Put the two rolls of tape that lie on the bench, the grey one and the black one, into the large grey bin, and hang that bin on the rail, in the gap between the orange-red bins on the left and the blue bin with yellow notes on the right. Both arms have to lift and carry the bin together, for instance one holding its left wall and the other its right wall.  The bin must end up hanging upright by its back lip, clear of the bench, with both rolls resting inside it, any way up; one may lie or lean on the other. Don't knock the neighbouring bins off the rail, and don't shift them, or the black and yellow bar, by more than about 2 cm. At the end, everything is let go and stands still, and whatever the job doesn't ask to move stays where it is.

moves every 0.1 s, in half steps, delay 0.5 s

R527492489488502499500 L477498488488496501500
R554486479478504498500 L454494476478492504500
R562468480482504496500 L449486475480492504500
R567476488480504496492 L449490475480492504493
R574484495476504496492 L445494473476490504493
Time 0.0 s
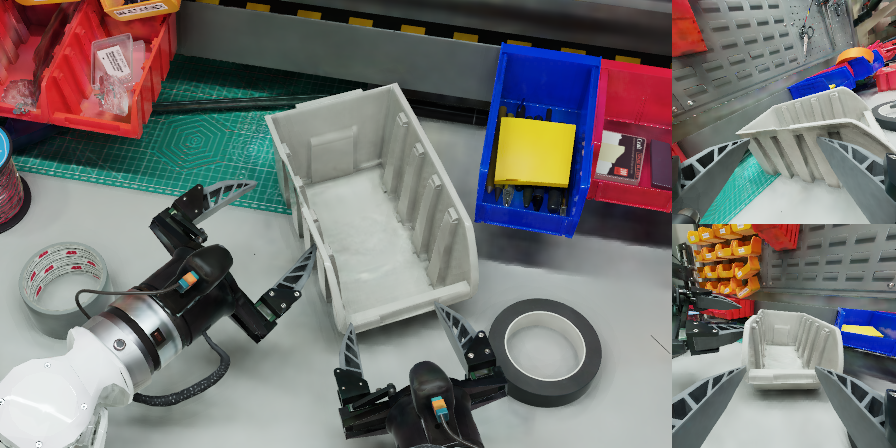C554 R514711377476510596596492525078e594691258 L489702400565508575567539437078e430712267

R568482502480504496500 L450492479480492504500
R566484502480506496500 L450494479480492504500
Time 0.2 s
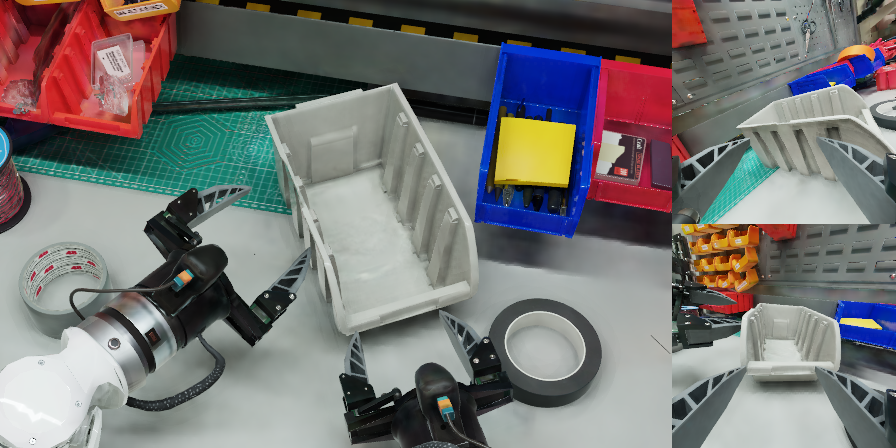C554 R517712375476518595597494525078e596689257 L486703399564514576568535436078e428712267

R570490499478504496500 L442498479476490504500
R567486504482504498500 L448492483480492504500
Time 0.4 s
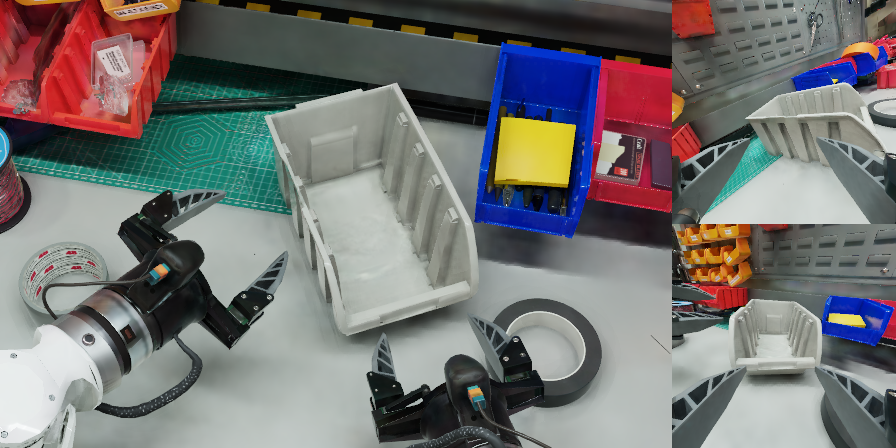C554 R523711373477526594597495525077e600685255 L481702396561521576570531435077e425712265

R573490511480506498493 L450494485482492504494
R573496511476506496493 L444498483478492506494
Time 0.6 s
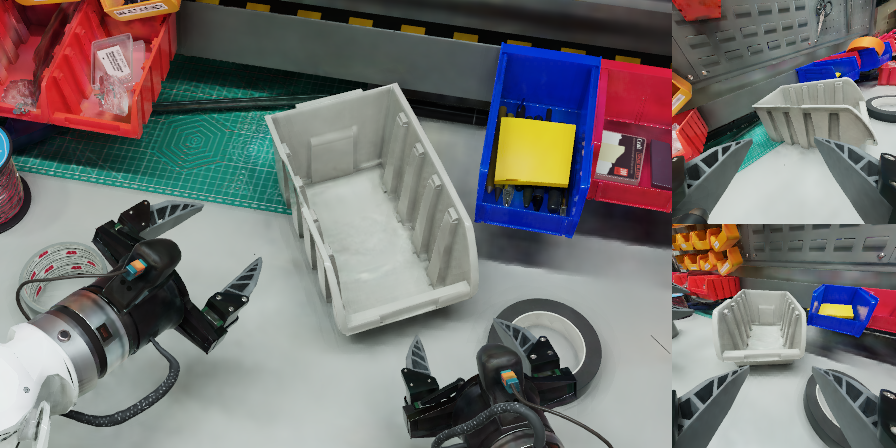C554 R530710373479535591597496524071e603681253 L475702394558529576572526435072e422711265

R574492513480506496500 L447498487478492506500
R570494516480506498495 L447500489480492504500
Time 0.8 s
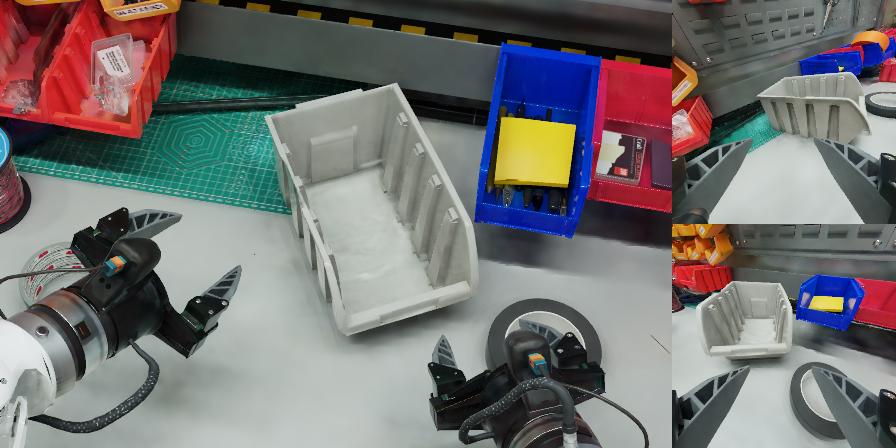C554 R536710372480544588597497523071e605678252 L470703391555536575574521436072e420709265

R570500514478506498500 L449508489478492504500
R560496514482504498500 L451506491480492504500
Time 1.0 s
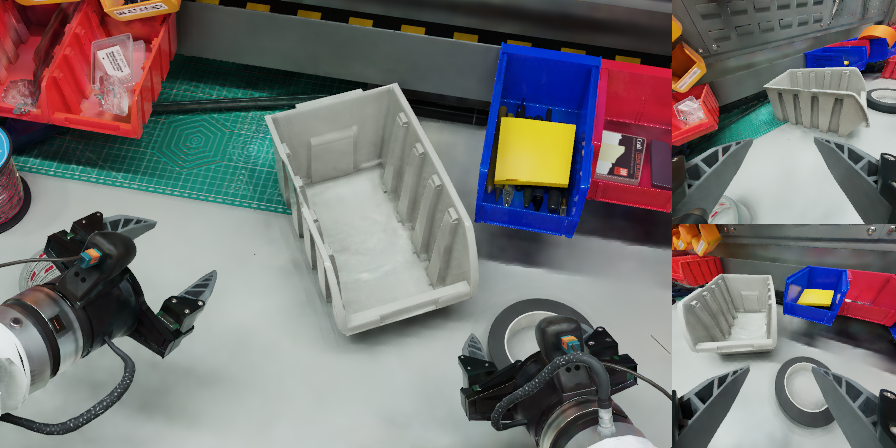C554 R543710372482551584597498522069e607675251 L464703390552543574575517436071e416707266

R537494511490502499500 L467502495488496503500
R517494506e503474506 L469506495488494503493
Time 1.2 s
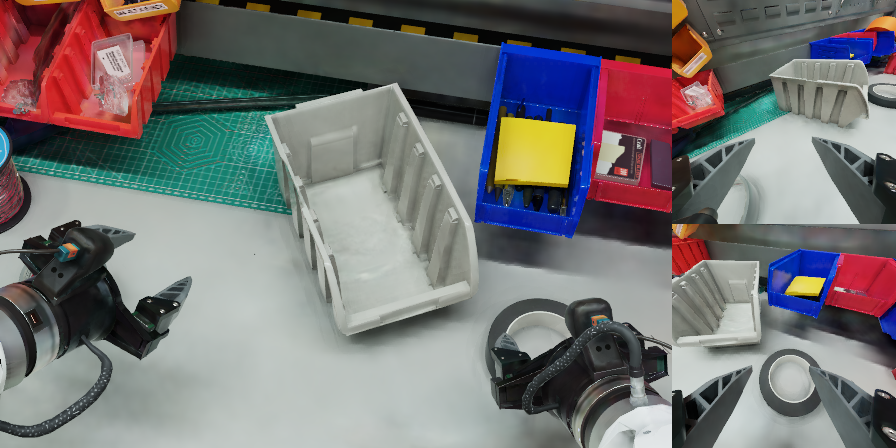C554 R550711372484559579598499521064e607673252 L459703388549550571577513438067e413705267

R502498502e504472504 L469508493486492503493e404394485
R506498501 L457514492485490507500e423402489
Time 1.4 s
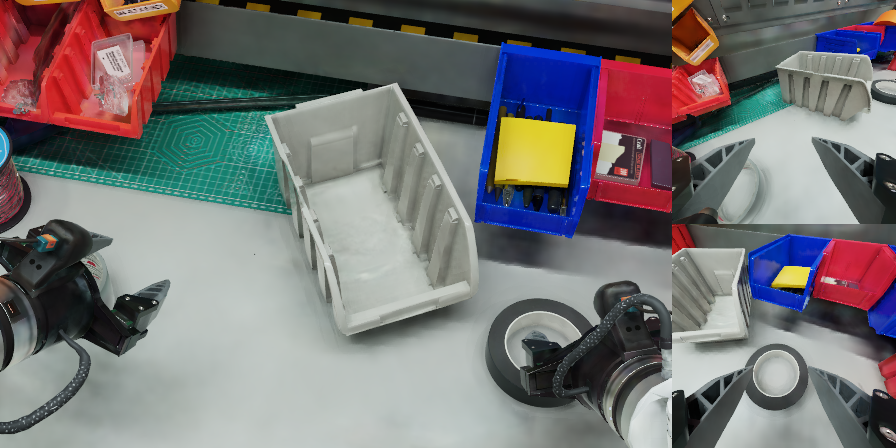C554 R557711373486565574598500519061e607671253 L454704386547556568579509439066e410701268

R504498502 L455516494487492507500e453428494
L468508497491496507500
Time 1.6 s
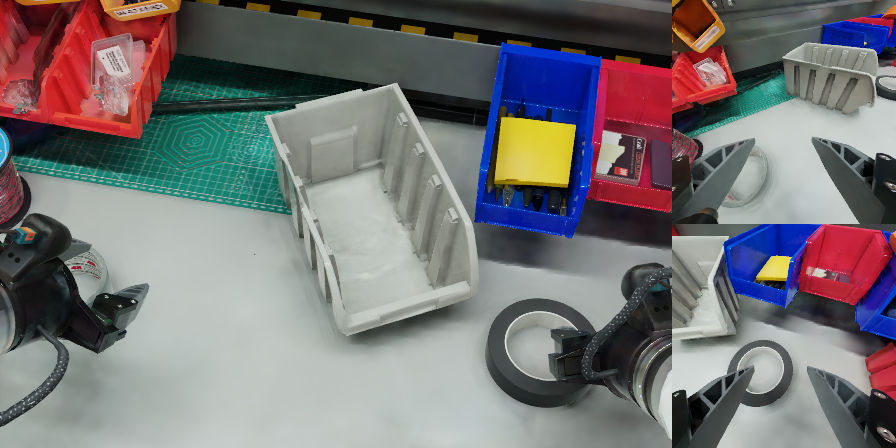C554 R562711374487570570598500518060e607669254 L450704385546560566579506439066e406698269

L480502498492496503500
Re502480502 L482500498494496503500
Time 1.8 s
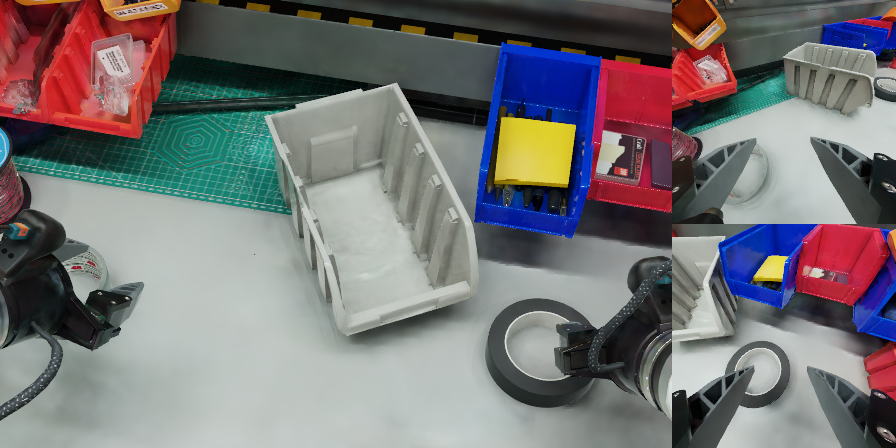C554 R562711375487570570598501518060e607667255 L449703385546561565580504440062e400691268

Re502478502 L480502498494498503500
R506498499 L484502498494498503500
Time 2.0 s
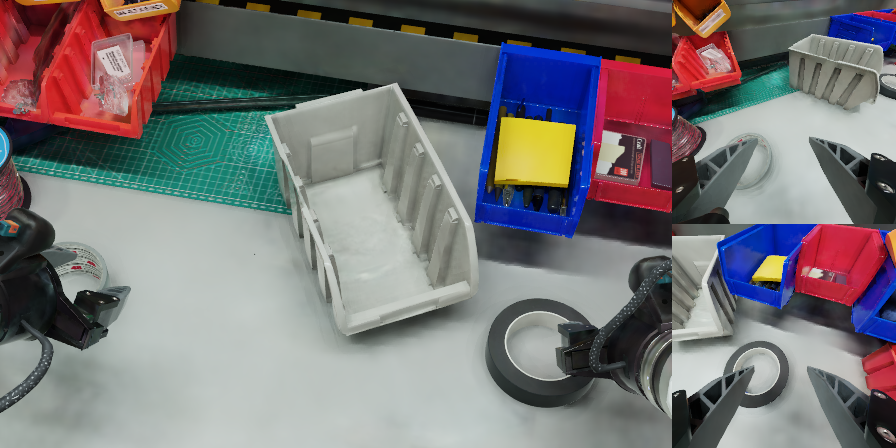C554 R563711375487570570598500518060e607666255 L445705384543565562581502442060e393683267

L490500499
R500504498 L492500503
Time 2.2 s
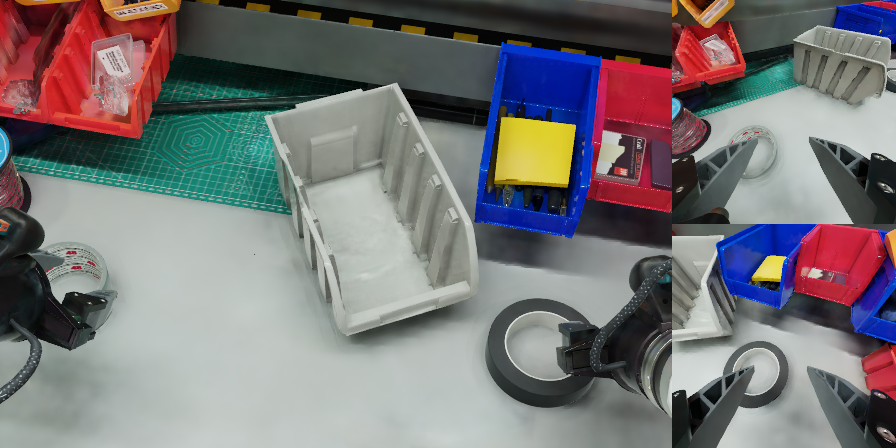C554 R563711375487570570598500518060e607666255 L443706383541568561582501443060e391679267

L496502502
hold
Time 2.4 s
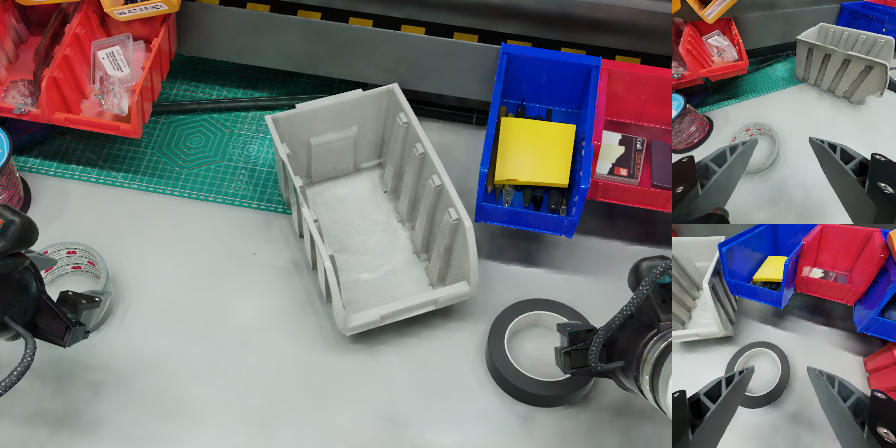C554 R563711375487570570598501518060e608664255 L441706383540569560583501444060e390676267

hold
hold
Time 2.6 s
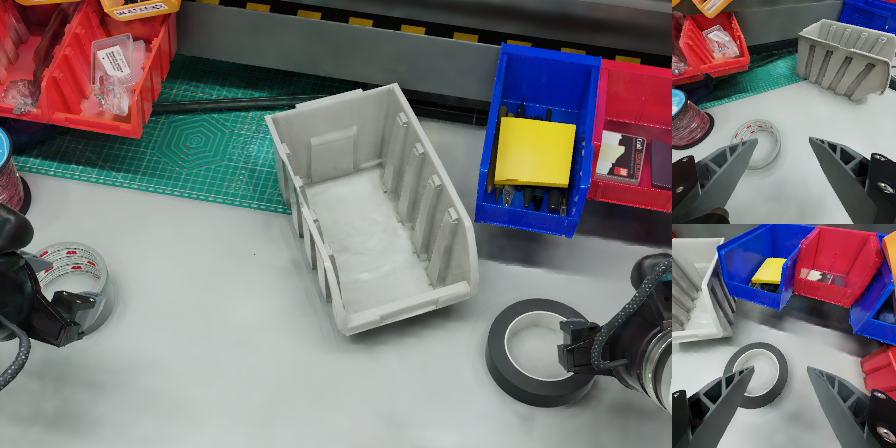C554 R563710375487570570598500518060e608664255 L440706383540571559583500444060e389674267

hold
hold
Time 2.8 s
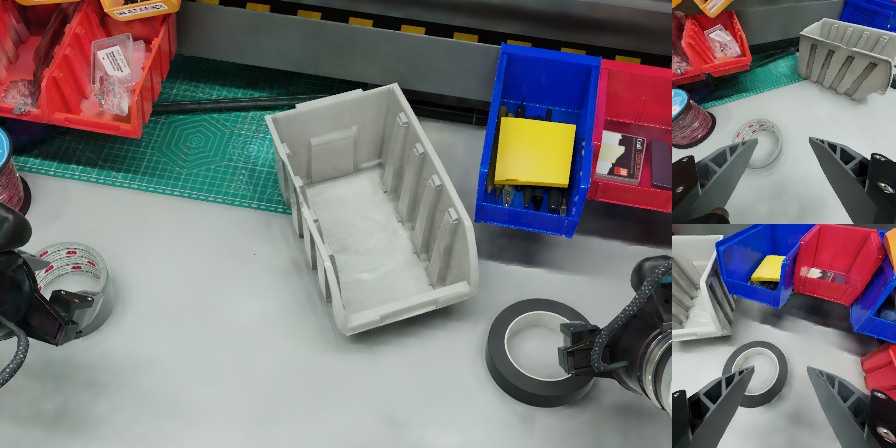C554 R563711375487570570598500518060e608664255 L440706383539571559583500444060e389674267

R498524516498500500484 L507524515500500500484
R497546530498500500484 L515544529500500500484
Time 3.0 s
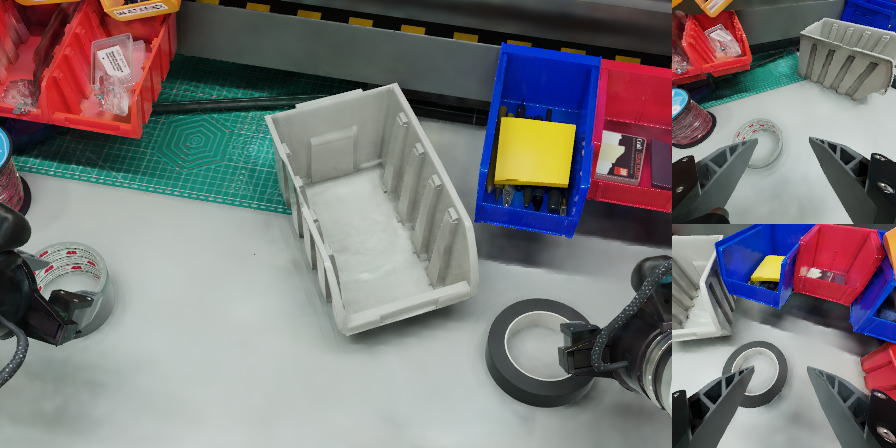C554 R563711375487570570598500518060e608663255 L440706383539571559583500444060e389674267

R496550526498500500492 L518548524500500498492
R496548516 L512540519
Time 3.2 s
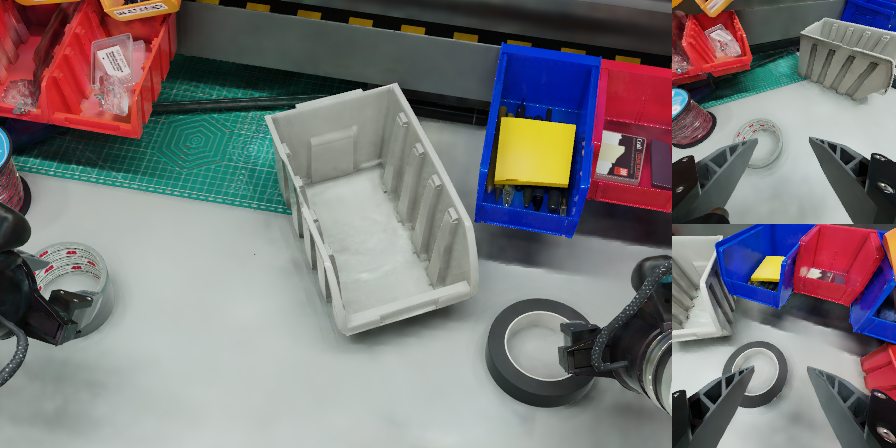C554 R563711375487570570598500518060e608663255 L440706383539571559583500444060e389674267

R497540514 L507540513e505496508
R497538510 L507536509e501490508
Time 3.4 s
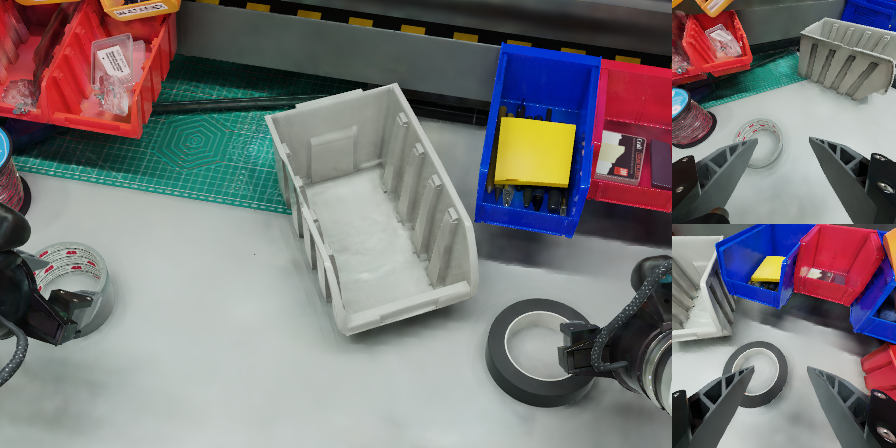C554 R563711375487570570598500518056e608664255 L440707384539571559583500444056e390674267

R499532508e493496511 L501526508
R498522504e497492508 L499516506
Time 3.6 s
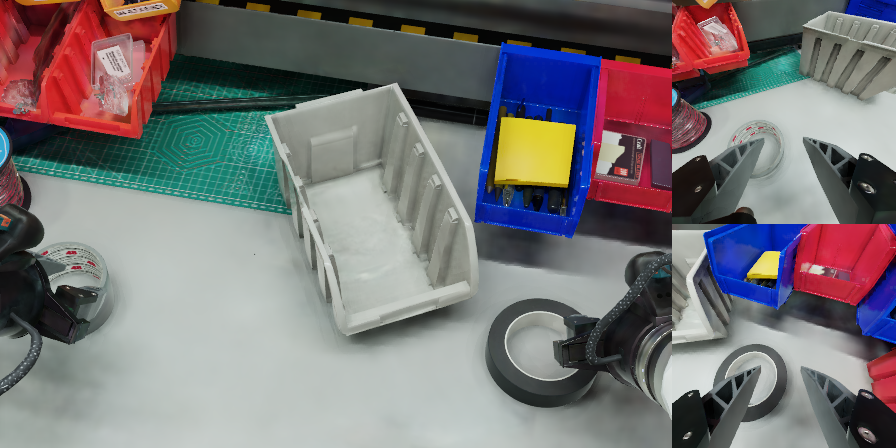C554 R563715379487570570598500518045e606665257 L441711387539570559583500444045e391676269

R502514504 L502514504
R499512506 L502516502
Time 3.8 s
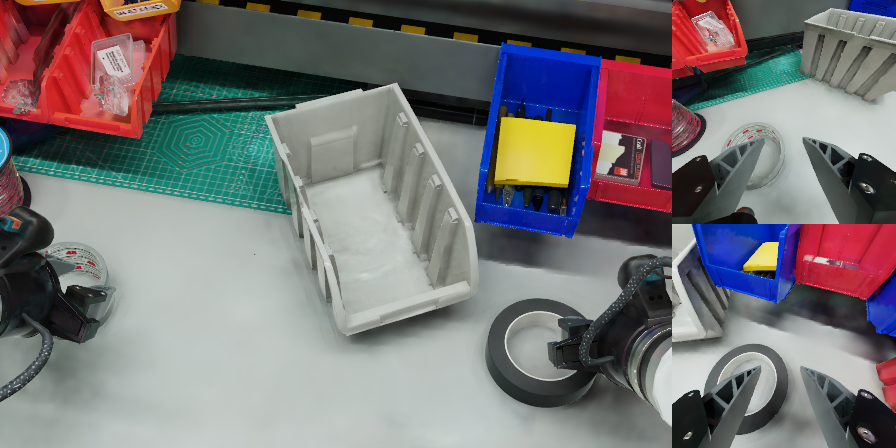C554 R563719380487570570598501518044e605666259 L443715389540570559583500444045e392676270

R500516504 L502520502
R498520502 L502520502e498490502
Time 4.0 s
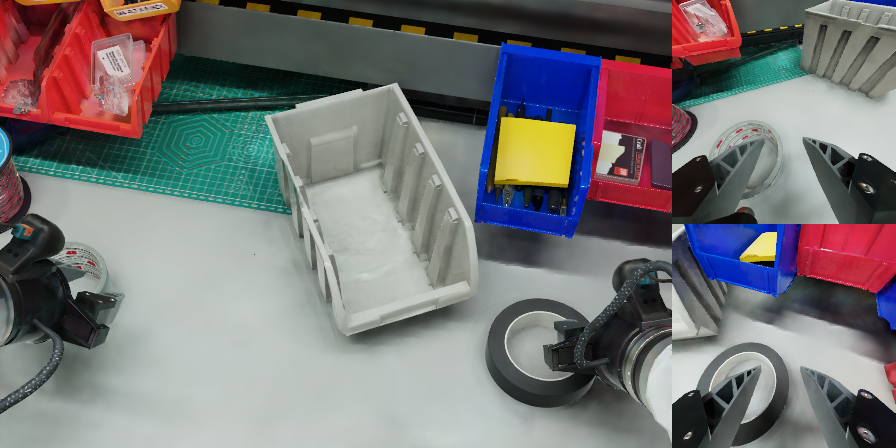C554 R562722381487570570598501518044e604666260 L443718390540570559583500444045e392676271

R500520502 L502518502e496488502
R500516500 L496510500
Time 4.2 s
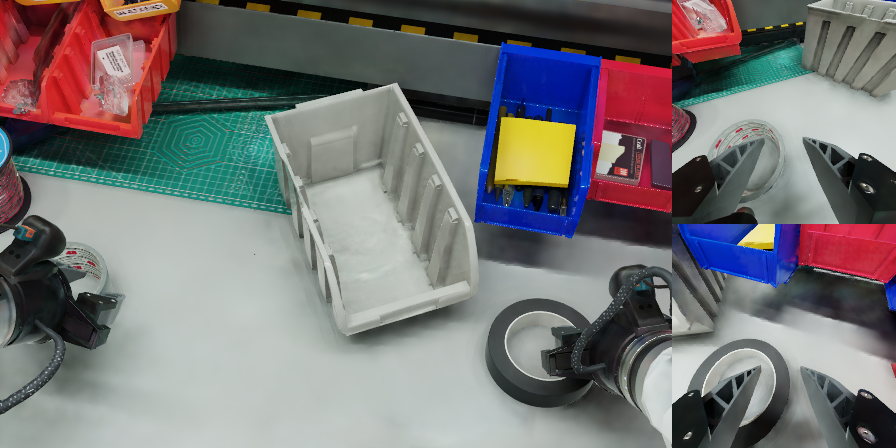C554 R562724382487571569598501518044e604666260 L443719390540570559583500444045e393676271

R500510500500500498460 L496504500500500502460
R500508500500500498460 L496502500500500500460
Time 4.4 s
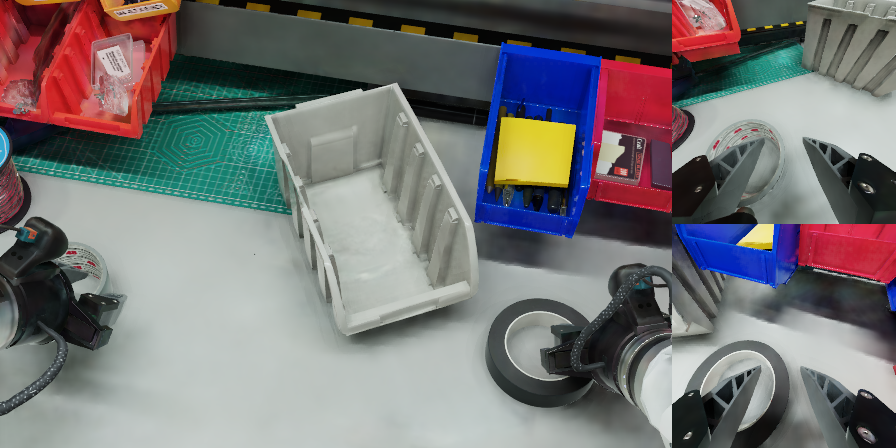C554 R562725382487570570598501518044e604666261 L444720391540570559583500444045e393676271

R500506500500500500471 L498500500500500500469
R500506498500500500482 L498500500500500500489
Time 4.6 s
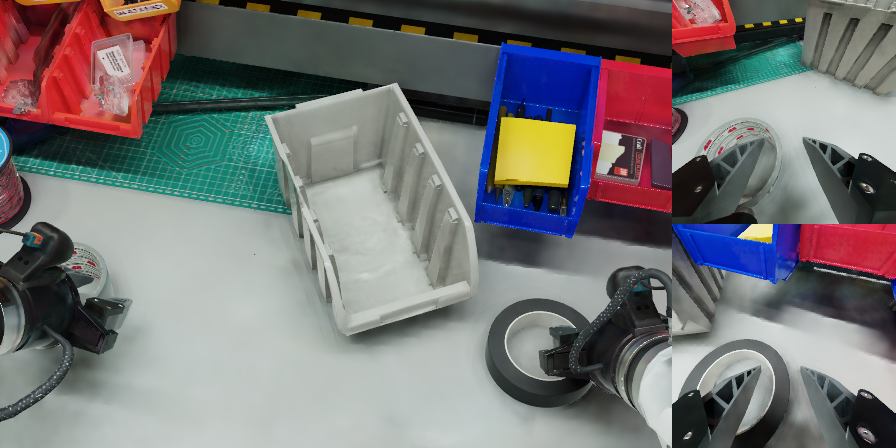C554 R562726383487570570598501518044e604666261 L445723391540570559583500444045e393676271

R500506498498500498482 L498500500498500500492
R502506498498500498482 L498500500498500500492
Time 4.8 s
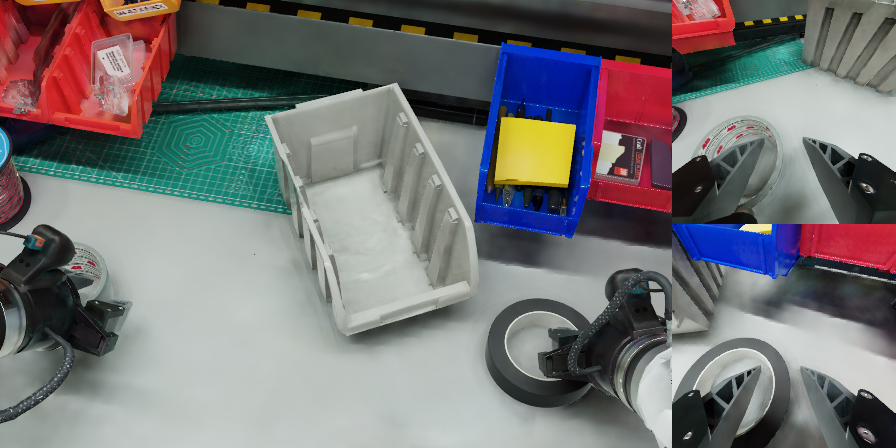C554 R562727383487571570598501518037e603666261 L444723391540570559583500444038e393675271

R500506498 L500500500500500500492
R502506498
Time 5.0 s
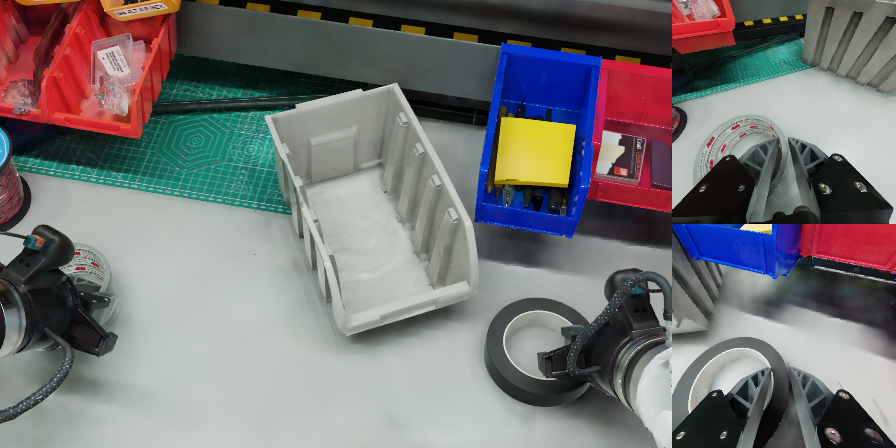C554 R562727383487570570598500518019e603667261 L444723391540570559583500444010e393675271

R502506498
R502506498
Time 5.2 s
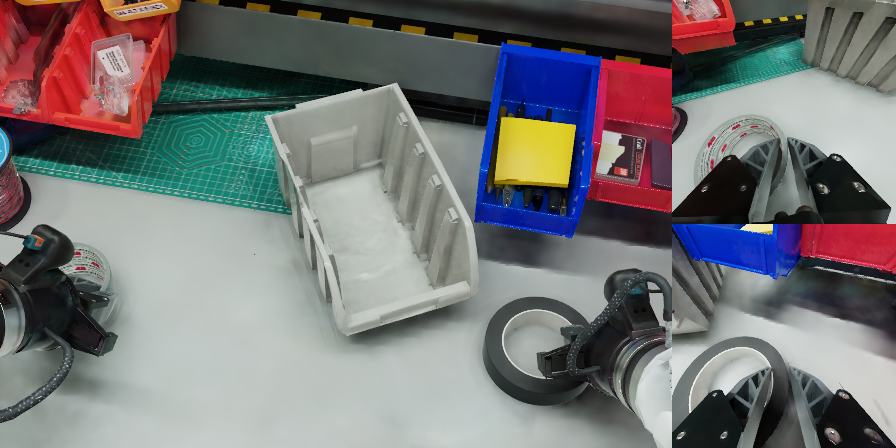C554 R562727383487570570598500518019e603667261 L444723391540570559583500444009e393675272

R502504498
R502504498
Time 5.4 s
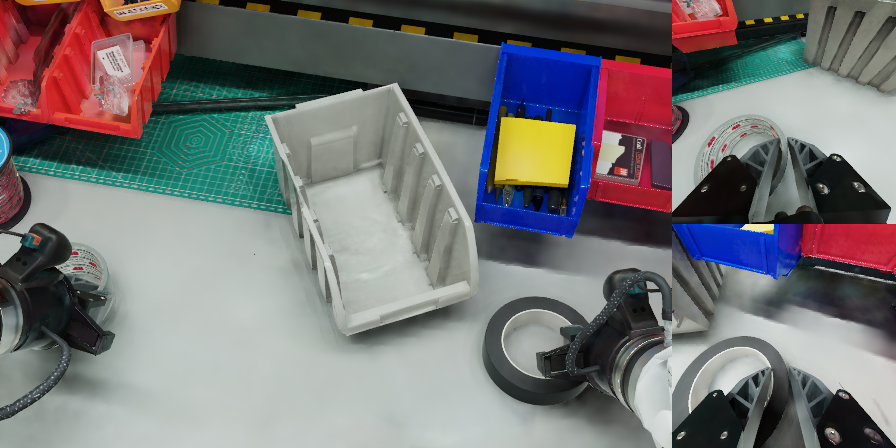C554 R562727383487570570598500518019e603667261 L444723391540571559583500444009e393675272

R500504498
R500504498
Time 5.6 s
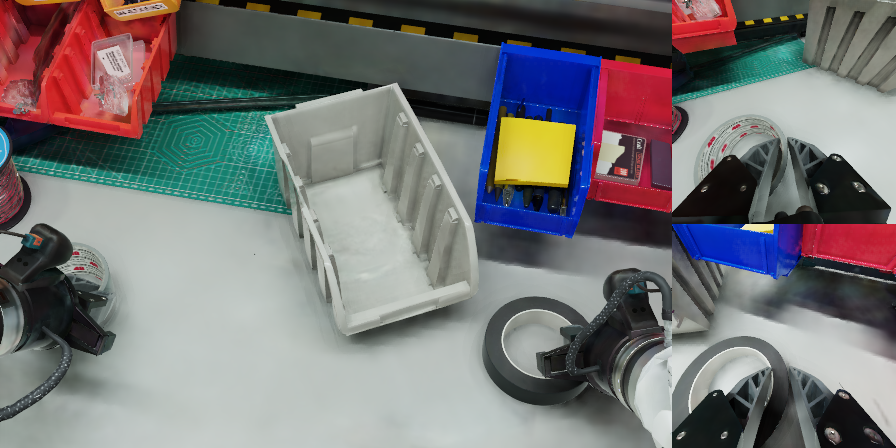C554 R562727383487570570598500518019e603667261 L444723391540570559583500444009e393675272

R502504498
R502504498
R502504498
R502504498
R502504498
R502504498
R502464498500510502490 L500454500
R502426498500520504490 L500408500500500502492
R492394501505520506490 L513382511504500504492
R488382501507520507490 L526390516
R481396486507520507490 L550408517502500504492
R475404474507520507490 L562418520e516416537
R473424464507518505490 L560438522503502506492
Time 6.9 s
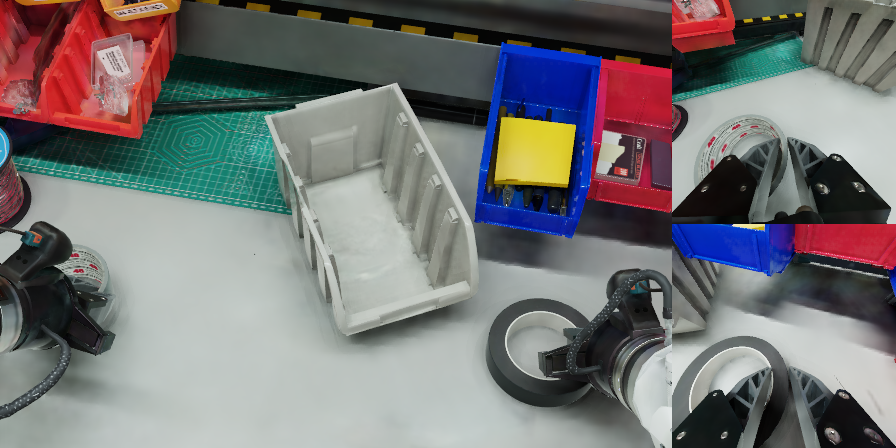C554 R563725381491572569599501512019e603666261 L444719390539572557583499444009e393673272

R474438462506516503490 L557452525505500506492
R474450458506514503490 L560464520
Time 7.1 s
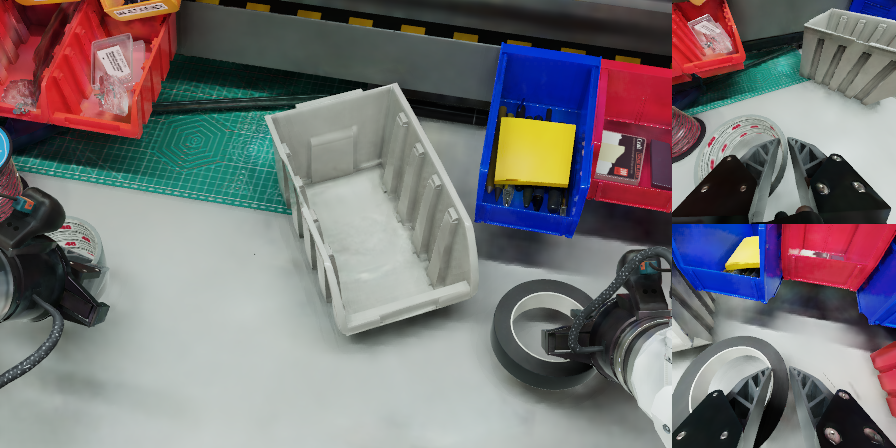C554 R563716381495572569600502504019e603664262 L445709390538572558583500444009e393670274

R484462477506506503490 L535478513
R484464475504506504490 L536482515500500504492e524466520
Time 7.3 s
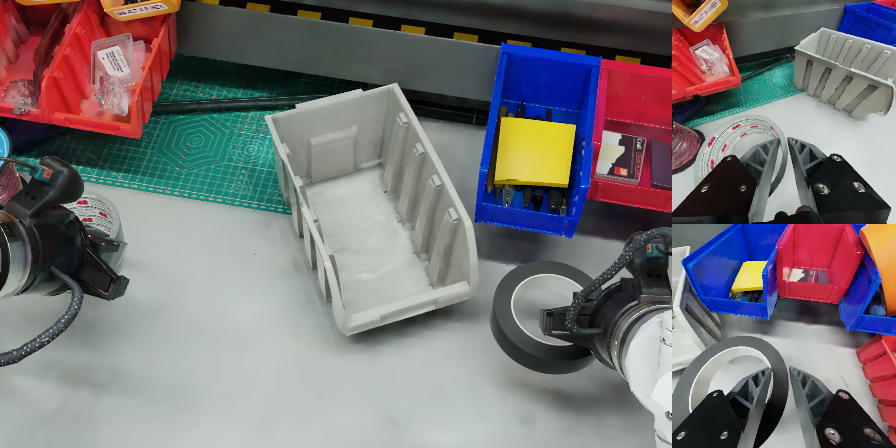C554 R562708378499572569600505496019e603663262 L452701391539572557583500444009e395664278

R482460461503514506490 L550482517e535464527
R469452453505514506490 L568472520
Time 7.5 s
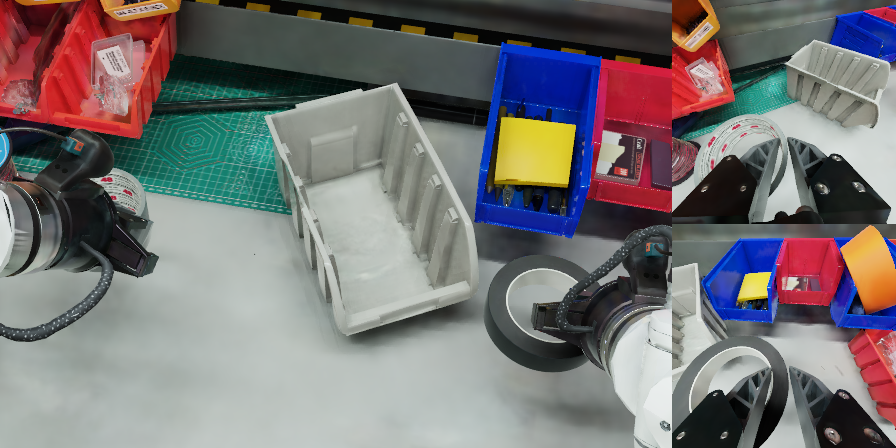C554 R560703374503571570599506489019e604662262 L458695393538573557583501444009e397658281

R477464474506506501490e502472500 L538482515
R486476495e504470498 L538490515500500502492
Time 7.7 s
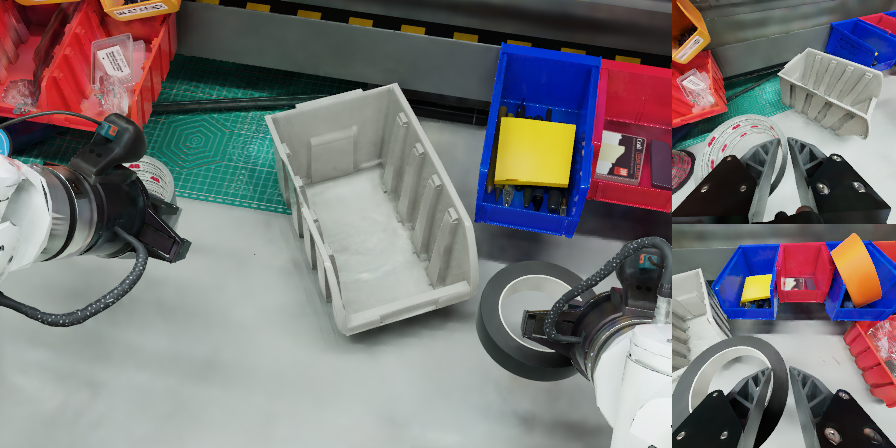C554 R557700370506571570599507485019e604661262 L464693395538572558582502443009e400655284

R500484502 L550488519e542468524
R500486502 L572484519502500504492e555464527
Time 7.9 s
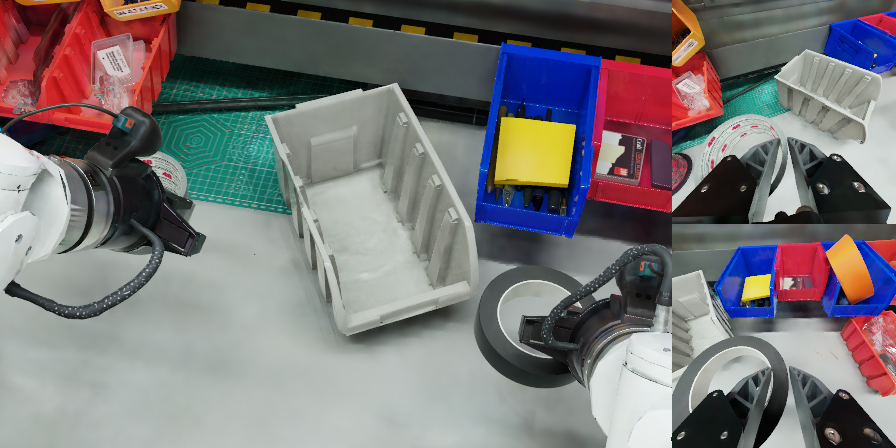C554 R557698366508571570598508481019e604660261 L468692396537573557583502444009e403653286

R498488502 L536488515503500506492
R498488502 L538492515
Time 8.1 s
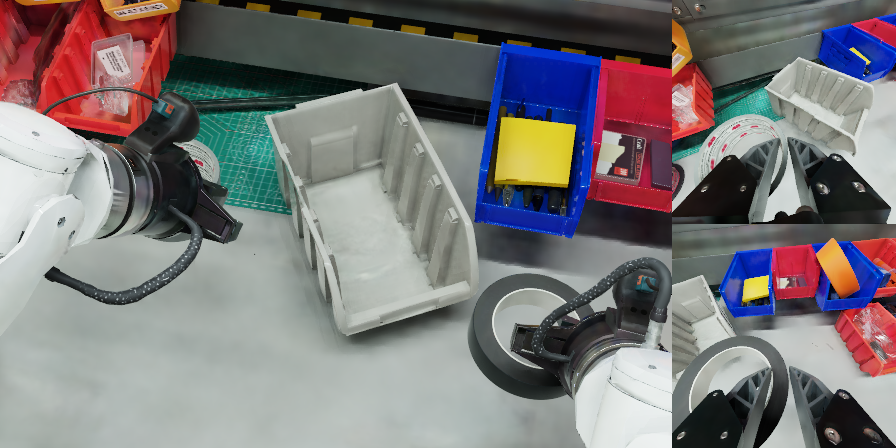C554 R554695362510571570597509477019e604659261 L475690397537573557582503443009e407650289

R498490502e504478496 L550496521
R500494500e504474496 L574496519e566472522
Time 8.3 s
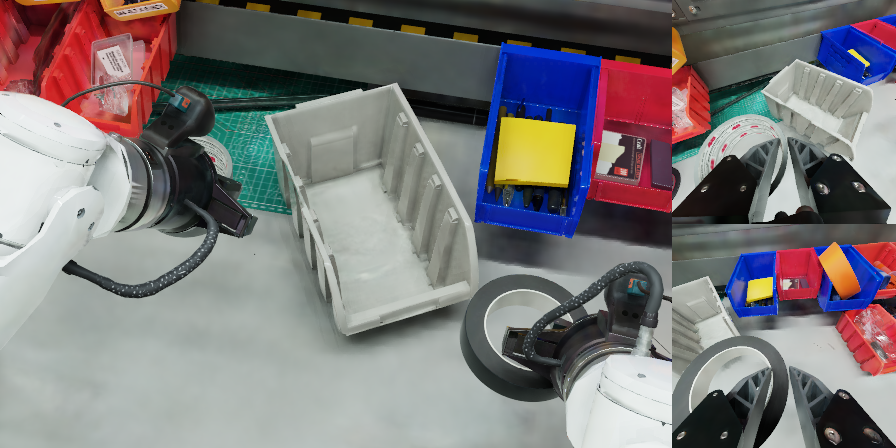C554 R553694362510570570597509477019e604657261 L479689398537574557582502443009e410649291

R504496500 L543494514500498502492e543466510
L532492517503498506492
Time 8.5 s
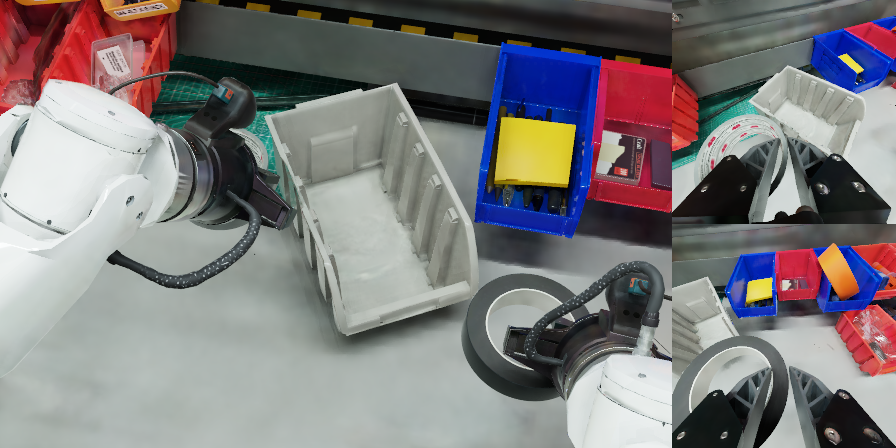C554 R554694362510570570597509477019e604656261 L486688399536574557582504443009e415646294

L548492524
L566496518502500504492
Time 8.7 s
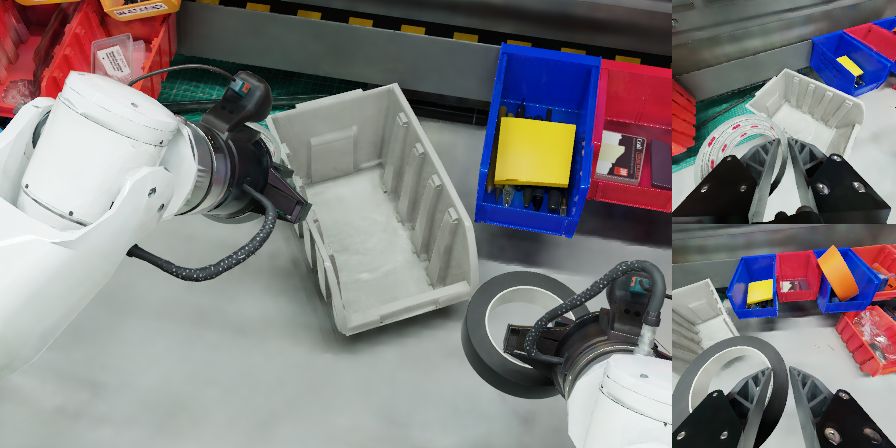C554 R553693362510570571597509477019e605655261 L490688401535574557582504443009e419645295

L543498514e555478505
Re502478496 L531498513e546476502
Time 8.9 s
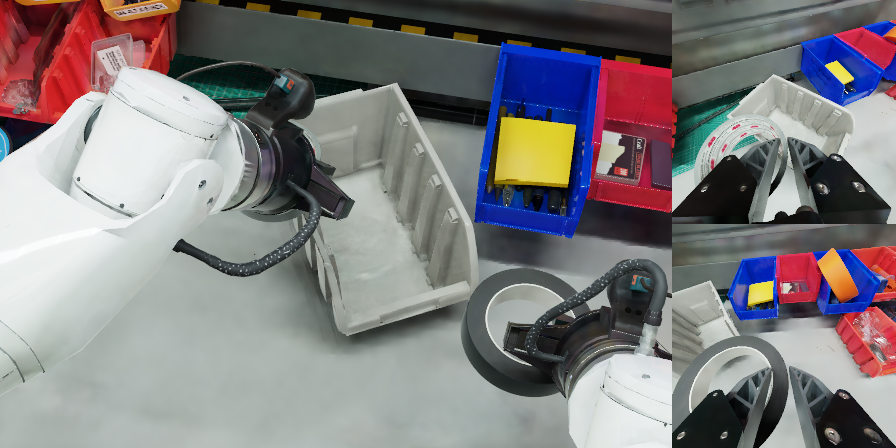C554 R553693362510569571597509477019e605654261 L498689402536575556582503442009e425643297

Re502476496 L522492516
R504496502 L527492513
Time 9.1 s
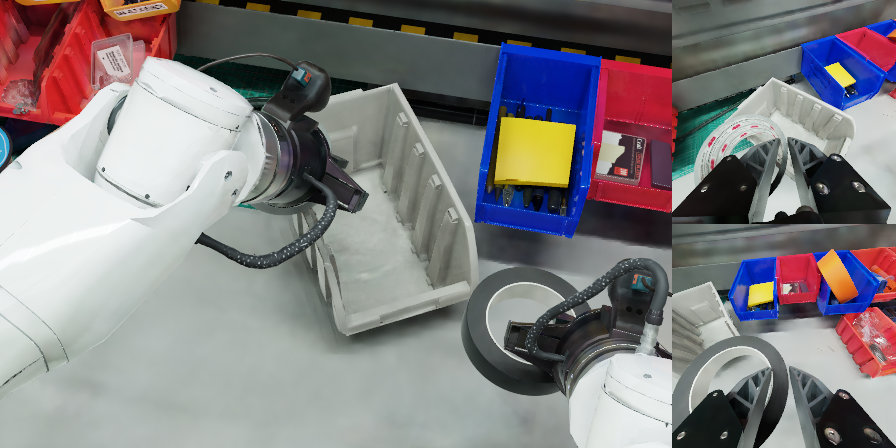C554 R553693362510569571597509477019e605653261 L501688403535575557582505443009e430641298

L525494510
L517496510
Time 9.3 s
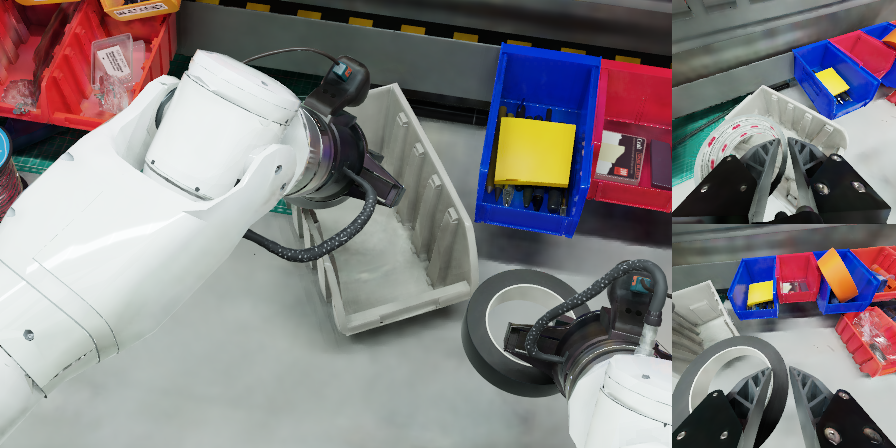C554 R553693362510569571597509477019e605653261 L508688404535575556582505443009e436640300

L513500509500500502492e534488497
L511500507e532486495
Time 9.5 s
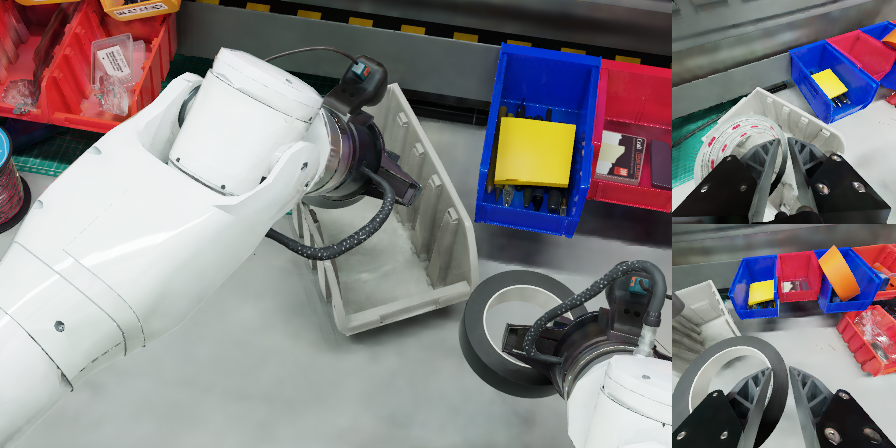C554 R553693362510570571597510477019e605652260 L511688405534575556582506443009e440638300

Re500482496 L505492512
Re500480496 L509490509
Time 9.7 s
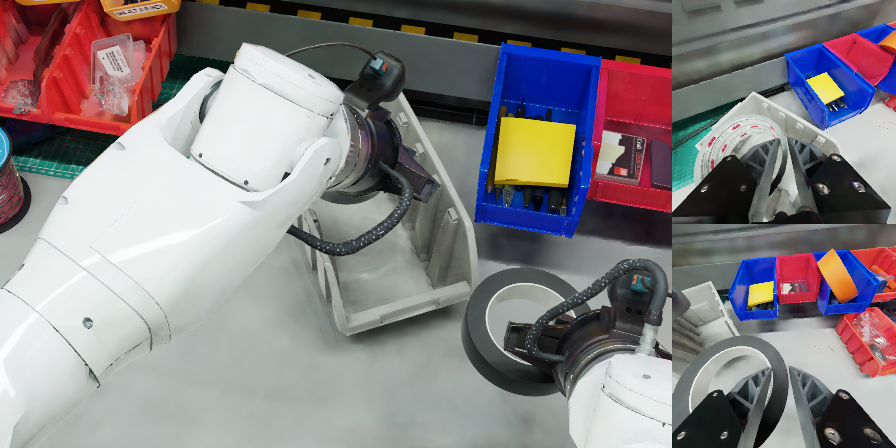C554 R553692362510569571597509477019e605651260 L514688406534575557582506443009e444638300

R504498502 L511494509
L505496506
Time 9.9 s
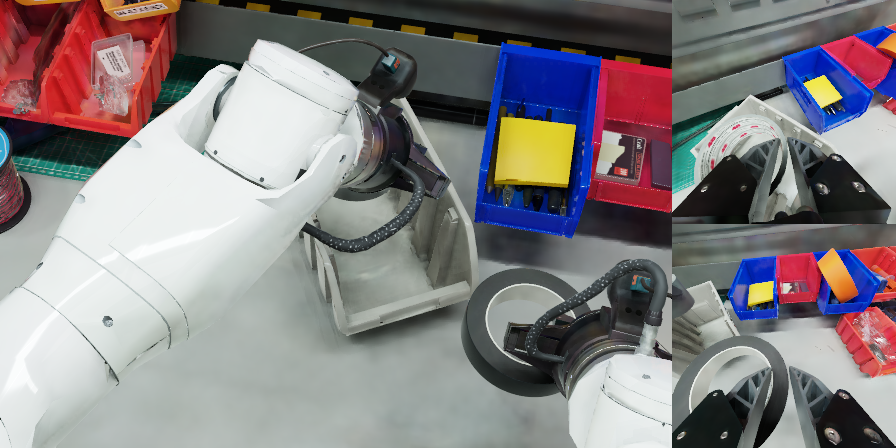C554 R553693362510569571597509477019e605651260 L517688406534575556582505443009e447638300

L498498504
L494498505e510492497
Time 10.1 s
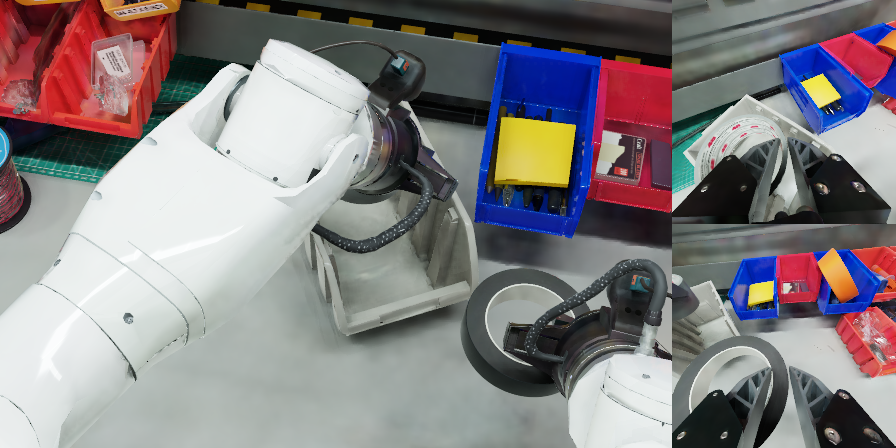C554 R553693362510570571597510477019e605650260 L518689407534576556582506442009e450637300

L494498505e508492497
L493492507
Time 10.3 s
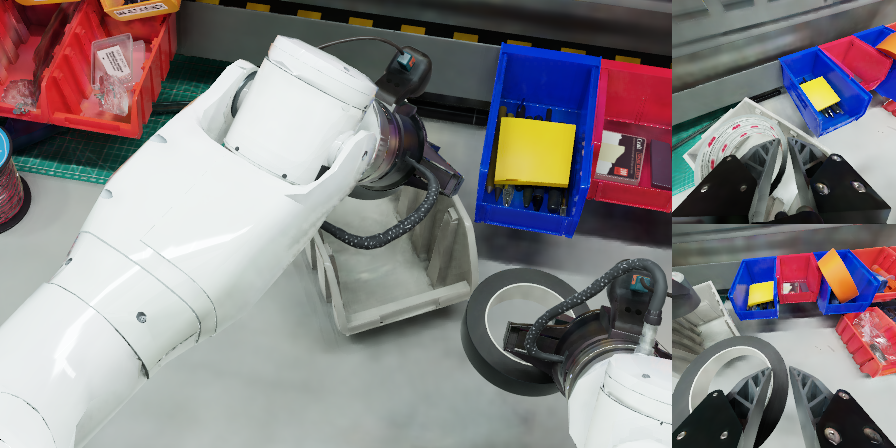C554 R553693362510569571597509477019e605648260 L519688407534575556582506442009e452637299

L497492506
L498496502
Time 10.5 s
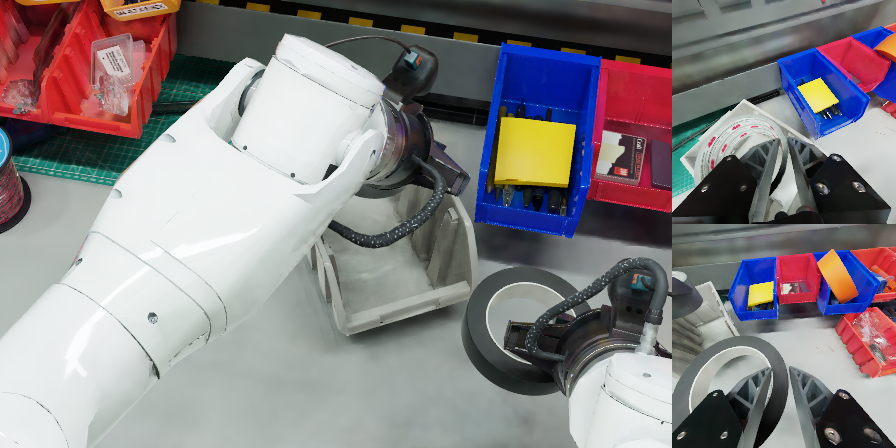C554 R553693362510569571597509477019e605648260 L520688407534575556581506442009e453637299

hold
hold
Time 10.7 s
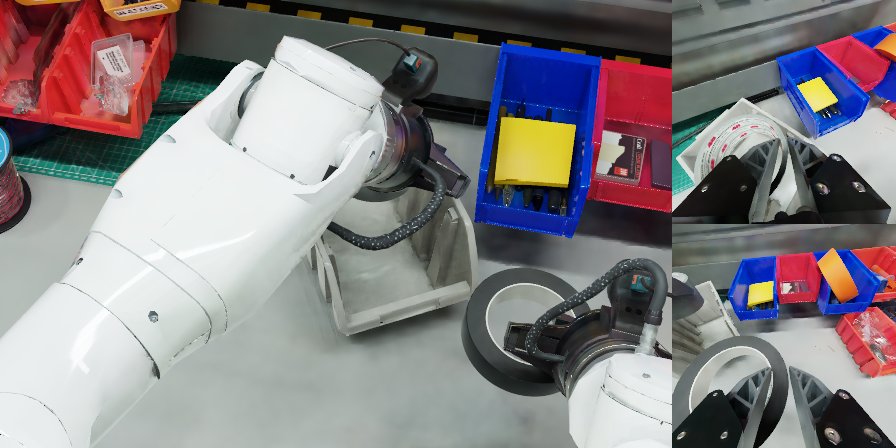C554 R553693362510569571597509477019e605648260 L520689407534576556582506442009e453636299

hold
hold
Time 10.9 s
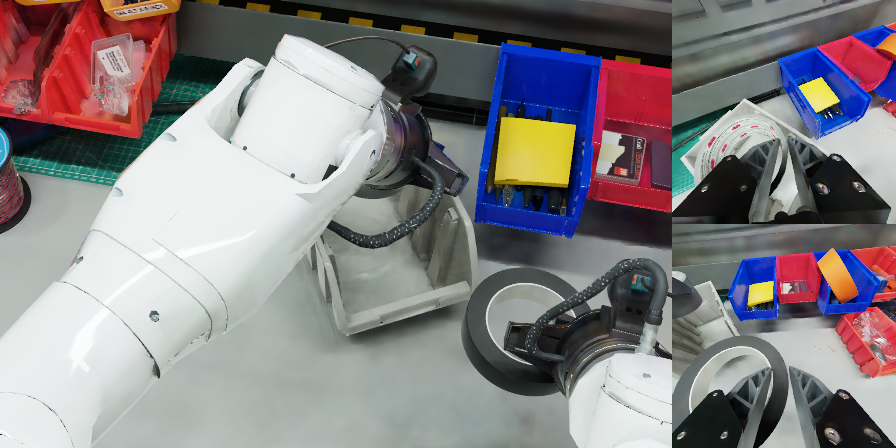C554 R553693362510569571597509477019e605648260 L520688408534575557582507443009e454636299

hold
L500530500
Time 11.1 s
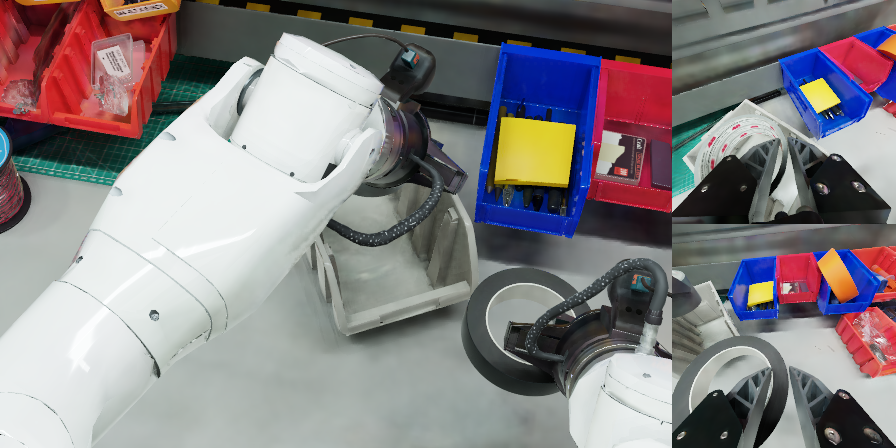C554 R553693362510569571597509477018e605648260 L520688408533575557582507443009e454636299

L500560502498500502492
L498574498
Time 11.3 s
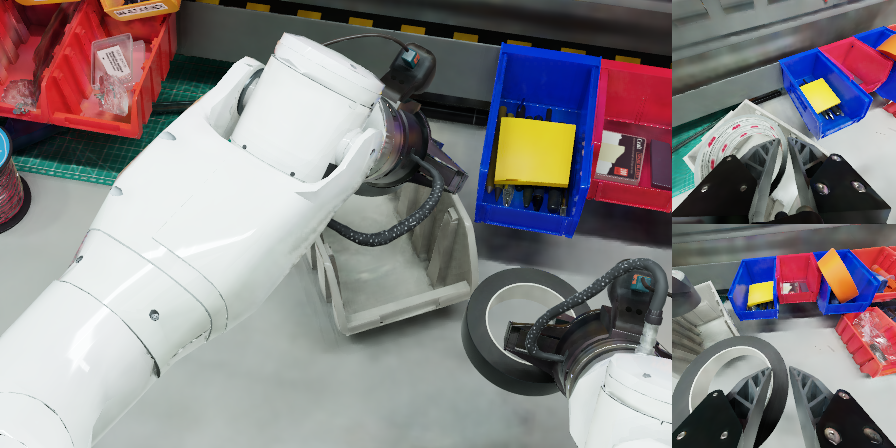C554 R553693362510569571597509477018e605648260 L519688408533575557582507443009e454636299

L500574498
L500576498
L498574496496498500492
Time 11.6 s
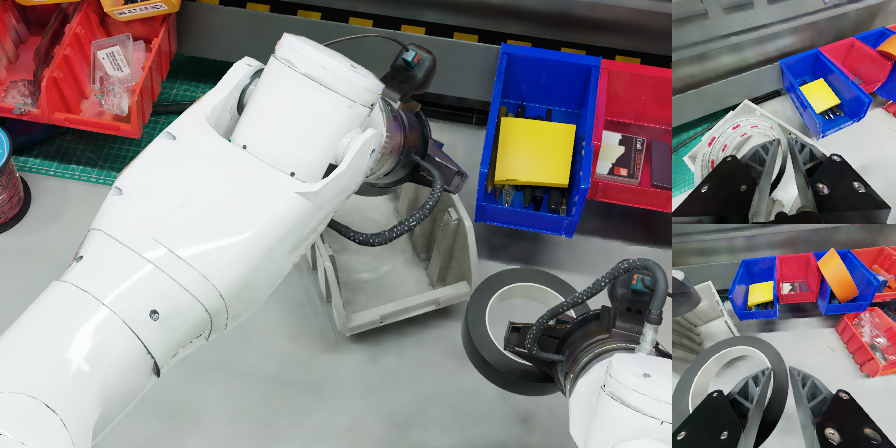C554 R553693362510569571597509477018e605648260 L520688408534575557582507443009e453636299

Re500486498 L498574498
Re500484496 L498574500
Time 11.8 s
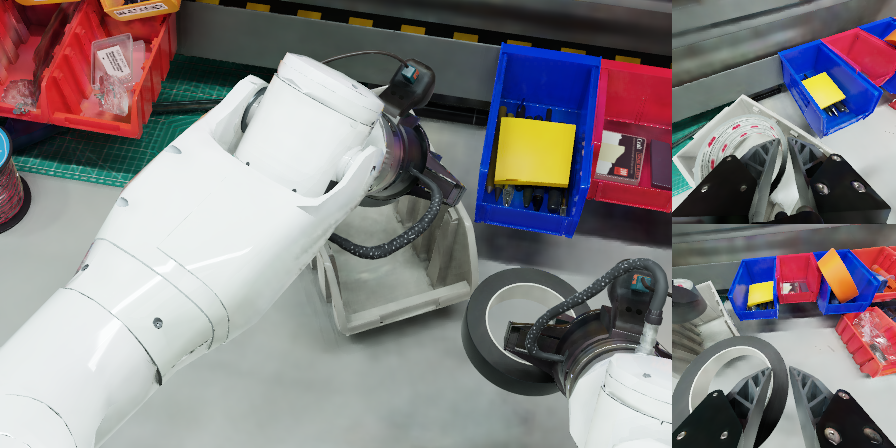C554 R553693362510569571597509477018e605648260 L520694408533575557582507443009e453638300

L498554498
L498544498
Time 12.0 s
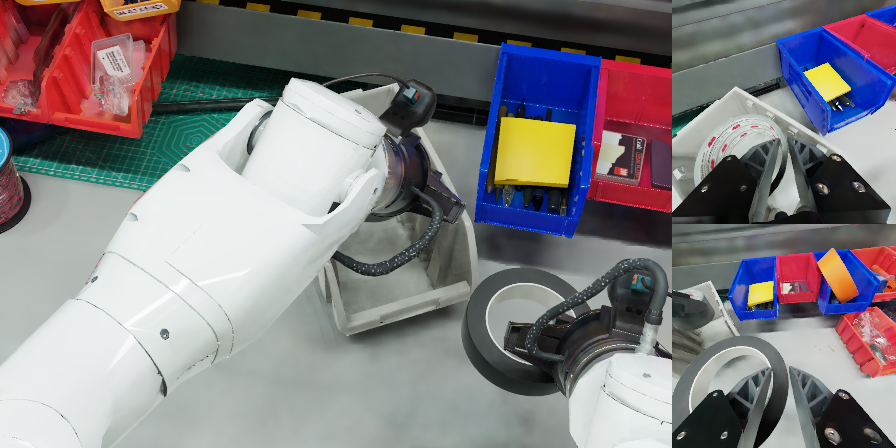C554 R553693362510569571597509477018e605648260 L520700409533575557582507443009e453641300

L500540502
L498534498498500502514
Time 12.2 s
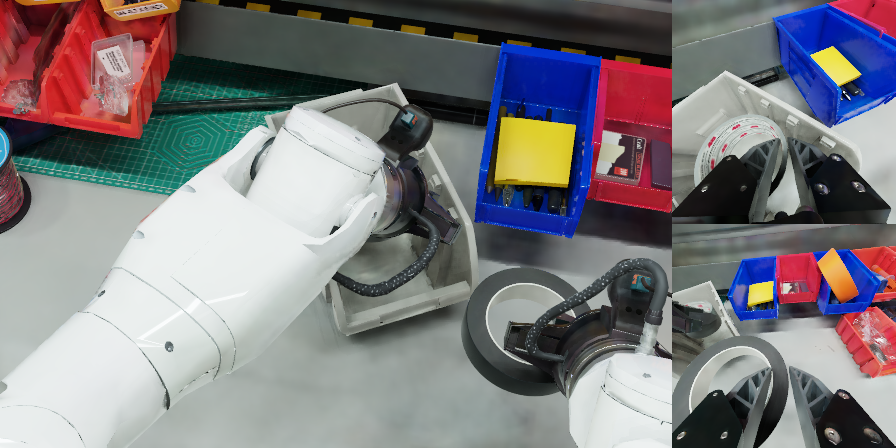C554 R553693362510570571597510477018e605647260 L520707408533576556582507443009e453644301

L500516496498500502513
L500502500500500500510
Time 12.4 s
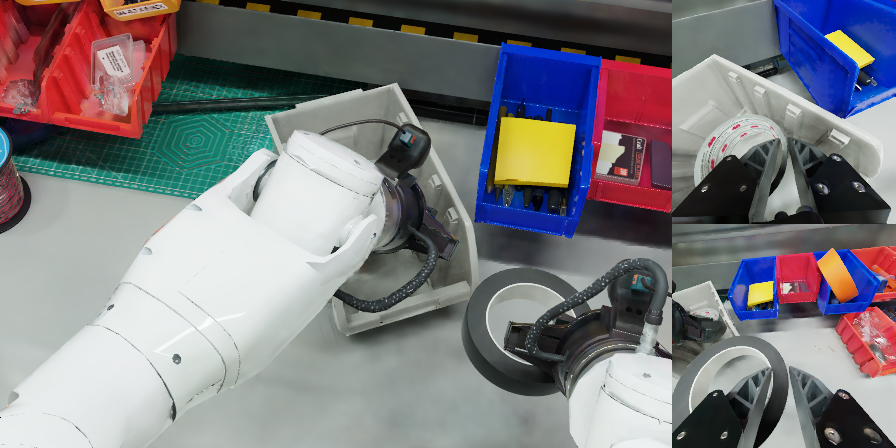C554 R553693362510569571597509477018e605646259 L520714408533576556582506443009e454647301

hold
hold
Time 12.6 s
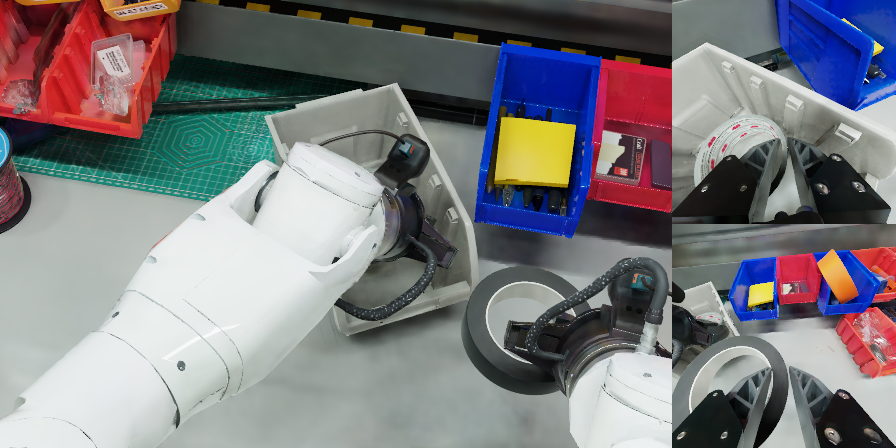C554 R553692362510569571597510477018e605646259 L520717409533576556582507443009e454649301

L498504498
L495474492
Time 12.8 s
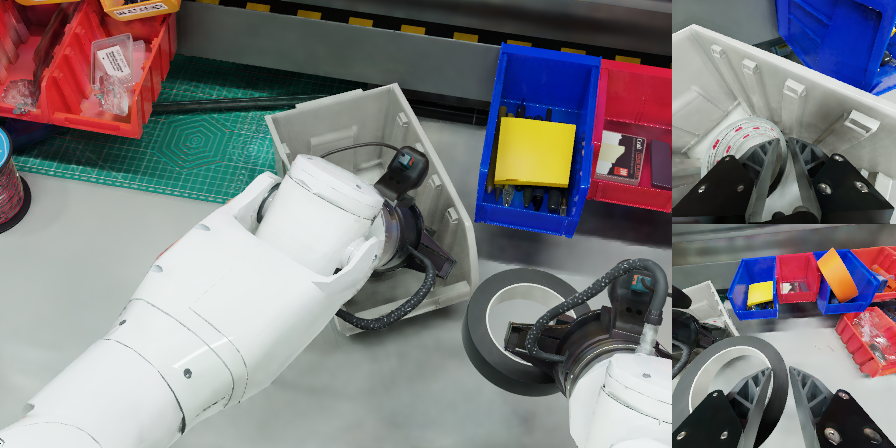C554 R554693362510569571597509477018e605646259 L520720408532576556582507443015e455651301

L491444487500498500500
L493426487
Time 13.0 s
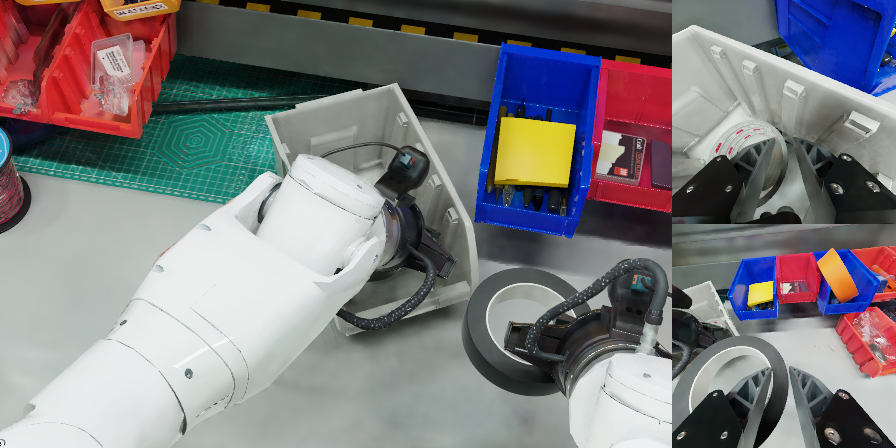C554 R553693362510569571597509477018e605646259 L520720408532576556582507443021e455651301

L490426483504496496500
Re500486498 L486428479506494495500
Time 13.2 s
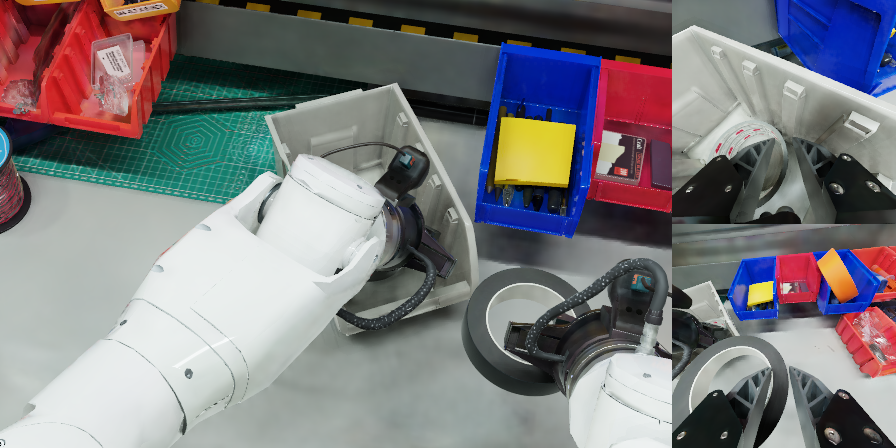C554 R553693362510569571597509477018e605646259 L520720408532576556582507443021e454650301

Re500484498 L488434479506496495500
R482498524500506502490 L484444479506496495505
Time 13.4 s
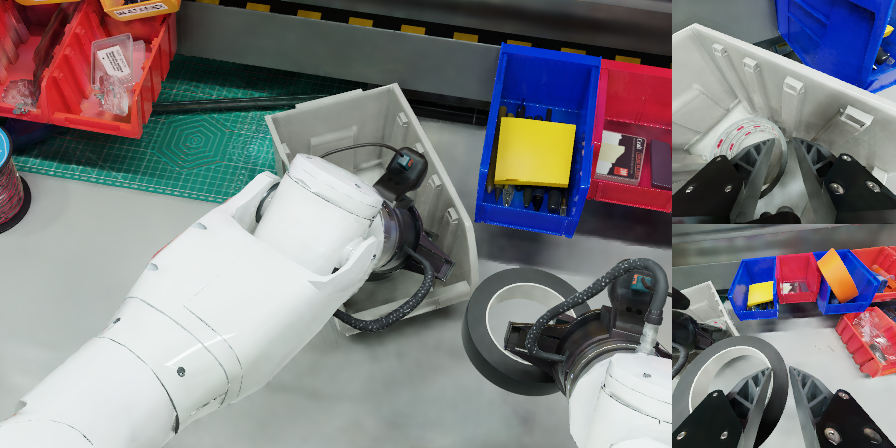C554 R553693362510569571597509477018e605646259 L519718407532577556582507444021e452649301

R460500546500510504490 L472454481506494495500
R447502555498510504490 L466456481506492495500
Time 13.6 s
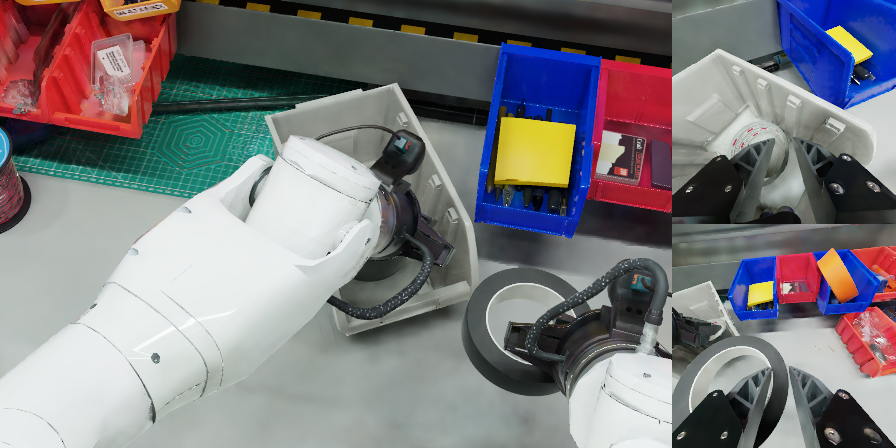C554 R553693362510569571597509477018e605646259 L518711406531576556583507445021e448645301

R465504531 L481472488504496496500
R467502533500506500490 L475478490504496496500
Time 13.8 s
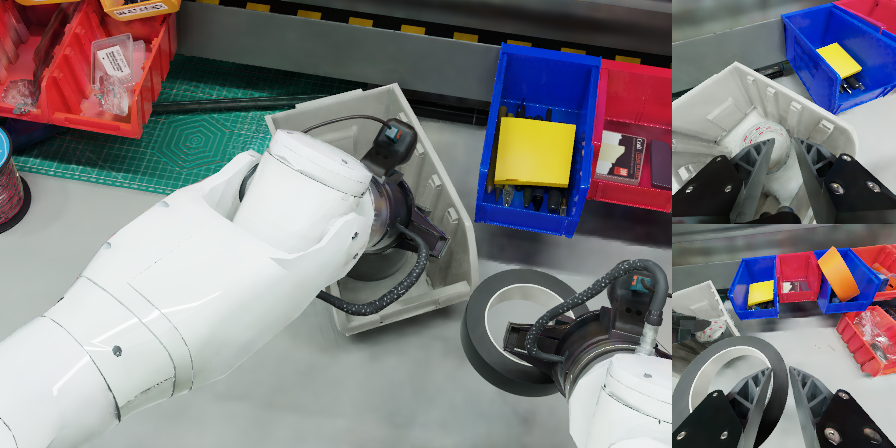C554 R553693362510570571597510477018e605645260 L516704404531575559585507447021e443641300

R462502546500512502490 L457482488506492495500e452488484
R449502555500512502490e431478553 L445476487506490495500
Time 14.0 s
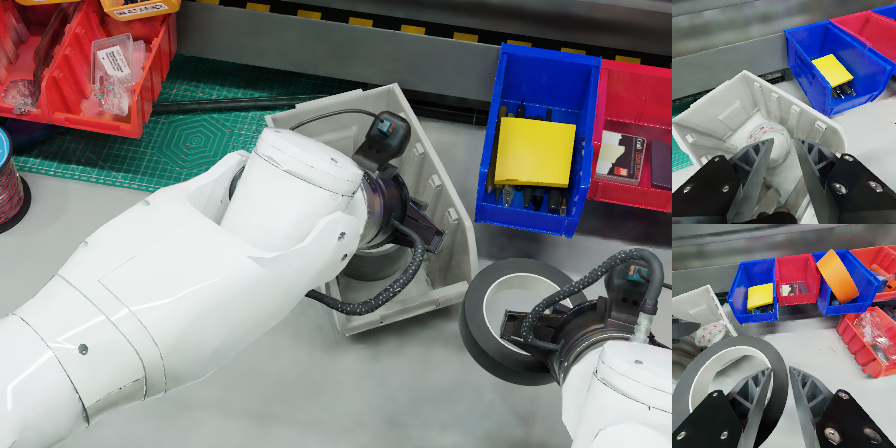C554 R552692365511569571596511474018e602644263 L514699402531573561586506449024e438639300

R467502533e455476530 L467486491
R471498537500506500490 L463492493504496498505
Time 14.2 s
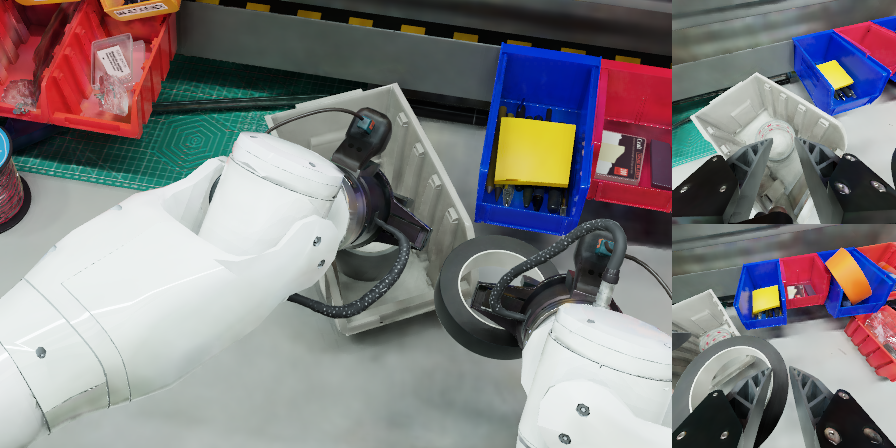C554 R547692370512570571595512471018e598643268 L511695400530572563587506451025e433638298

R466496549500510502490 L445494491506492495505
R453498559502510502490 L427494493508490495500
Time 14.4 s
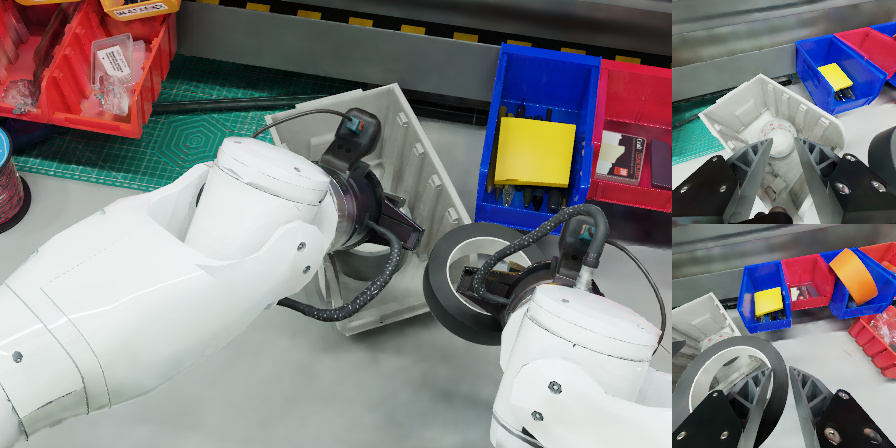C554 R544692374515570570594513468018e593642272 L508694399530570564588505453025e429637297

R449500559500512502490 L431494490508490495500
R451500559500512504490 L431498490506490495500
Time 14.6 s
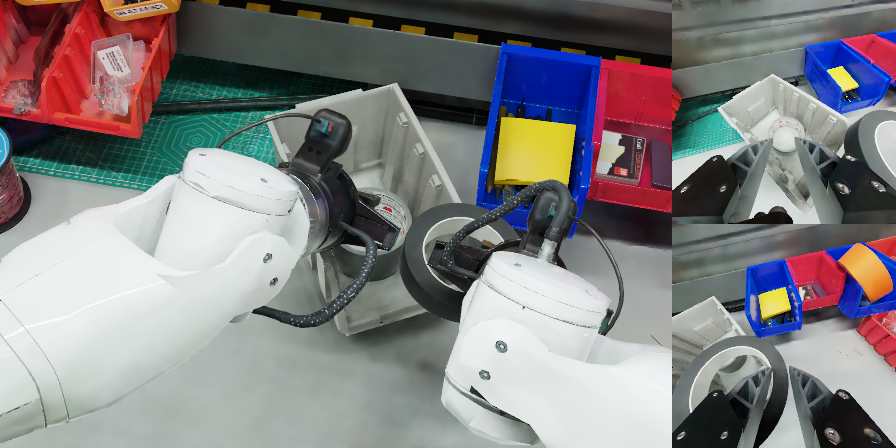C554 R540693378516570569592514464018e587641277 L503692398529569566590505456025e424636295

R455498554500510502490 L437496490506492495500
R469500535500506500490 L457496494504494496500e466518481
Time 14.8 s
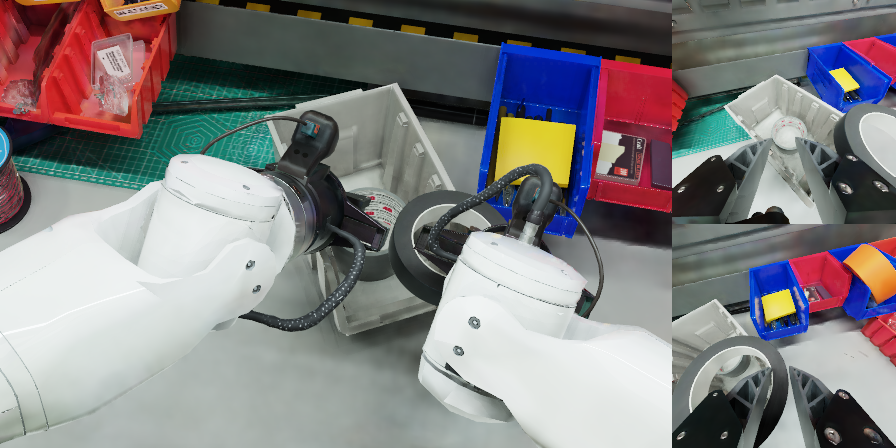C554 R537692382518570569591515461018e583640280 L499691397529568568590504458028e420636294

R475498530502506502490 L467498495504494498506e472518485
R479498532502506502490e444492507 L469500495502496498506
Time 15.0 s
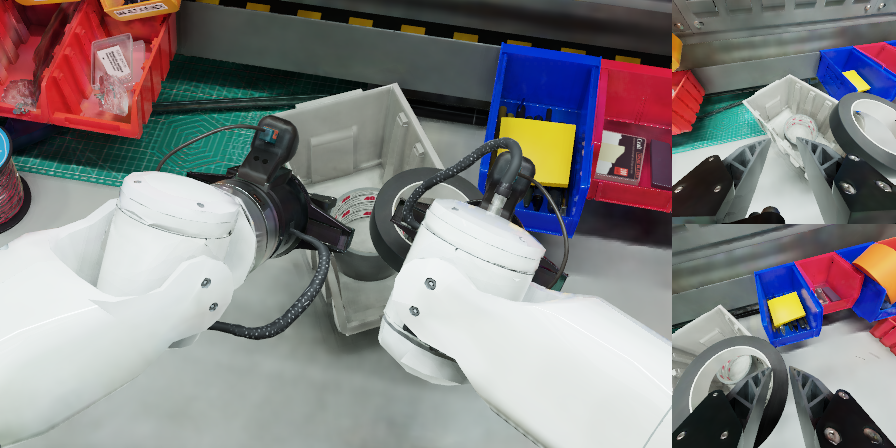C554 R533692388520571568589516458018e575640284 L491690397527565571592503461030e414637291

R481496530e444492505 L469500495502496498500
R486488525504504498490 L474498496
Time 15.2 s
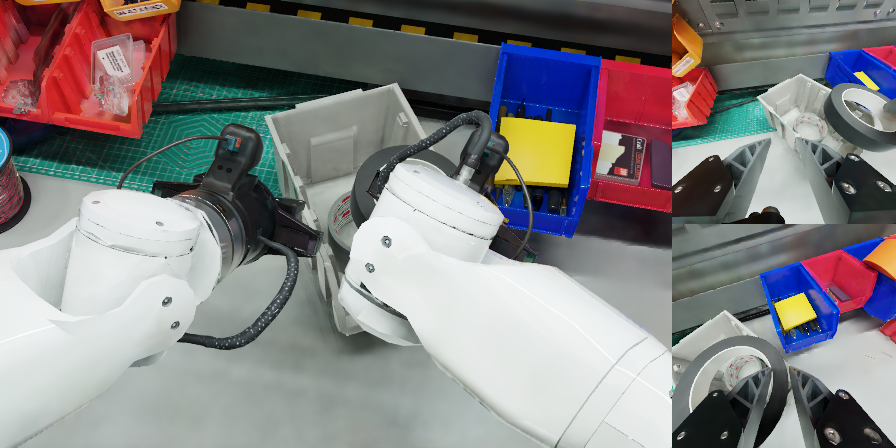C554 R529692394522571567587517454018e566641288 L485690396526563573593503464030e409638288

R490488521 L482498496502498498500
R490494517502502498490 L484498496
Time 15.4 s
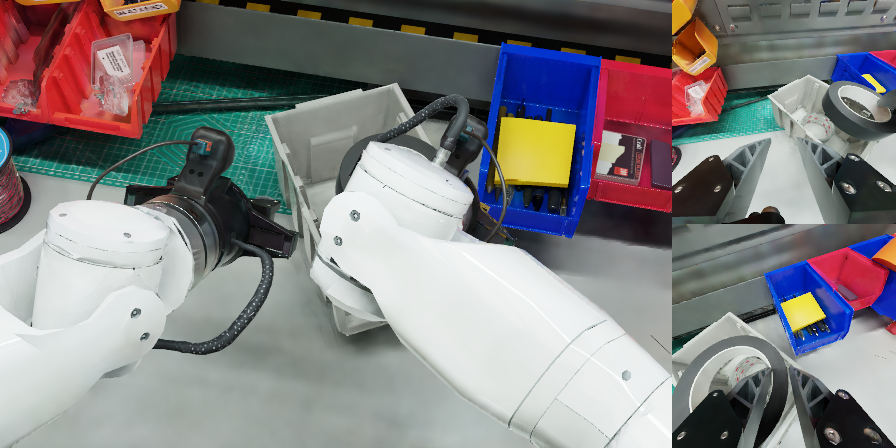C554 R526693397523571566586518451018e560641290 L480689395525562575594502467031e405639286

R494494517502504498490 L486500497502498498500
R494492517 L486500497
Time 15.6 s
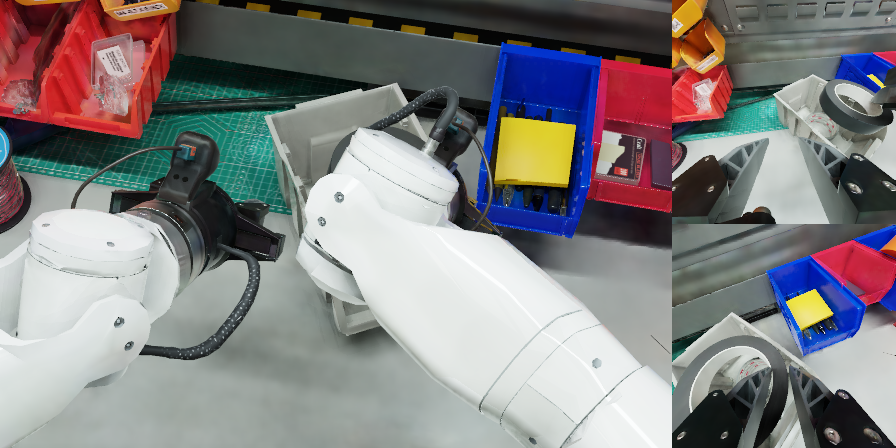C554 R523694400523572565584519450018e555642290 L477690395524561575595502468035e403640285

R492494517 L486500497502498500500
R493494515502502500490 L488500497
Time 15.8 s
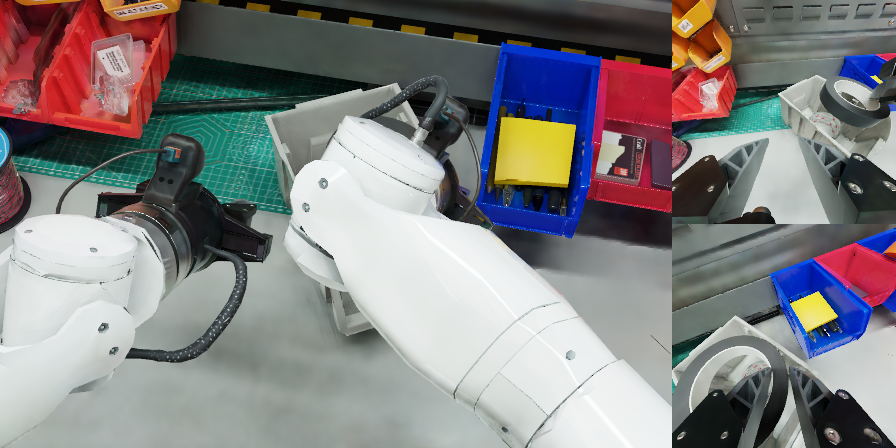C554 R522693402524572566584519449018e550642291 L475689395524560576595501469035e401640283

R497492510 L492500499
R499490506
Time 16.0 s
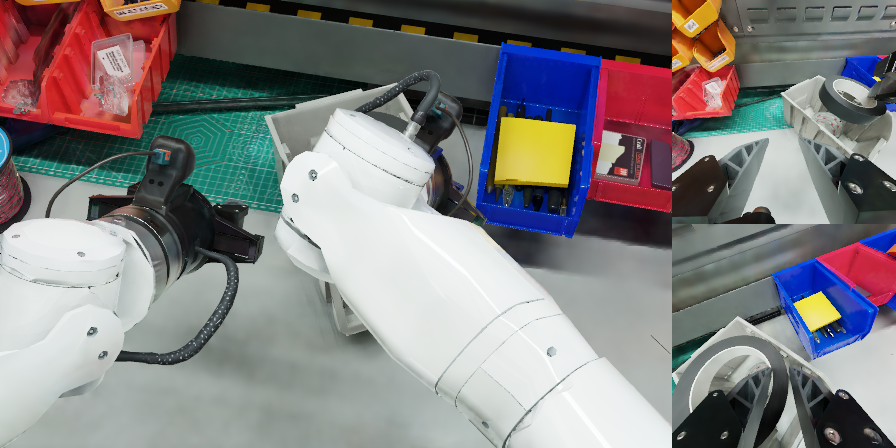C554 R521693403525572565583519448018e547642291 L473689394524560576595501470035e400641282

R500490504
R500492504
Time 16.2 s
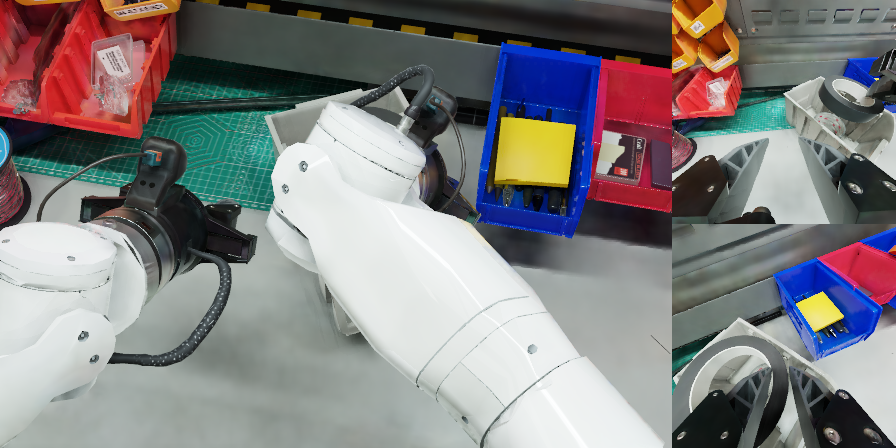C554 R520693405525572565583519447018e543643291 L472689394524559577596500470035e399641282

R500492504
R500490504
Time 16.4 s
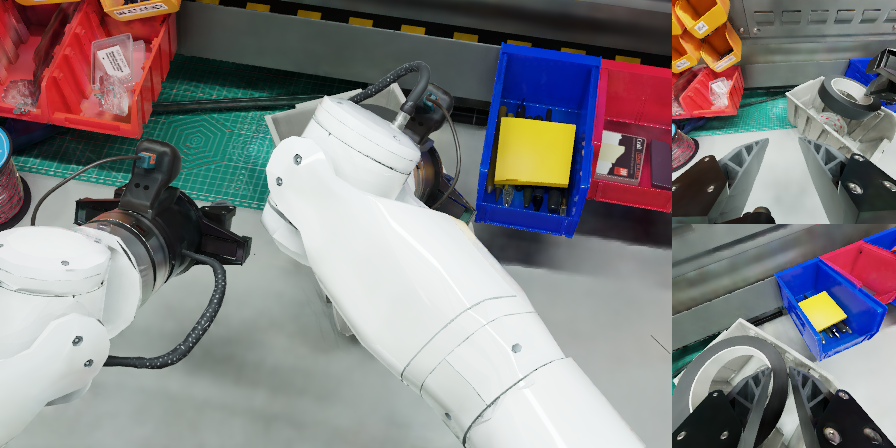C554 R520694406525572565582519446018e540643291 L471689394523559577596501471035e398641281

R502490504
R502492504
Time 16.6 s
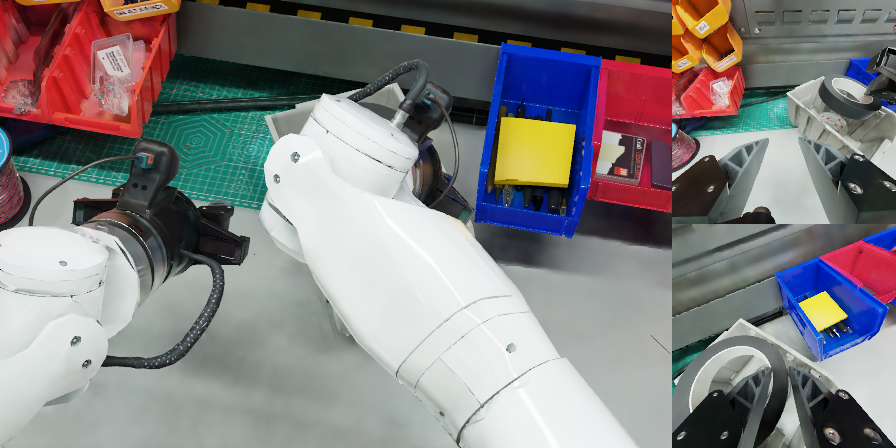C554 R519693406526572565582519446018e540643291 L470689394523559577596501471035e398641281

R502496502
hold
hold
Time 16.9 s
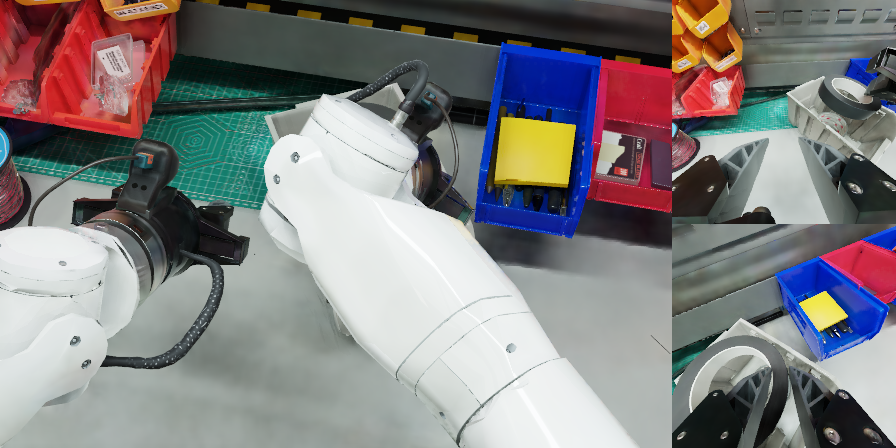C554 R519693406525572565582519446018e540643291 L470689394523559577596501471035e398641281

hold
hold
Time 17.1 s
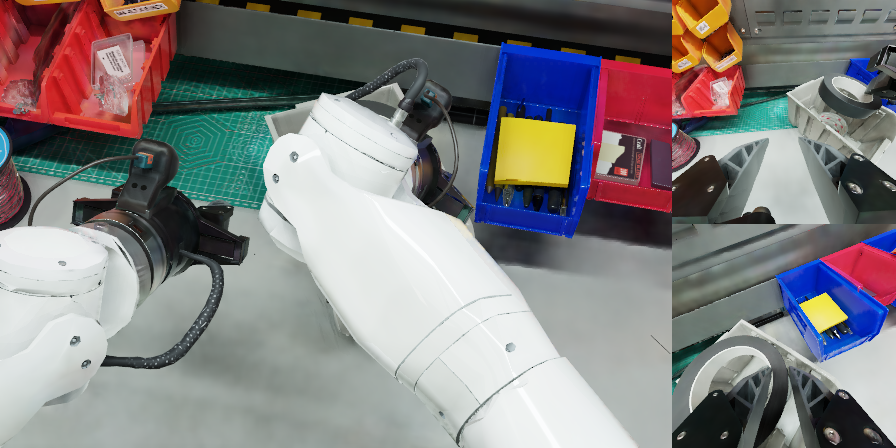C554 R519693406526571565582519446018e540643291 L470689394523559577596501471035e398641281

R500530500
R500560500496500500490
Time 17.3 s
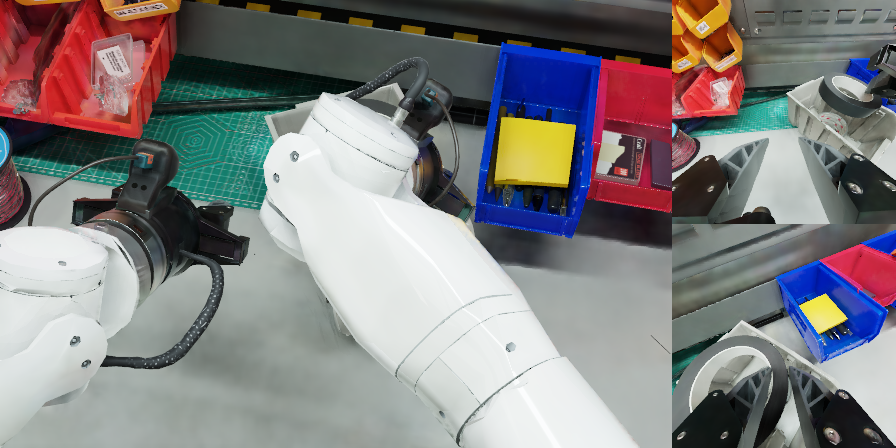C554 R520693406526571565582519446018e540643291 L470689394523559577596501471035e398641281

R500568498494500501490
R500566498
R500568498496500500490
R500568496
R502554498
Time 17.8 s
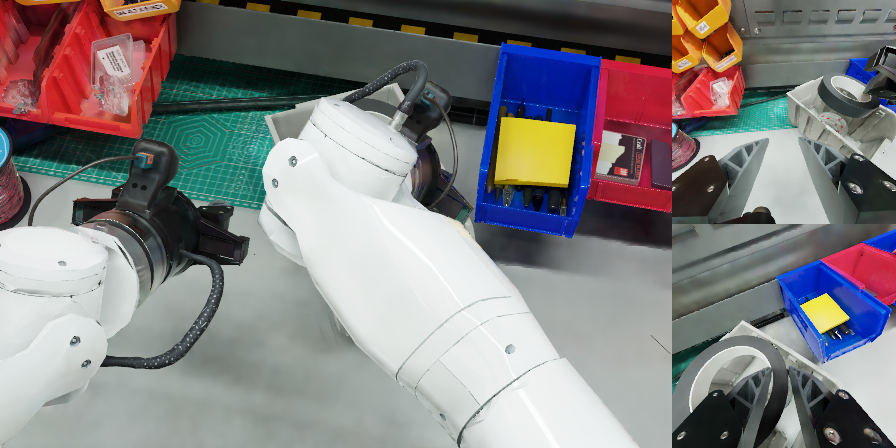C554 R519695407525571566582520446018e540644291 L470689394523559577596501471035e398641281

R500532498500500500515
R502514498500500500515
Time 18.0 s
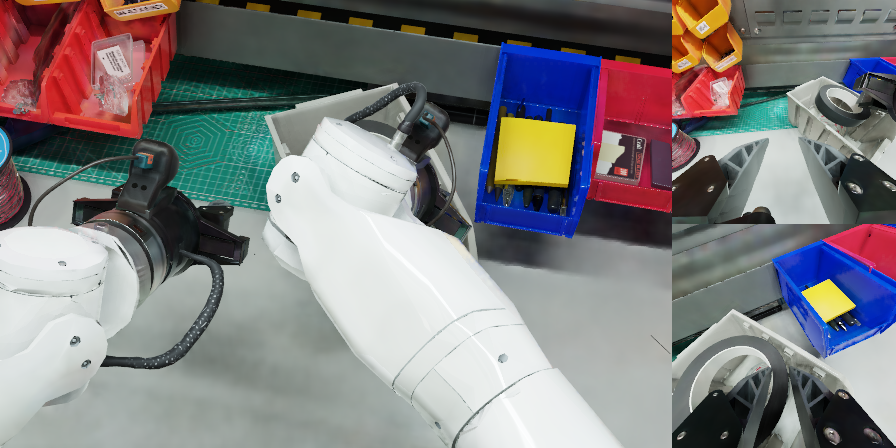C554 R519701407525572565582520446018e539647292 L470689394523559577596501471035e398641281

R502504500500500500512
R502504500
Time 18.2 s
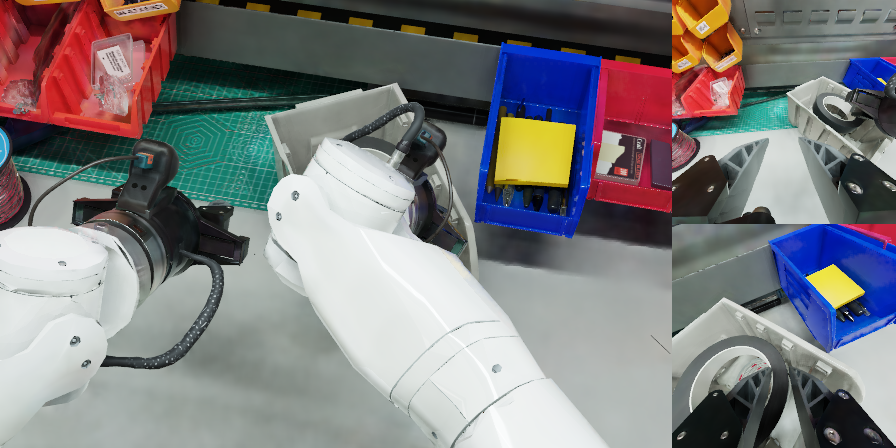C554 R519708407525573564582519446018e539650292 L470689394523559577596501471035e398641281

R502504500
R502504500
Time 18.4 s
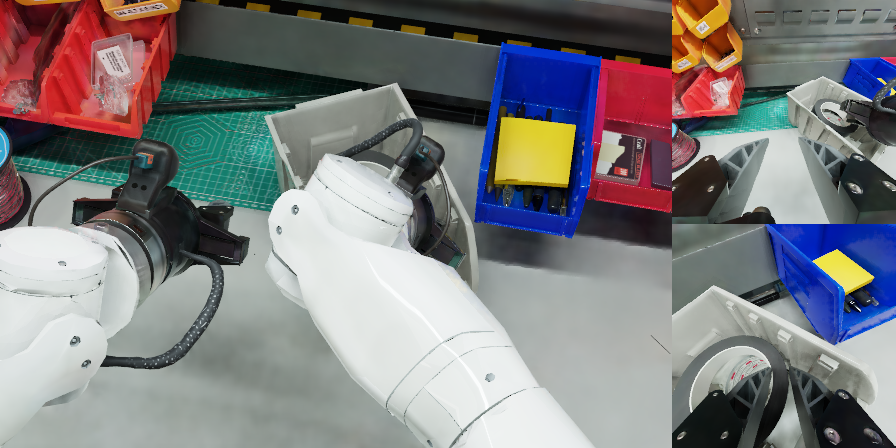C554 R519712407525573563582519446019e538652292 L470689394523559577596501471035e398641281

R500504500
R497474490500496498500
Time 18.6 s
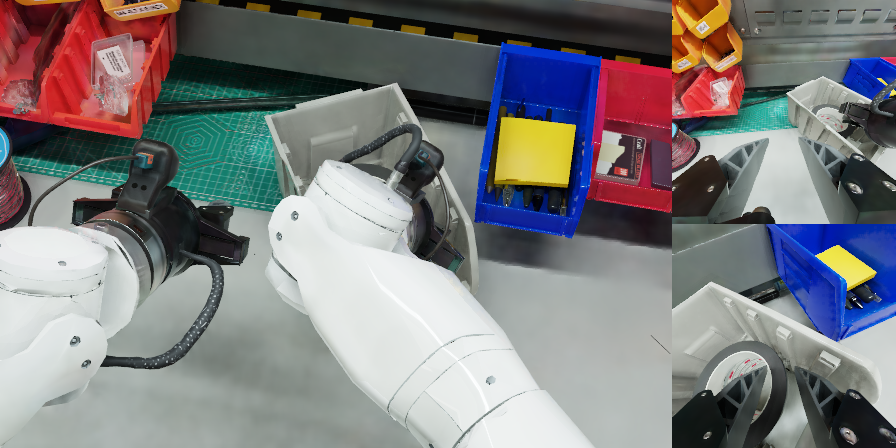C554 R519713406525573564582519446031e539652292 L470689394523559577596501471035e398641281

R490446481502492498500
R493432485506494499500
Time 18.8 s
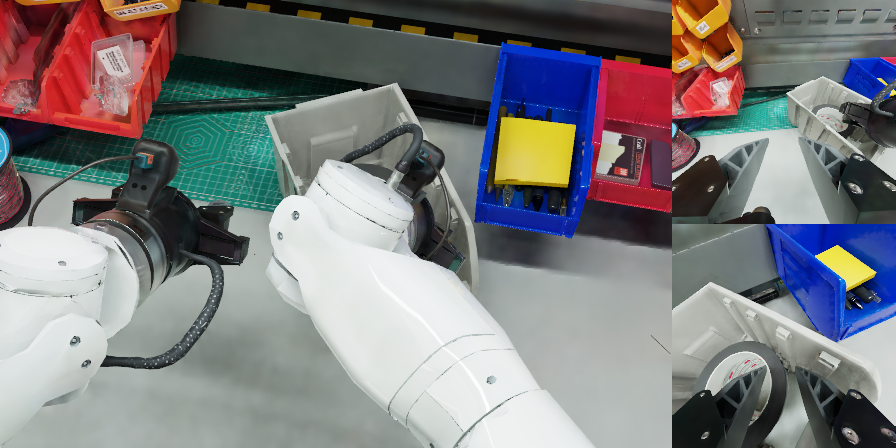C554 R519713407525573564582519446032e539652292 L470689394523559577596501471035e398641281

R494434480508486499500
R491434471510478497500
R500452480508486497500
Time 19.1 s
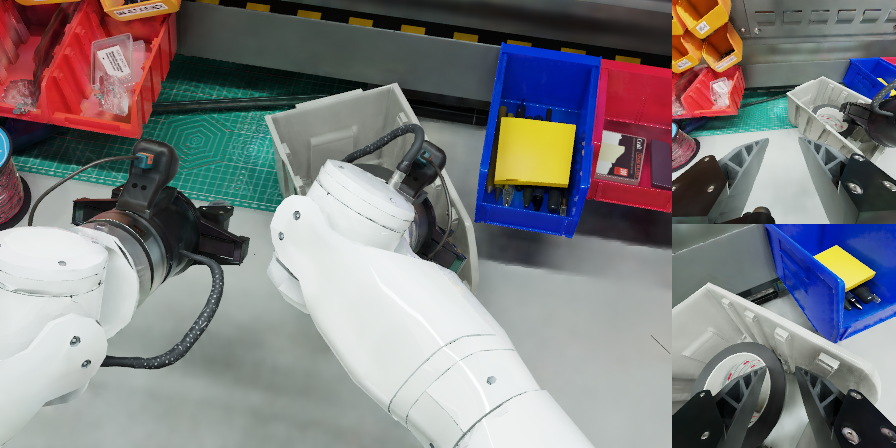C554 R519712406525573564582519446032e540652292 L470689394523559577596501471035e398641281

R508466479510482495500e571492487 L522506498502484496500
R509468471516472495500e594496477 L544512496503468494500
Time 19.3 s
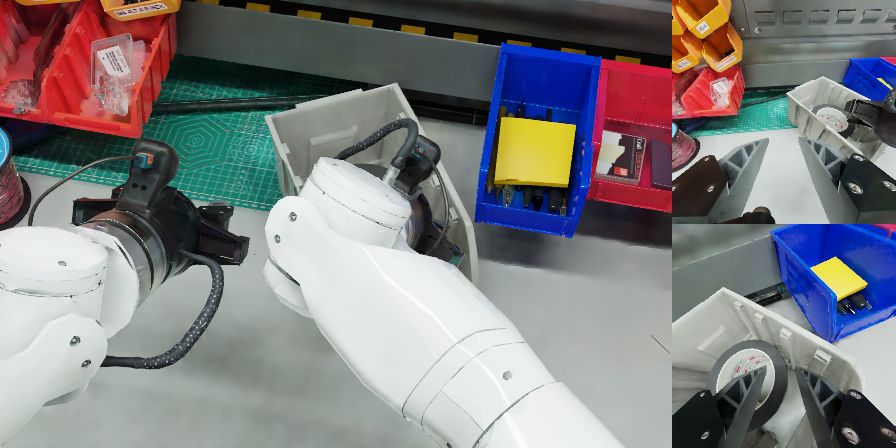C554 R518707404524572565584519449032e544648292 L470689394523559577596501471035e398641281

R525482468516466497500 L569520489504470496500
R542490472516468495500 L567520490504470496500
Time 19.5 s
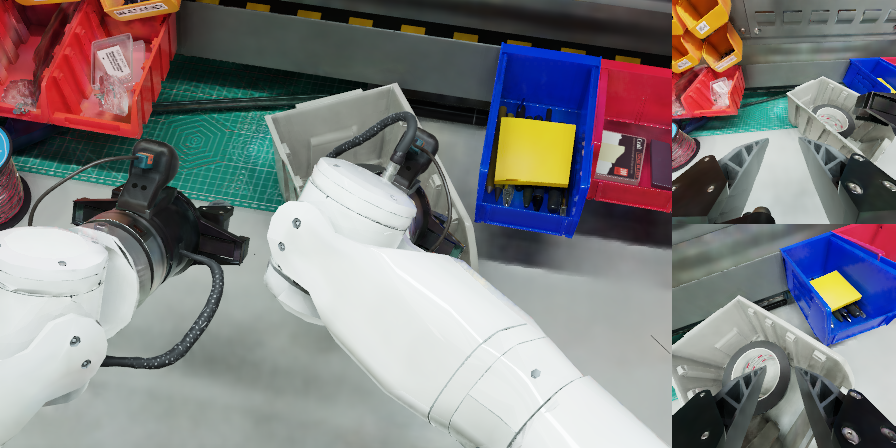C554 R516701402520570568587520454032e550645291 L470689394523559577596501471035e398641281

R558500474513470493500 L564520492502468496500
R558504476515468493500 L562518494502466496500
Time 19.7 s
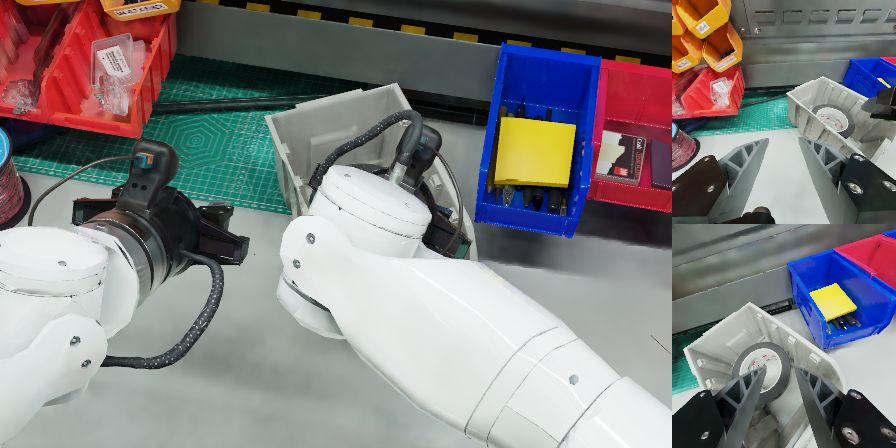C554 R516696400517567572590520460032e558642290 L470689394521558579597500474035e399641282

R564508478516470495500 L562516494503466494500
R562514476514470495500 L560518494503468494500
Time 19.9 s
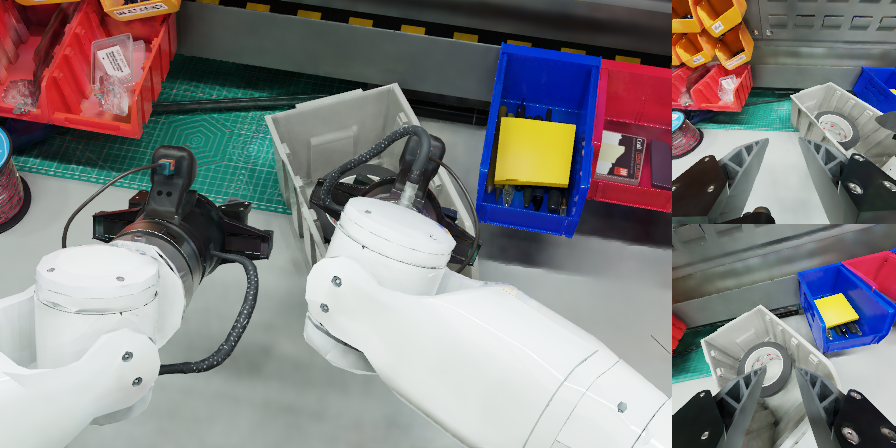C554 R516694397509563577594520473032e567642288 L474690394512556582599498486035e404641286

R543510484508484497500 L538514496502482498500
R533516489506488497500 L532512497502484498500
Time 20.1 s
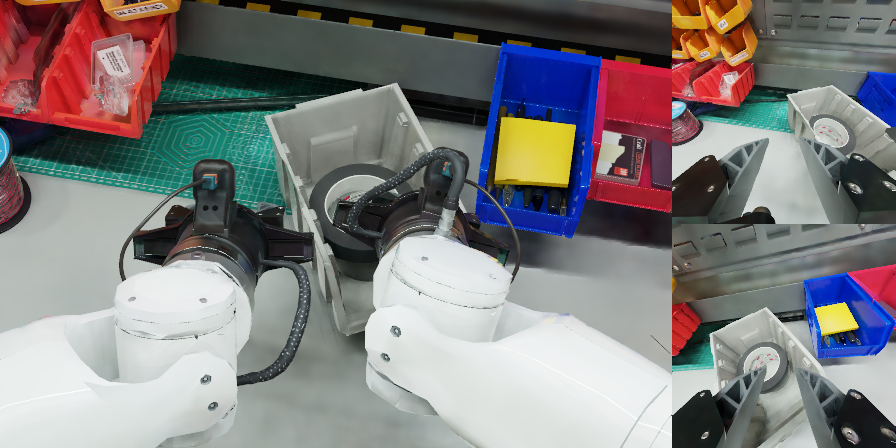C554 R520693395501558582597519486032e578642283 L480691393503555584600497498035e412642291

R517514490510480497500 L526510498502478496500
R527524487506484495500 L538514494502480496500
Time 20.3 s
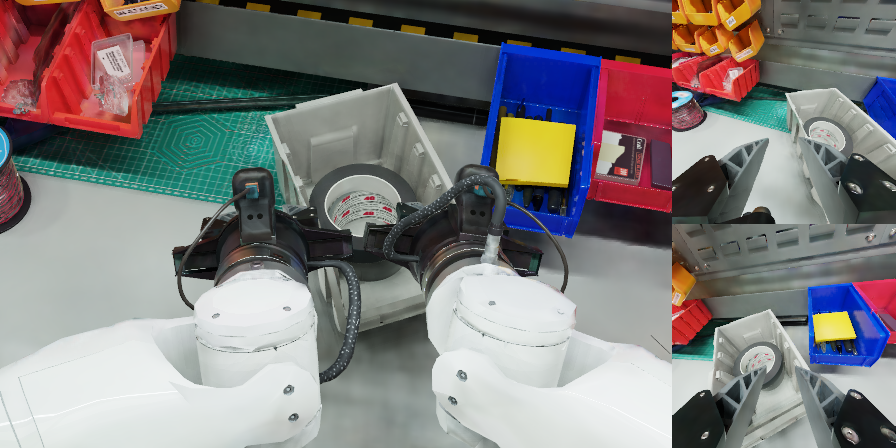C554 R525693393492552585599517499032e587643278 L486692393493554584599495512035e422643296

R521518492504490498500 L522510498500486498500e556484501
R509516493504490498500 L510506499e530474497
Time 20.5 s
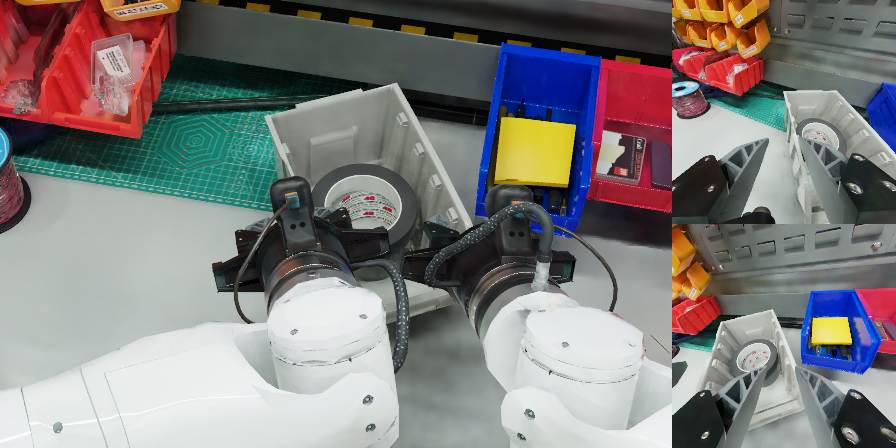C554 R530694391484549586598515509032e594644272 L492694392486553584598493521035e431644299

R508518495504490498500 L498492504
R508520495504492500500 L498496502
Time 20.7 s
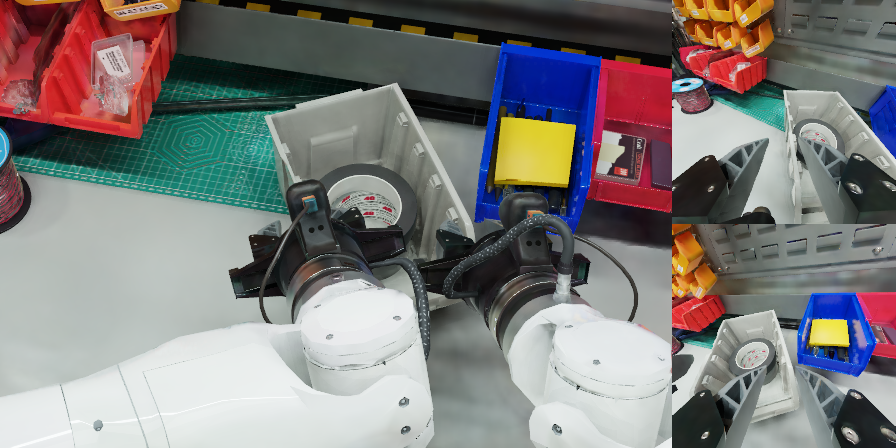C554 R531694390479546586598514516032e597645269 L494694392481552583596492527035e437645300

R510518497504492500500
R510520497504492498500 Le510474495
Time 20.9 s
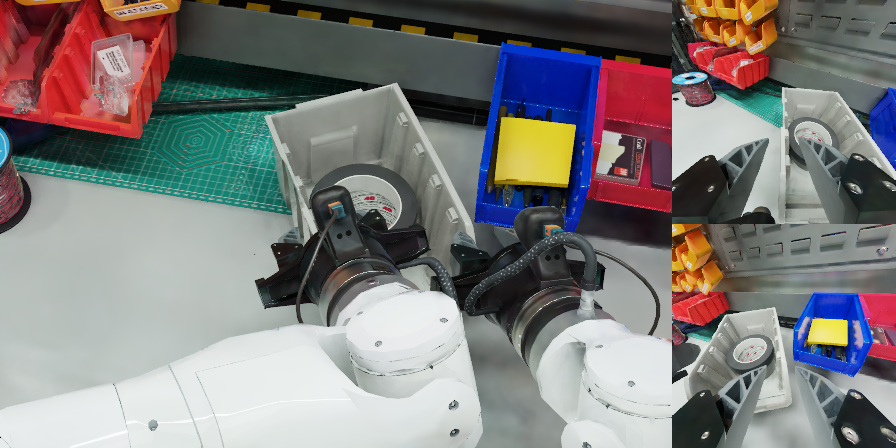C554 R533696389475544586597512522032e600646266 L497696392476552582594490533035e443645301

R510518497504492498500 Le512468495
R508516497502494498500 L498490504
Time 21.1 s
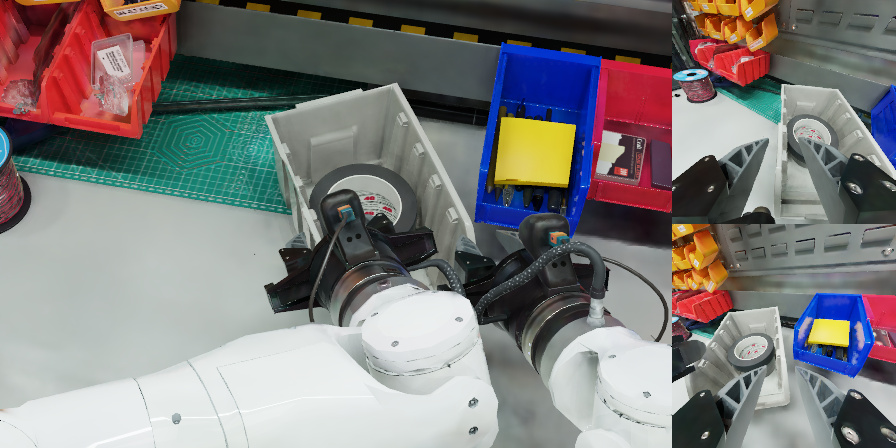C554 R534697389472543586596511526032e601647265 L498696392475552581593491534035e446643301

R510510501
R506504501 L500504498
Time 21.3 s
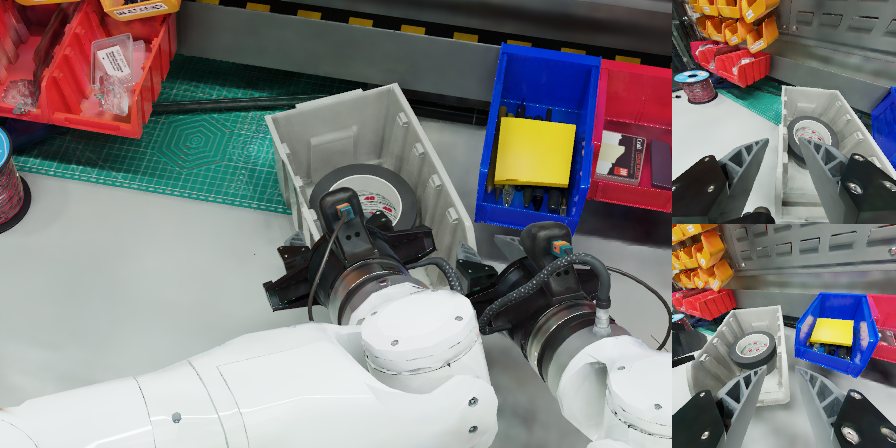C554 R534699388469541586595510530032e602648264 L498696392475552582593491535035e446642301

hold
hold
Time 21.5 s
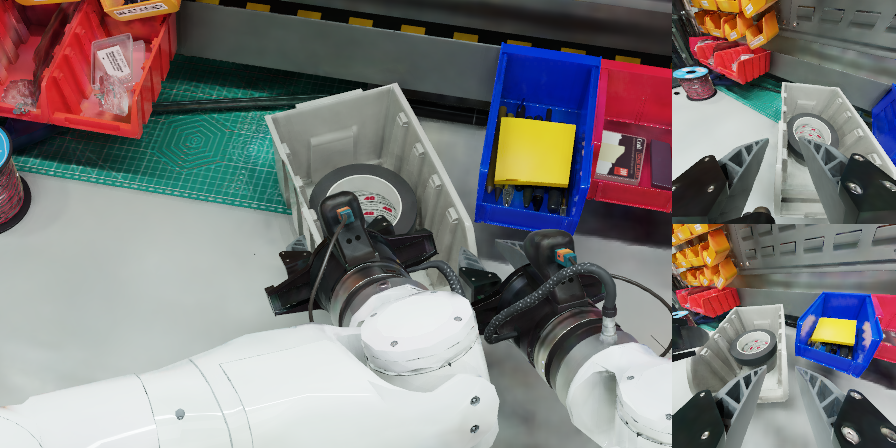C554 R534700388466540585594509533032e603648264 L498697392475553581593490535035e447640300

hold
hold
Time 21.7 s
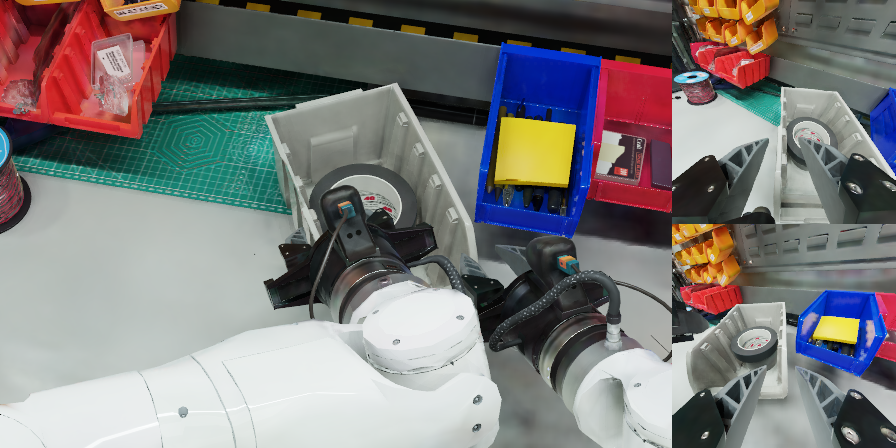C554 R534701388465540585593508535032e603649263 L498695392475552582593490534035e447639300

hold
hold
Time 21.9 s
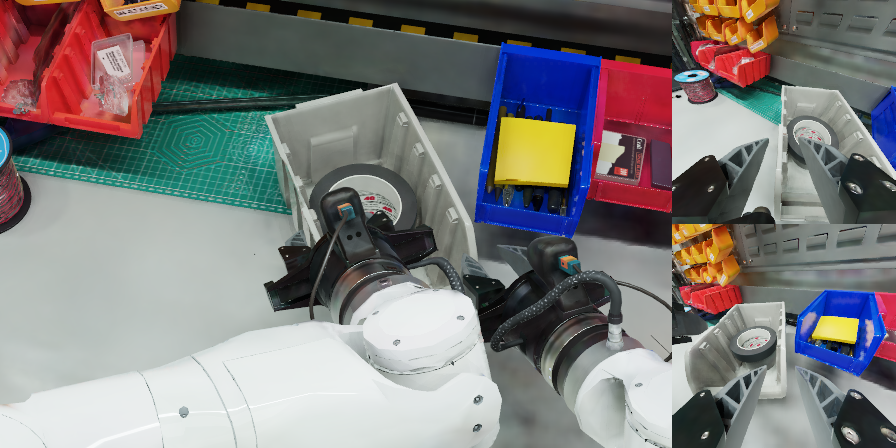C554 R535702388465540585593508535032e603649263 L498696392475552581593491535035e447639300

hold
R497512512 L497516508
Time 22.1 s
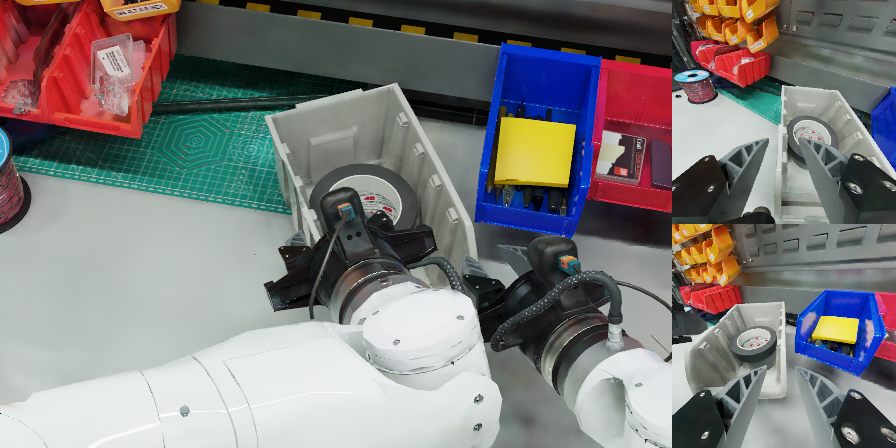C554 R535702388465540585593508535032e603649263 L498696392475552581593491535035e447638300

R492522523 L495530514
R486528521500500502500 L493536513
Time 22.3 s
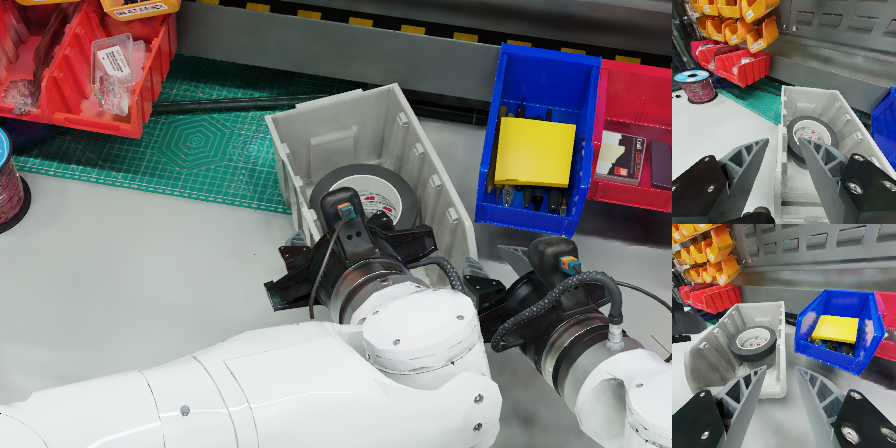C554 R535702388465540585593508535032e603649263 L498696392475552582593491535035e447638300

R486522517 L495530509
R491516509 L496518504e506492499
R491510509 L498516504e508488497
R491510509 L497508508
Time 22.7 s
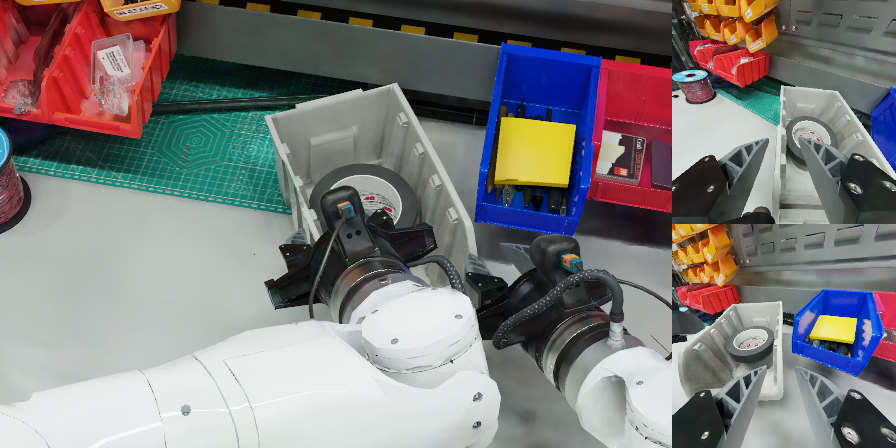C554 R535703389465539585594508535032e602650264 L498697393475552582593490535035e448639300

R491512509 L495512507
R491510509 L496516504
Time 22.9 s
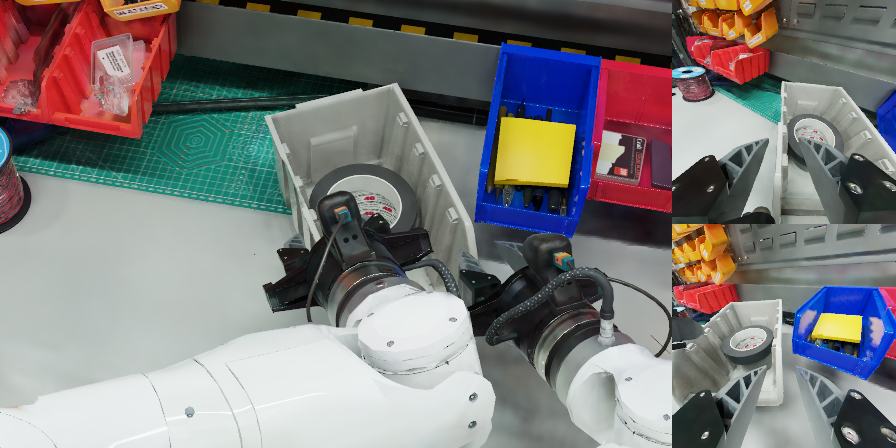C554 R534705392465539585594508534032e601651266 L497700394475552582593490535035e448640300

R491510509 L498518504
R491510509 L498516504
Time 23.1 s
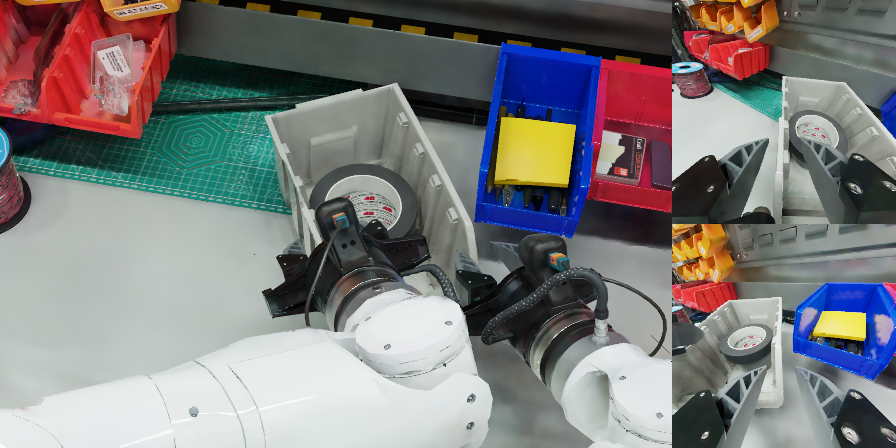C554 R534707393465539585594509534032e600651267 L497703395475553581593490535035e449640300

R492508505498500500467 L498510502500502502464e504494500
R494502503498500500467 L498506500500502502464e504492498
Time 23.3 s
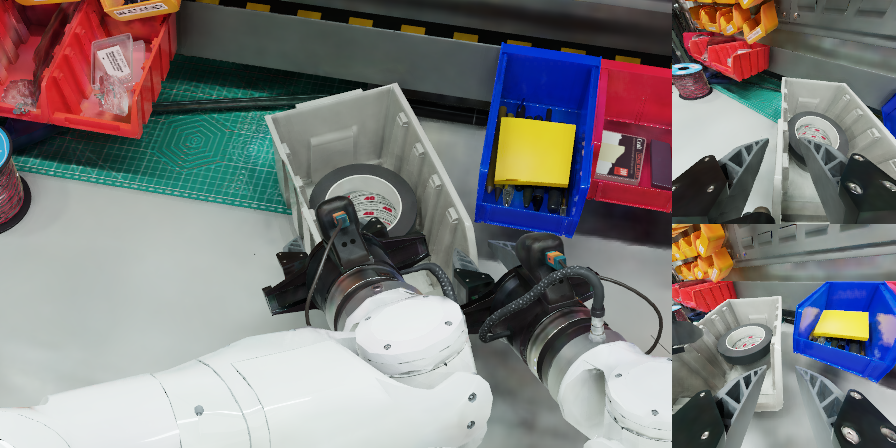C554 R534708394465539585594509534032e599652268 L497703395475552582593490535035e449640300

R496500500500500500482 L500498500500500500479
hold
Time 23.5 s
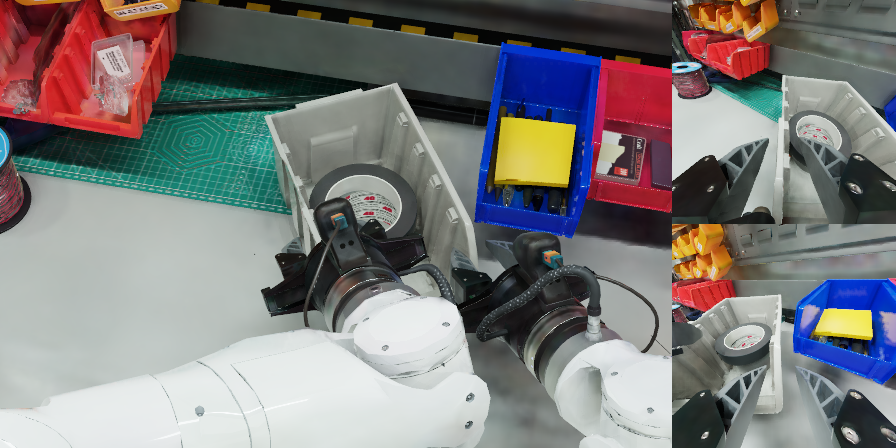C554 R533709395465539585594508534032e598652269 L496704396475552582593490535035e450641300

R504500502
R504500504
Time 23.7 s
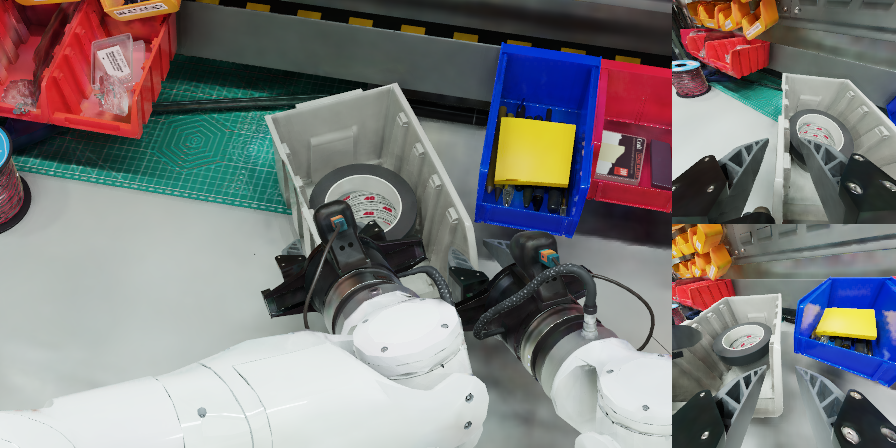C554 R533710395465539585594509534025e597653270 L496706396475552582593490535028e450641300

R504500504
R504500504
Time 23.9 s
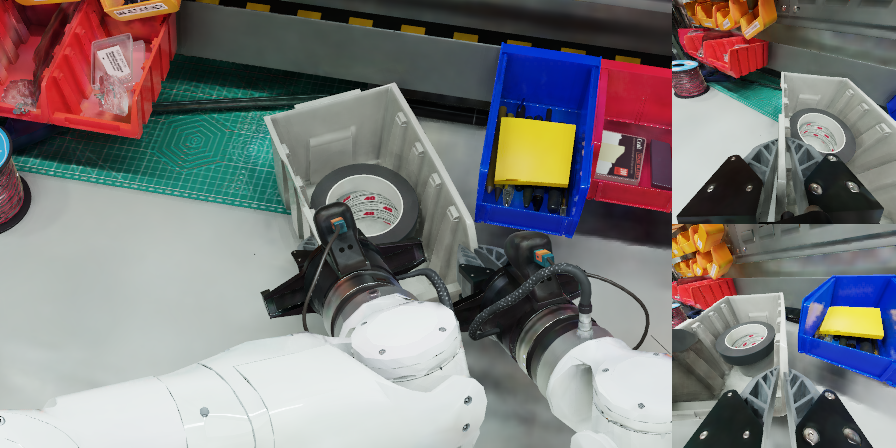C554 R532710395465539585593509535003e597653270 L496706397475552582594491534004e450640300

R506500503
R506500503
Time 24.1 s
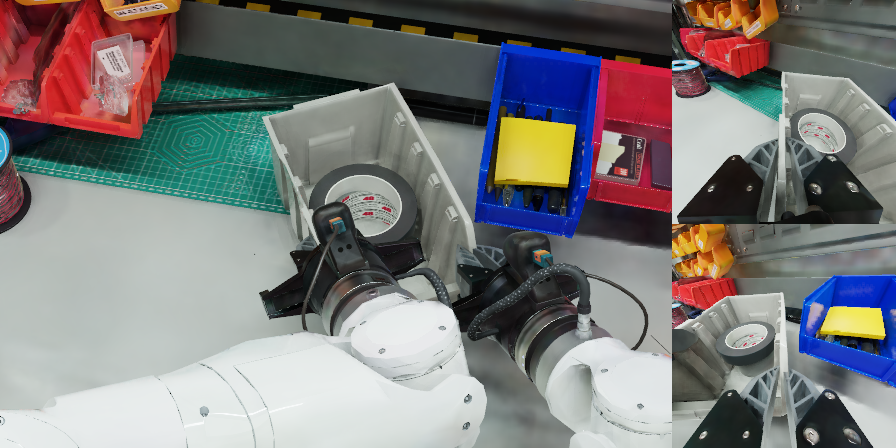C554 R531710395464539585593509535003e597653270 L496706396475552582593491535003e450640300

R504500504
R504500504
R506500503
R506500503
R504500504
R506500503
R506500503
R504500504
R506500503
R496476498500512500498 L493476509500512500497
R485452493500524500498 L484452518500522500497
R474442498500528498498 L475442529502528500497
R468448501502530498498 L471448535502528500497
R458462506502530500498 L466462539500530500497
R455468508500532500498 L462466544500530500497
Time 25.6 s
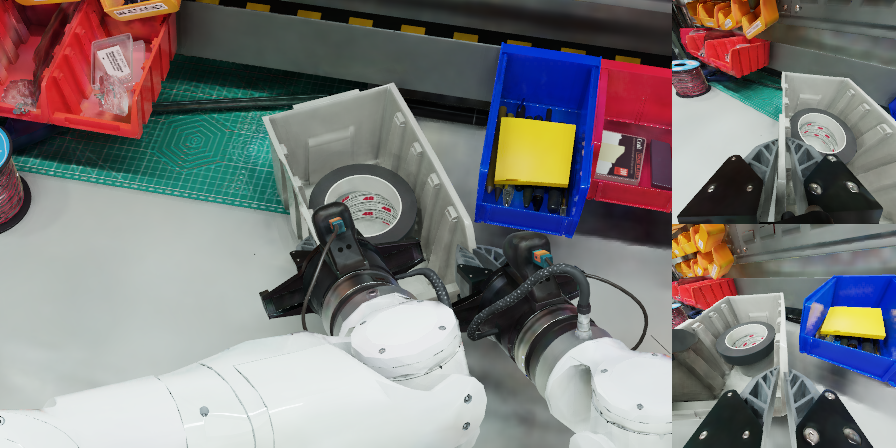C554 R531710395466540585594509534003e597652271 L496706397476552582594491533004e449640300

R453474514500530500498 L462472546500528498497
R458478518502526500498 L466478545502524498497
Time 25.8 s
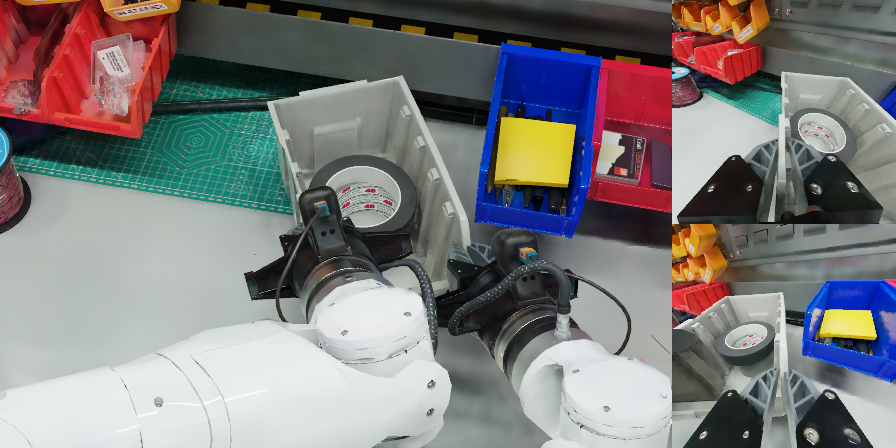C554 R529705394474540588596509525003e596651272 L494702399484553583597491524004e442637299

R467484517502520500498 L473484537502518498497
R477490516500516500498 L481488530500512500497
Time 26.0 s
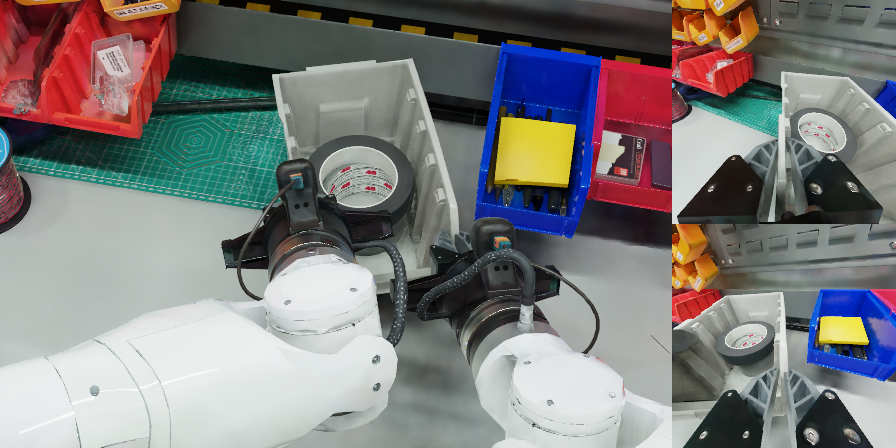C554 R526701394484540590599509514003e592650275 L492698403493553585599492513003e435635298

R484492518500512500498 L487490527500510500497
R487494515500510500498 L490492525500510500497e492514501
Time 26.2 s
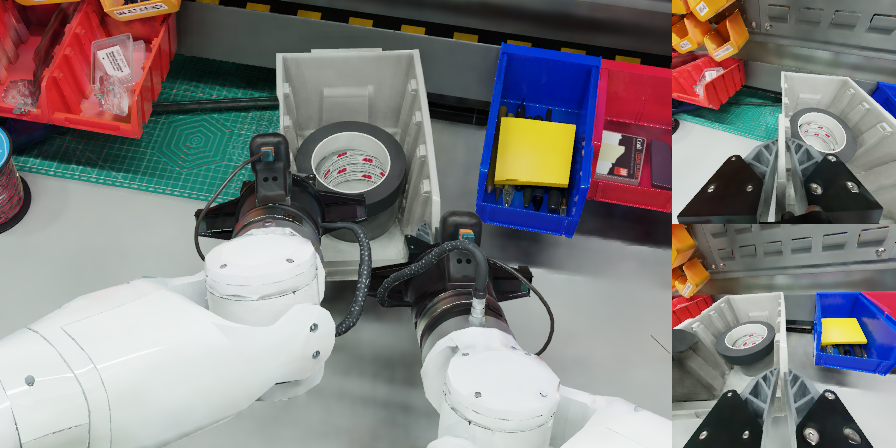C554 R521699395494541591600509502003e585649280 L488695407503553585600492501004e428634296

R491496513500510500498 L492496519500508498497e492514501
R493496511500508500498 L494496517500506496497
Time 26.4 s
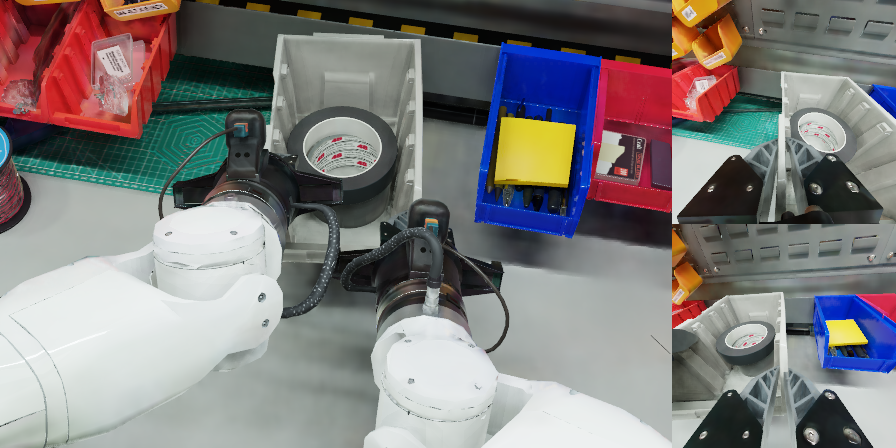C554 R517697396502540591599509494003e578649284 L486694411511553584599491493004e424634295

R495496511500508500498 L495496514500506498497
R495498509500508500498 L495496514502506500497
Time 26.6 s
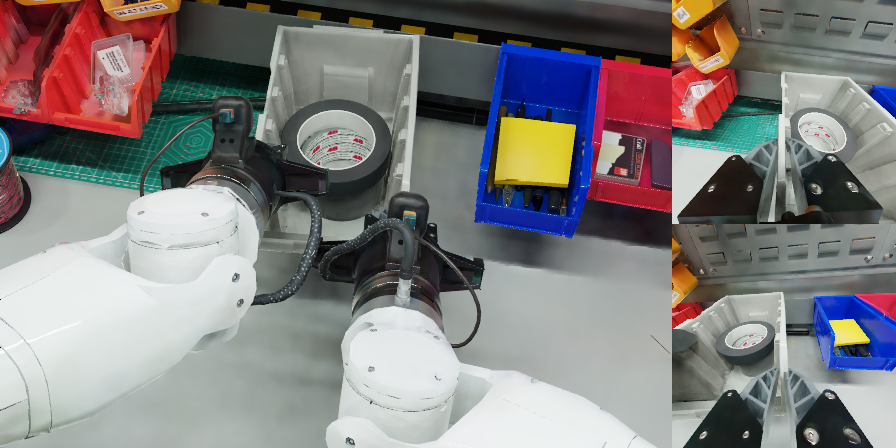C554 R515696397506541591599509489003e573649286 L484693414514553584599492489003e423634295

R497498508500508500498e478512506 L495496514502506500497
R499498508500506500498 L497498510
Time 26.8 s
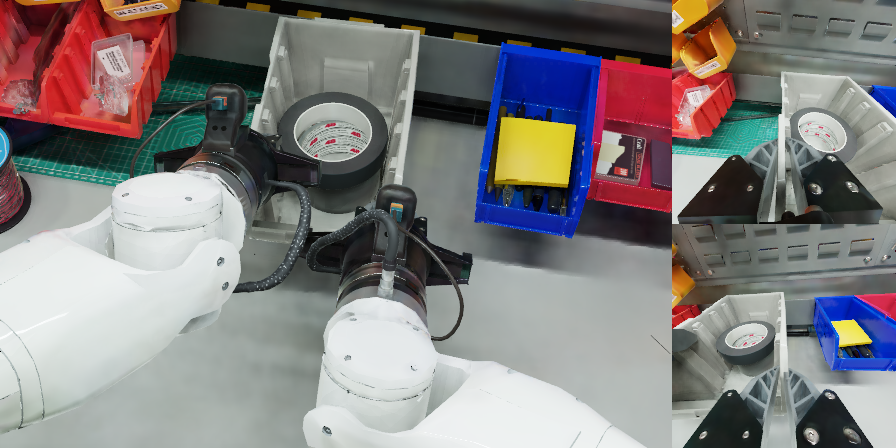C554 R513696399509541591599509486003e570649288 L483692416517553583599492485003e423635295

R500498504 L499498506
R504498502
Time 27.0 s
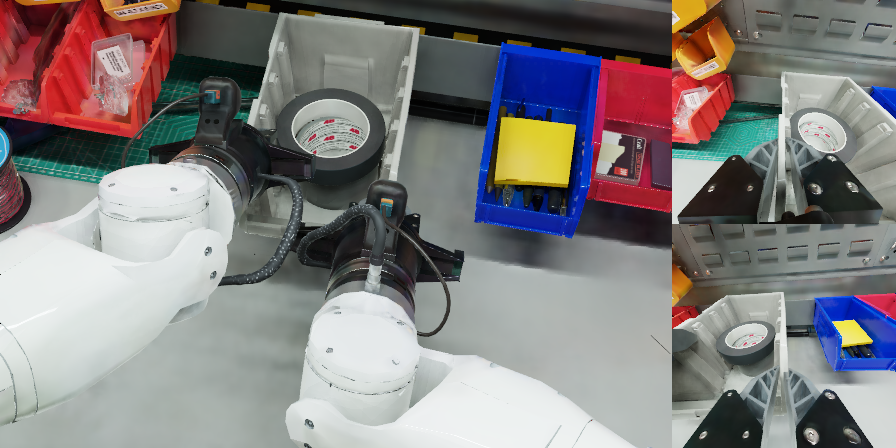C554 R512696399511541591598509484003e567649289 L482692418519553583598491483003e422636295

R504498502
R504498502
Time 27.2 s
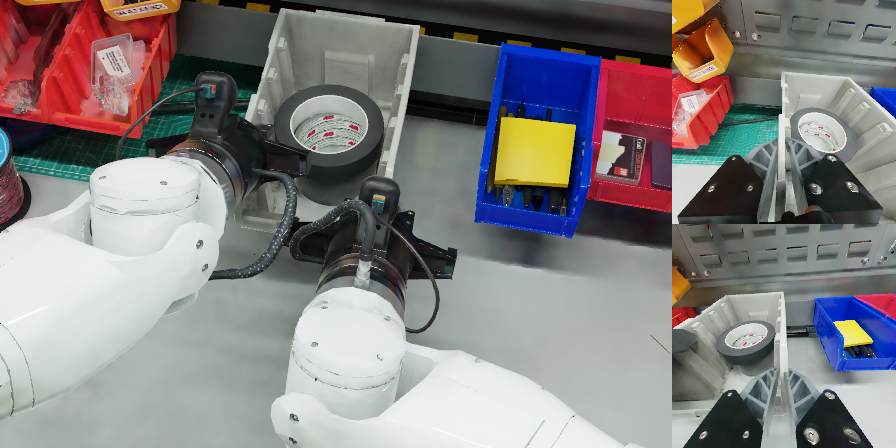C554 R511696400513541590598508482003e565650290 L482692419520553582598492481003e422636295

R504498502
R504498502
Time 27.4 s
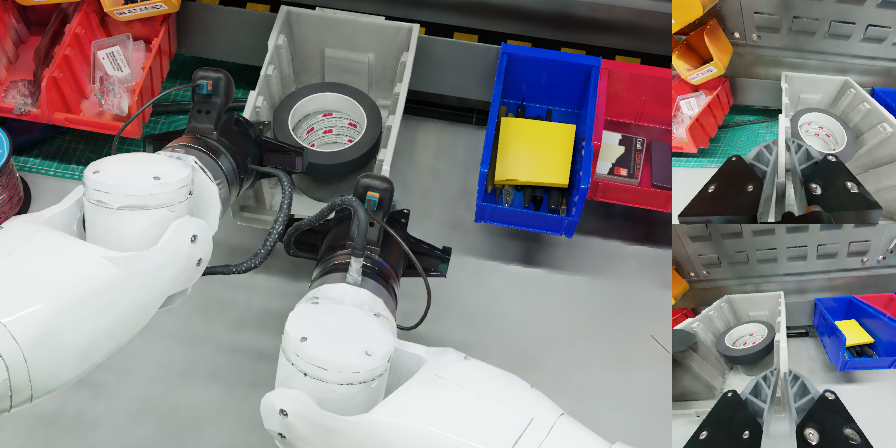C554 R511696401514541590598509481003e563651290 L481692420521553582598492480003e423636295

R504498502
R504498502
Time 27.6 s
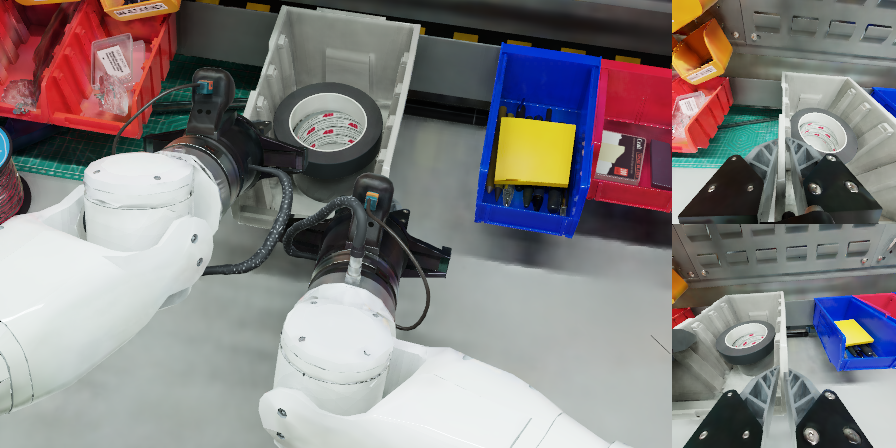C554 R511696401515541590598509480003e563651290 L481692420521553582598492480003e423637295

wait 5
R503504512502502500506 L501502510500502500506
R504508520 L502506520
R504512518 L502512518
R505514514 L501514514
R503518508 L499516508
R502520504 L498518502
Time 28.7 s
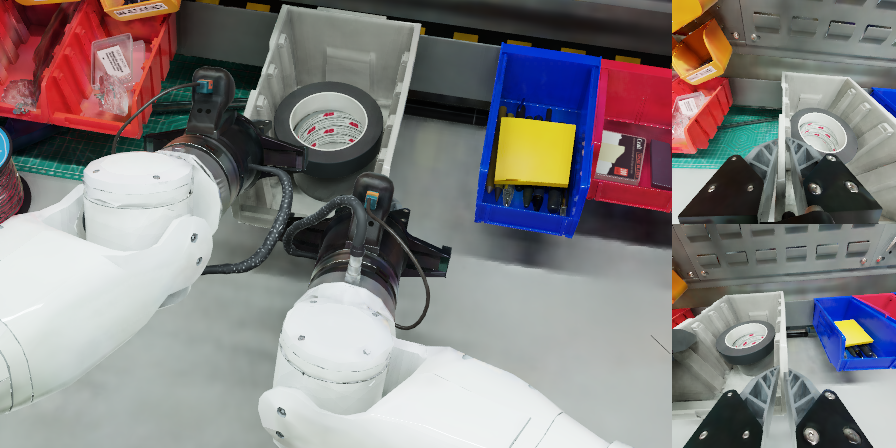C554 R511695401515541590598509480003e563651290 L482692421522552582598491480003e423637295

R502518500 L498518500502500500500
R502516500 L498516500
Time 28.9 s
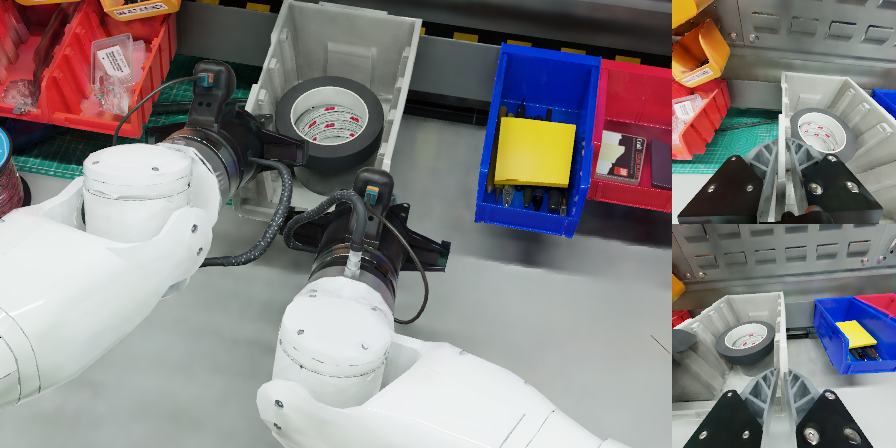C554 R511696403515540590597509480003e561652290 L482692423522552582597491479003e425637296

R500518500502500500500 L498516500
R500516502 L496516500
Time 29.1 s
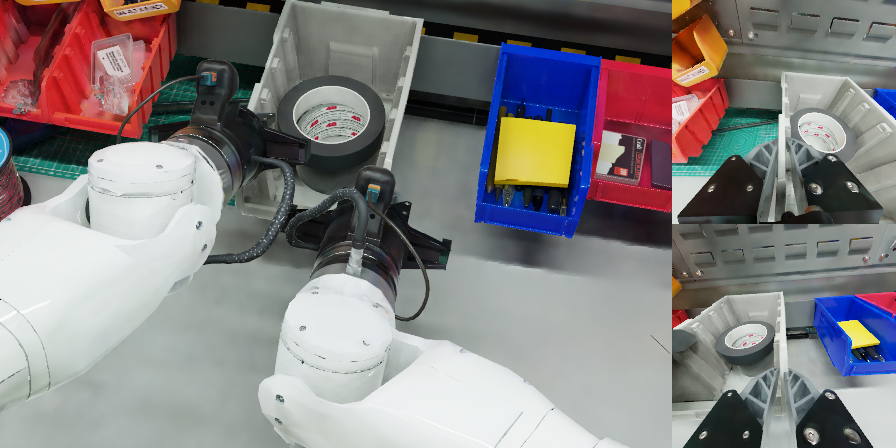C554 R511697404515540590597509479003e561653291 L482694424522552582597491479003e426638297

R500516500 L498514500
R502508500 L498508500
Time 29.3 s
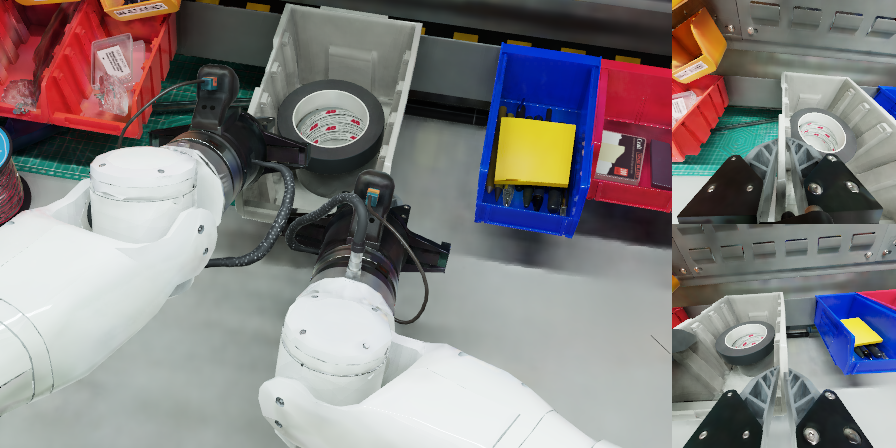C554 R511699404515540590597509479003e560653291 L482695424522552582597491479003e426639297

R502504502
hold
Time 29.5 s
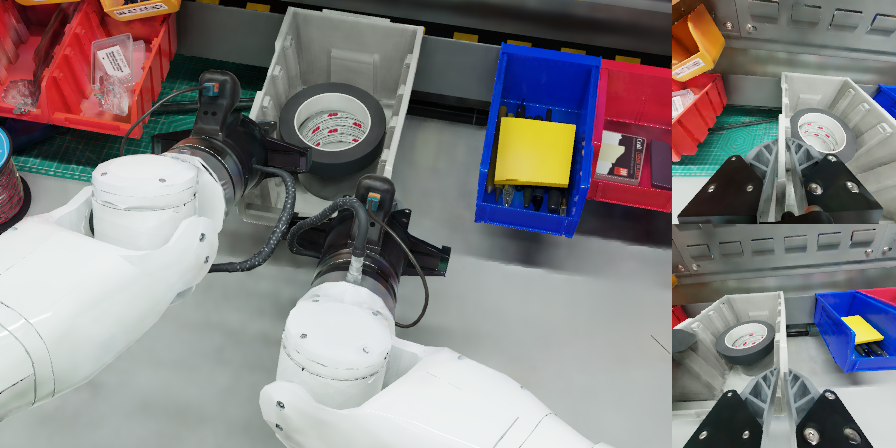C554 R512700404516540590597509479003e560654291 L482697424523551583597491479003e426640297

hold
hold
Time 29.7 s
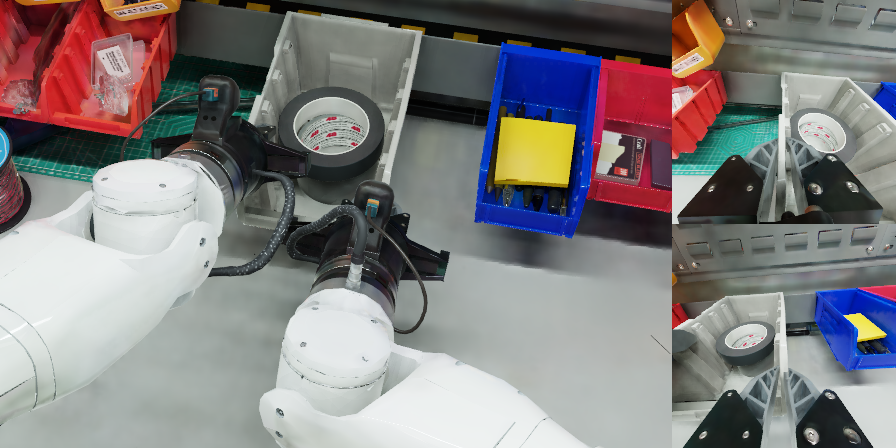C554 R511702405515539591597509480003e560655291 L482698424523552583597491479003e426640297

hold
hold
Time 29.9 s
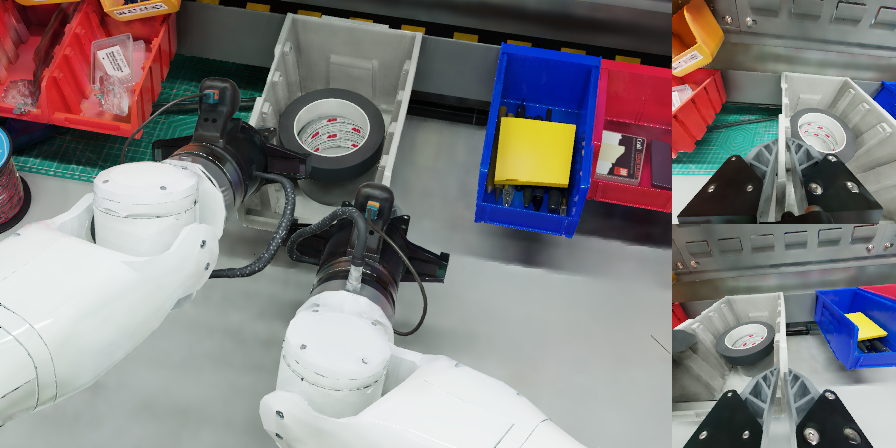C554 R511702405515539591597509480003e560655291 L482699424523552583597491479003e426641297

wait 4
R502502500500502500519 L498502500502500500518
R502502500500502500519 L500502500502500500518
R496502496500498500512 L498506498498500500512
R492502497 L500506498
R494500499
hold
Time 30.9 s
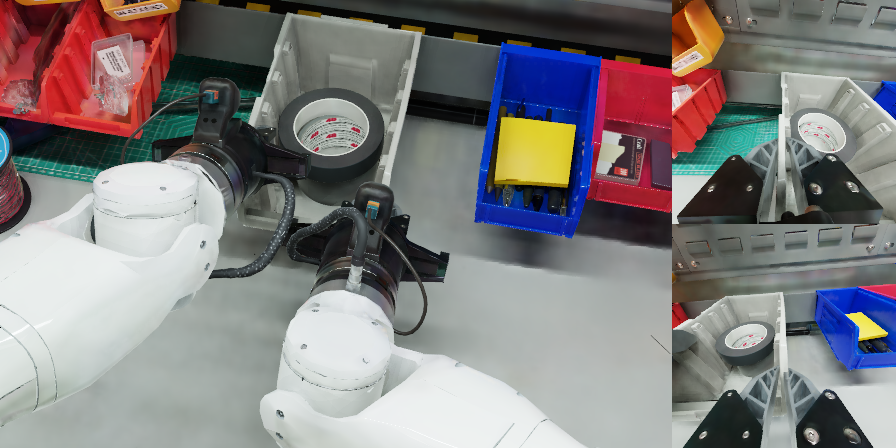C554 R512702405516539591597509479006e560655291 L482698425523551583597491479007e426641297

hold
R491488473 L494484474
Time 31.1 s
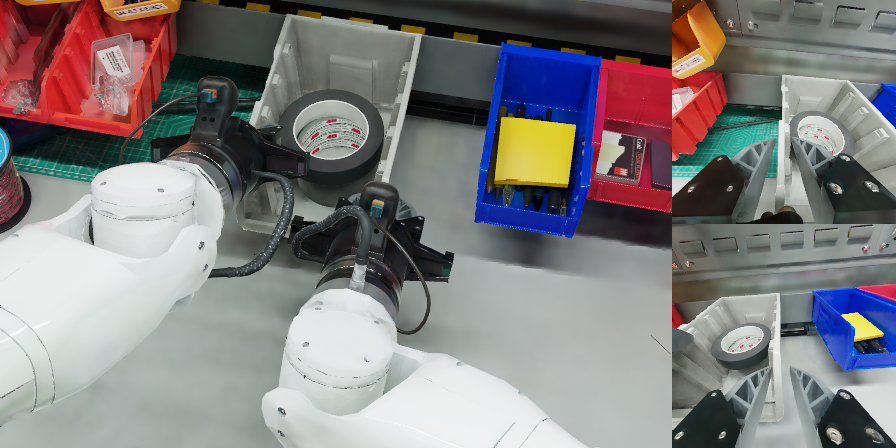C554 R513702405517539591597509478021e560655291 L482698425523551583597491479020e426641297

R487476445 L487470449
R486468439 L485458443
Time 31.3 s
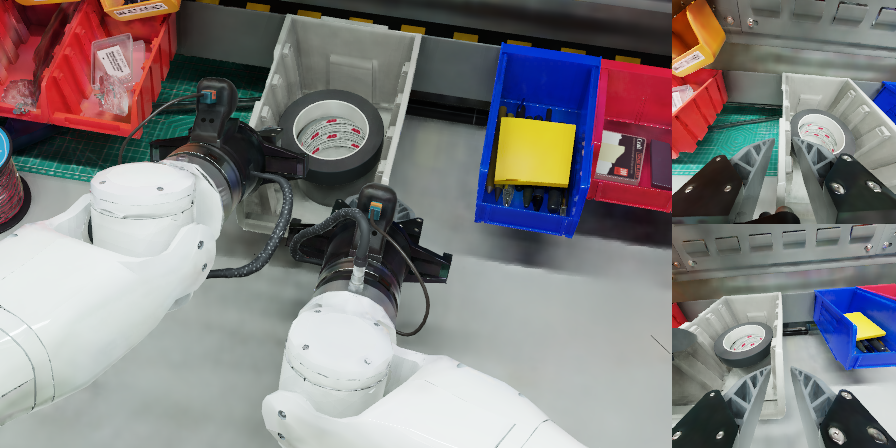C554 R512703405516539591597509479022e560655291 L482699424523551583597491479021e426641297

R492474457 L490468459
R495480464500500500508 L491474467502500500508
R497482466500502500508 L491478469502500500508
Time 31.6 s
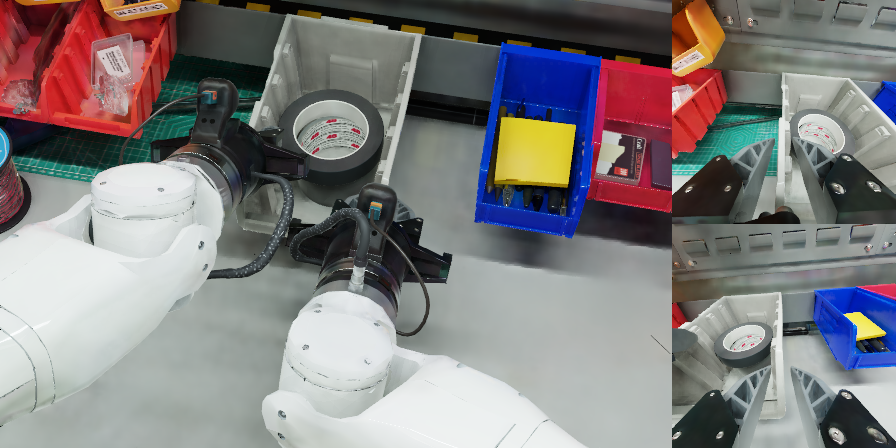C554 R512703404516539591597509479022e561655291 L482699423523551583597491479021e425640297

R495482468 L491478471500500500505
R496484474 L492480477
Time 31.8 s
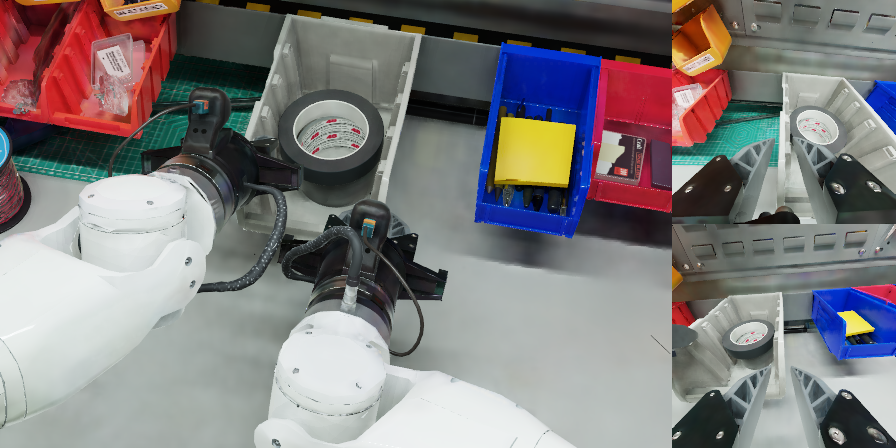C554 R510700398516539591597509479022e563654290 L480696418522552583597491479021e420638294

R496486480 L494484480e477502488
R499488484 L494486482e481506490
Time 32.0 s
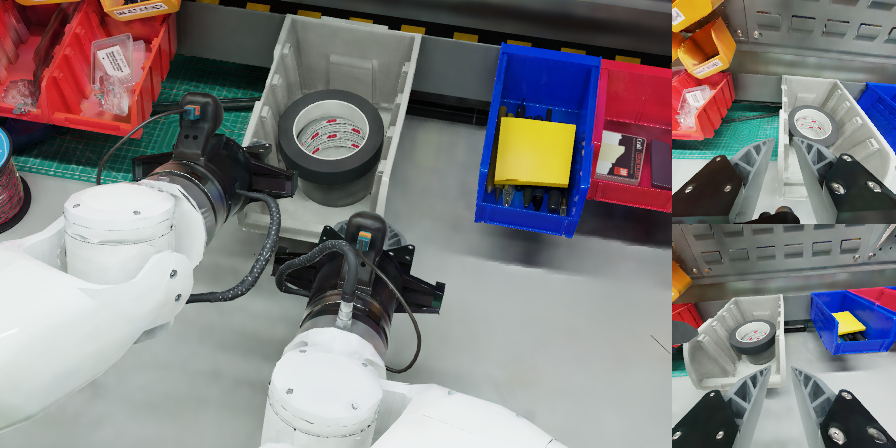C554 R510699393516539591597509479024e565652290 L479693414523551583597491479023e416636292

R499490486e502476498 L497490486
R499490488e500472498 L497492486
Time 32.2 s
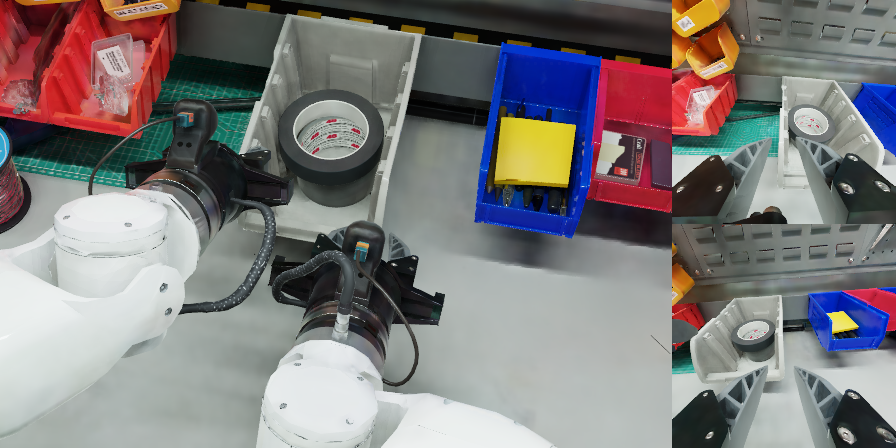C554 R509697390516539591597509479029e566651289 L478691411523551583597491479029e413634290

R497486488 L497488488
R495490486 L497486488
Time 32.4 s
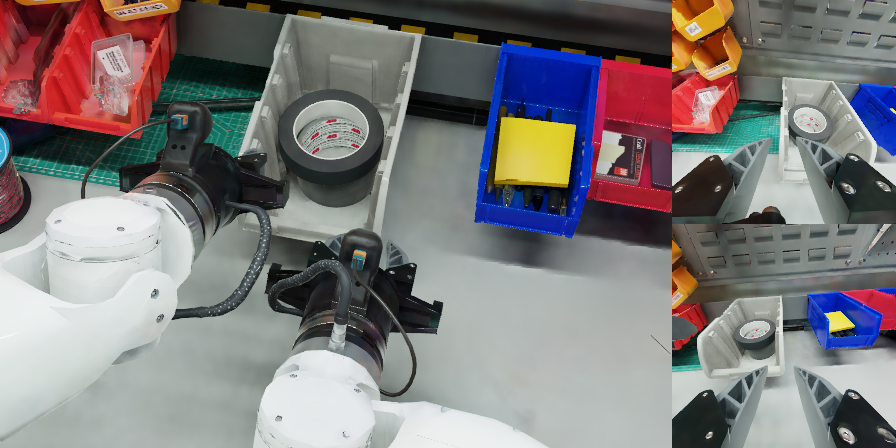C554 R509696387516539591597509479029e566650289 L478689409522551583597492479029e411634289

R499494490 L497490492
R502496496 L498494496
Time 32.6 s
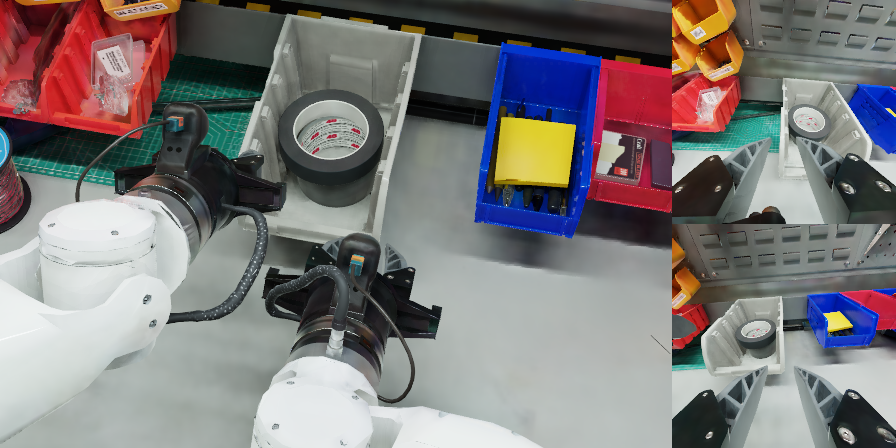C554 R508695386516539590597509479029e567649289 L477688407522551583597491479029e410634288

R504496500e500486498 L498496498
Re498486498 L498496500
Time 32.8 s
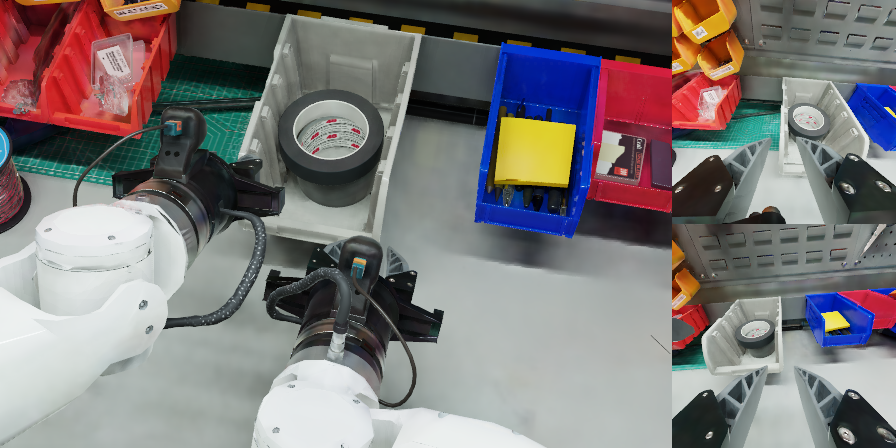C554 R508695385516539591597509478029e567647289 L477688406522551583597491479029e409634287

R498494502 L498496500
R498500500
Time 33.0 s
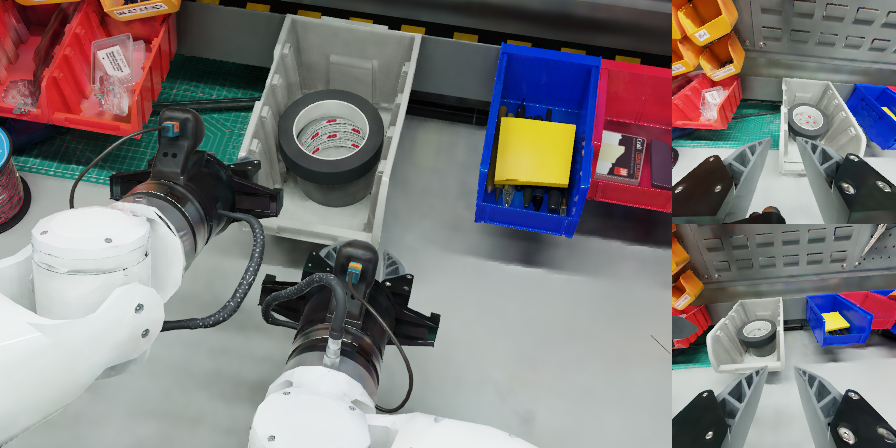C554 R508694383516539591597509479029e567646289 L477687405522551583597491479029e408634287

hold
hold
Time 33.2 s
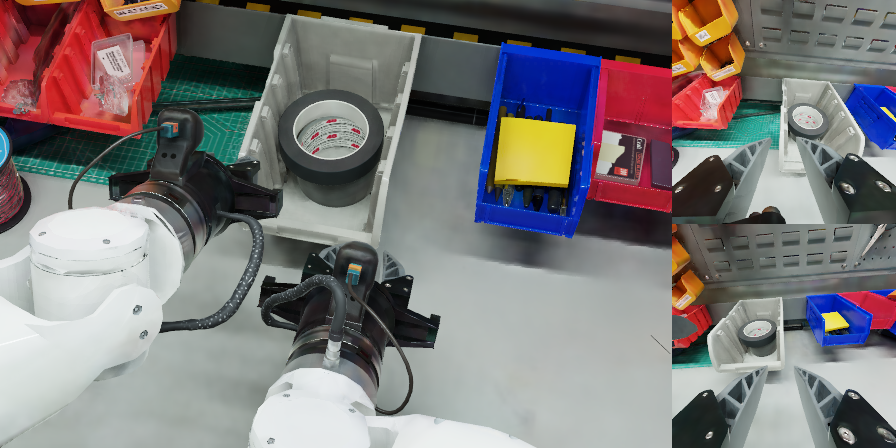C554 R508694383516539591597509479029e567646289 L477687405523551583597491479029e408634287

hold
hold
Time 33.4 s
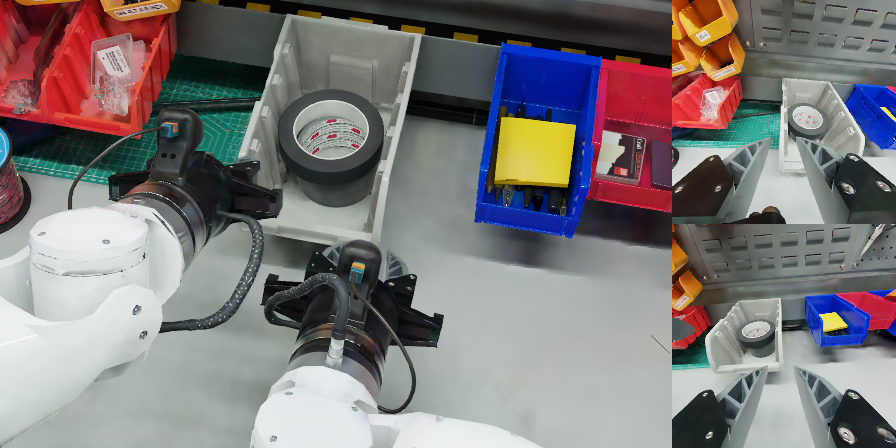C554 R508693383517539591597509478029e567645288 L477687405523551583597491479029e408634286

hold
hold
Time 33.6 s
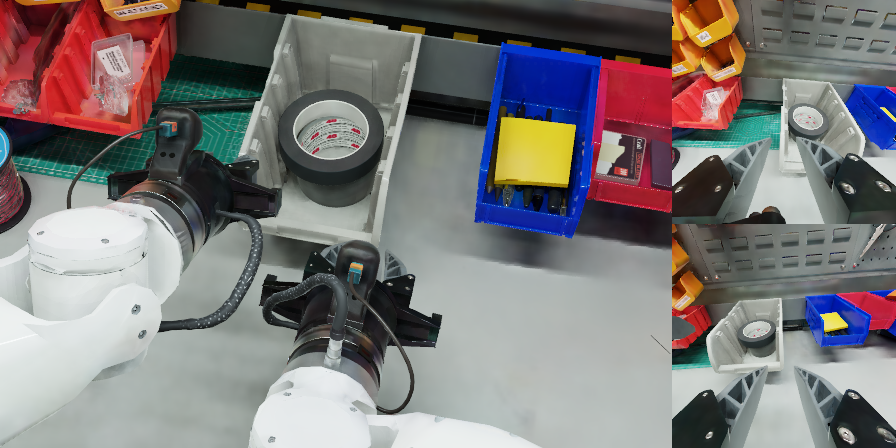C554 R508693383516539591597509479029e566645288 L476687405522551583597491479029e407634286

hold
hold
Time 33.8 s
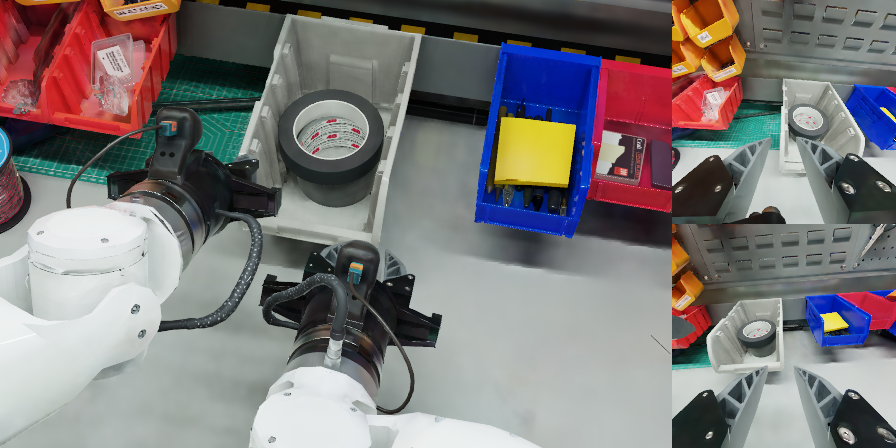C554 R508694383516539591597509479029e566645288 L476687405522551583597491479029e407634286

hold
hold
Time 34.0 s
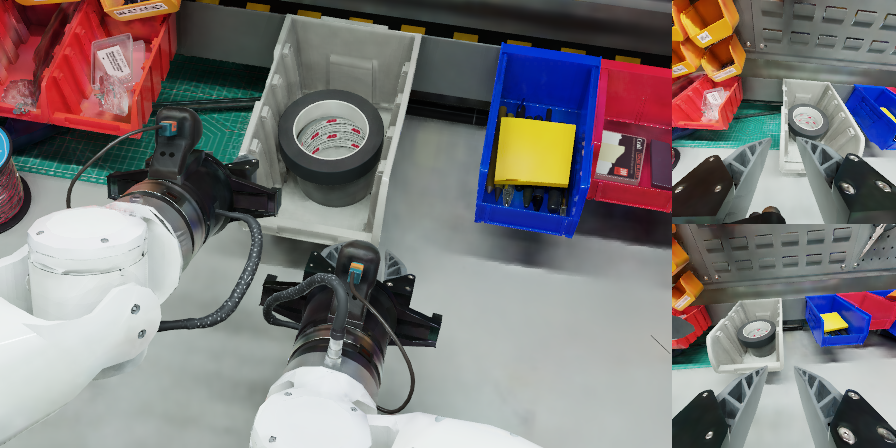C554 R508694383516539591597509479029e566645288 L476687405522551583597491479029e407634286

hold
hold
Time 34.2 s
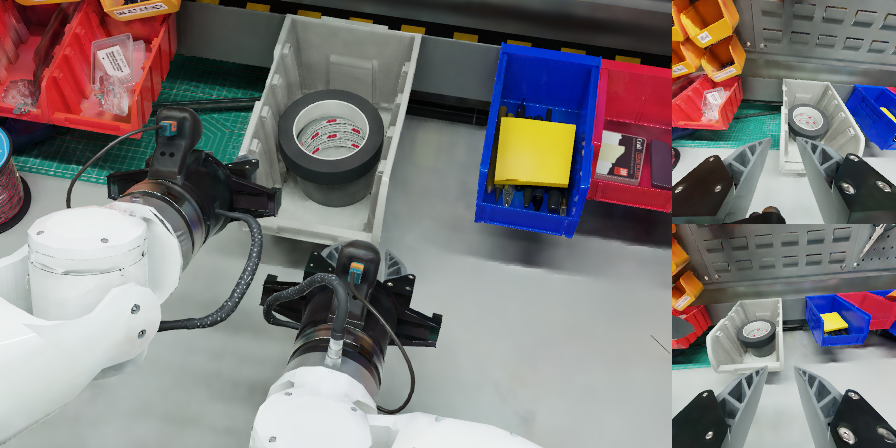C554 R508694383516539591597509479029e566644288 L476687405522551583597491479029e407634286

hold
hold
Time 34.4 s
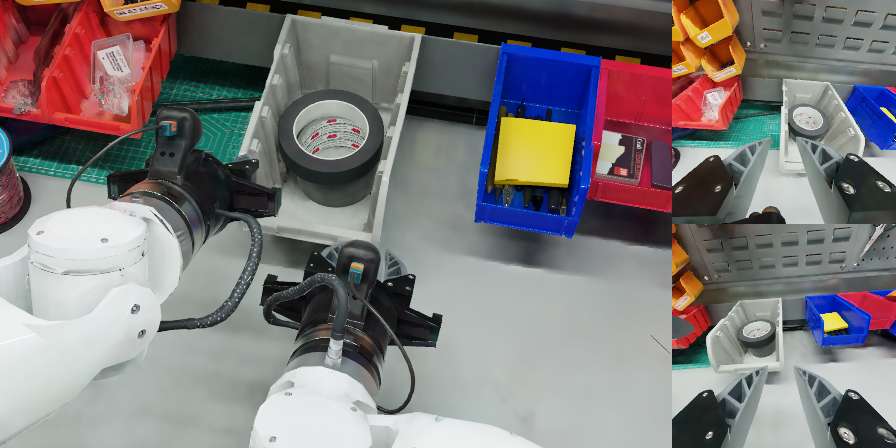C554 R508694383516539591597509479029e566644288 L476687405522551583597491479029e407634286

hold
hold
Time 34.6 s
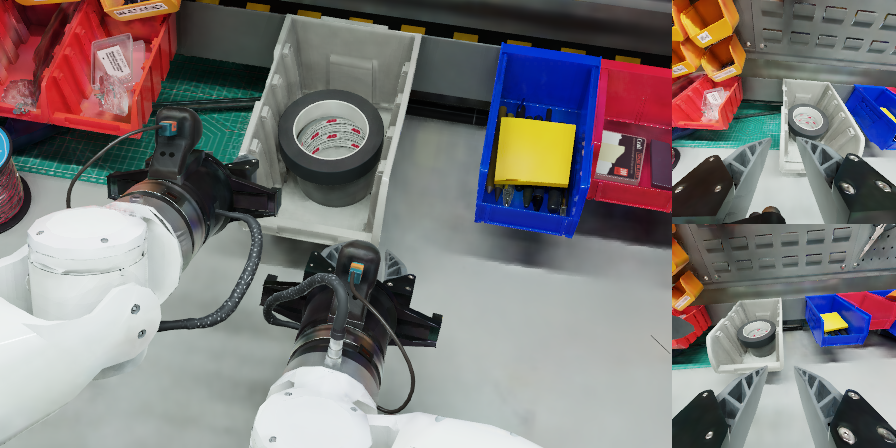C554 R508694383516539591597509479029e566644288 L476687405522551583597491479029e407634286

done
